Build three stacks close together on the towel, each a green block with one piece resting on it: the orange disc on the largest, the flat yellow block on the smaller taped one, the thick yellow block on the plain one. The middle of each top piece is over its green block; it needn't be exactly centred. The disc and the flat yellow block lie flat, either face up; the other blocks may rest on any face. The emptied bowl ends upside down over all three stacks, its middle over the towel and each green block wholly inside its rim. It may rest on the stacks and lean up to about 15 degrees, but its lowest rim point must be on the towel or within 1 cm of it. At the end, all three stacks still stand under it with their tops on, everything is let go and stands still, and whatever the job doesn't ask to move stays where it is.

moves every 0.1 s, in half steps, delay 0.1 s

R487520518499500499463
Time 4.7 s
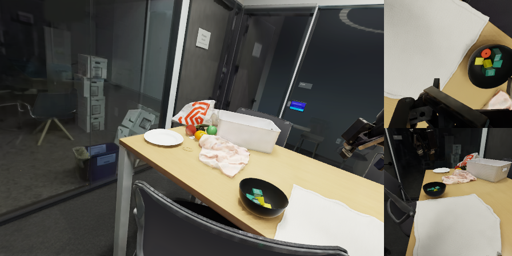C518 R616540358491598520401489510088e633459226

R472540534497502497463
R462554549497502497466
R453564562497502497476
R449564570497502495486
R452560572497504495500
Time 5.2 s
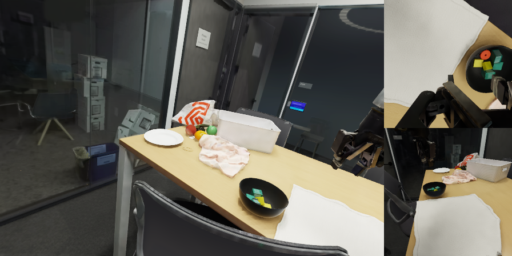C518 R610550363491598518401489510051e631459234

R452558575497504495500
R452558575497504495500
R456556573497504495500
R453558574497504495500
R452558575498504496500
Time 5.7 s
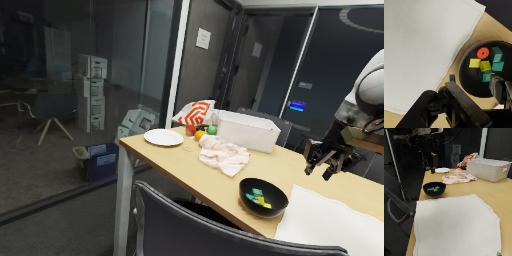C518 R602561373494599515401492511051e629459251

R453556574500504494500
R452558575500502494500
R452560575498502493500
R452558575498504496500
R451558577498504496500
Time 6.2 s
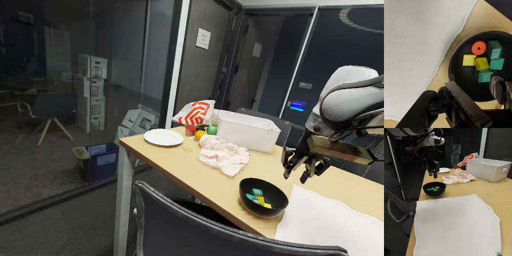C518 R594573383497599512401495512051e626464267

R451558577498504496500
R453554574498504496500
R464540559
R469534553
R476526545501502496500
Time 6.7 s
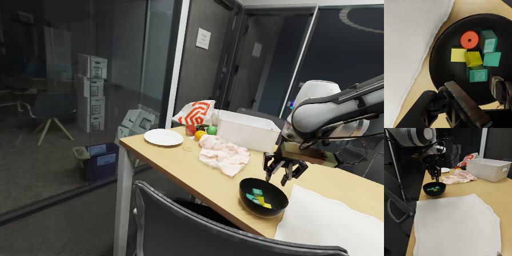C518 R587583392498599510401497513051e623470280

R477520541
R478518537
R482514532
R486512528500504497500
R487510526
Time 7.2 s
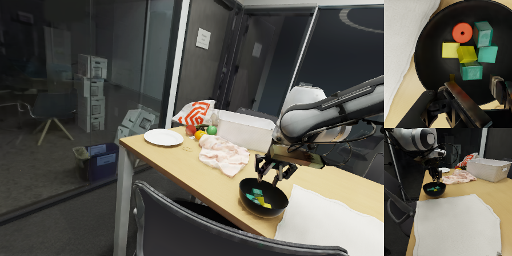C518 R583588397498599510401497513051e621474286

R489508525
R490508523
R493506520
R495504514500502494500
R498500511500502494500
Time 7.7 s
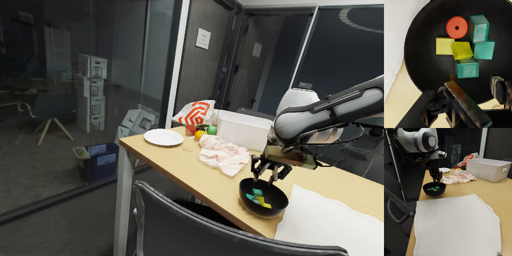C518 R581590400498599510401497514051e620476289

R500496508
R502494507
R503494505
R503494505
R502496504
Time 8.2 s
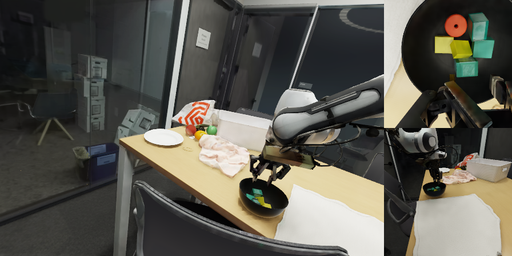C518 R581590400500600510401498514051e620477290

R502498504
hold
hold
hold
hold
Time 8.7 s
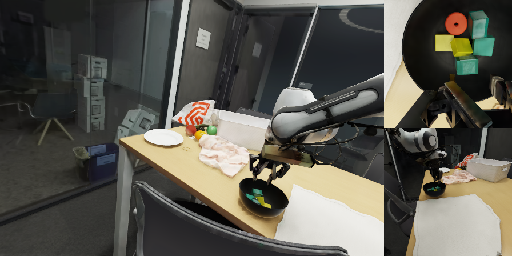C518 R581590401501600510401499515051e619478291

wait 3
R498526509489494501500
R494554519477490501500
R494558516479490503500
R491556513486492506500
R492538506492494506500
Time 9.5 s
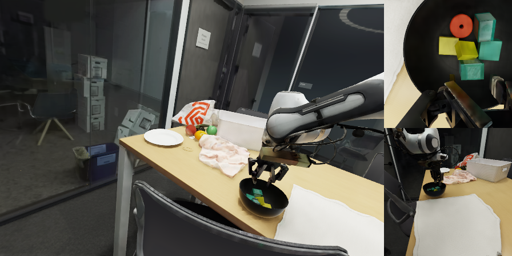C518 R582596402503600502401503513051e618482295

R493516499495496509500
R494498500496496507500
R494492500498496509500
R494492498498496509500
R496496496498496509500
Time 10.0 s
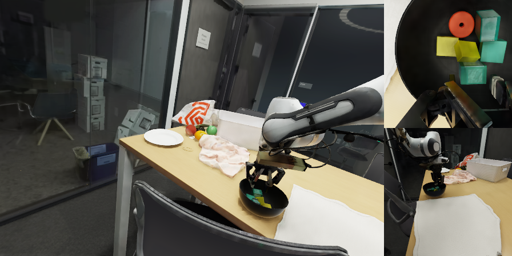C518 R582599402503600501401502512051e618485298

R497506497498498506500
R496516499
R494524498
R491530498
R492532500
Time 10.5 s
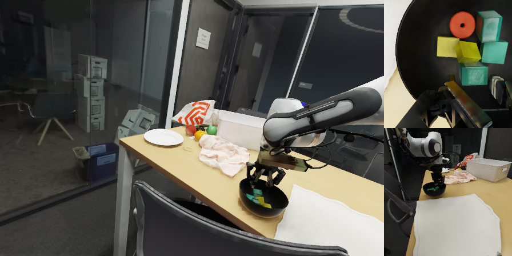C518 R582601402501600499401501511051e618485298

R492530503
R492522503
R493514505
R493508505504500504460
R493504505504500504460
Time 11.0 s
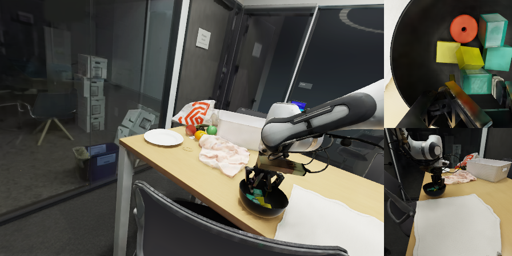C518 R582604401501600498401501511048e618487299

R493504505503500503460
R495506503503500503463
R495506503503500503465
R495506503503500503465
R494506500503500503465
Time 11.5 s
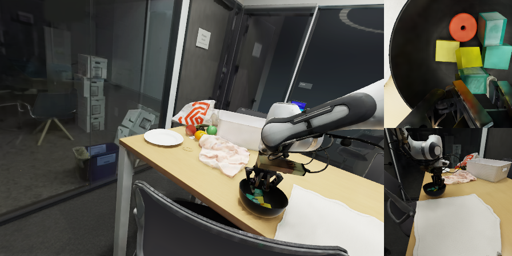C518 R582604402500600499401501511035e618487299

R497506497
R498506496
R500506494
R501506493
R501464493
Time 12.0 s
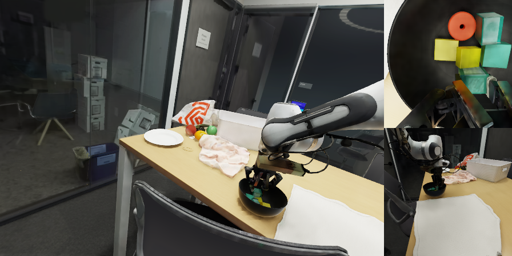C518 R581603402499600500401499511035e619485298

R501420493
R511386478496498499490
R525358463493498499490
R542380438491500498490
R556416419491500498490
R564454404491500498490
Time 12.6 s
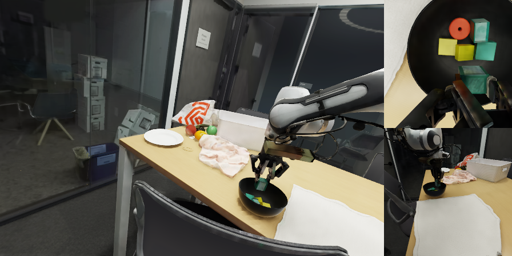C518 R584587399498600499401498511032e621479292

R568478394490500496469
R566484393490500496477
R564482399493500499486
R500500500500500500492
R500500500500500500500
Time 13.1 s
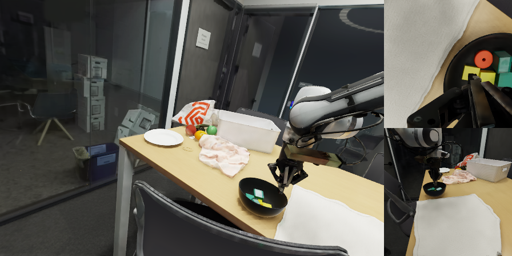C518 R593587385499600493401500511000e624472284

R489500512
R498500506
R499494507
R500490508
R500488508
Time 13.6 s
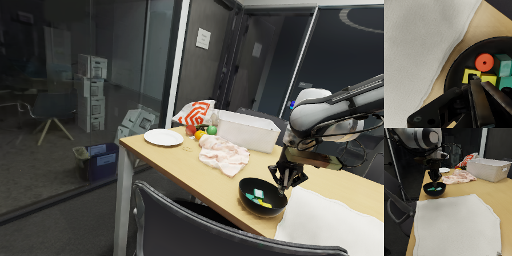C518 R592589385498600493401499510000e624472284

R500488508
R486490528512504495540
R474494544524508492540
R477498535522508490540
R475504534523510489538
R482508532525510487529
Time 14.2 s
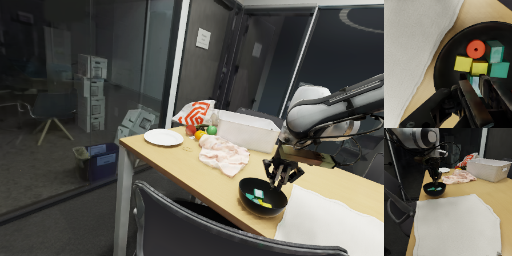C518 R587587391500600503401499512032e623472284

R486510533525510487519
R494510522518508489509
R497508516515508492500
R499506516515508492500
R501506517515506492500
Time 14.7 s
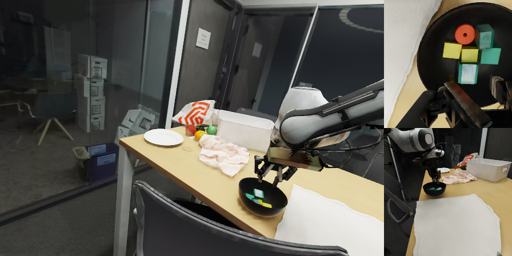C518 R584588396503599515401501516051e620473285

R501506514515506492500
R498506514514506491500
R498506511514506491500
R498506511512506492500
R502506507510504495500
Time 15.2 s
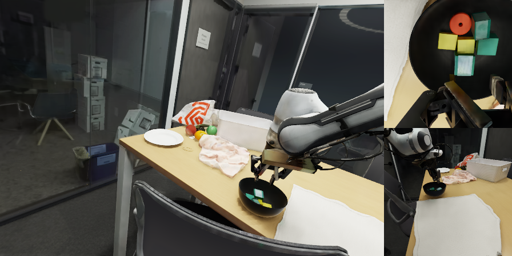C518 R582588399507597522402502519051e619474285

R506504502507504495500
R510504501504504496500
R511502499504504496500
R510502498
R508502497
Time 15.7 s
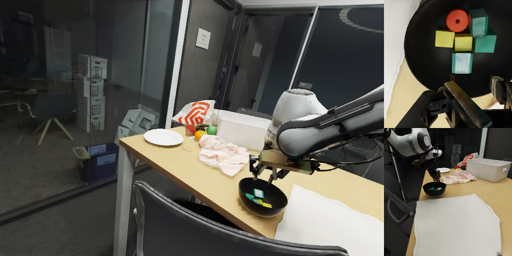C518 R582588400507597524402502520051e618474285

R507502495
R504502496
R503500497
R503498497
R501496499
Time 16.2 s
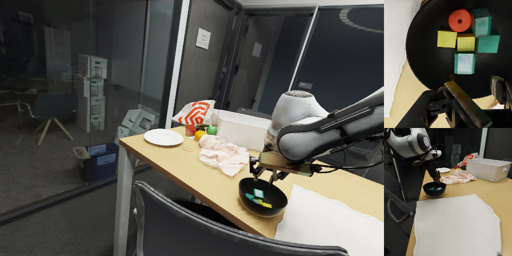C518 R582589400509596525402504521051e618474285

R501496499
R501496499
R501496499
R501496499
R501496499
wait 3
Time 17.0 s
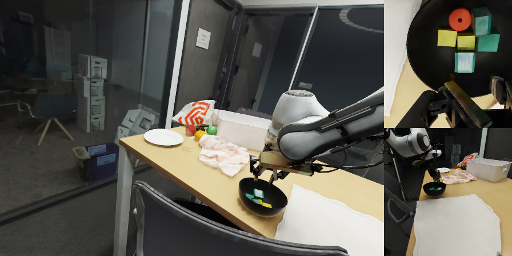C518 R582588400509596525402504521051e618474286

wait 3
R503530505492500503500
R506560511486500506500
R508586518482502511500
R505582518484500509500
R495566520489498509500
R484540521493498507500
R478520518496498507500
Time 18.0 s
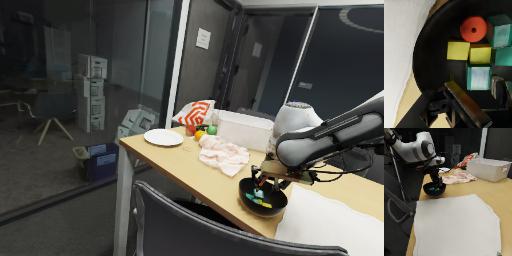C518 R587600399508598518403504523051e618477290

R477508517499498507500
R480506517499498507500
R483506517499498507500
R483506517499498507500
R486516519499498504500
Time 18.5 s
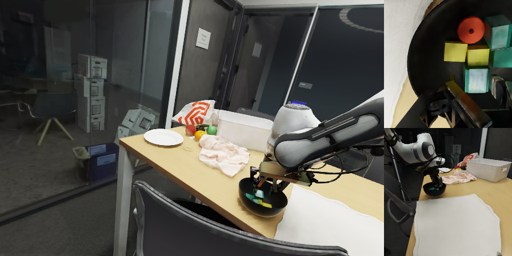C518 R585600400506598518403502522051e618479291

R491528519
R495534514
R497536513
R498532511
R499526510
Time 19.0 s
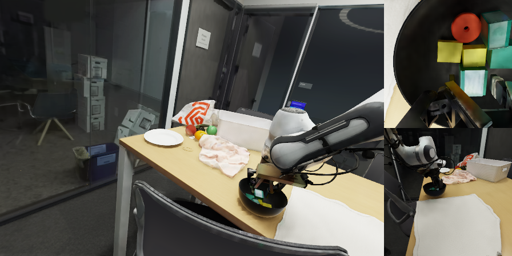C518 R584605402505598517402501522051e617481294

R502516507
R503508503
R503502503500498500460
R503500503500498500460
R503500503500498500460
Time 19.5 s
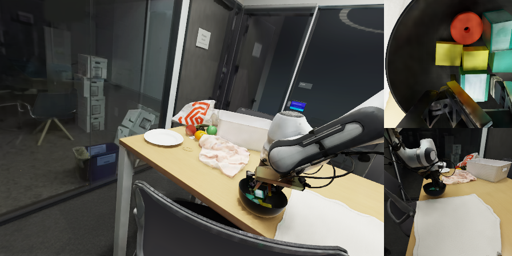C518 R584607402505598517402501522037e617482295

R501500501500500500463
R500502500500500500465
R500502500500500500465
R500502500500500500465
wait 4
R500458500
R500416500
R510384482497500500490
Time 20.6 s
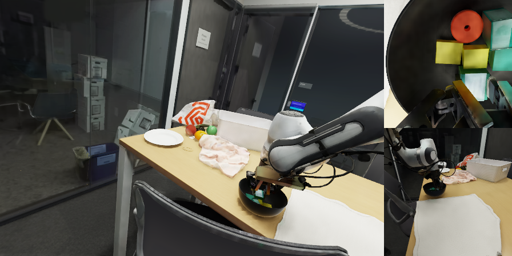C518 R583605403504598518402500521035e618481294

R522362458492500500490
R537390426489500501490
R548426404489500501490
R555464391487500499490
R558488380487500499490
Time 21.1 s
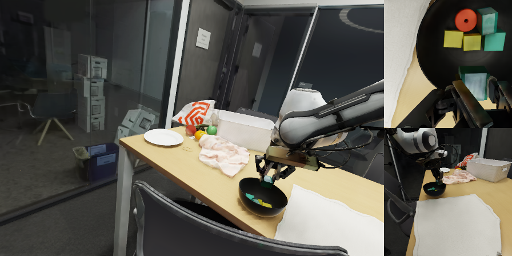C518 R588588398502599514402499521035e621474285

R557494376487500499490
R555490378490500499490
R555488381492500500490
R557488382492500500490
R556488386493500502490
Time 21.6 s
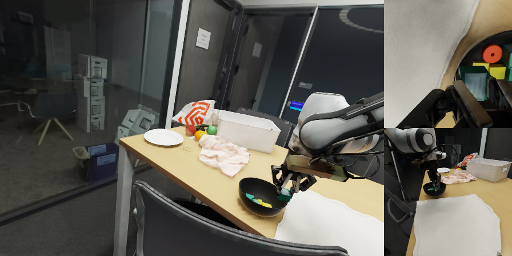C518 R597589381502600507402501521035e625467276

R559500392493500502490
R559512397494500500490
R557518406494502500490
R544514427
R539512438
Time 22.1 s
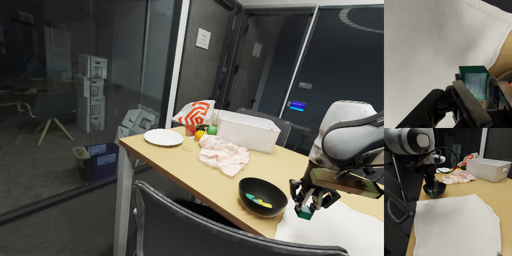C518 R607593367502600501402501521035e627464268

R534508447499500501490
R533508451
R531506456
R527504460
R523500465500502500490
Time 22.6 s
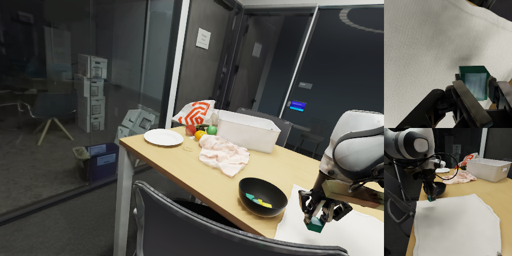C518 R611596362501600500402501520035e628463265

R521498465
R519498469
R519498469499502501490
R518498471
R515494474
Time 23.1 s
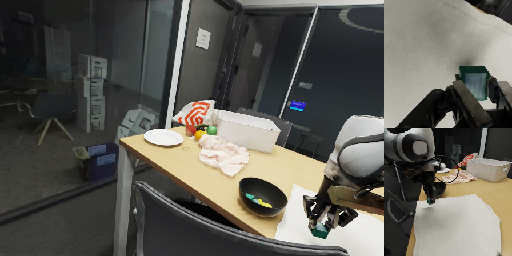C518 R613598359501600498402501521035e629462264

R511492478
R509490481
R507490483
R507490483
R507490483
R506490484
R505492488
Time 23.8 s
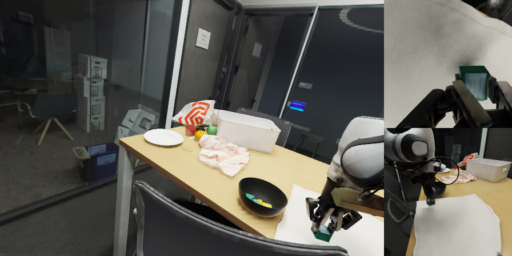C518 R615598357501600498402501521035e629462263

R501494493
hold
R496502502
R496504502
R497504503
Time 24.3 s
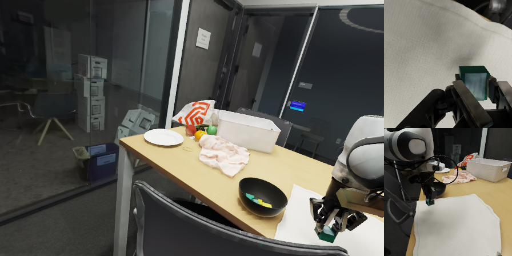C518 R615597356501600499402501521035e629461261

R499504504
R499504504
R499504504
R499504504
R499504504
R499504504
R499502504
R499500504
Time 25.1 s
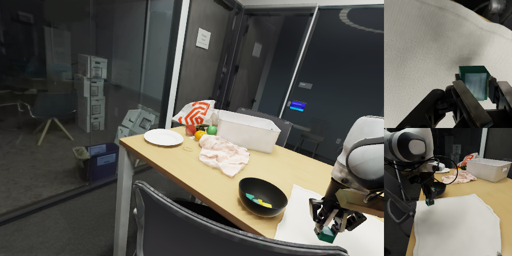C518 R615597355501600499402501521035e629461261

R499500504
R499498504
hold
hold
hold
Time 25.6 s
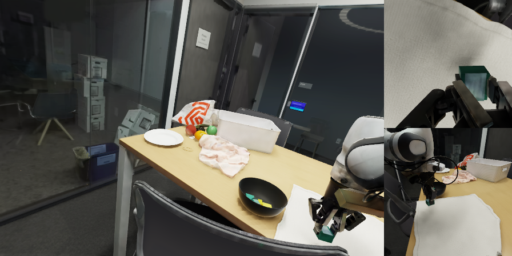C518 R615597356501600499402501521035e629461262

hold
R500516500
R500528503
R500538506
R500538506
R502534507
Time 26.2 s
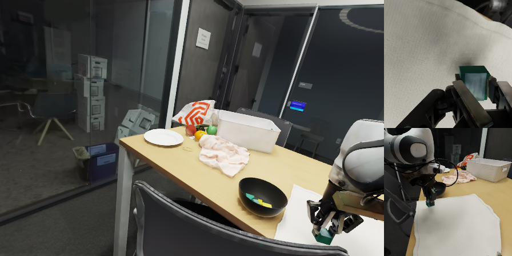C518 R615601356500600498402501521035e629462264

R502528507
R502518507
R503516503
R503514500
R505514497
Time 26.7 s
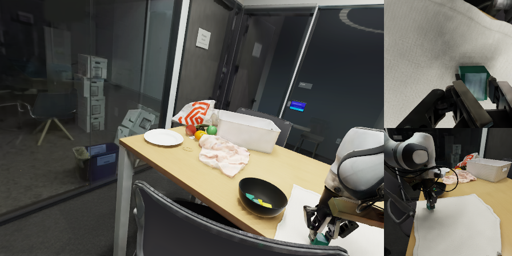C518 R614605357500600498402500521035e629464268

R504510496
R505506494
R505504494
R505502494
R505500494
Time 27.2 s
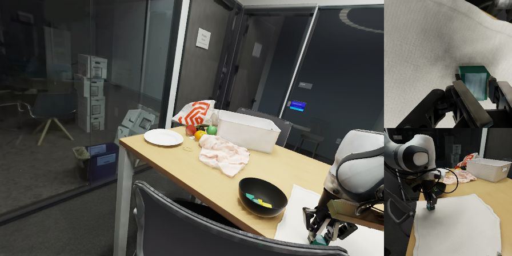C518 R614606357500600498402500521035e629464269

R505500494
R505500494
R505500494
R504500496503500497514
R504498496501500499513
R502498494501500499513
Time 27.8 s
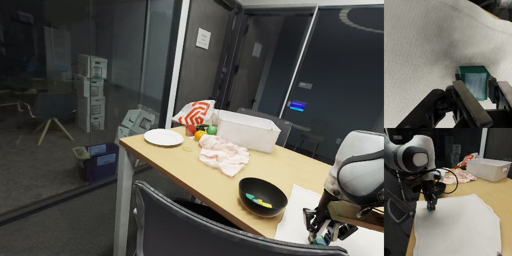C518 R615607356501600499402501521041e629464269

R501496496500500500507
R501494499
R500494500
R500494500
hold
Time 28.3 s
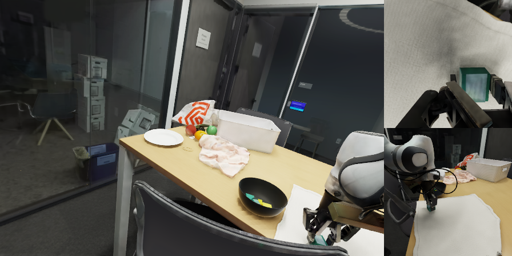C518 R615607356501600499402501521048e629464268

hold
hold
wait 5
R499472499
R500442500
R476418527496496502491
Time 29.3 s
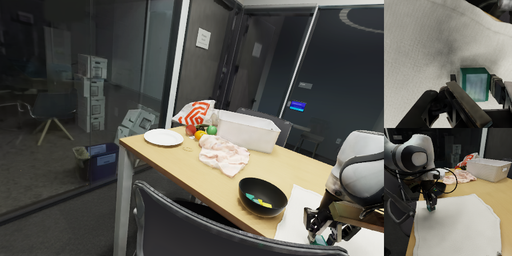C518 R615605355501600499402502521048e629463267

R451404555493494502491
R429414574490490505493
R417436581490490505500
R418458580488490505500
R417486578488490505500
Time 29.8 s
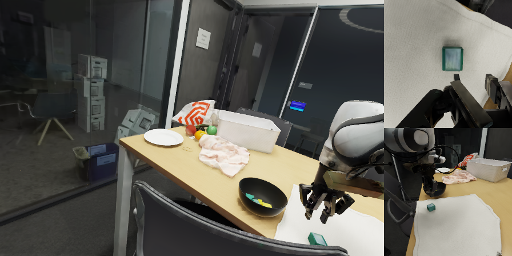C518 R607588364502600495402503518039e627463266

R413504580486490506500
R410516580486490506500
R405520579485490505500
R403522579485492505500
R407520578488492505500
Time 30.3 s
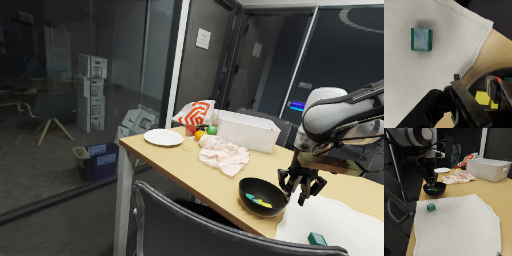C518 R594587374502599489401503511039e624468276

R426520562490496505500
R435518555490498505500
R443516549490498505500
R447514544492500503500
R448512540493500505500
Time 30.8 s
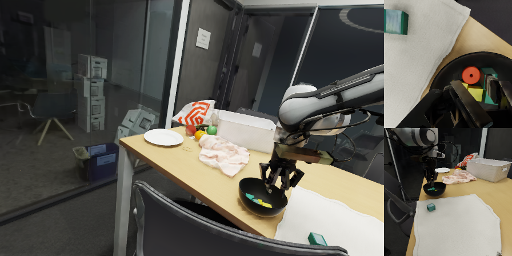C518 R584588382501599485400502507039e620474286

R452514535493500505500
R459514531493500505500
R462514528495500503500
R463514526496500504500
R465512525496500504500
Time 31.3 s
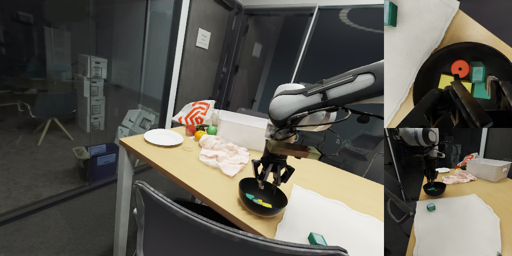C518 R579588386501599483400502506039e618478291

R466512523496502504500
R473512519
R475512516
R479512511
R481512510
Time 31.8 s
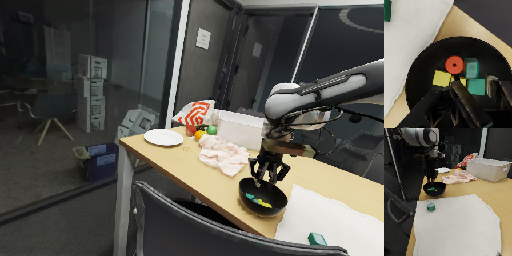C518 R578588387501598482400502505039e617480293

R482512508
R482512508
R483510507
R489508506
R493504505
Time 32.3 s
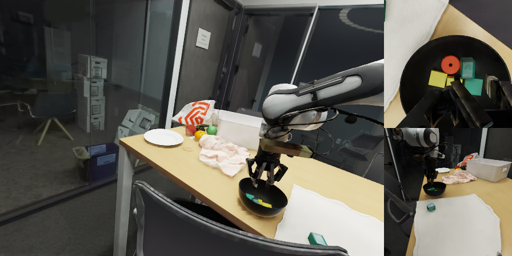C518 R575590388500598481400501506039e617481294

hold
hold
R504496498
R503498497
R503498497
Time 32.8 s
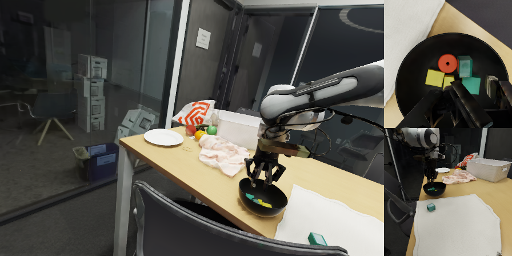C518 R575590389499598481400500507039e617482295

R503498497
R503498497
R503498497
R503498497
R503498497
R501498496
R501498496
R501498496
R503498497
R503498497
R503500497
R503500497
R503500497
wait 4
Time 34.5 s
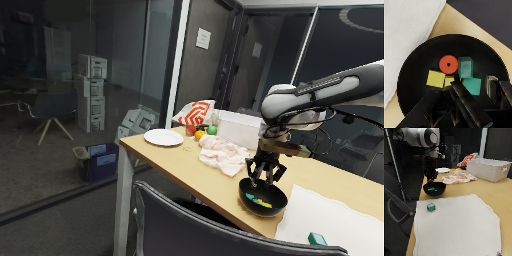C518 R575589388499598481400500507039e617482295

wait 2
R499532501503500500500
R497562500507500501500
R499564501507500501500
R501558499
R503542497
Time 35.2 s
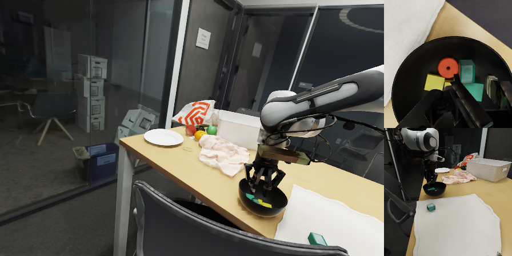C518 R575596386498598482400500507039e617482295

R503526503
R502516507
R502510510
R501506511
R501506511
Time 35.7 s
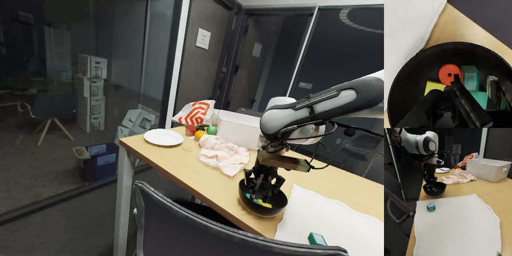C518 R575599386498598483400499507039e617482295

R502506510
R502514507
R500522506
R500528503
R500530503
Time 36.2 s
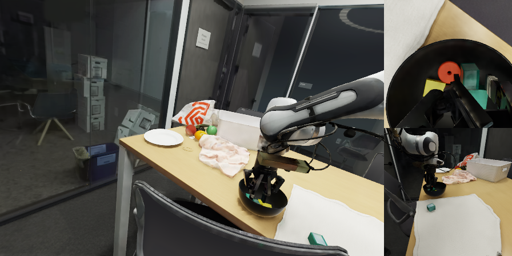C518 R575600386498599484400499507039e617482295

R500528503
R500526503
R500518503
R501512501
R501506501500500497461
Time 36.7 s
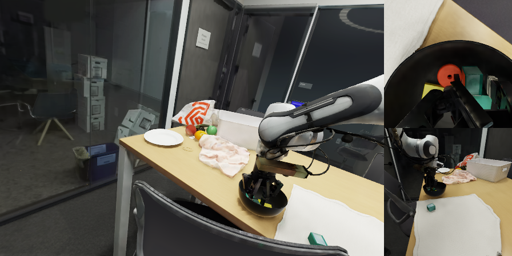C518 R575604386498599484400499507039e617483296

R500504503500500497461
R500504503500500497464
R500504503500500497474
R500504503500500497477
R500504503500500497477
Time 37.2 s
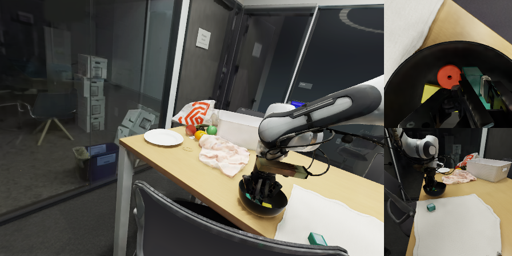C518 R575604386498599484400499507023e617483296

R500504503500500497477
R500504503
R500504503
R500504503
R500504503
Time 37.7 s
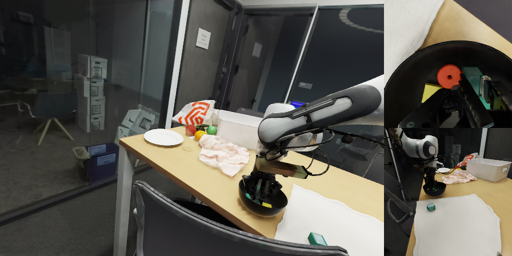C518 R575604386499599484400500507023e617483296

R500460503
R500416503
R518384495503500500490
R536362487507500501490
R563386468508500500490
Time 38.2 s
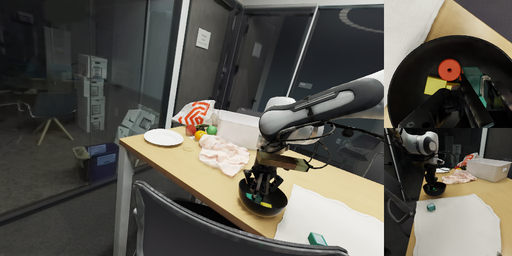C518 R576594388499599485400501507023e618481293

R585422453508500500490
R596458441507498501490
R604482437507496501490
R601490440509494502490
R597490442509494502490
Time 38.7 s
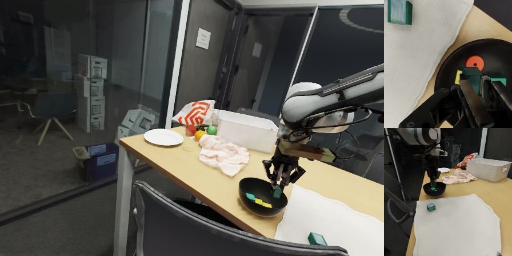C518 R592586384501599489401502510023e622472284

R594494439511494502490
R590498438511494502490
R583502440511494502490
R561498447510492501490
R548502452509492502490
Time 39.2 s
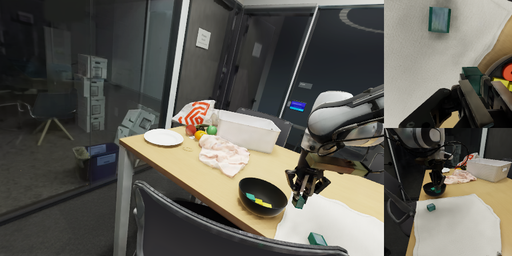C518 R608589377501600493401502510023e627468277

R536506457509494502490
R530508460509494502490
R530508463509494502490
R526504467507494501490
R524500470507494501490
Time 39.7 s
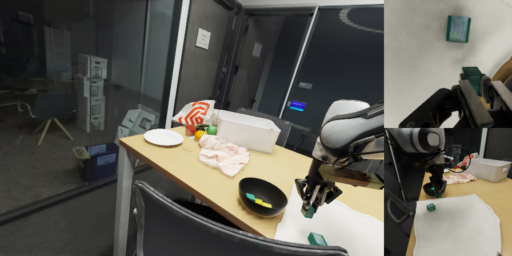C518 R613593373501600496400502510023e628466273

R521496473507494501490
R520496475506494502490
R520496475506494502490
R520494478506494502490
R516492479506494502490
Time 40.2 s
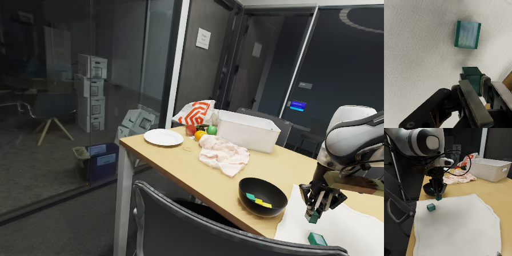C518 R616595371502600497400502510023e629465272

R512488481506494502490
R509486484506494502490
R506484484504494501490
R506484487504494501490
R506486487504494501490
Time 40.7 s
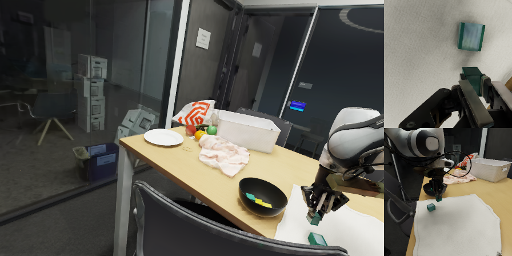C518 R617595370502600497400502509023e629465271

R506486487
R502490489
R498494493
R494498498
R496502502
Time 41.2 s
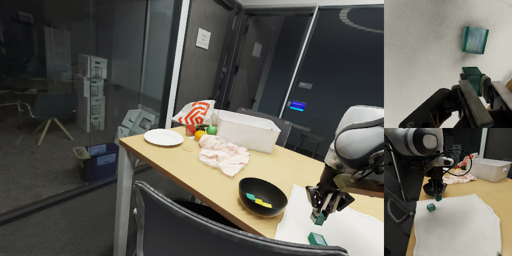C518 R618593368501600499400501507023e630464268

R497504503
R499504504
R499504504
R499504504
R499504504
R499504504
R499504504
R499504504
R499502504
R499502504
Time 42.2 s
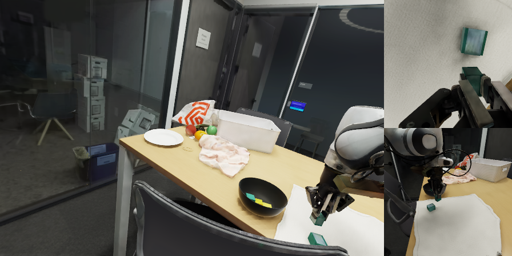C518 R617593368501600499400501506023e630464268

R499500504
R499498504
R499498504
hold
hold
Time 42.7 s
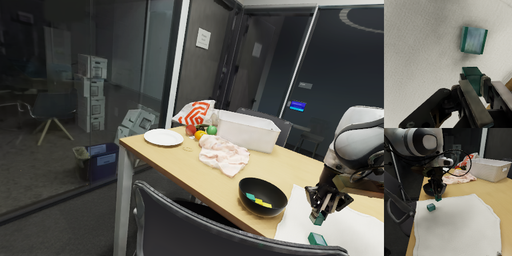C518 R617593369501600499400501506023e630464269

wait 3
R500516500496502502490
R499530501494502500490
R497540503492502500490
R499542504492500500490
R498538506494502500490
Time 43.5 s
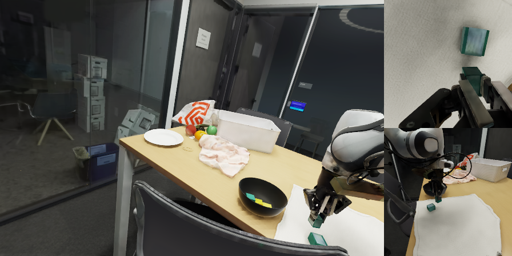C518 R617598369501600497400501507023e629465272

R499530507
R499522507497502500490
R500518503
R500516500
R500514497
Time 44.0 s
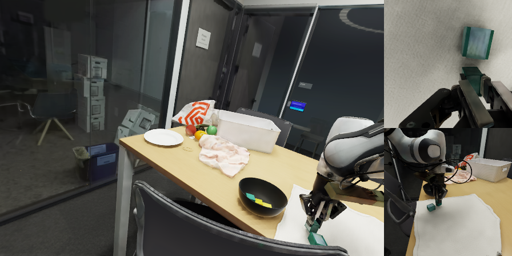C518 R617602369501600494400501507023e629467276

R500510497
R501506496
R501502496
hold
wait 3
R501500496
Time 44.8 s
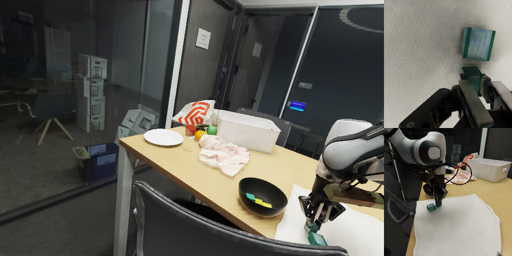C518 R617604369501600494400501507023e629468277

R502500494500500500514
R502500494500500500513
R501500496500500500513
R501498496500500500506
R501496499
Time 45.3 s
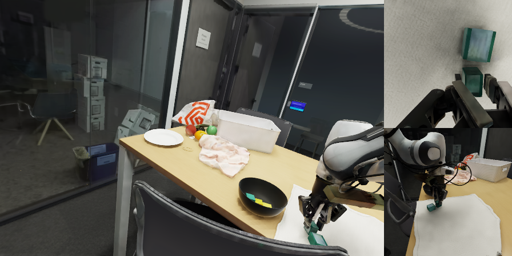C518 R617604368501600494400501507036e629468277

R501496499
R501496499
R501496499
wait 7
R497474500
R497450500
R488436508501482501511
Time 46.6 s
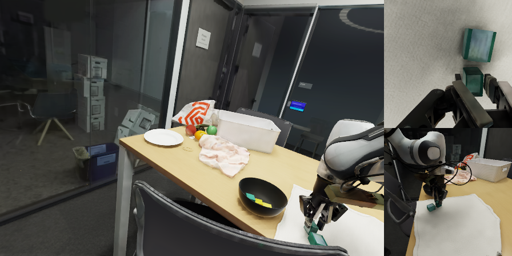C518 R617602368501600494400501508036e629467275

R477430514501466501511
R460438524501452501509
R451448531500446503500
R443460537500442503500
R440470543500440503500
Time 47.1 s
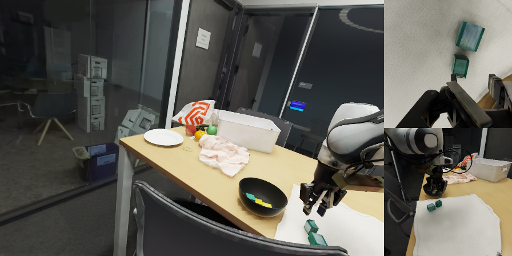C518 R612591371501600498402500483047e628465271

R439480545500440503500
R436490548500440503500
R434502551500440503500
R432510552499440501500
R432514555499440501500
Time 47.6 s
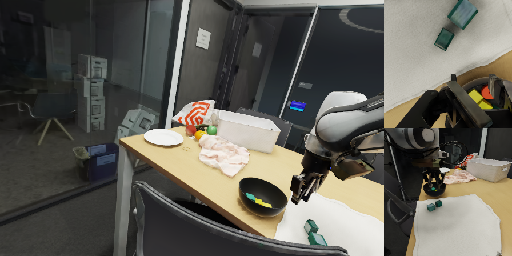C518 R601587377499600501414500449047e627466273

R432516555499440501500
R434516556500438500500
R434514556500438500500
R435514558500438500500
R435514558500438500500
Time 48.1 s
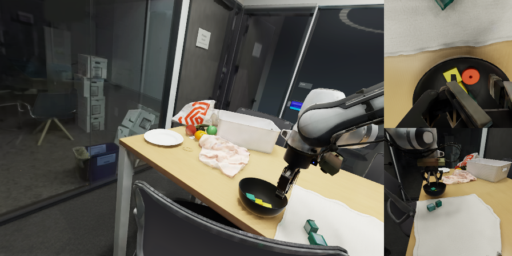C518 R588587383497600502438499422047e625469279

R439514556501442499500
R446514554501448499500
R455514548501456499500
R468512539501470499500
R475512534499474499500
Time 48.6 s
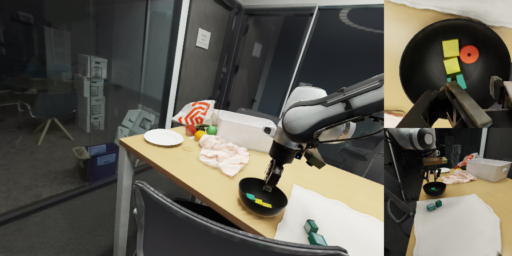C518 R579588388495600502462500407047e623473284

R478510531500476497500
R478510531500476497500
R478510531500478497500
R479510530499478499500
R479510530499478499500
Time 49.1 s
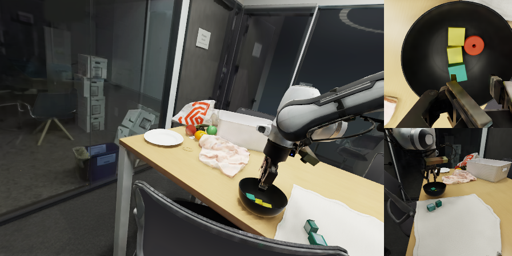C518 R576588390494600502473501404047e622474287

R482512527500480497500
R486512525500486497500
R490512520500490497500
R494510519499494499500
R495508517
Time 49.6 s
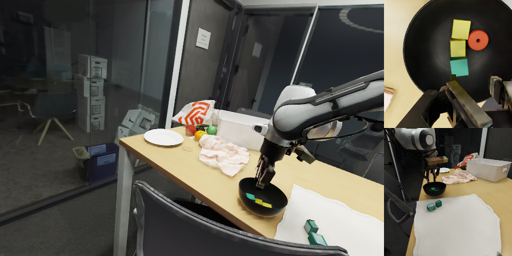C518 R574588392494600502479501402047e622476289

R495508517
R497508516
R497508516
R498508511
R500506508
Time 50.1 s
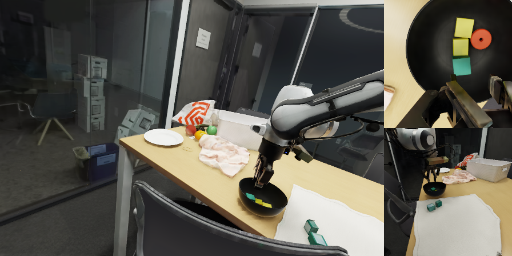C518 R573589393495600502481501402047e622477290

R502502504
hold
R503496497
R501496496
R501496496
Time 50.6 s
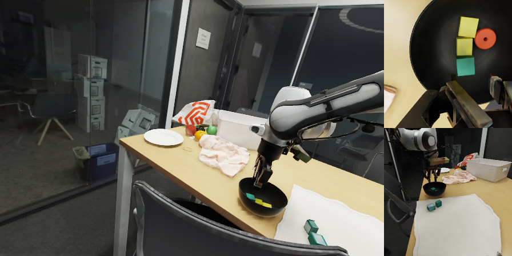C518 R573589394494600501481500402047e622478292

R501496496
R501496496
R501496496
R501496496
R501498496
R501498496
R501498496
R501498496
R501500496
R501502496
R501502496
R501502496
hold
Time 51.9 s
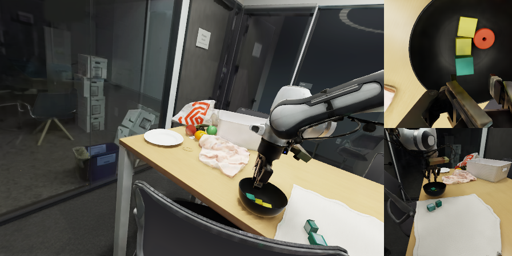C518 R573589394495600501481500402047e622478291

hold
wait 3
R500530508501494501500
R499560516502488504500
R500586521502484507500
R500582518500486506500
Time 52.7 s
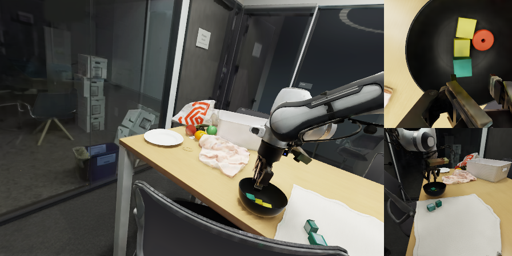C518 R573593393494600501485500401047e622478292

R499570513500492506500
R498544511500494503500
R496522510
R495510512
R497506513
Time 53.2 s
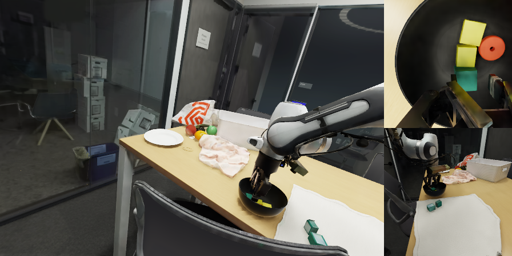C518 R574601393493600500487499401047e623482295

R497506513
R497506513
R495514514
R494522513
R495528512
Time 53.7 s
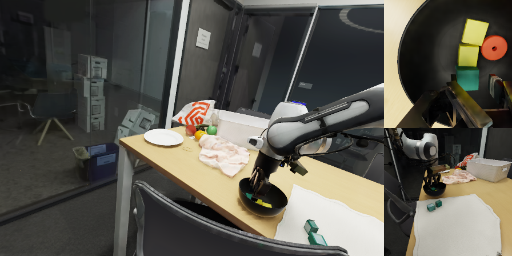C518 R574602394492600501489500401047e622482296

R494530510
R494528510
R495524512
R496516510
R498510509
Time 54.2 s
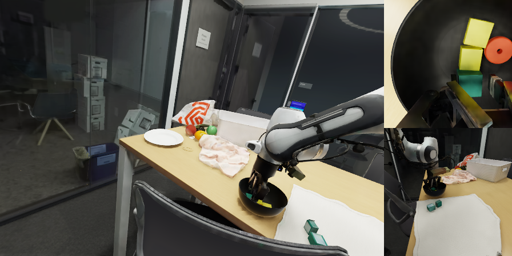C518 R573606393492600501489500401047e622483297

R498506509501502501460
R498504509500502500460
R499504507500502500460
R499504507500502500467
R499504507500502500469
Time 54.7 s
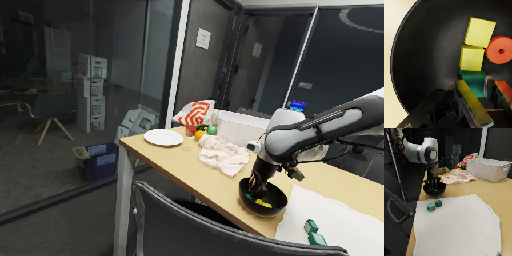C518 R573606394492600501489500401031e622484298

R499504507500502500469
R499504507500502500469
R499504504
R500504503
R499504501
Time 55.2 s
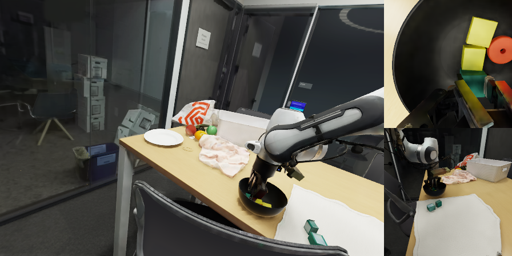C518 R573606394492600501489500401031e622484298

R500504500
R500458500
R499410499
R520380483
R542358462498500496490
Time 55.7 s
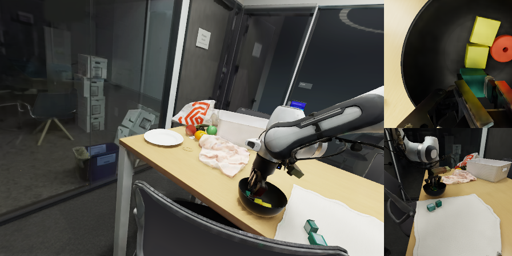C518 R573601397492600502488501401031e623482296

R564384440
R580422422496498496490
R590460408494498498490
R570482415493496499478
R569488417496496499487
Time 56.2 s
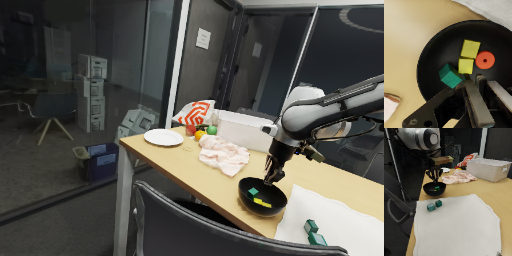C518 R586588391496600502486501401005e626475287

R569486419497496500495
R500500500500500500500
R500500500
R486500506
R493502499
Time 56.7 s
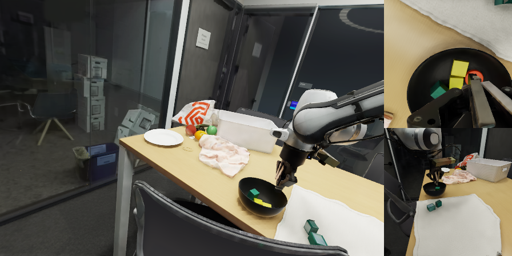C518 R591589388497600500486500401000e627472284

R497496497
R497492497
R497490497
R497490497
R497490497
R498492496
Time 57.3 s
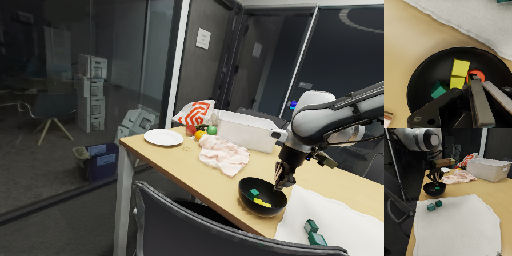C518 R591590388497600501486500401000e627473285

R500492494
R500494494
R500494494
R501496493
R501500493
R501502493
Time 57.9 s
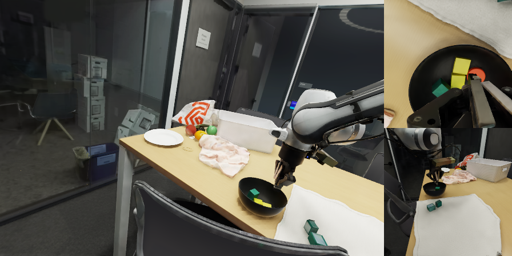C518 R590588389497600501487501401000e627472285

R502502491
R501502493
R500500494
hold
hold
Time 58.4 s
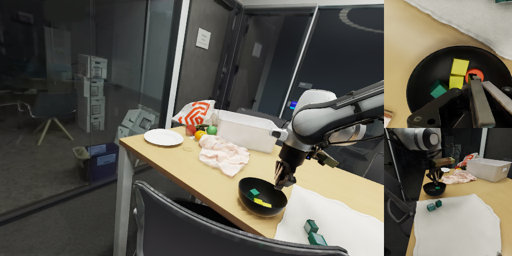C518 R590589388497600501487500401000e627472284

hold
hold
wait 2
R493502507499516501540
R485502516500530503540
R479502524502542504540
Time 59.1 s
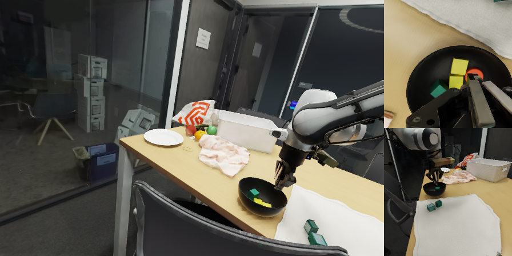C518 R590589388497600501481500402013e627472284

R471502533503548505535
R467504540504552504525
R467506546504552504516
R467510549503552505506
R470512551505552507500
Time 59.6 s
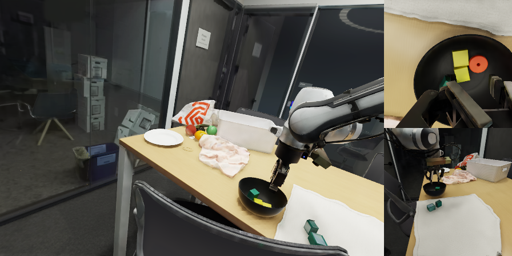C518 R585587390496600504451501413048e625472284

R479514545503538505500
R480514544504534504500
R481514542503532503500
R480512541503532503500
R484512536503522503500
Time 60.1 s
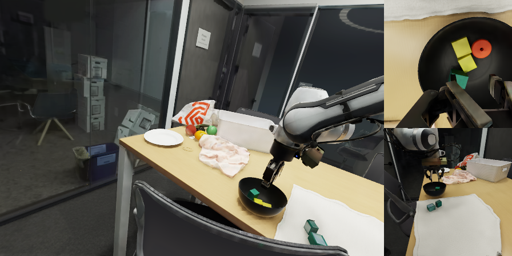C518 R582588394495600507432501427048e624474286

R484512536503522503500
R485512538503524503500
R484512539503528503500
R484512539503524503500
R486514533501516501500
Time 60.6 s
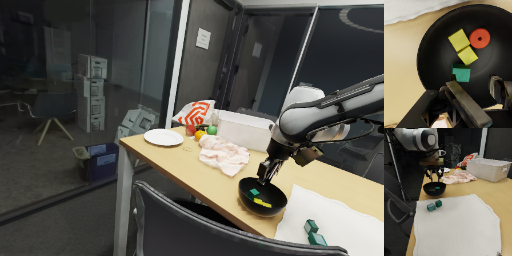C518 R580588397495599509421501438048e622475287

R490514529501510501500
R494514527
R496512526
R497512524
R496512523
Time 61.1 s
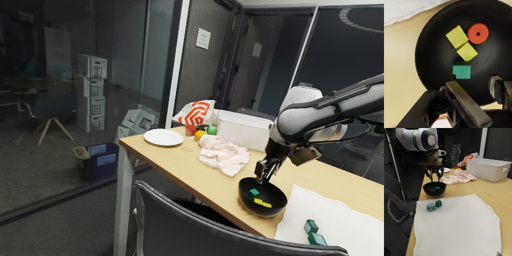C518 R580588398495599509419501442048e622475288

R495512520
R495510514
R496504510
R499500504
hold
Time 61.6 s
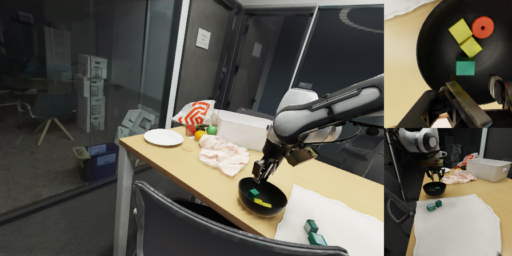C518 R579590401494599510418501442048e621477290

R501496496
R502496494
R502496494
R502496494
R502498494
R502498494
R502498494
R502498494
R502498494
R502498494
R502498494
R502498494
R502500494
R502500494
R501500496
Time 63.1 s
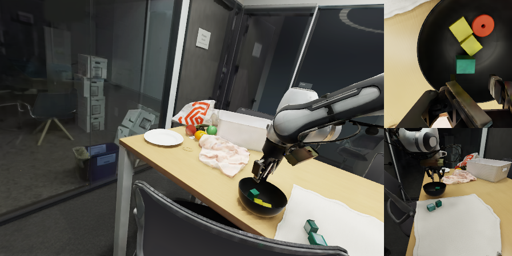C518 R579589401494599510418501442048e621477290

hold
hold
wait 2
R499530504503502503500
R498560511505504507500
R497570516506504508500
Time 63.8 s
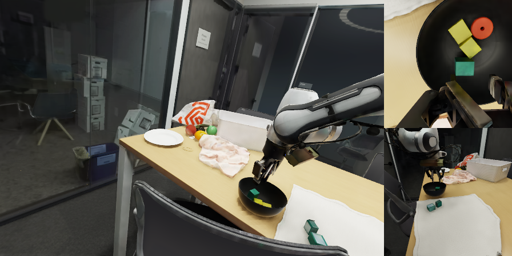C518 R579591400494599510418501442048e621477290

R497566516506504505500
R497554516504502504500
R495534514
R495520514
R494510516
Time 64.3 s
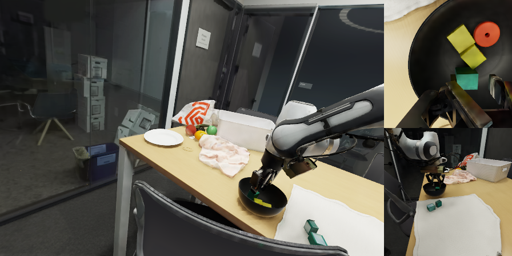C518 R579599399493599510418500443048e621479293

R494508516
R494508516
R495508514
R494518516
R495526514
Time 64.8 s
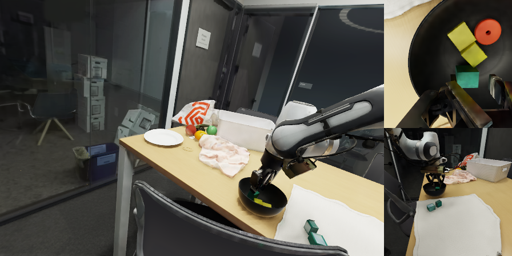C518 R579599400492599512418500443048e621480293

R497530513
R497528513
R497524513
R497520513
R499512513
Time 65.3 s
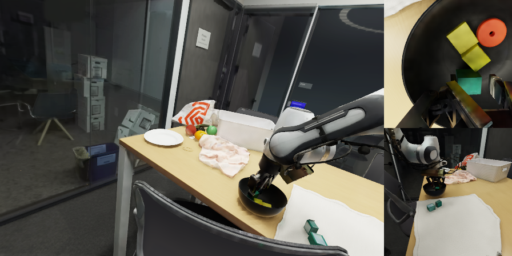C518 R578604400491599512418499443048e620481295

R499506510
R501502511501500499460
R501500511501500499460
R501500511501500499460
R501500511501500499466
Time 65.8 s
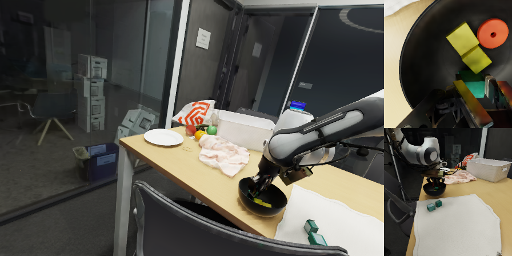C518 R578605401491599512418499443032e620482295

R499500510501500499468
R500502508501500499468
R499502507501500499468
R500502506
hold
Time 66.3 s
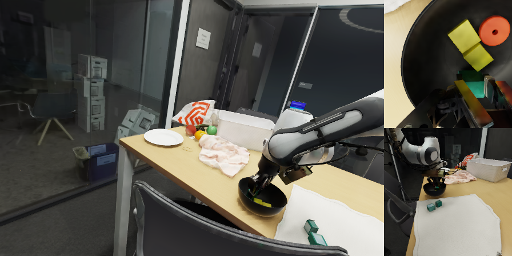C518 R578604402491599513418500443032e620482296

hold
hold
R500456497
R500410497
R517378478497492497490
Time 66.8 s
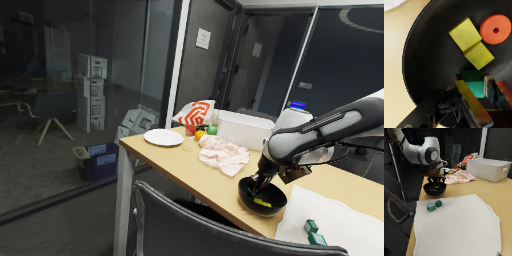C518 R578602403491599514418501443032e621481294

R537360453494482495490
R555388426491476495490
R568428408491474495490
R573466394490474496490
R554488403490480499490
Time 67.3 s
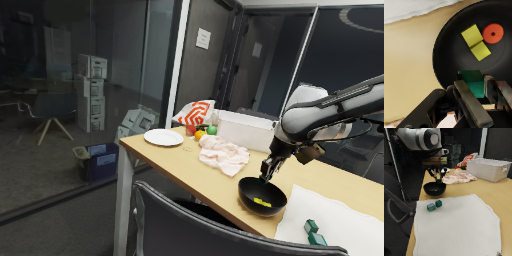C518 R587586399495599511424504435032e623474286

R550494402492480500490
R550490402492480500490
R558486396492478500490
R546482412495482503490
R550484411496482502490
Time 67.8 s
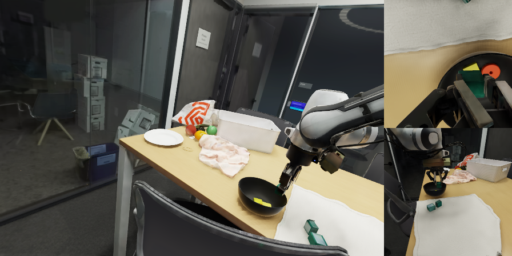C518 R598587387497600506431503428032e627469279

R553486408496480502490
R560492403494478500490
R546490418496482502490
R552496420496482502490
R556502422497480500490
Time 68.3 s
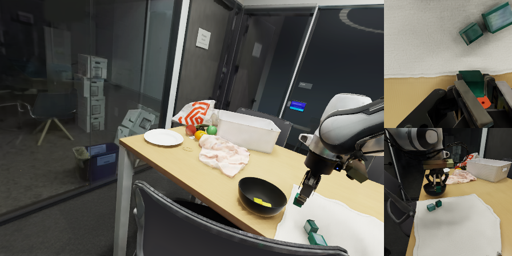C518 R609588377499600503439502421032e629465272

R563508420497480500490
R553506432499482501490
R547504438500484503490
R539500444500486503490
R534500447500486503490
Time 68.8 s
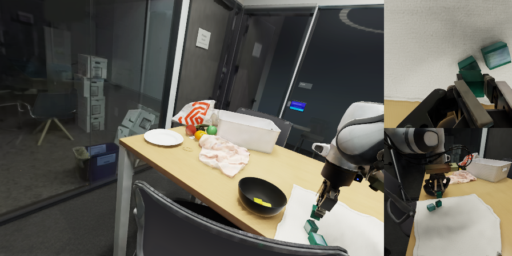C518 R619591369501600500447501415032e631463267

R530498452500488503490
R523496456501490501490
R519496461501492501490
R516494464501492501490
R518494465501492501490
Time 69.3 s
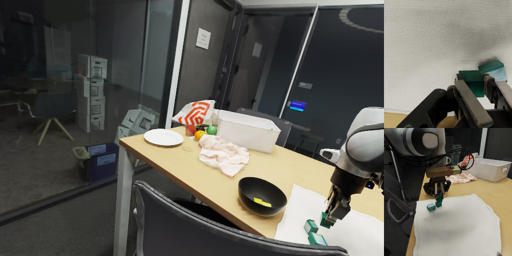C518 R623593364502600499450500413032e631462265

R519494466501492501490
R521494468501492501490
R515492471503492503490
R511492475503494503490
R507490477503494503490
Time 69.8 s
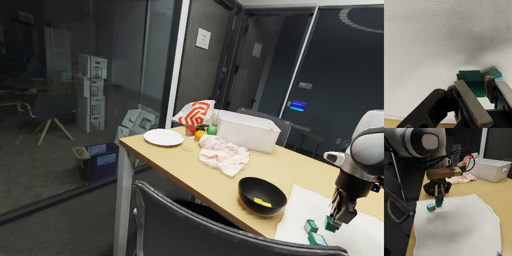C518 R626593362502600498452499412032e632462264

R503490479
R502488480
R502488480
R502490480
R498492485
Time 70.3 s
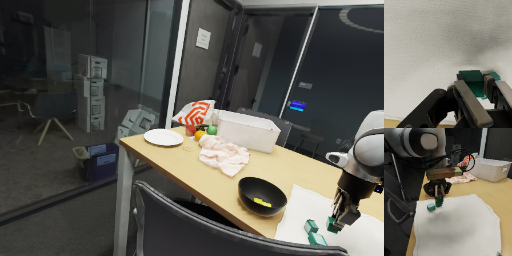C518 R627593361502600499454500411032e632462262

R497494492
R497498497
R496502502
R496504504
R496504504
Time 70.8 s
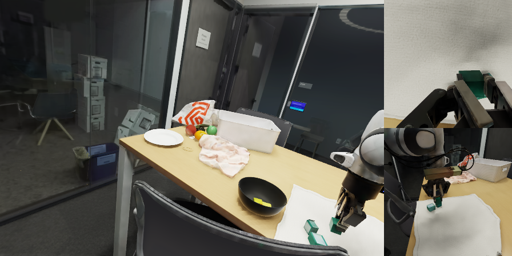C518 R626592359501600500454500411032e632461259

R498504506
R498504506
R499504504
R499504504
R499504504
R500504506
R500502506
R500500506
R500498506
R500498503
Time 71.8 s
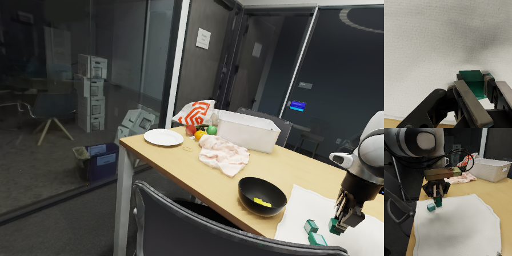C518 R626592359501600500454500411032e632461260

hold
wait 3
R501520499500502503490
R503536500503502505490
R504548501505500507490
R507552498505498507490
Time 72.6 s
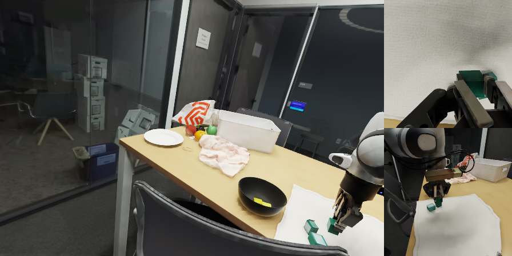C518 R626595361499600501453500412032e632462262

R507548495505498507490
R507538495503498505490
R505530494
R505522494503498503490
R504520490
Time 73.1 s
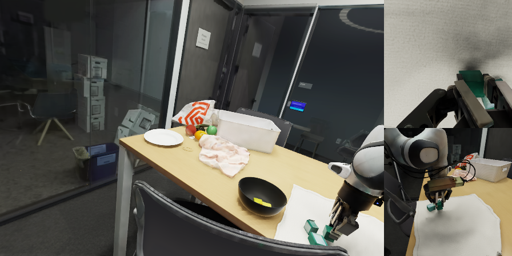C518 R627602361495600501453499412032e633463267

R503520487
R503518484
R502512486
R503508487
R502504489
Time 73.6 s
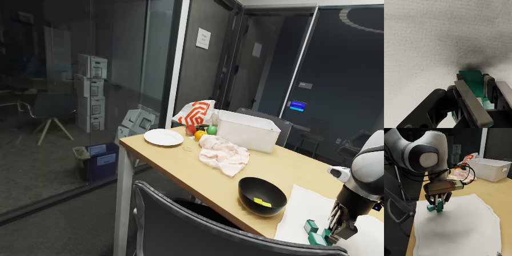C518 R627604360495600502453499412032e633464269

R504502490
R504502490
R504502490
R504500490
R504500490
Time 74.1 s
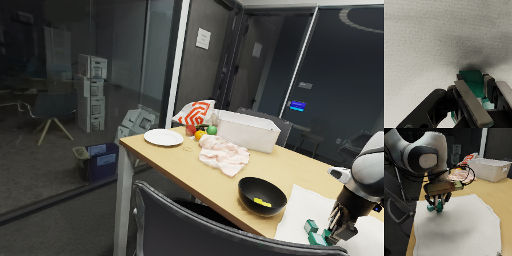C518 R627605360495600503454500411032e633464269

R504498490500500500514
R502498491500500500513
R501498493500500500513
R499496499500500500507
R497494503
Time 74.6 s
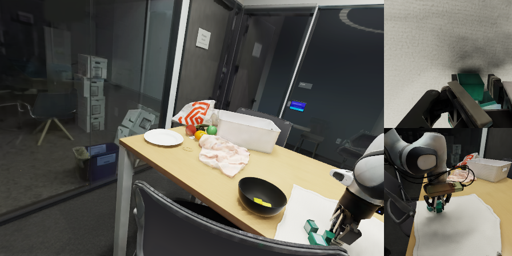C518 R628605358495600502454499411045e633464268

R496494504
R496496504
R497498503
hold
hold
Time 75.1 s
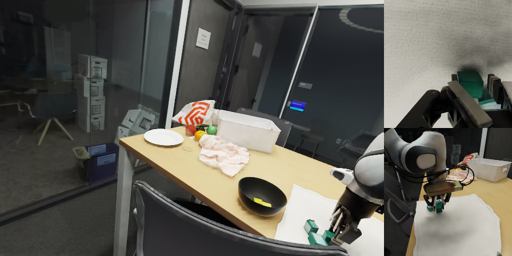C518 R627605359495600503454500411045e633463266

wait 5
R499470501
R499440501
R485430511497516497500
R473428519493532496500
R456444528491544495500
R448462534488550492500
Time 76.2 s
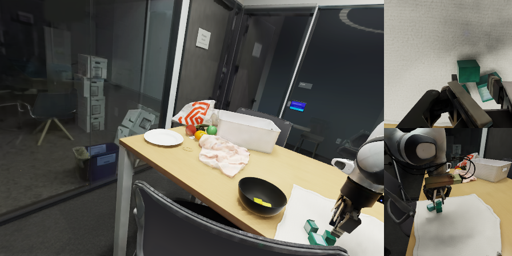C518 R624595361495600502444499417045e632462263

R446476540487554491500
R446484543485554490500
R446490548485556490500
R448492553485556490500
R448496555485556490500
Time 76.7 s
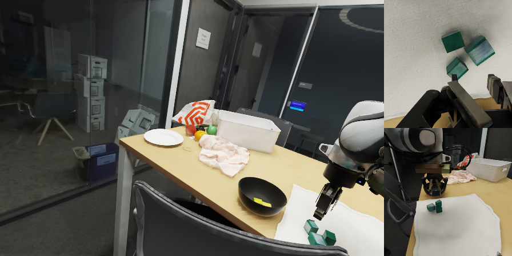C518 R613589367497600497420496440045e630463266

R448496555484556488500
R447502557484556488500
R445506556484556488500
R445510556484556488500
R444514554484556488500
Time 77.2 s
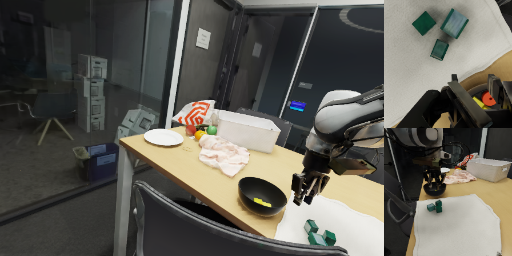C518 R602586375498599490404495471045e627467276

R444516554485556487500
R442518556485556487500
R461516543488540489500
R466516542490538491500
R471514536488538492500
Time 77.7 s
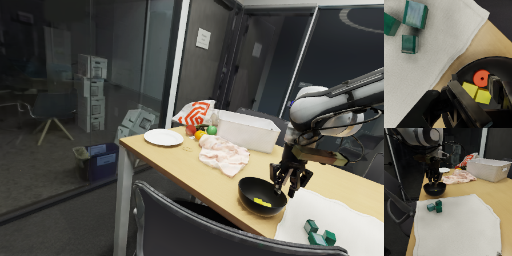C518 R591587382498599484400498499045e623473285

R472512534488538492500
R479512527491528495500
R480512525491524495500
R484512521491524495500
R486510519493522493500
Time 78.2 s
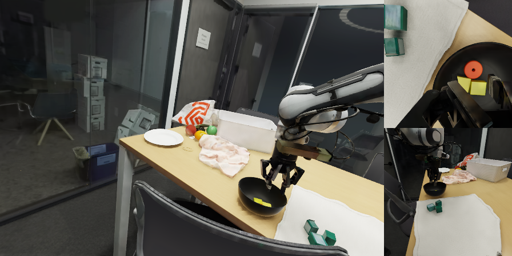C518 R587588385497598481401500515045e621477290

R486510519494522495500
R485512516494520495500
R485512516493520496500
R487512515491520495500
R494510513493516496500
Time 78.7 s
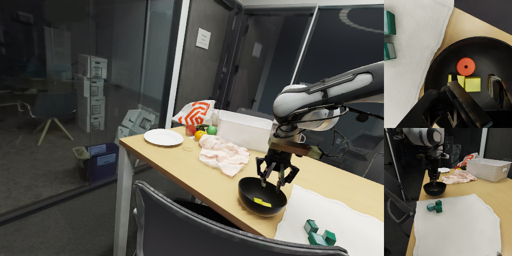C518 R583588388496598479403501524045e620479293

R499510510494512495500
R502510507496508496500
R504510504496506496500
R504510504496506496500
R504510504496506496500
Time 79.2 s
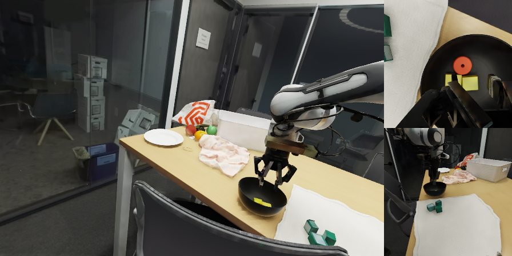C518 R582588388496598479404502527045e619481294

R504510504497506497500
R503508503
R503504503
hold
hold
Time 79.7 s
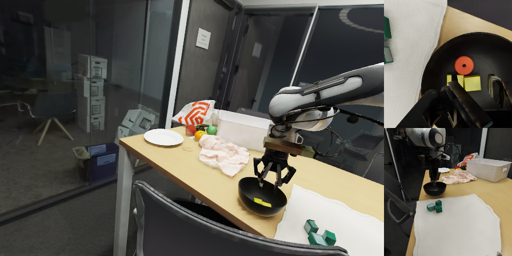C518 R583590389496597477405503530045e619482295

hold
hold
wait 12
R498528496500494500500
R495556493500492500500
R494558495500492500500
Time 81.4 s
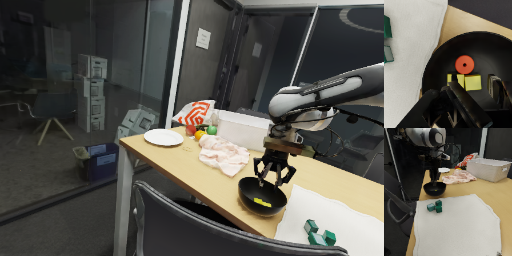C518 R583591388498597477404505529045e619483296

R492570500501490501500
R490572505503488503500
R492568506503488503500
R493562507502490504500
R495550503502492504500
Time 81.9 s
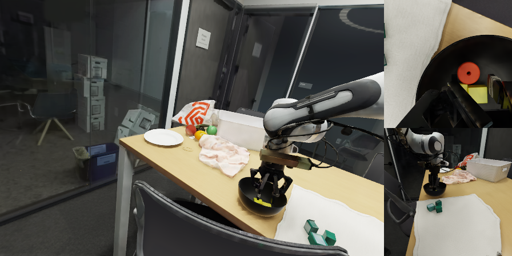C518 R583601386499597476403506525045e618485298

R497540500503494503500
R497528500503496503500
R497520500503496503500
R496514502503496503500
R496512504504496504500
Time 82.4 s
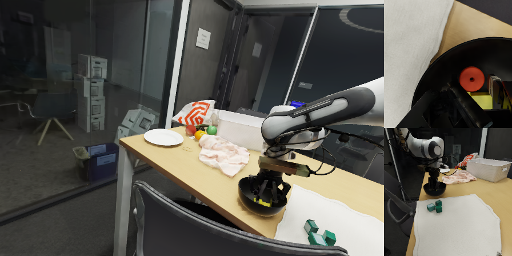C518 R583605385500597475403506524045e618486299

R495510506504496504500
R496514504503496503500
R496518504
R495522503
R495524503
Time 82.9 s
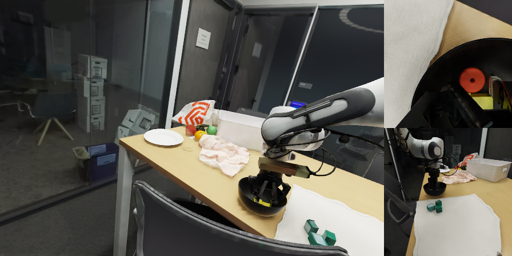C518 R583606385500597475403506524045e618486299

R495522503504496504500
R497520503504496504500
R497516503
R496514504
R498510506
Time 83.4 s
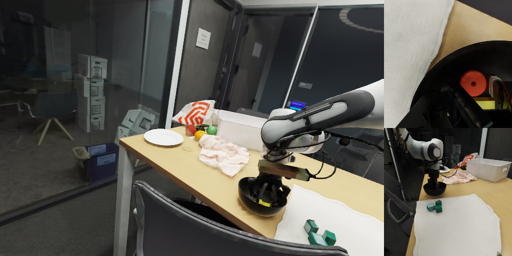C518 R583607384500597476403505524045e618486299

R498510506
R498508506
R499508504
R497506503
R499504501
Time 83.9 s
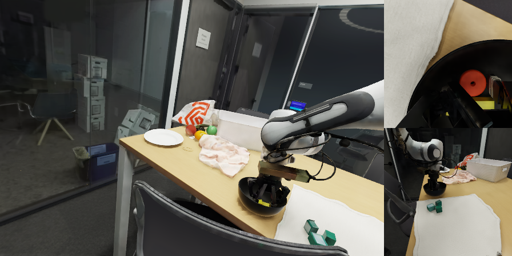C518 R583608385499597477403504522045e618486299

hold
hold
R499500501499502501460
R499500501499502501460
R499500501499502501460
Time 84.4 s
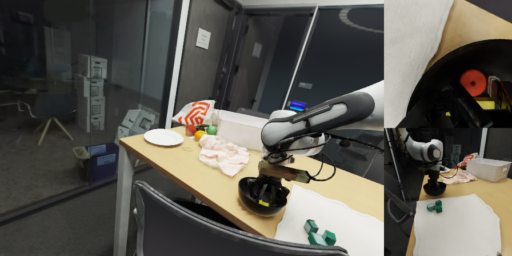C518 R583609385499597478403504522039e618486299

R497500500499502501465
R497500500499502501465
R497500500499502501465
R496500499
R496500499
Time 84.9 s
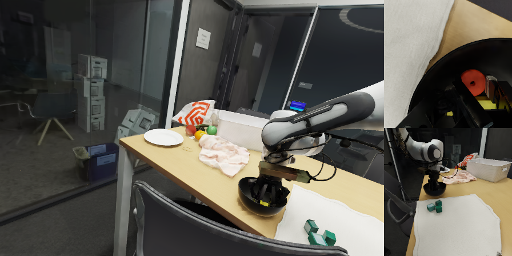C518 R583609385499597478403504523036e618486299

R496500499
hold
R497452500
R497402500
R520372483501508499490
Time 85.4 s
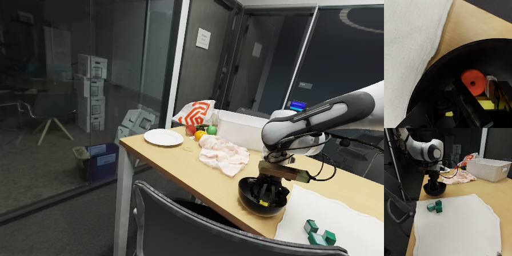C518 R582606385498597477403503523036e619484297

R546356463504516498490
R570390442504520498490
R585432423504522498490
R593470411503522497490
R575492422503518497490
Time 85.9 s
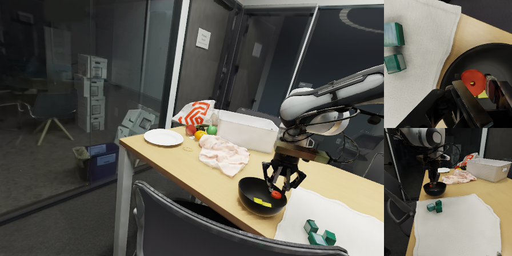C518 R591588380495598479405502531036e623475288

R571502424505518497490
R568502424508518497490
R570500421510518498490
R561496428507516498490
R556494432507516498490
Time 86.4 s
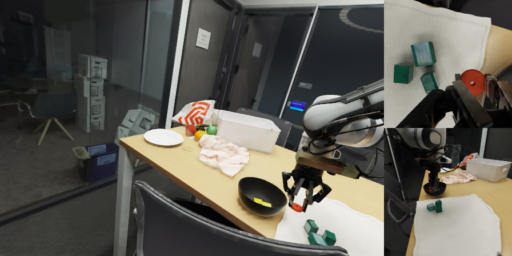C518 R603591369494598481408502539036e626468278

R549494439507514498490
R541496445508512500490
R535496451507512498490
R532496459507510498490
R526494464506508500490
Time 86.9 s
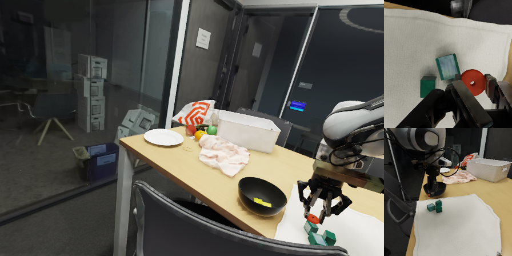C518 R610592361493598483410502544036e629465271

R522494472506508500490
R521494473506508500490
R521494476506508500490
R521494476506508500490
R517492481506506500490
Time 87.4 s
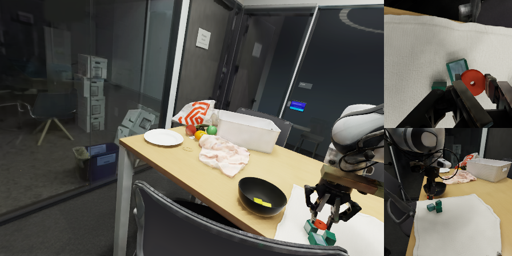C518 R612592358493598484411501546036e629463267

R513492485504504498490
R511490488504504498490
R508490491
R508492491
R507492493
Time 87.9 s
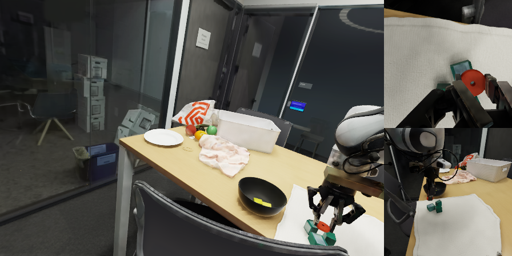C518 R613592357492598484412501547036e630463266

R507492493
R504494496
R501496496
hold
hold
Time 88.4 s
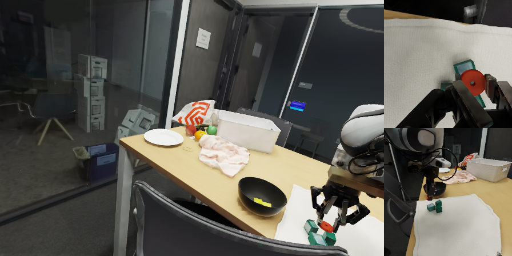C518 R615591356492599486413500549036e630462263

R497502503
R500502503
R502502504
R502502504
R502502504
R502502504
R502502504
R502502504
R502502504
R502502504
R502502504
R502502504
R502502504
R500500503
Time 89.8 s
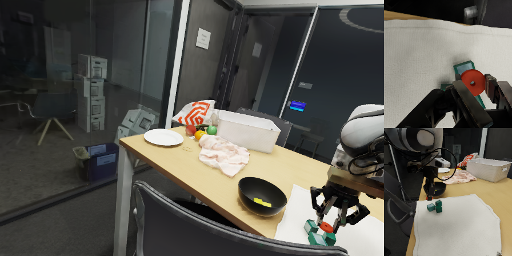C518 R614591356493599486413501549036e630462263

hold
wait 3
R500518503496504502490
R500530506493508505490
R500540508489510506490
R498542509489510506490
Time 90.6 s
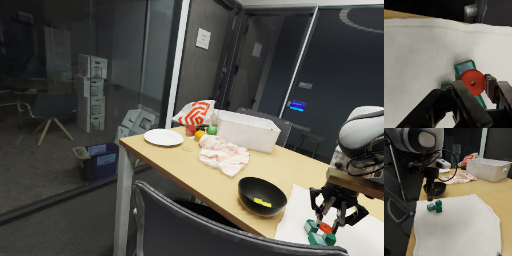C518 R615594356493598484413502550036e630463266

R495538509491510508490
R493530507492510509490
R493520507493510507490
R493514502496508507490
R493512496498506506490
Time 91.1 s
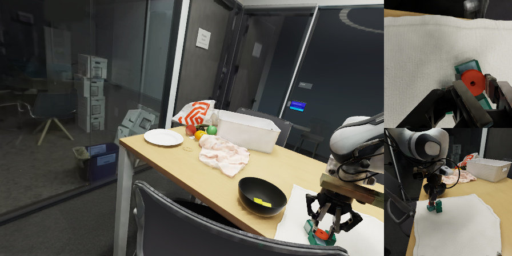C518 R616600357491598480415503553036e629465272

R493512493498504506490
R493508493498504506490
R493504493500504506490
R491502495500504506490
R493500496500504506490
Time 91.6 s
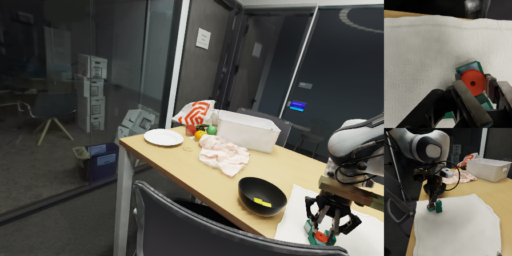C518 R615602357490597479415503553036e629466274

R493500496500504506490
R493500496500504506490
R493500496500504506490
R494500495
R497500495
R497500495
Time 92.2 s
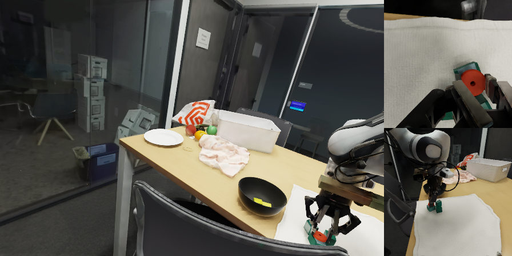C518 R615602357488597479417502555036e630466274

R498500496501498501514
R498498496501498501514
R498498496500498500514
R498498496500498500508
R500496497
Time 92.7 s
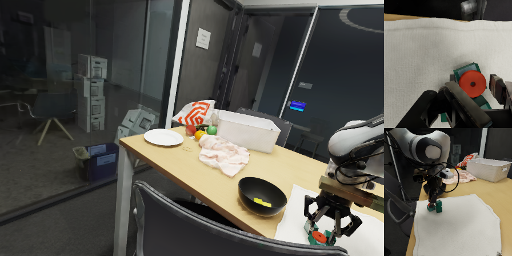C518 R614602356488597479416501555050e630466274

R501496499
R501496499
R501496499
R501496499
hold
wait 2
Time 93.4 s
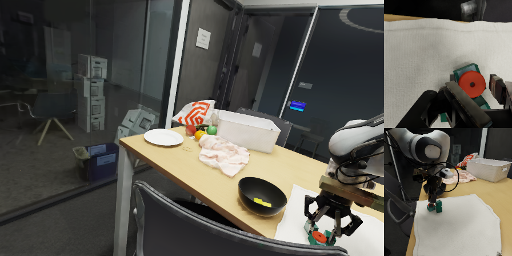C518 R614602356488597480416501555050e630465272

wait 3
R500476500
R500450500
R495442506501484501493
R488440513503468503493
R482454524504456501495
R476468533504450501500
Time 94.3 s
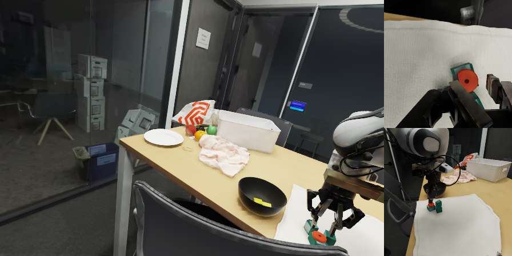C518 R613595357488597481412498547042e630464269

R474480538503448500500
R471486541503446500500
R470490546503446500500
R467492549503444500500
R466496550503444500500
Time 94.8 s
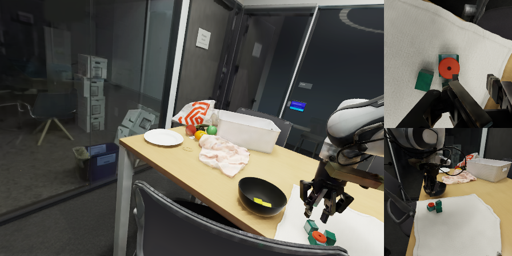C518 R607589362493598483401495513043e628464269

R468498551501444499500
R466500553501446499500
R466502553501446499500
R466504553503446500500
R466506553503444500500
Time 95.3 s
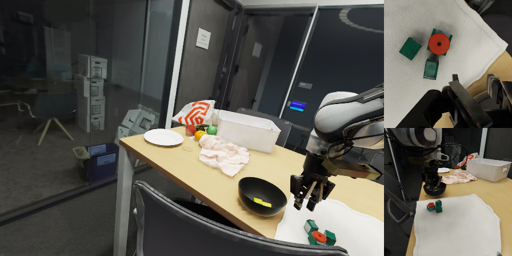C518 R602587368496599486402494482043e627466273

R466508553503444500500
R466510556503444500500
R465512557503446500500
R464514559503446500500
R464514559506446500500
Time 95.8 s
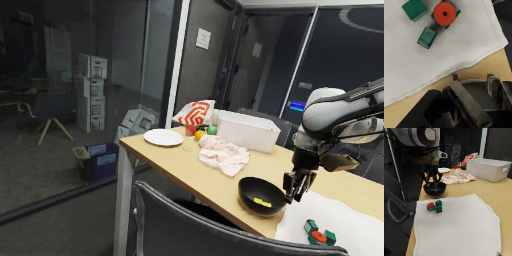C518 R595587376499599489415494447043e625468278

R462514560506446500500
R462514560507446501500
R461514562507446501500
R461516562507444501500
R461516562507444501500
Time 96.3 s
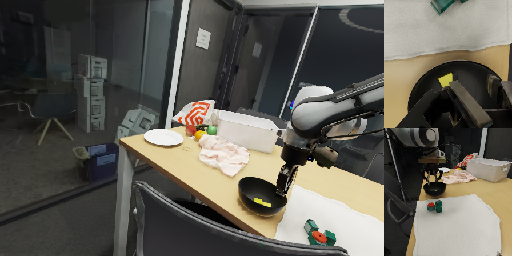C518 R589587382501600493438495422043e624471282

R470516551506460500500
R472516550506464500500
R476516548506466500500
R474514547504468501500
R480514541504476501500
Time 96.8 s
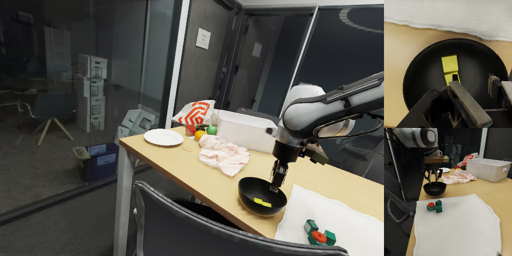C518 R585587387501600496459497409043e623473285

R482514538503480500500
R484514536503480500500
R482514538504478501500
R481514539504478501500
R481514539504478501500
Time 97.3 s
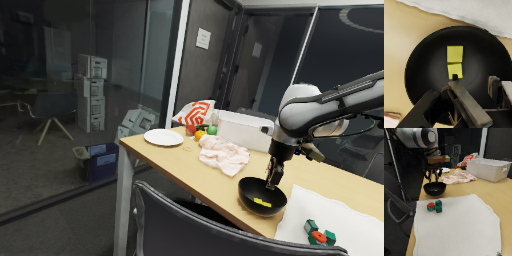C518 R582587390501600498471498404043e623475287

R486514533503484500500
R490516529503490500500
R493516526
R496514523
R496514523
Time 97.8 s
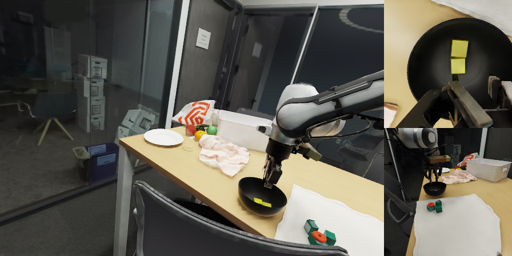C518 R581588391500600499477499403043e623476289

R496512523
R495512520
R495510514
R498506509
hold
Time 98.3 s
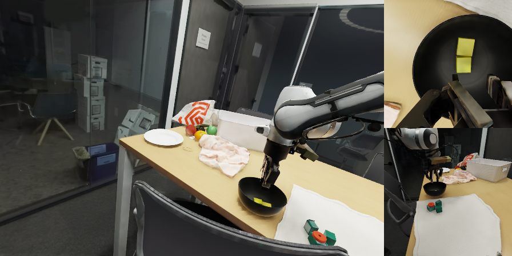C518 R581590394500600500478500402043e622477291

hold
R501496496
R501496496
R502496494
R502496494
R502496494
R502496494
R502496494
R502496494
R502498494
R502498494
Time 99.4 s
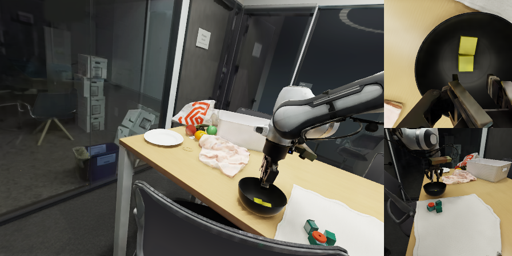C518 R580589395500600500478500402043e622478291

R502500494
R502500494
R502502494
R502502494
R501500496
hold
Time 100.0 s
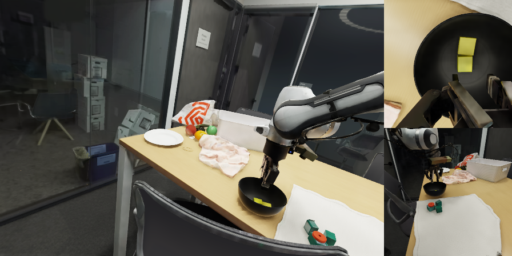C518 R581589394501600500478500402043e622478291

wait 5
R500528503497500500500
R499556504496502499500
R498582509493502499500
R495600517493502499500
R497588519
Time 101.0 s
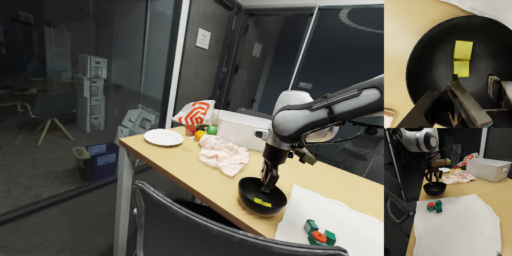C518 R581596391501600496478496402043e622479293

R495568520
R496540523
R494520524
R494510524506502500500
R494508524506502500500
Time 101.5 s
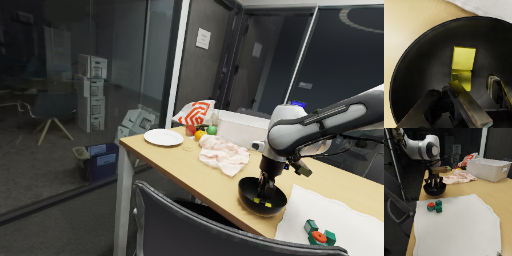C518 R581604391501600494478494403043e622483296

R496508523506502500500
R495508520
R497516516
R495524512
R495526506
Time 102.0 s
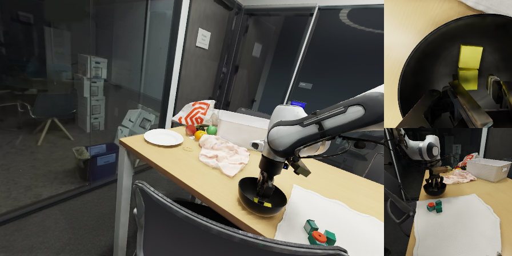C518 R581605393501600496478496403043e622484297

R495526503
R496518502
R499508499
R499502499500500500460
R499498499500500500460
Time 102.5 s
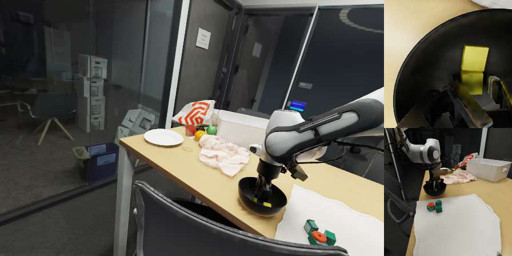C518 R581608394501600496478496403040e621485299

R499498499500500500460
R499498499500500500471
R499498499500500500474
R499498499500500500474
R499498499500502500474
hold
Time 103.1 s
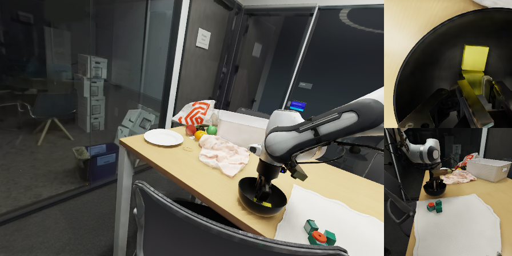C518 R581608394501600496478496403026e621485299

hold
hold
hold
R501456499
R501414499
R513380485
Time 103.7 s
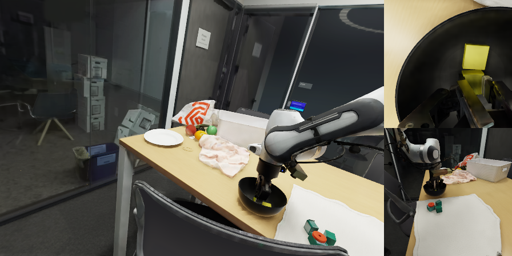C518 R581606395501600497477498403026e621484297

R525362469
R546394445497498500490
R567434428
R577474416496496502490
R585498407495496503490
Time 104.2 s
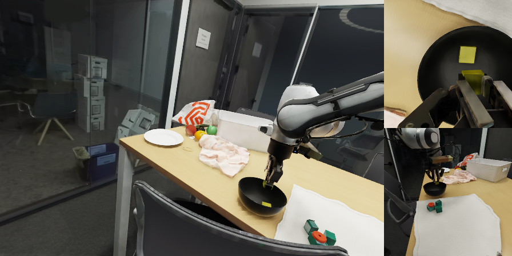C518 R588587391503600499475499403026e624475288

R585504410497494503490
R580502413499494504490
R579500415502494504490
R579498415502494504490
R577496416503496503490
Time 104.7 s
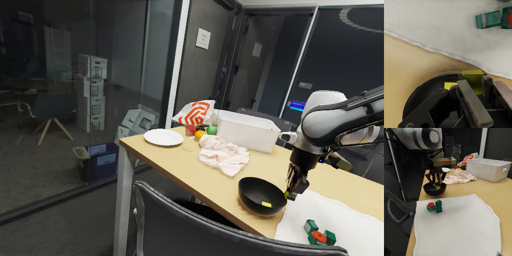C518 R602589380502600498475498403026e628469278

R580498416503496503490
R579500418503496503490
R573502421503494503490
R554500436502494504490
R545500444502494504490
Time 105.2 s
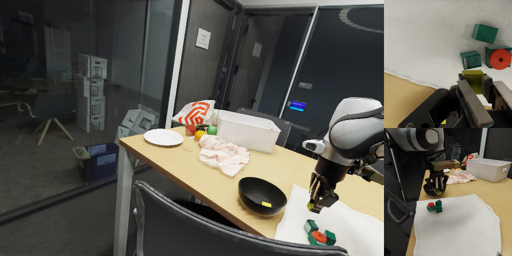C518 R616589370502600499475499403026e630464269

R535500451502494504490
R534500456503494503490
R530502460
R528500463
R522500466
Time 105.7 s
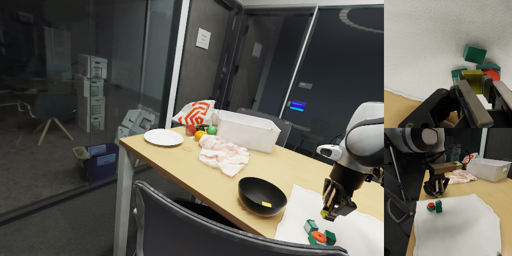C518 R622589364502600499475500403026e631462263

R519500469
R518500471
R518500473
R517500475
R513500479
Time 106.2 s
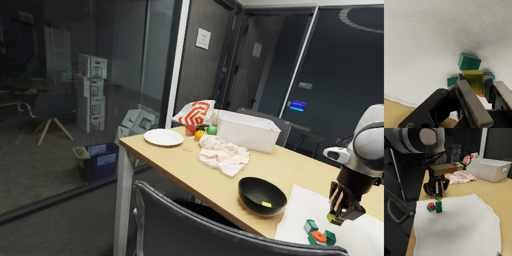C518 R625590362502600499475500403026e631461261

R509500481
R505500483
R503500484
R502500486
R502500486
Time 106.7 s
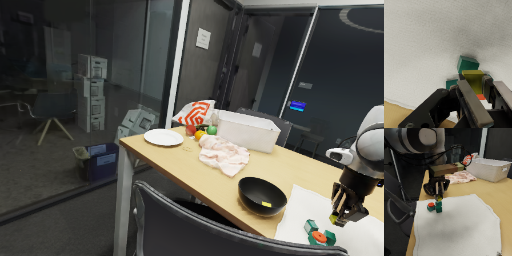C518 R626590361502600500476500403026e631461260

R503500487
R502498491
R498498496
R496498499
R494500500
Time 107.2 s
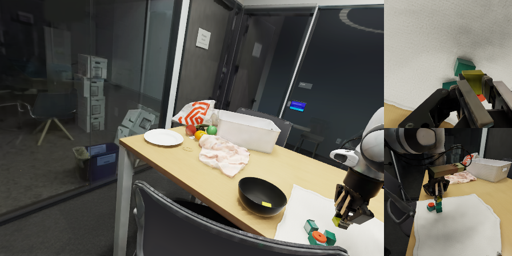C518 R627589359501600500478500403026e631461258

hold
hold
hold
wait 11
R499518507
R498532509499502499490
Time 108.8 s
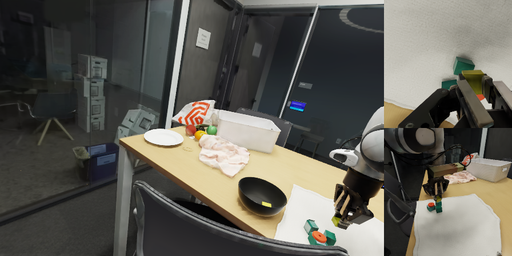C518 R626589359501600500478500403026e631461259

R498542511
R498542511
R499536513
R501528511500500494490
R502520513500500494490
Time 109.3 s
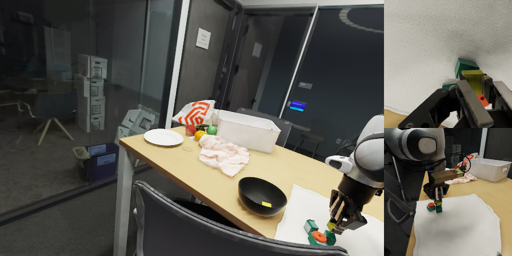C518 R626597360500600499477499403026e632462263

R503516508500500494490
R503514505
R504512501
R504508501
R504506498
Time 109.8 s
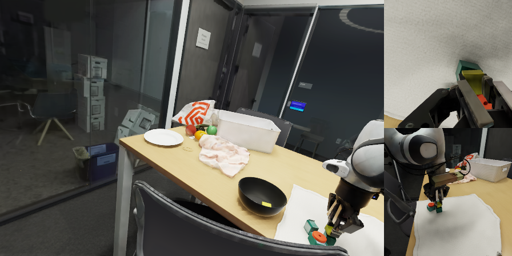C518 R625599360500600499477499403026e632463266

R506502500
R506502500
R506502500
R506502500
hold
hold
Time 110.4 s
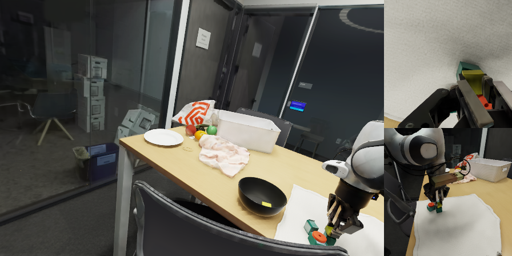C518 R626599360502600499477500403026e632463266

hold
hold
R499500499500500500514
R499500499500500500514
R499498499500500500514
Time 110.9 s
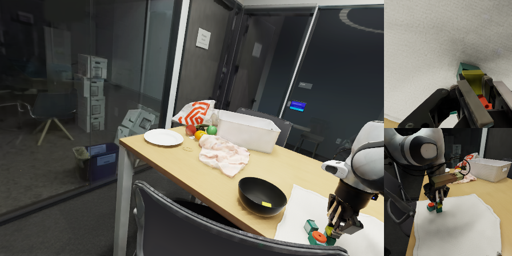C518 R626600360502600499477500403033e632463266

R500498500500500500507
R501498499
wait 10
R500474500
R500448500
R477440514500502500505
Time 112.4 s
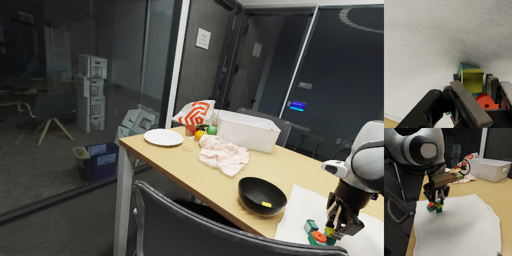C518 R626599360502600500477500403040e632463266

R452440530500504500505
R441452536
R428468545497506503500
R422480551496508502500
R425488554495508503500
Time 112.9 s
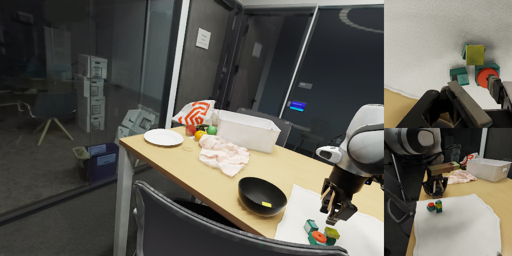C518 R618589365503600503475504403045e630462263

R423496563495508503500
R422502570495508503500
R428506569494506500500
R426510574494506500500
R429514574494506500500
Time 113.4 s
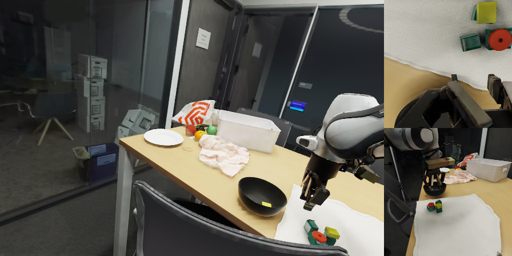C518 R604587375502600503471504404045e628465270

R433514572494508500500
R451514555494506500500
R458514551494504500500
R463512545496504499500
R466510542496504499500
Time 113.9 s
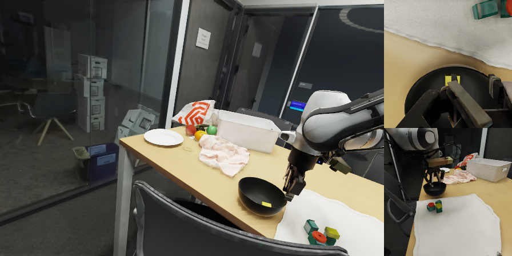C518 R595588384502600503468504405045e626469278

R468508536496504499500
R472508531494504500500
R476508527
R479508527
R479508524
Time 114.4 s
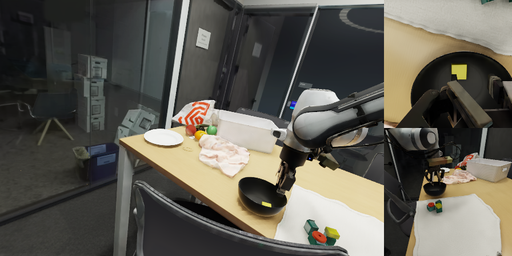C518 R591588388502600503467504406045e625471282

R479508524
R481508521
R485508516
R489508512
R492508509
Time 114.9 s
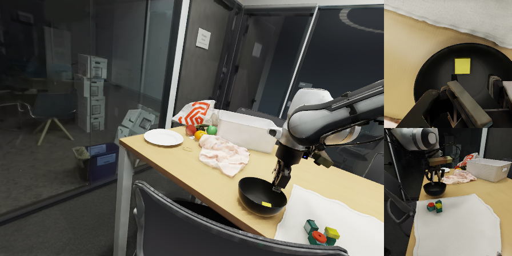C518 R589589390501600503467504406045e624473285

R493506507
R495506509
R496504507
R500504506
hold
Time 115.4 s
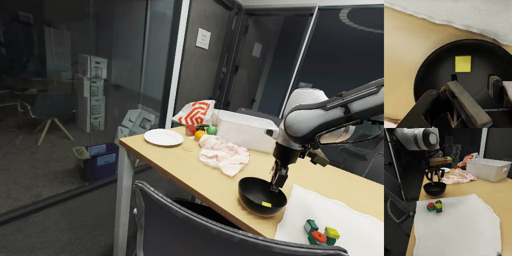C518 R588589391502600501466502406045e624474286

hold
hold
R500496497
R498498496
R500498497
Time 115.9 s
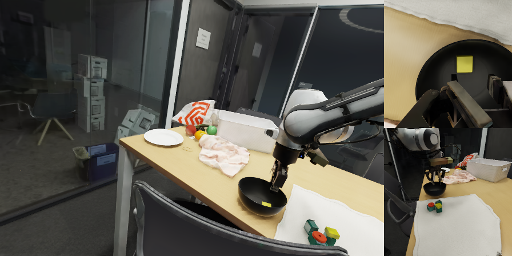C518 R588590391502600501466501406045e625474287

R501498496
R503498497
R503498497
R503498497
R503498497
R503498497
R503498497
R503498497
R503498497
R503498497
R501500496
R501500496
R501500496
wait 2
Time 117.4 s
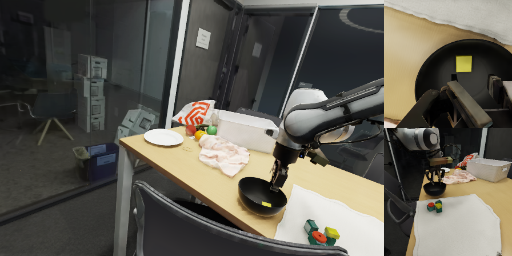C518 R588589391502600501466502406045e625474287

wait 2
R500530506
R499558510
R499558513
R495570520499500501500
R492570525
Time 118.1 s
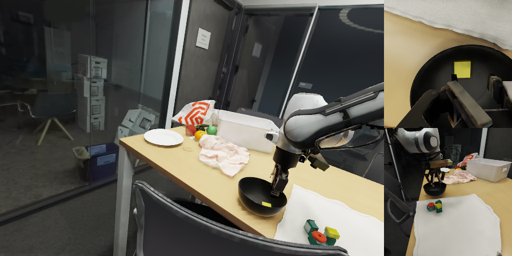C518 R589595389502600499467500406045e625475288

R490566526
R489558530
R489548525
R490538520
R490528520
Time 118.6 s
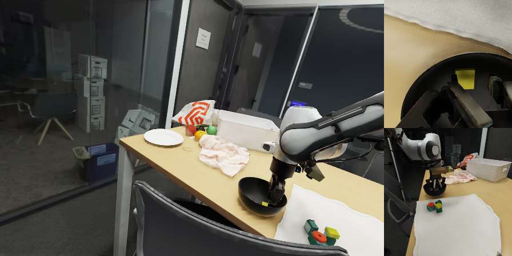C518 R590603389502600498467499406045e624478292

R491520519
R491516516
R491514516
R491512516
R490518518
R491524519
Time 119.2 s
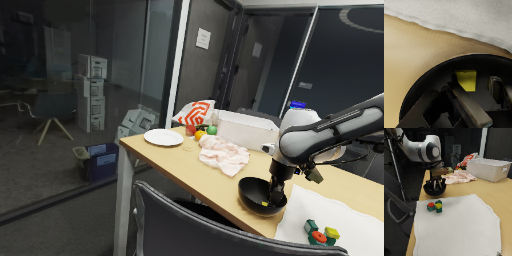C518 R589604390502600499467499406045e624479293

R491528516
R492528515
R494522513
R494516510
R494510510
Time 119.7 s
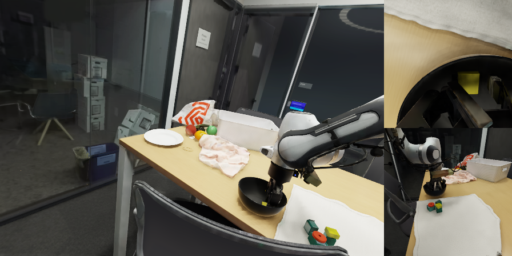C518 R589607390502600499467499406045e624480294

R494508510
R494508510
R494508510
R495508509
R496506507
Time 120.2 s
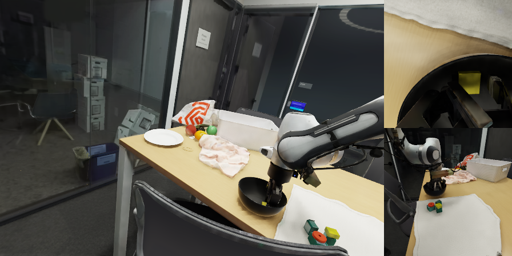C518 R589608390502600500467500406045e624481295

R498504506
R499502507
R500500506
R499498504
hold
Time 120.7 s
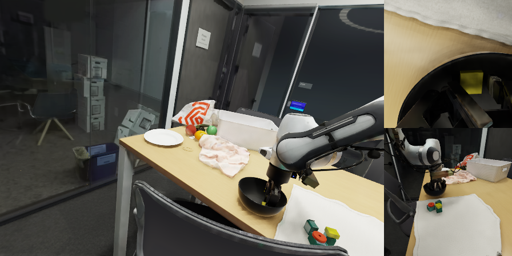C518 R589609391502600500466501406045e624481295

hold
hold
hold
R501500499500498500460
R501500499500498500460
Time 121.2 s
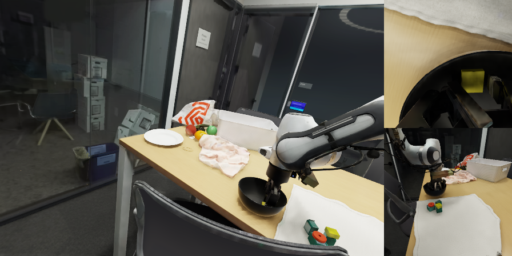C518 R588608391502600500466501406042e624481295

R501500499500498500460
R500500497500498500469
R500500497500498500472
R500500497500498500472
R500500497499498501472
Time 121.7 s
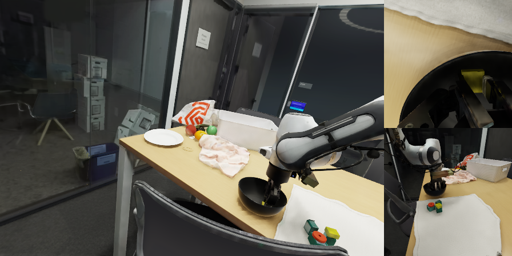C518 R589608392502600500467501406028e624481295

hold
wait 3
R500456497
R500414497
R504388493499516501490
R506374487499530501490
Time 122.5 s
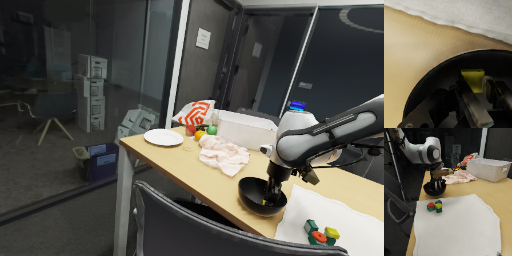C518 R589603392502600500467501406028e624479293

R526394467499542501490
R542422449499550501490
R560456433499554501490
R572480419499556501490
R577490413499558501490
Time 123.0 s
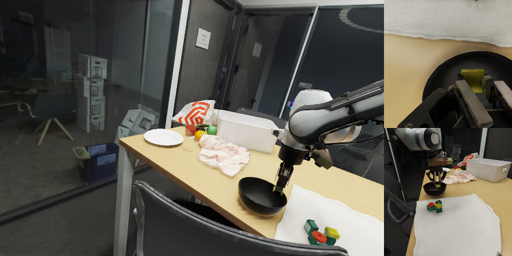C518 R595589388502600499444500417028e626472284

R576492415501558501490
R571492424504554501490
R561492431506550502490
R549492442506544502490
R531492456504532504490
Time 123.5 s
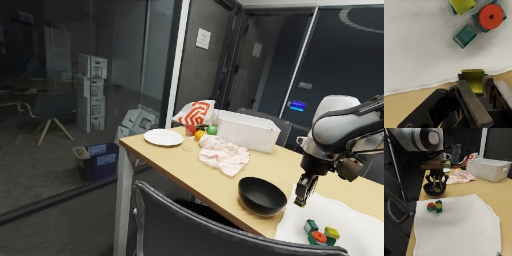C518 R609590377502600498423500437028e628467275

R526492464503526503490
R521492470503524503490
R523494475504524501490
R520494478506522502490
R519494479506520502490
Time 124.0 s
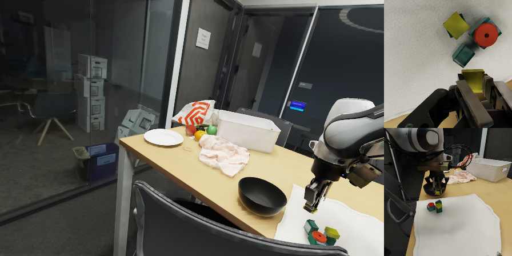C518 R613590372502600497416500446028e629465271

R517494478506518502490
R517494478503518503490
R516492479503518503490
R512492484503516503490
R508492488506512502490
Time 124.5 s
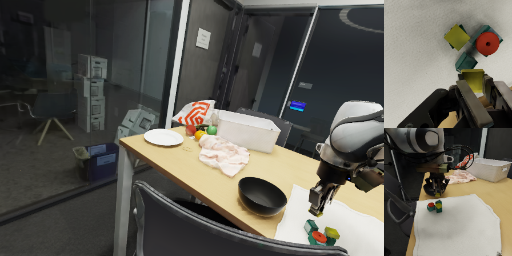C518 R616591370502600497413500451028e630464270

R502492491506510502490
R500492492504508501490
R500490492503508503490
R501490493503508503490
R501492493503506503490
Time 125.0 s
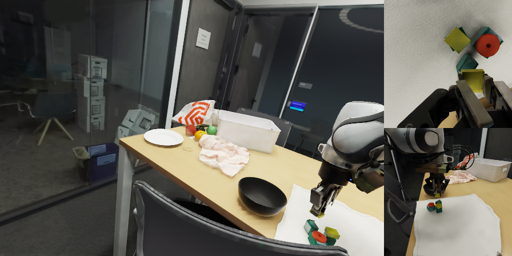C518 R616591370501600498412500453028e630464268

R502494494
R501496496
hold
hold
hold
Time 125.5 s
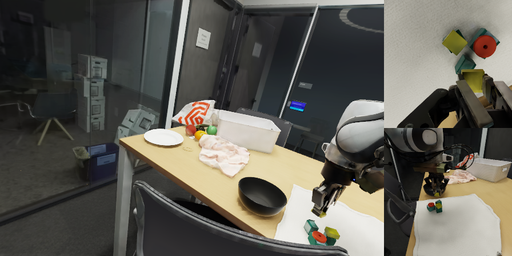C518 R616589369501600499411500455028e630463267

R500504503
R500504503
R500504503
R500504503
R500502503
R500502503
R500502503
R500502503
R500502503
R499502504
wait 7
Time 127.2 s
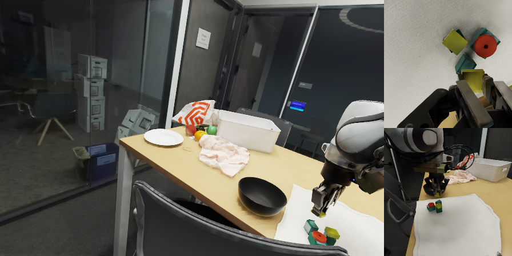C518 R616590369501600499411500455028e630463267

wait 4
R500516500501504501490
R499530501503508500490
R500540503504510501490
R501542501504512501490
R501538499504512501490
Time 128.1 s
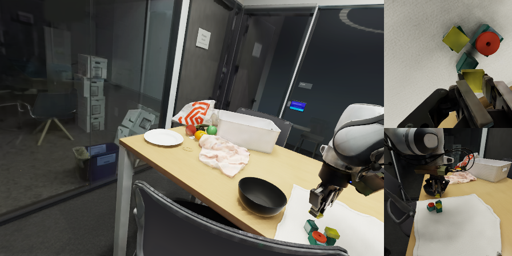C518 R616594371500600500410500456028e630464270

R503532497504512501490
R501524496504510501490
R502520491504508501490
R501518487503506500490
R502516483503506500490
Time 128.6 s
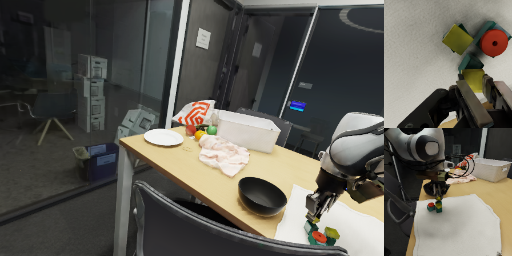C518 R616598371499600501409500459028e630465273

R501512484503506500490
R502508486503506500490
R502504489503506500490
R502502489503506500490
R502502489503506500490
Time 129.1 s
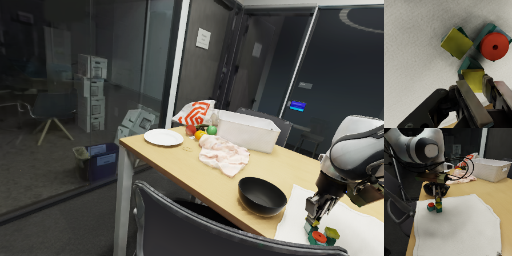C518 R616600370499600501409500459028e630466273

R502502489503506500490
R502500489
R502498491
R502496491
R502496491
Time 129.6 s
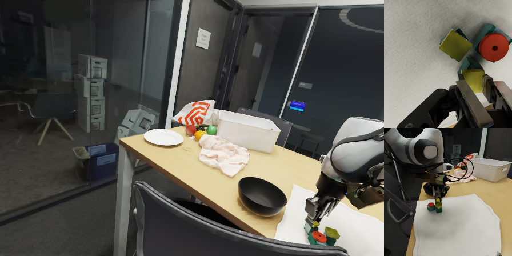C518 R616600370499600503408500461028e630465272

R501496496499500499514
R501496499501498499514
R501498501501498499514
R500498503501498499507
R500498503
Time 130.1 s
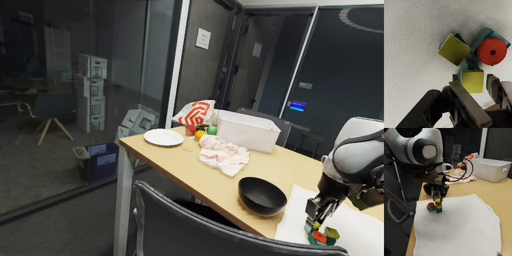C518 R617600369499600503408500462042e630465271

hold
hold
hold
hold
hold
hold
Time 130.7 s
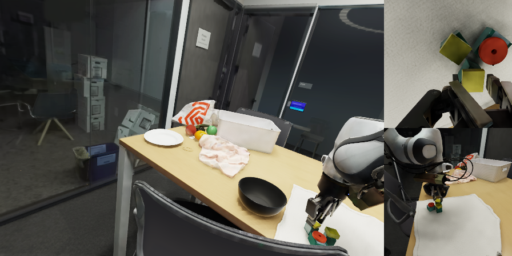C518 R617600369500600503408501461042e630465271

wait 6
R500476500
R499450501
R474440509499500499500
R447436512498500496500
R423442517498500493500
R436462512497500495500
R432478517495500493500
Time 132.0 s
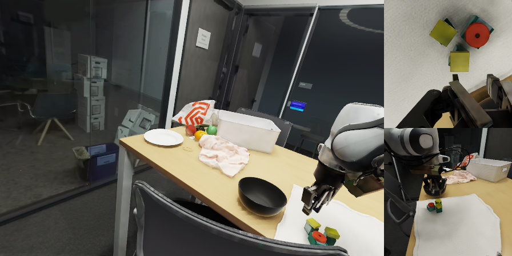C518 R608590371502600506408504461042e628463268

R430490521495500493500
R419496527495500493500
R429502525494500495500
R424508529495498493500
R421510531495498493500
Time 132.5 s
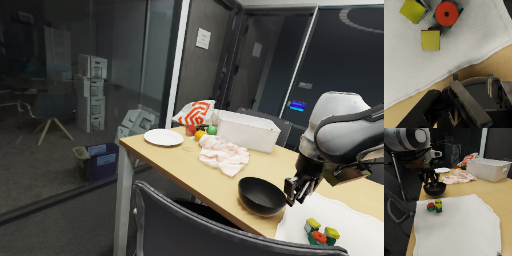C518 R595587374505600507409508460042e625464270

R413510535494500492500
R428510530494500495500
R424510531495500493500
R421510534495500493500
R416510535495500490500
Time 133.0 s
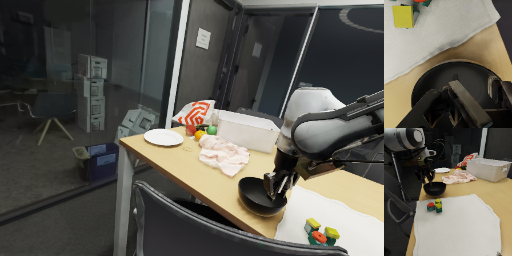C518 R582587378509599508409511460042e621468275

R425510530494500492500
R431510530495500493500
R441510528494500495500
R450510526494502495500
R456510522494502495500
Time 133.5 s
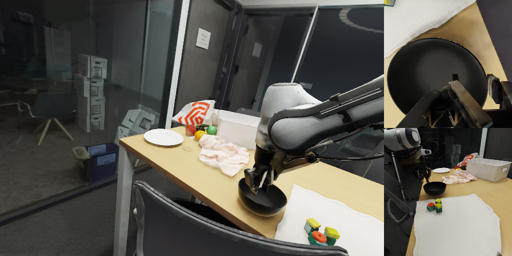C518 R569587381513599508410515459042e616471281

R461510519496500496500
R467510516496500496500
R472508513494500498500
R477508511494502498500
R477508511494502498500
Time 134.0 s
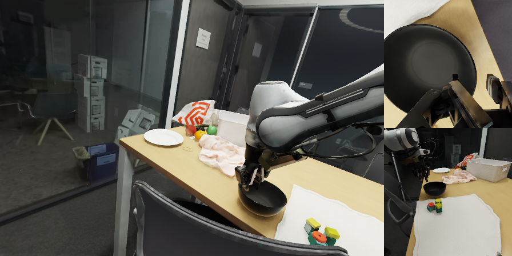C518 R564587383514599508410516459042e613474284

R475508510496500496500
R479508508494500498500
R485508505494500498500
R492508503494500498500
R495508503494502498500
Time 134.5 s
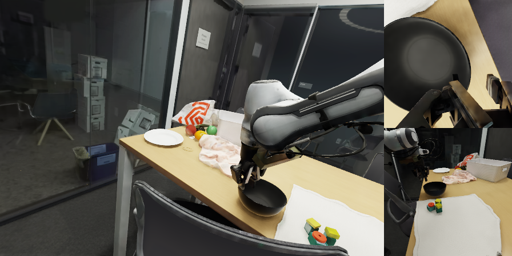C518 R562587384514599509410517459042e612475285

R496508502494502498500
R496508502494502498500
R495508503
R496506504
R497504503
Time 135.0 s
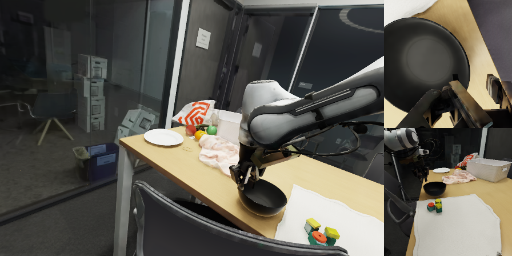C518 R561588384516599506410517459042e611476286

hold
hold
R504498498
R504498498
R503498497
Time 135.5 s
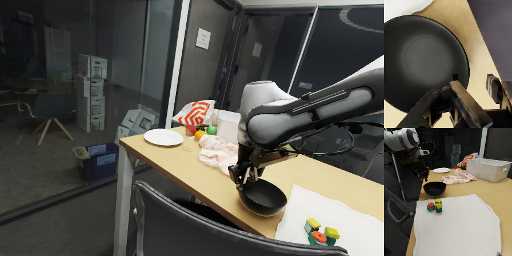C518 R561589385516599506410517459042e611477287

hold
hold
hold
hold
hold
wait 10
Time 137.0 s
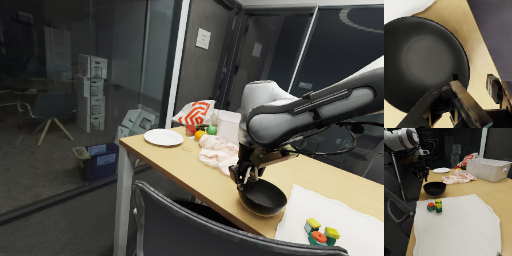C518 R561588385516599506410517459042e611477287

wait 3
R500530508
R504560514
R502560515
R504558514
R502548510
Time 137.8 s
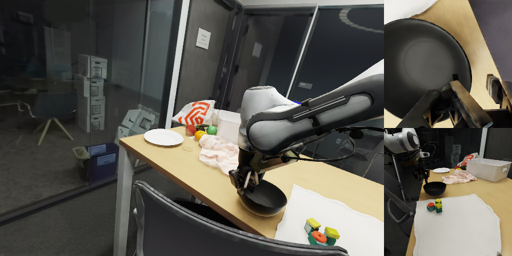C518 R562594384516599505411517459042e611478288

R500530508
R499518507
R496512510
R496510510
R496508510
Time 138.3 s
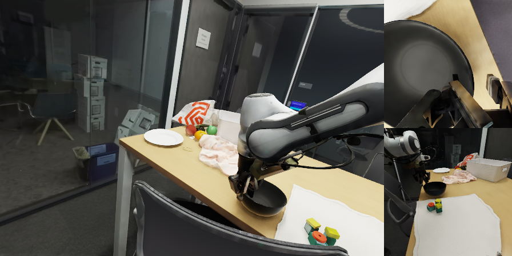C518 R563597384516599505411517458042e611479289

R496508510
R498508509501500501460
R498508509500500500460
R498508506500500500461
R496504504500500500472
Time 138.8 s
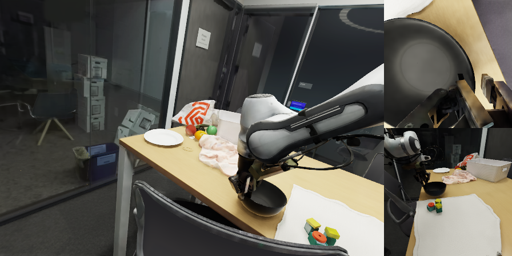C518 R563598385516599506410517459019e611479290

R496500504500500500482
R496498504500500500492
hold
hold
hold
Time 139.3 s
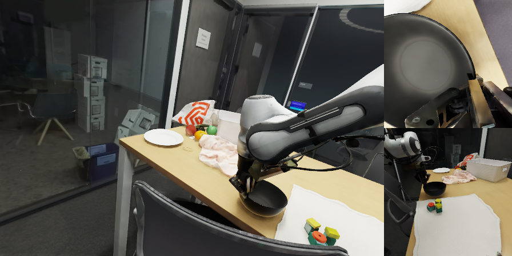C518 R563598385515599507410517459004e611479290

hold
hold
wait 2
R507468493492500515496
R513434488485500529496
R523404480480498541496
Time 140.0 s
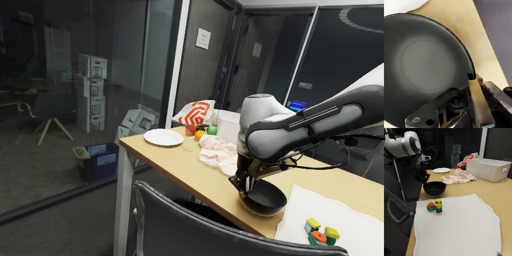C518 R562596386511599504409512460004e613478289

R534382474479498548496
R545386468479496548496
R550398459480494549496
R554416452480494549496
R554428446480494549496
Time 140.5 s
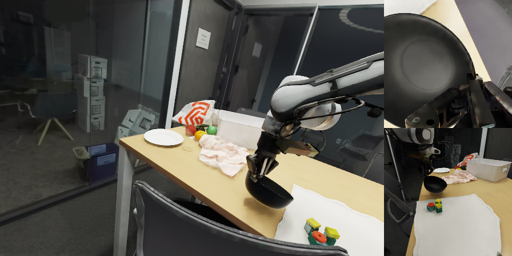C518 R568579385480597489410478462004e622474286

R558434444482496548496
R558434444482496548496
R559432446483496549496
R559430446483496549496
R559430446483496549496
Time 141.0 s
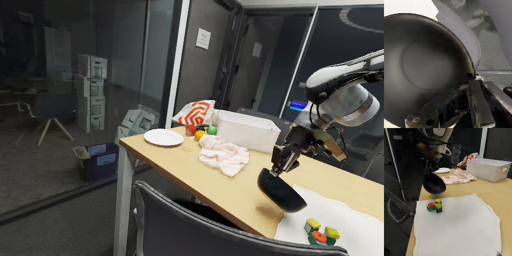C518 R579569378452584476422446467004e631471283

R561430447483498549496
R559428451485498550496
R561426455485500550496
R561434458485500550496
R560442463485500550496
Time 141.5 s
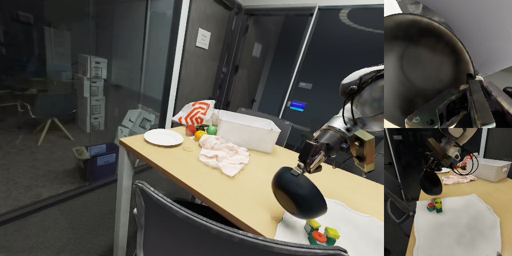C518 R590559370430562465442422477004e639471282

R558454468483500552496
R555460471482500553496
R554466476482500553496
R553470477483500555496
R550472480483502555496
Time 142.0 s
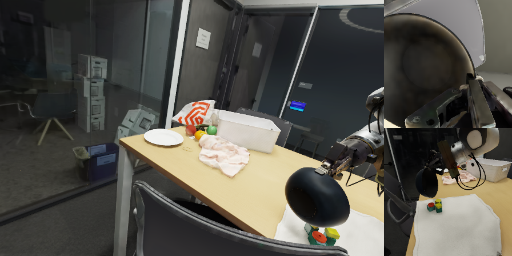C518 R601553363415534459468406489004e648476286

R547474483482502556496
R545482486482502556496
R542490486482502556496
R534512492486502546496
R525526496491502537496
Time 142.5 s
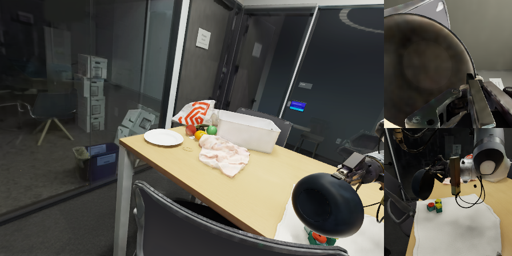C518 R608554359410501457498400503004e657485293

R517530499495502530496
R511514502500502521496
R510506504500502518496
R511498502501502514496
R511496502501502514496
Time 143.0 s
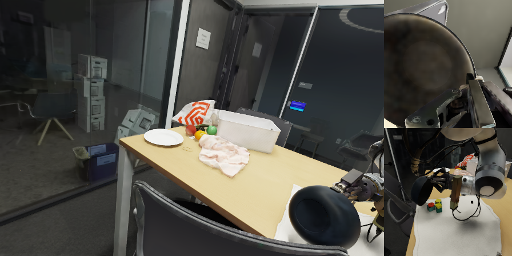C518 R610563359410489458508401508004e662495299

R513496501501502514496
R513496501501502514496
R514496499501502514496
R513496498502504513496
R513496498502504513496
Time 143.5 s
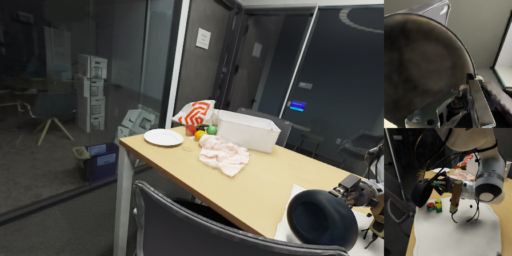C518 R610566359411485458512401509004e663498301

R513490498503504511496
R511484499502502510496
R511478499503502508496
R510476501503502508496
R508476500505502507496
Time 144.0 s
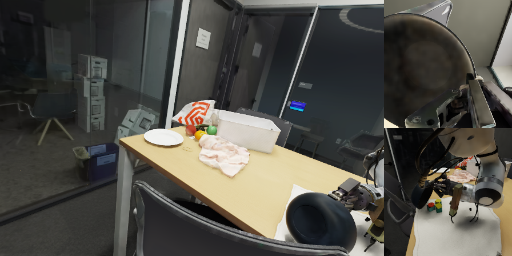C518 R611568359411484458513401510004e664501302

R510476498505502507496
R508478500503502505496
R506484500
R500488500
R496492499
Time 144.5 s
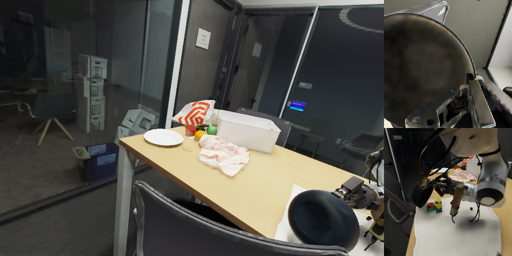C518 R612566359411482458516402508004e665501302

R494496498
R496498496
R497500497
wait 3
R498502496
R498502496
hold
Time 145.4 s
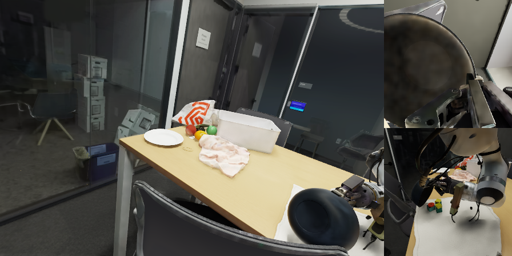C518 R612565359411481458517402508004e665500301

hold
hold
R501504501
R500504503
R501504501
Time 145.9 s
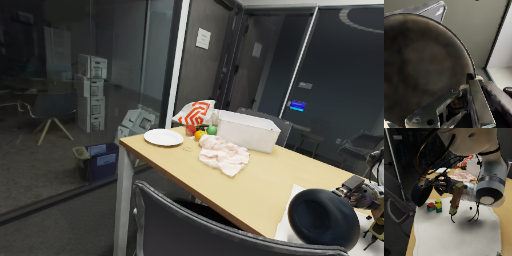C518 R612565358411481458517402508004e665500301

R503520503
R503538503
R512552505502500494496
R516564506505498491496
R526574510508498488496
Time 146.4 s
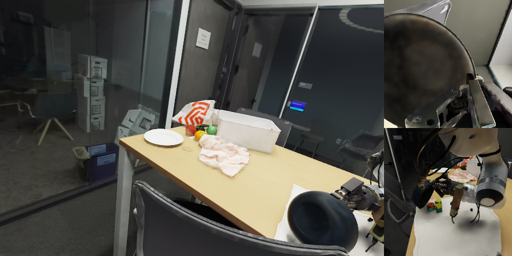C518 R613569359410484460514401508004e665500301

R534580516509496487496
R544590523512494481496
R554602527511494478496
R558608531511494475495
R561610530511494475494
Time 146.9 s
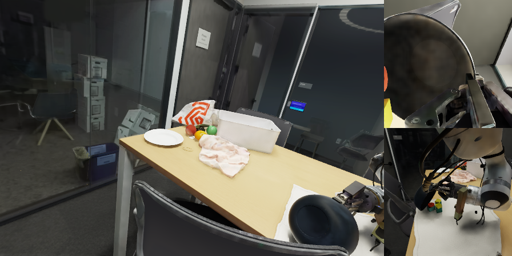C518 R618572361409490460509401504007e666503302

R548604524509494478493
R542602522507494480492
R537600519507494480491
R532598518507494480490
R528596514506494481490
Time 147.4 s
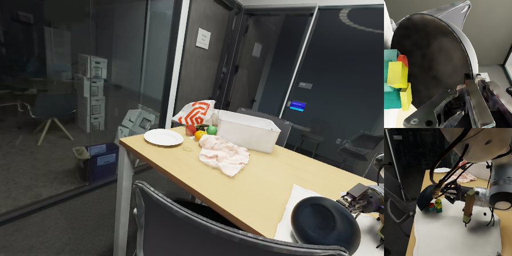C518 R625577364408496460504400501011e668506303

R523594513506494481490
R522594514506494481490
R521594513506494481490
R521594513506494481490
R519592512506494481490
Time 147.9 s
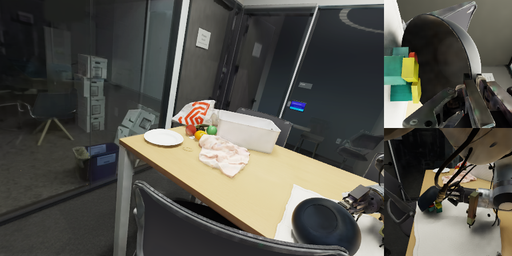C518 R628579365408499460501400500013e668508303

R515588510506494484490
R510584509505494486490
R507580507505494486490
R506578505503494487490
R504578504503494487490
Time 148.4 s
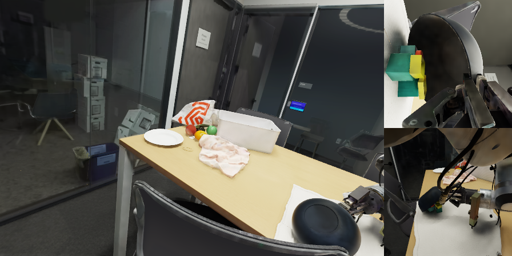C518 R629581366408501461499400499013e669509304

R504578504503494487490
R504576504503494487490
R504576504503494487490
R506538505504494490515
R506498505502494491515
R510502506505494486535
R513506506507494480532
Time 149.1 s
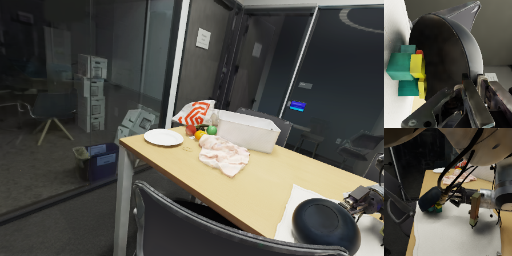C518 R629580366408502460498400498026e668508304

R510514506508494475540
R506520502508494473533
R497526497508494473540
R490530491507494474533
R491544489508494473524
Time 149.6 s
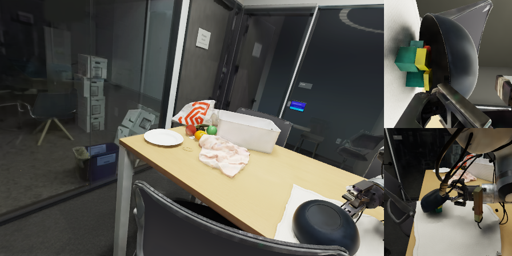C518 R630581368410517460485401493074e666503302

R497556489510494471514
R499562489512496471505
R502558489511496472500
R501550487511494475500
R501536487507494483500
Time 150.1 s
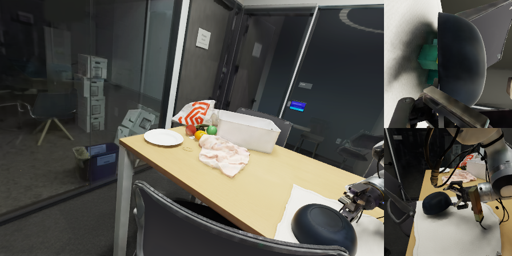C518 R630590368413532462470405488088e663499301

R501532487506494484500
R501530490505494486500
R501532490506494484500
R500532492506494484500
R500532492506494484500
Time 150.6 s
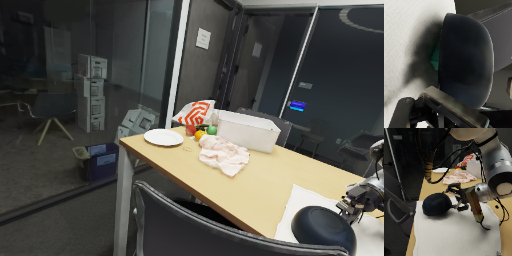C518 R630593368416540463463408485088e661496300

R500530492506494487500
R500524492504494490500
R501518493504494493500
R501514493502494494500
R501514493502494494500
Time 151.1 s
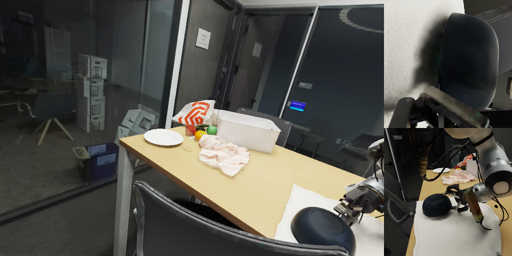C518 R630595368417544464460410483088e659494300

R501512493501494496500
R502512494501494496500
R501510496501494496500
R499508499
R500506500
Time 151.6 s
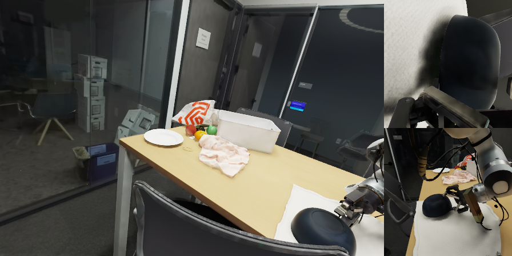C518 R630597367419545463458411481088e659494300

hold
hold
hold
R509502505
R513504509
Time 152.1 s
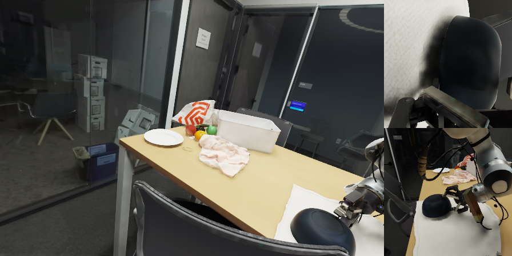C518 R630597367420546462458411481088e659494300

R521504513
R525504517
R535498523
R543494527
R553472531
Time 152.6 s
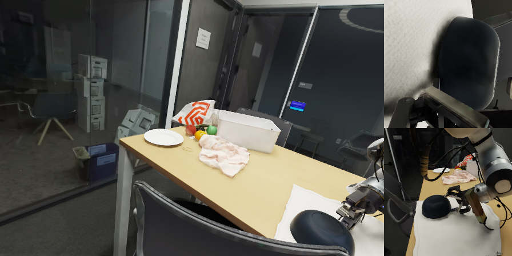C518 R634597368420548463456412480088e659495300

R561452533498500506500
R561426533496500504500
R557406532495500503500
R540428525495500503500
R522458517493500502500
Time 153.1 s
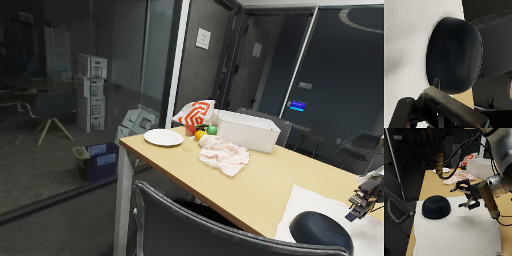C518 R644584373420548464458412478088e662496300

R509484508493500502500
R503498503492500503500
R501500501492500503500
R501502501492500503500
R502502504493502502500
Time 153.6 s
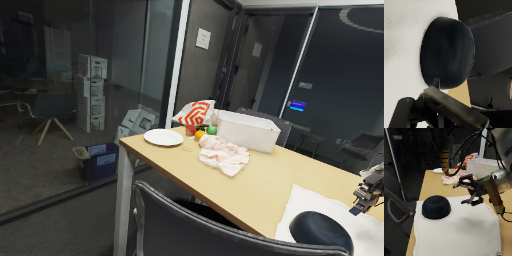C518 R645582373420547463458412480088e663496300

R503502505
R502498504
R502496504
R500496503
hold
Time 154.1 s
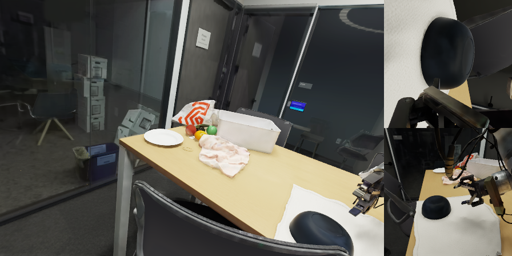C518 R645583374419546462458411482088e664498301

hold
hold
hold
hold
hold
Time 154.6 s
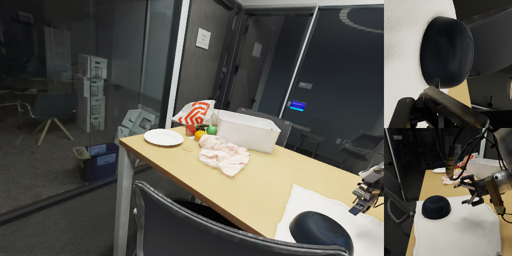C518 R645583374419546462458411482088e664499301

hold
hold
hold
hold
hold
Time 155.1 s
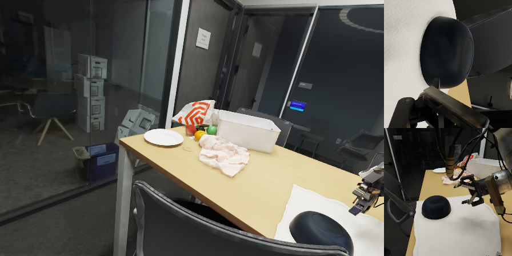C518 R645583374419546462458411482088e664499301

hold
hold
hold
hold
hold
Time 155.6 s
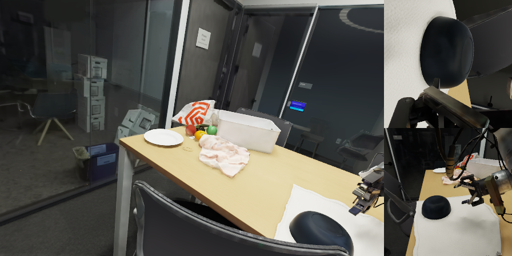C518 R645583374419546462458411482088e664499301

done
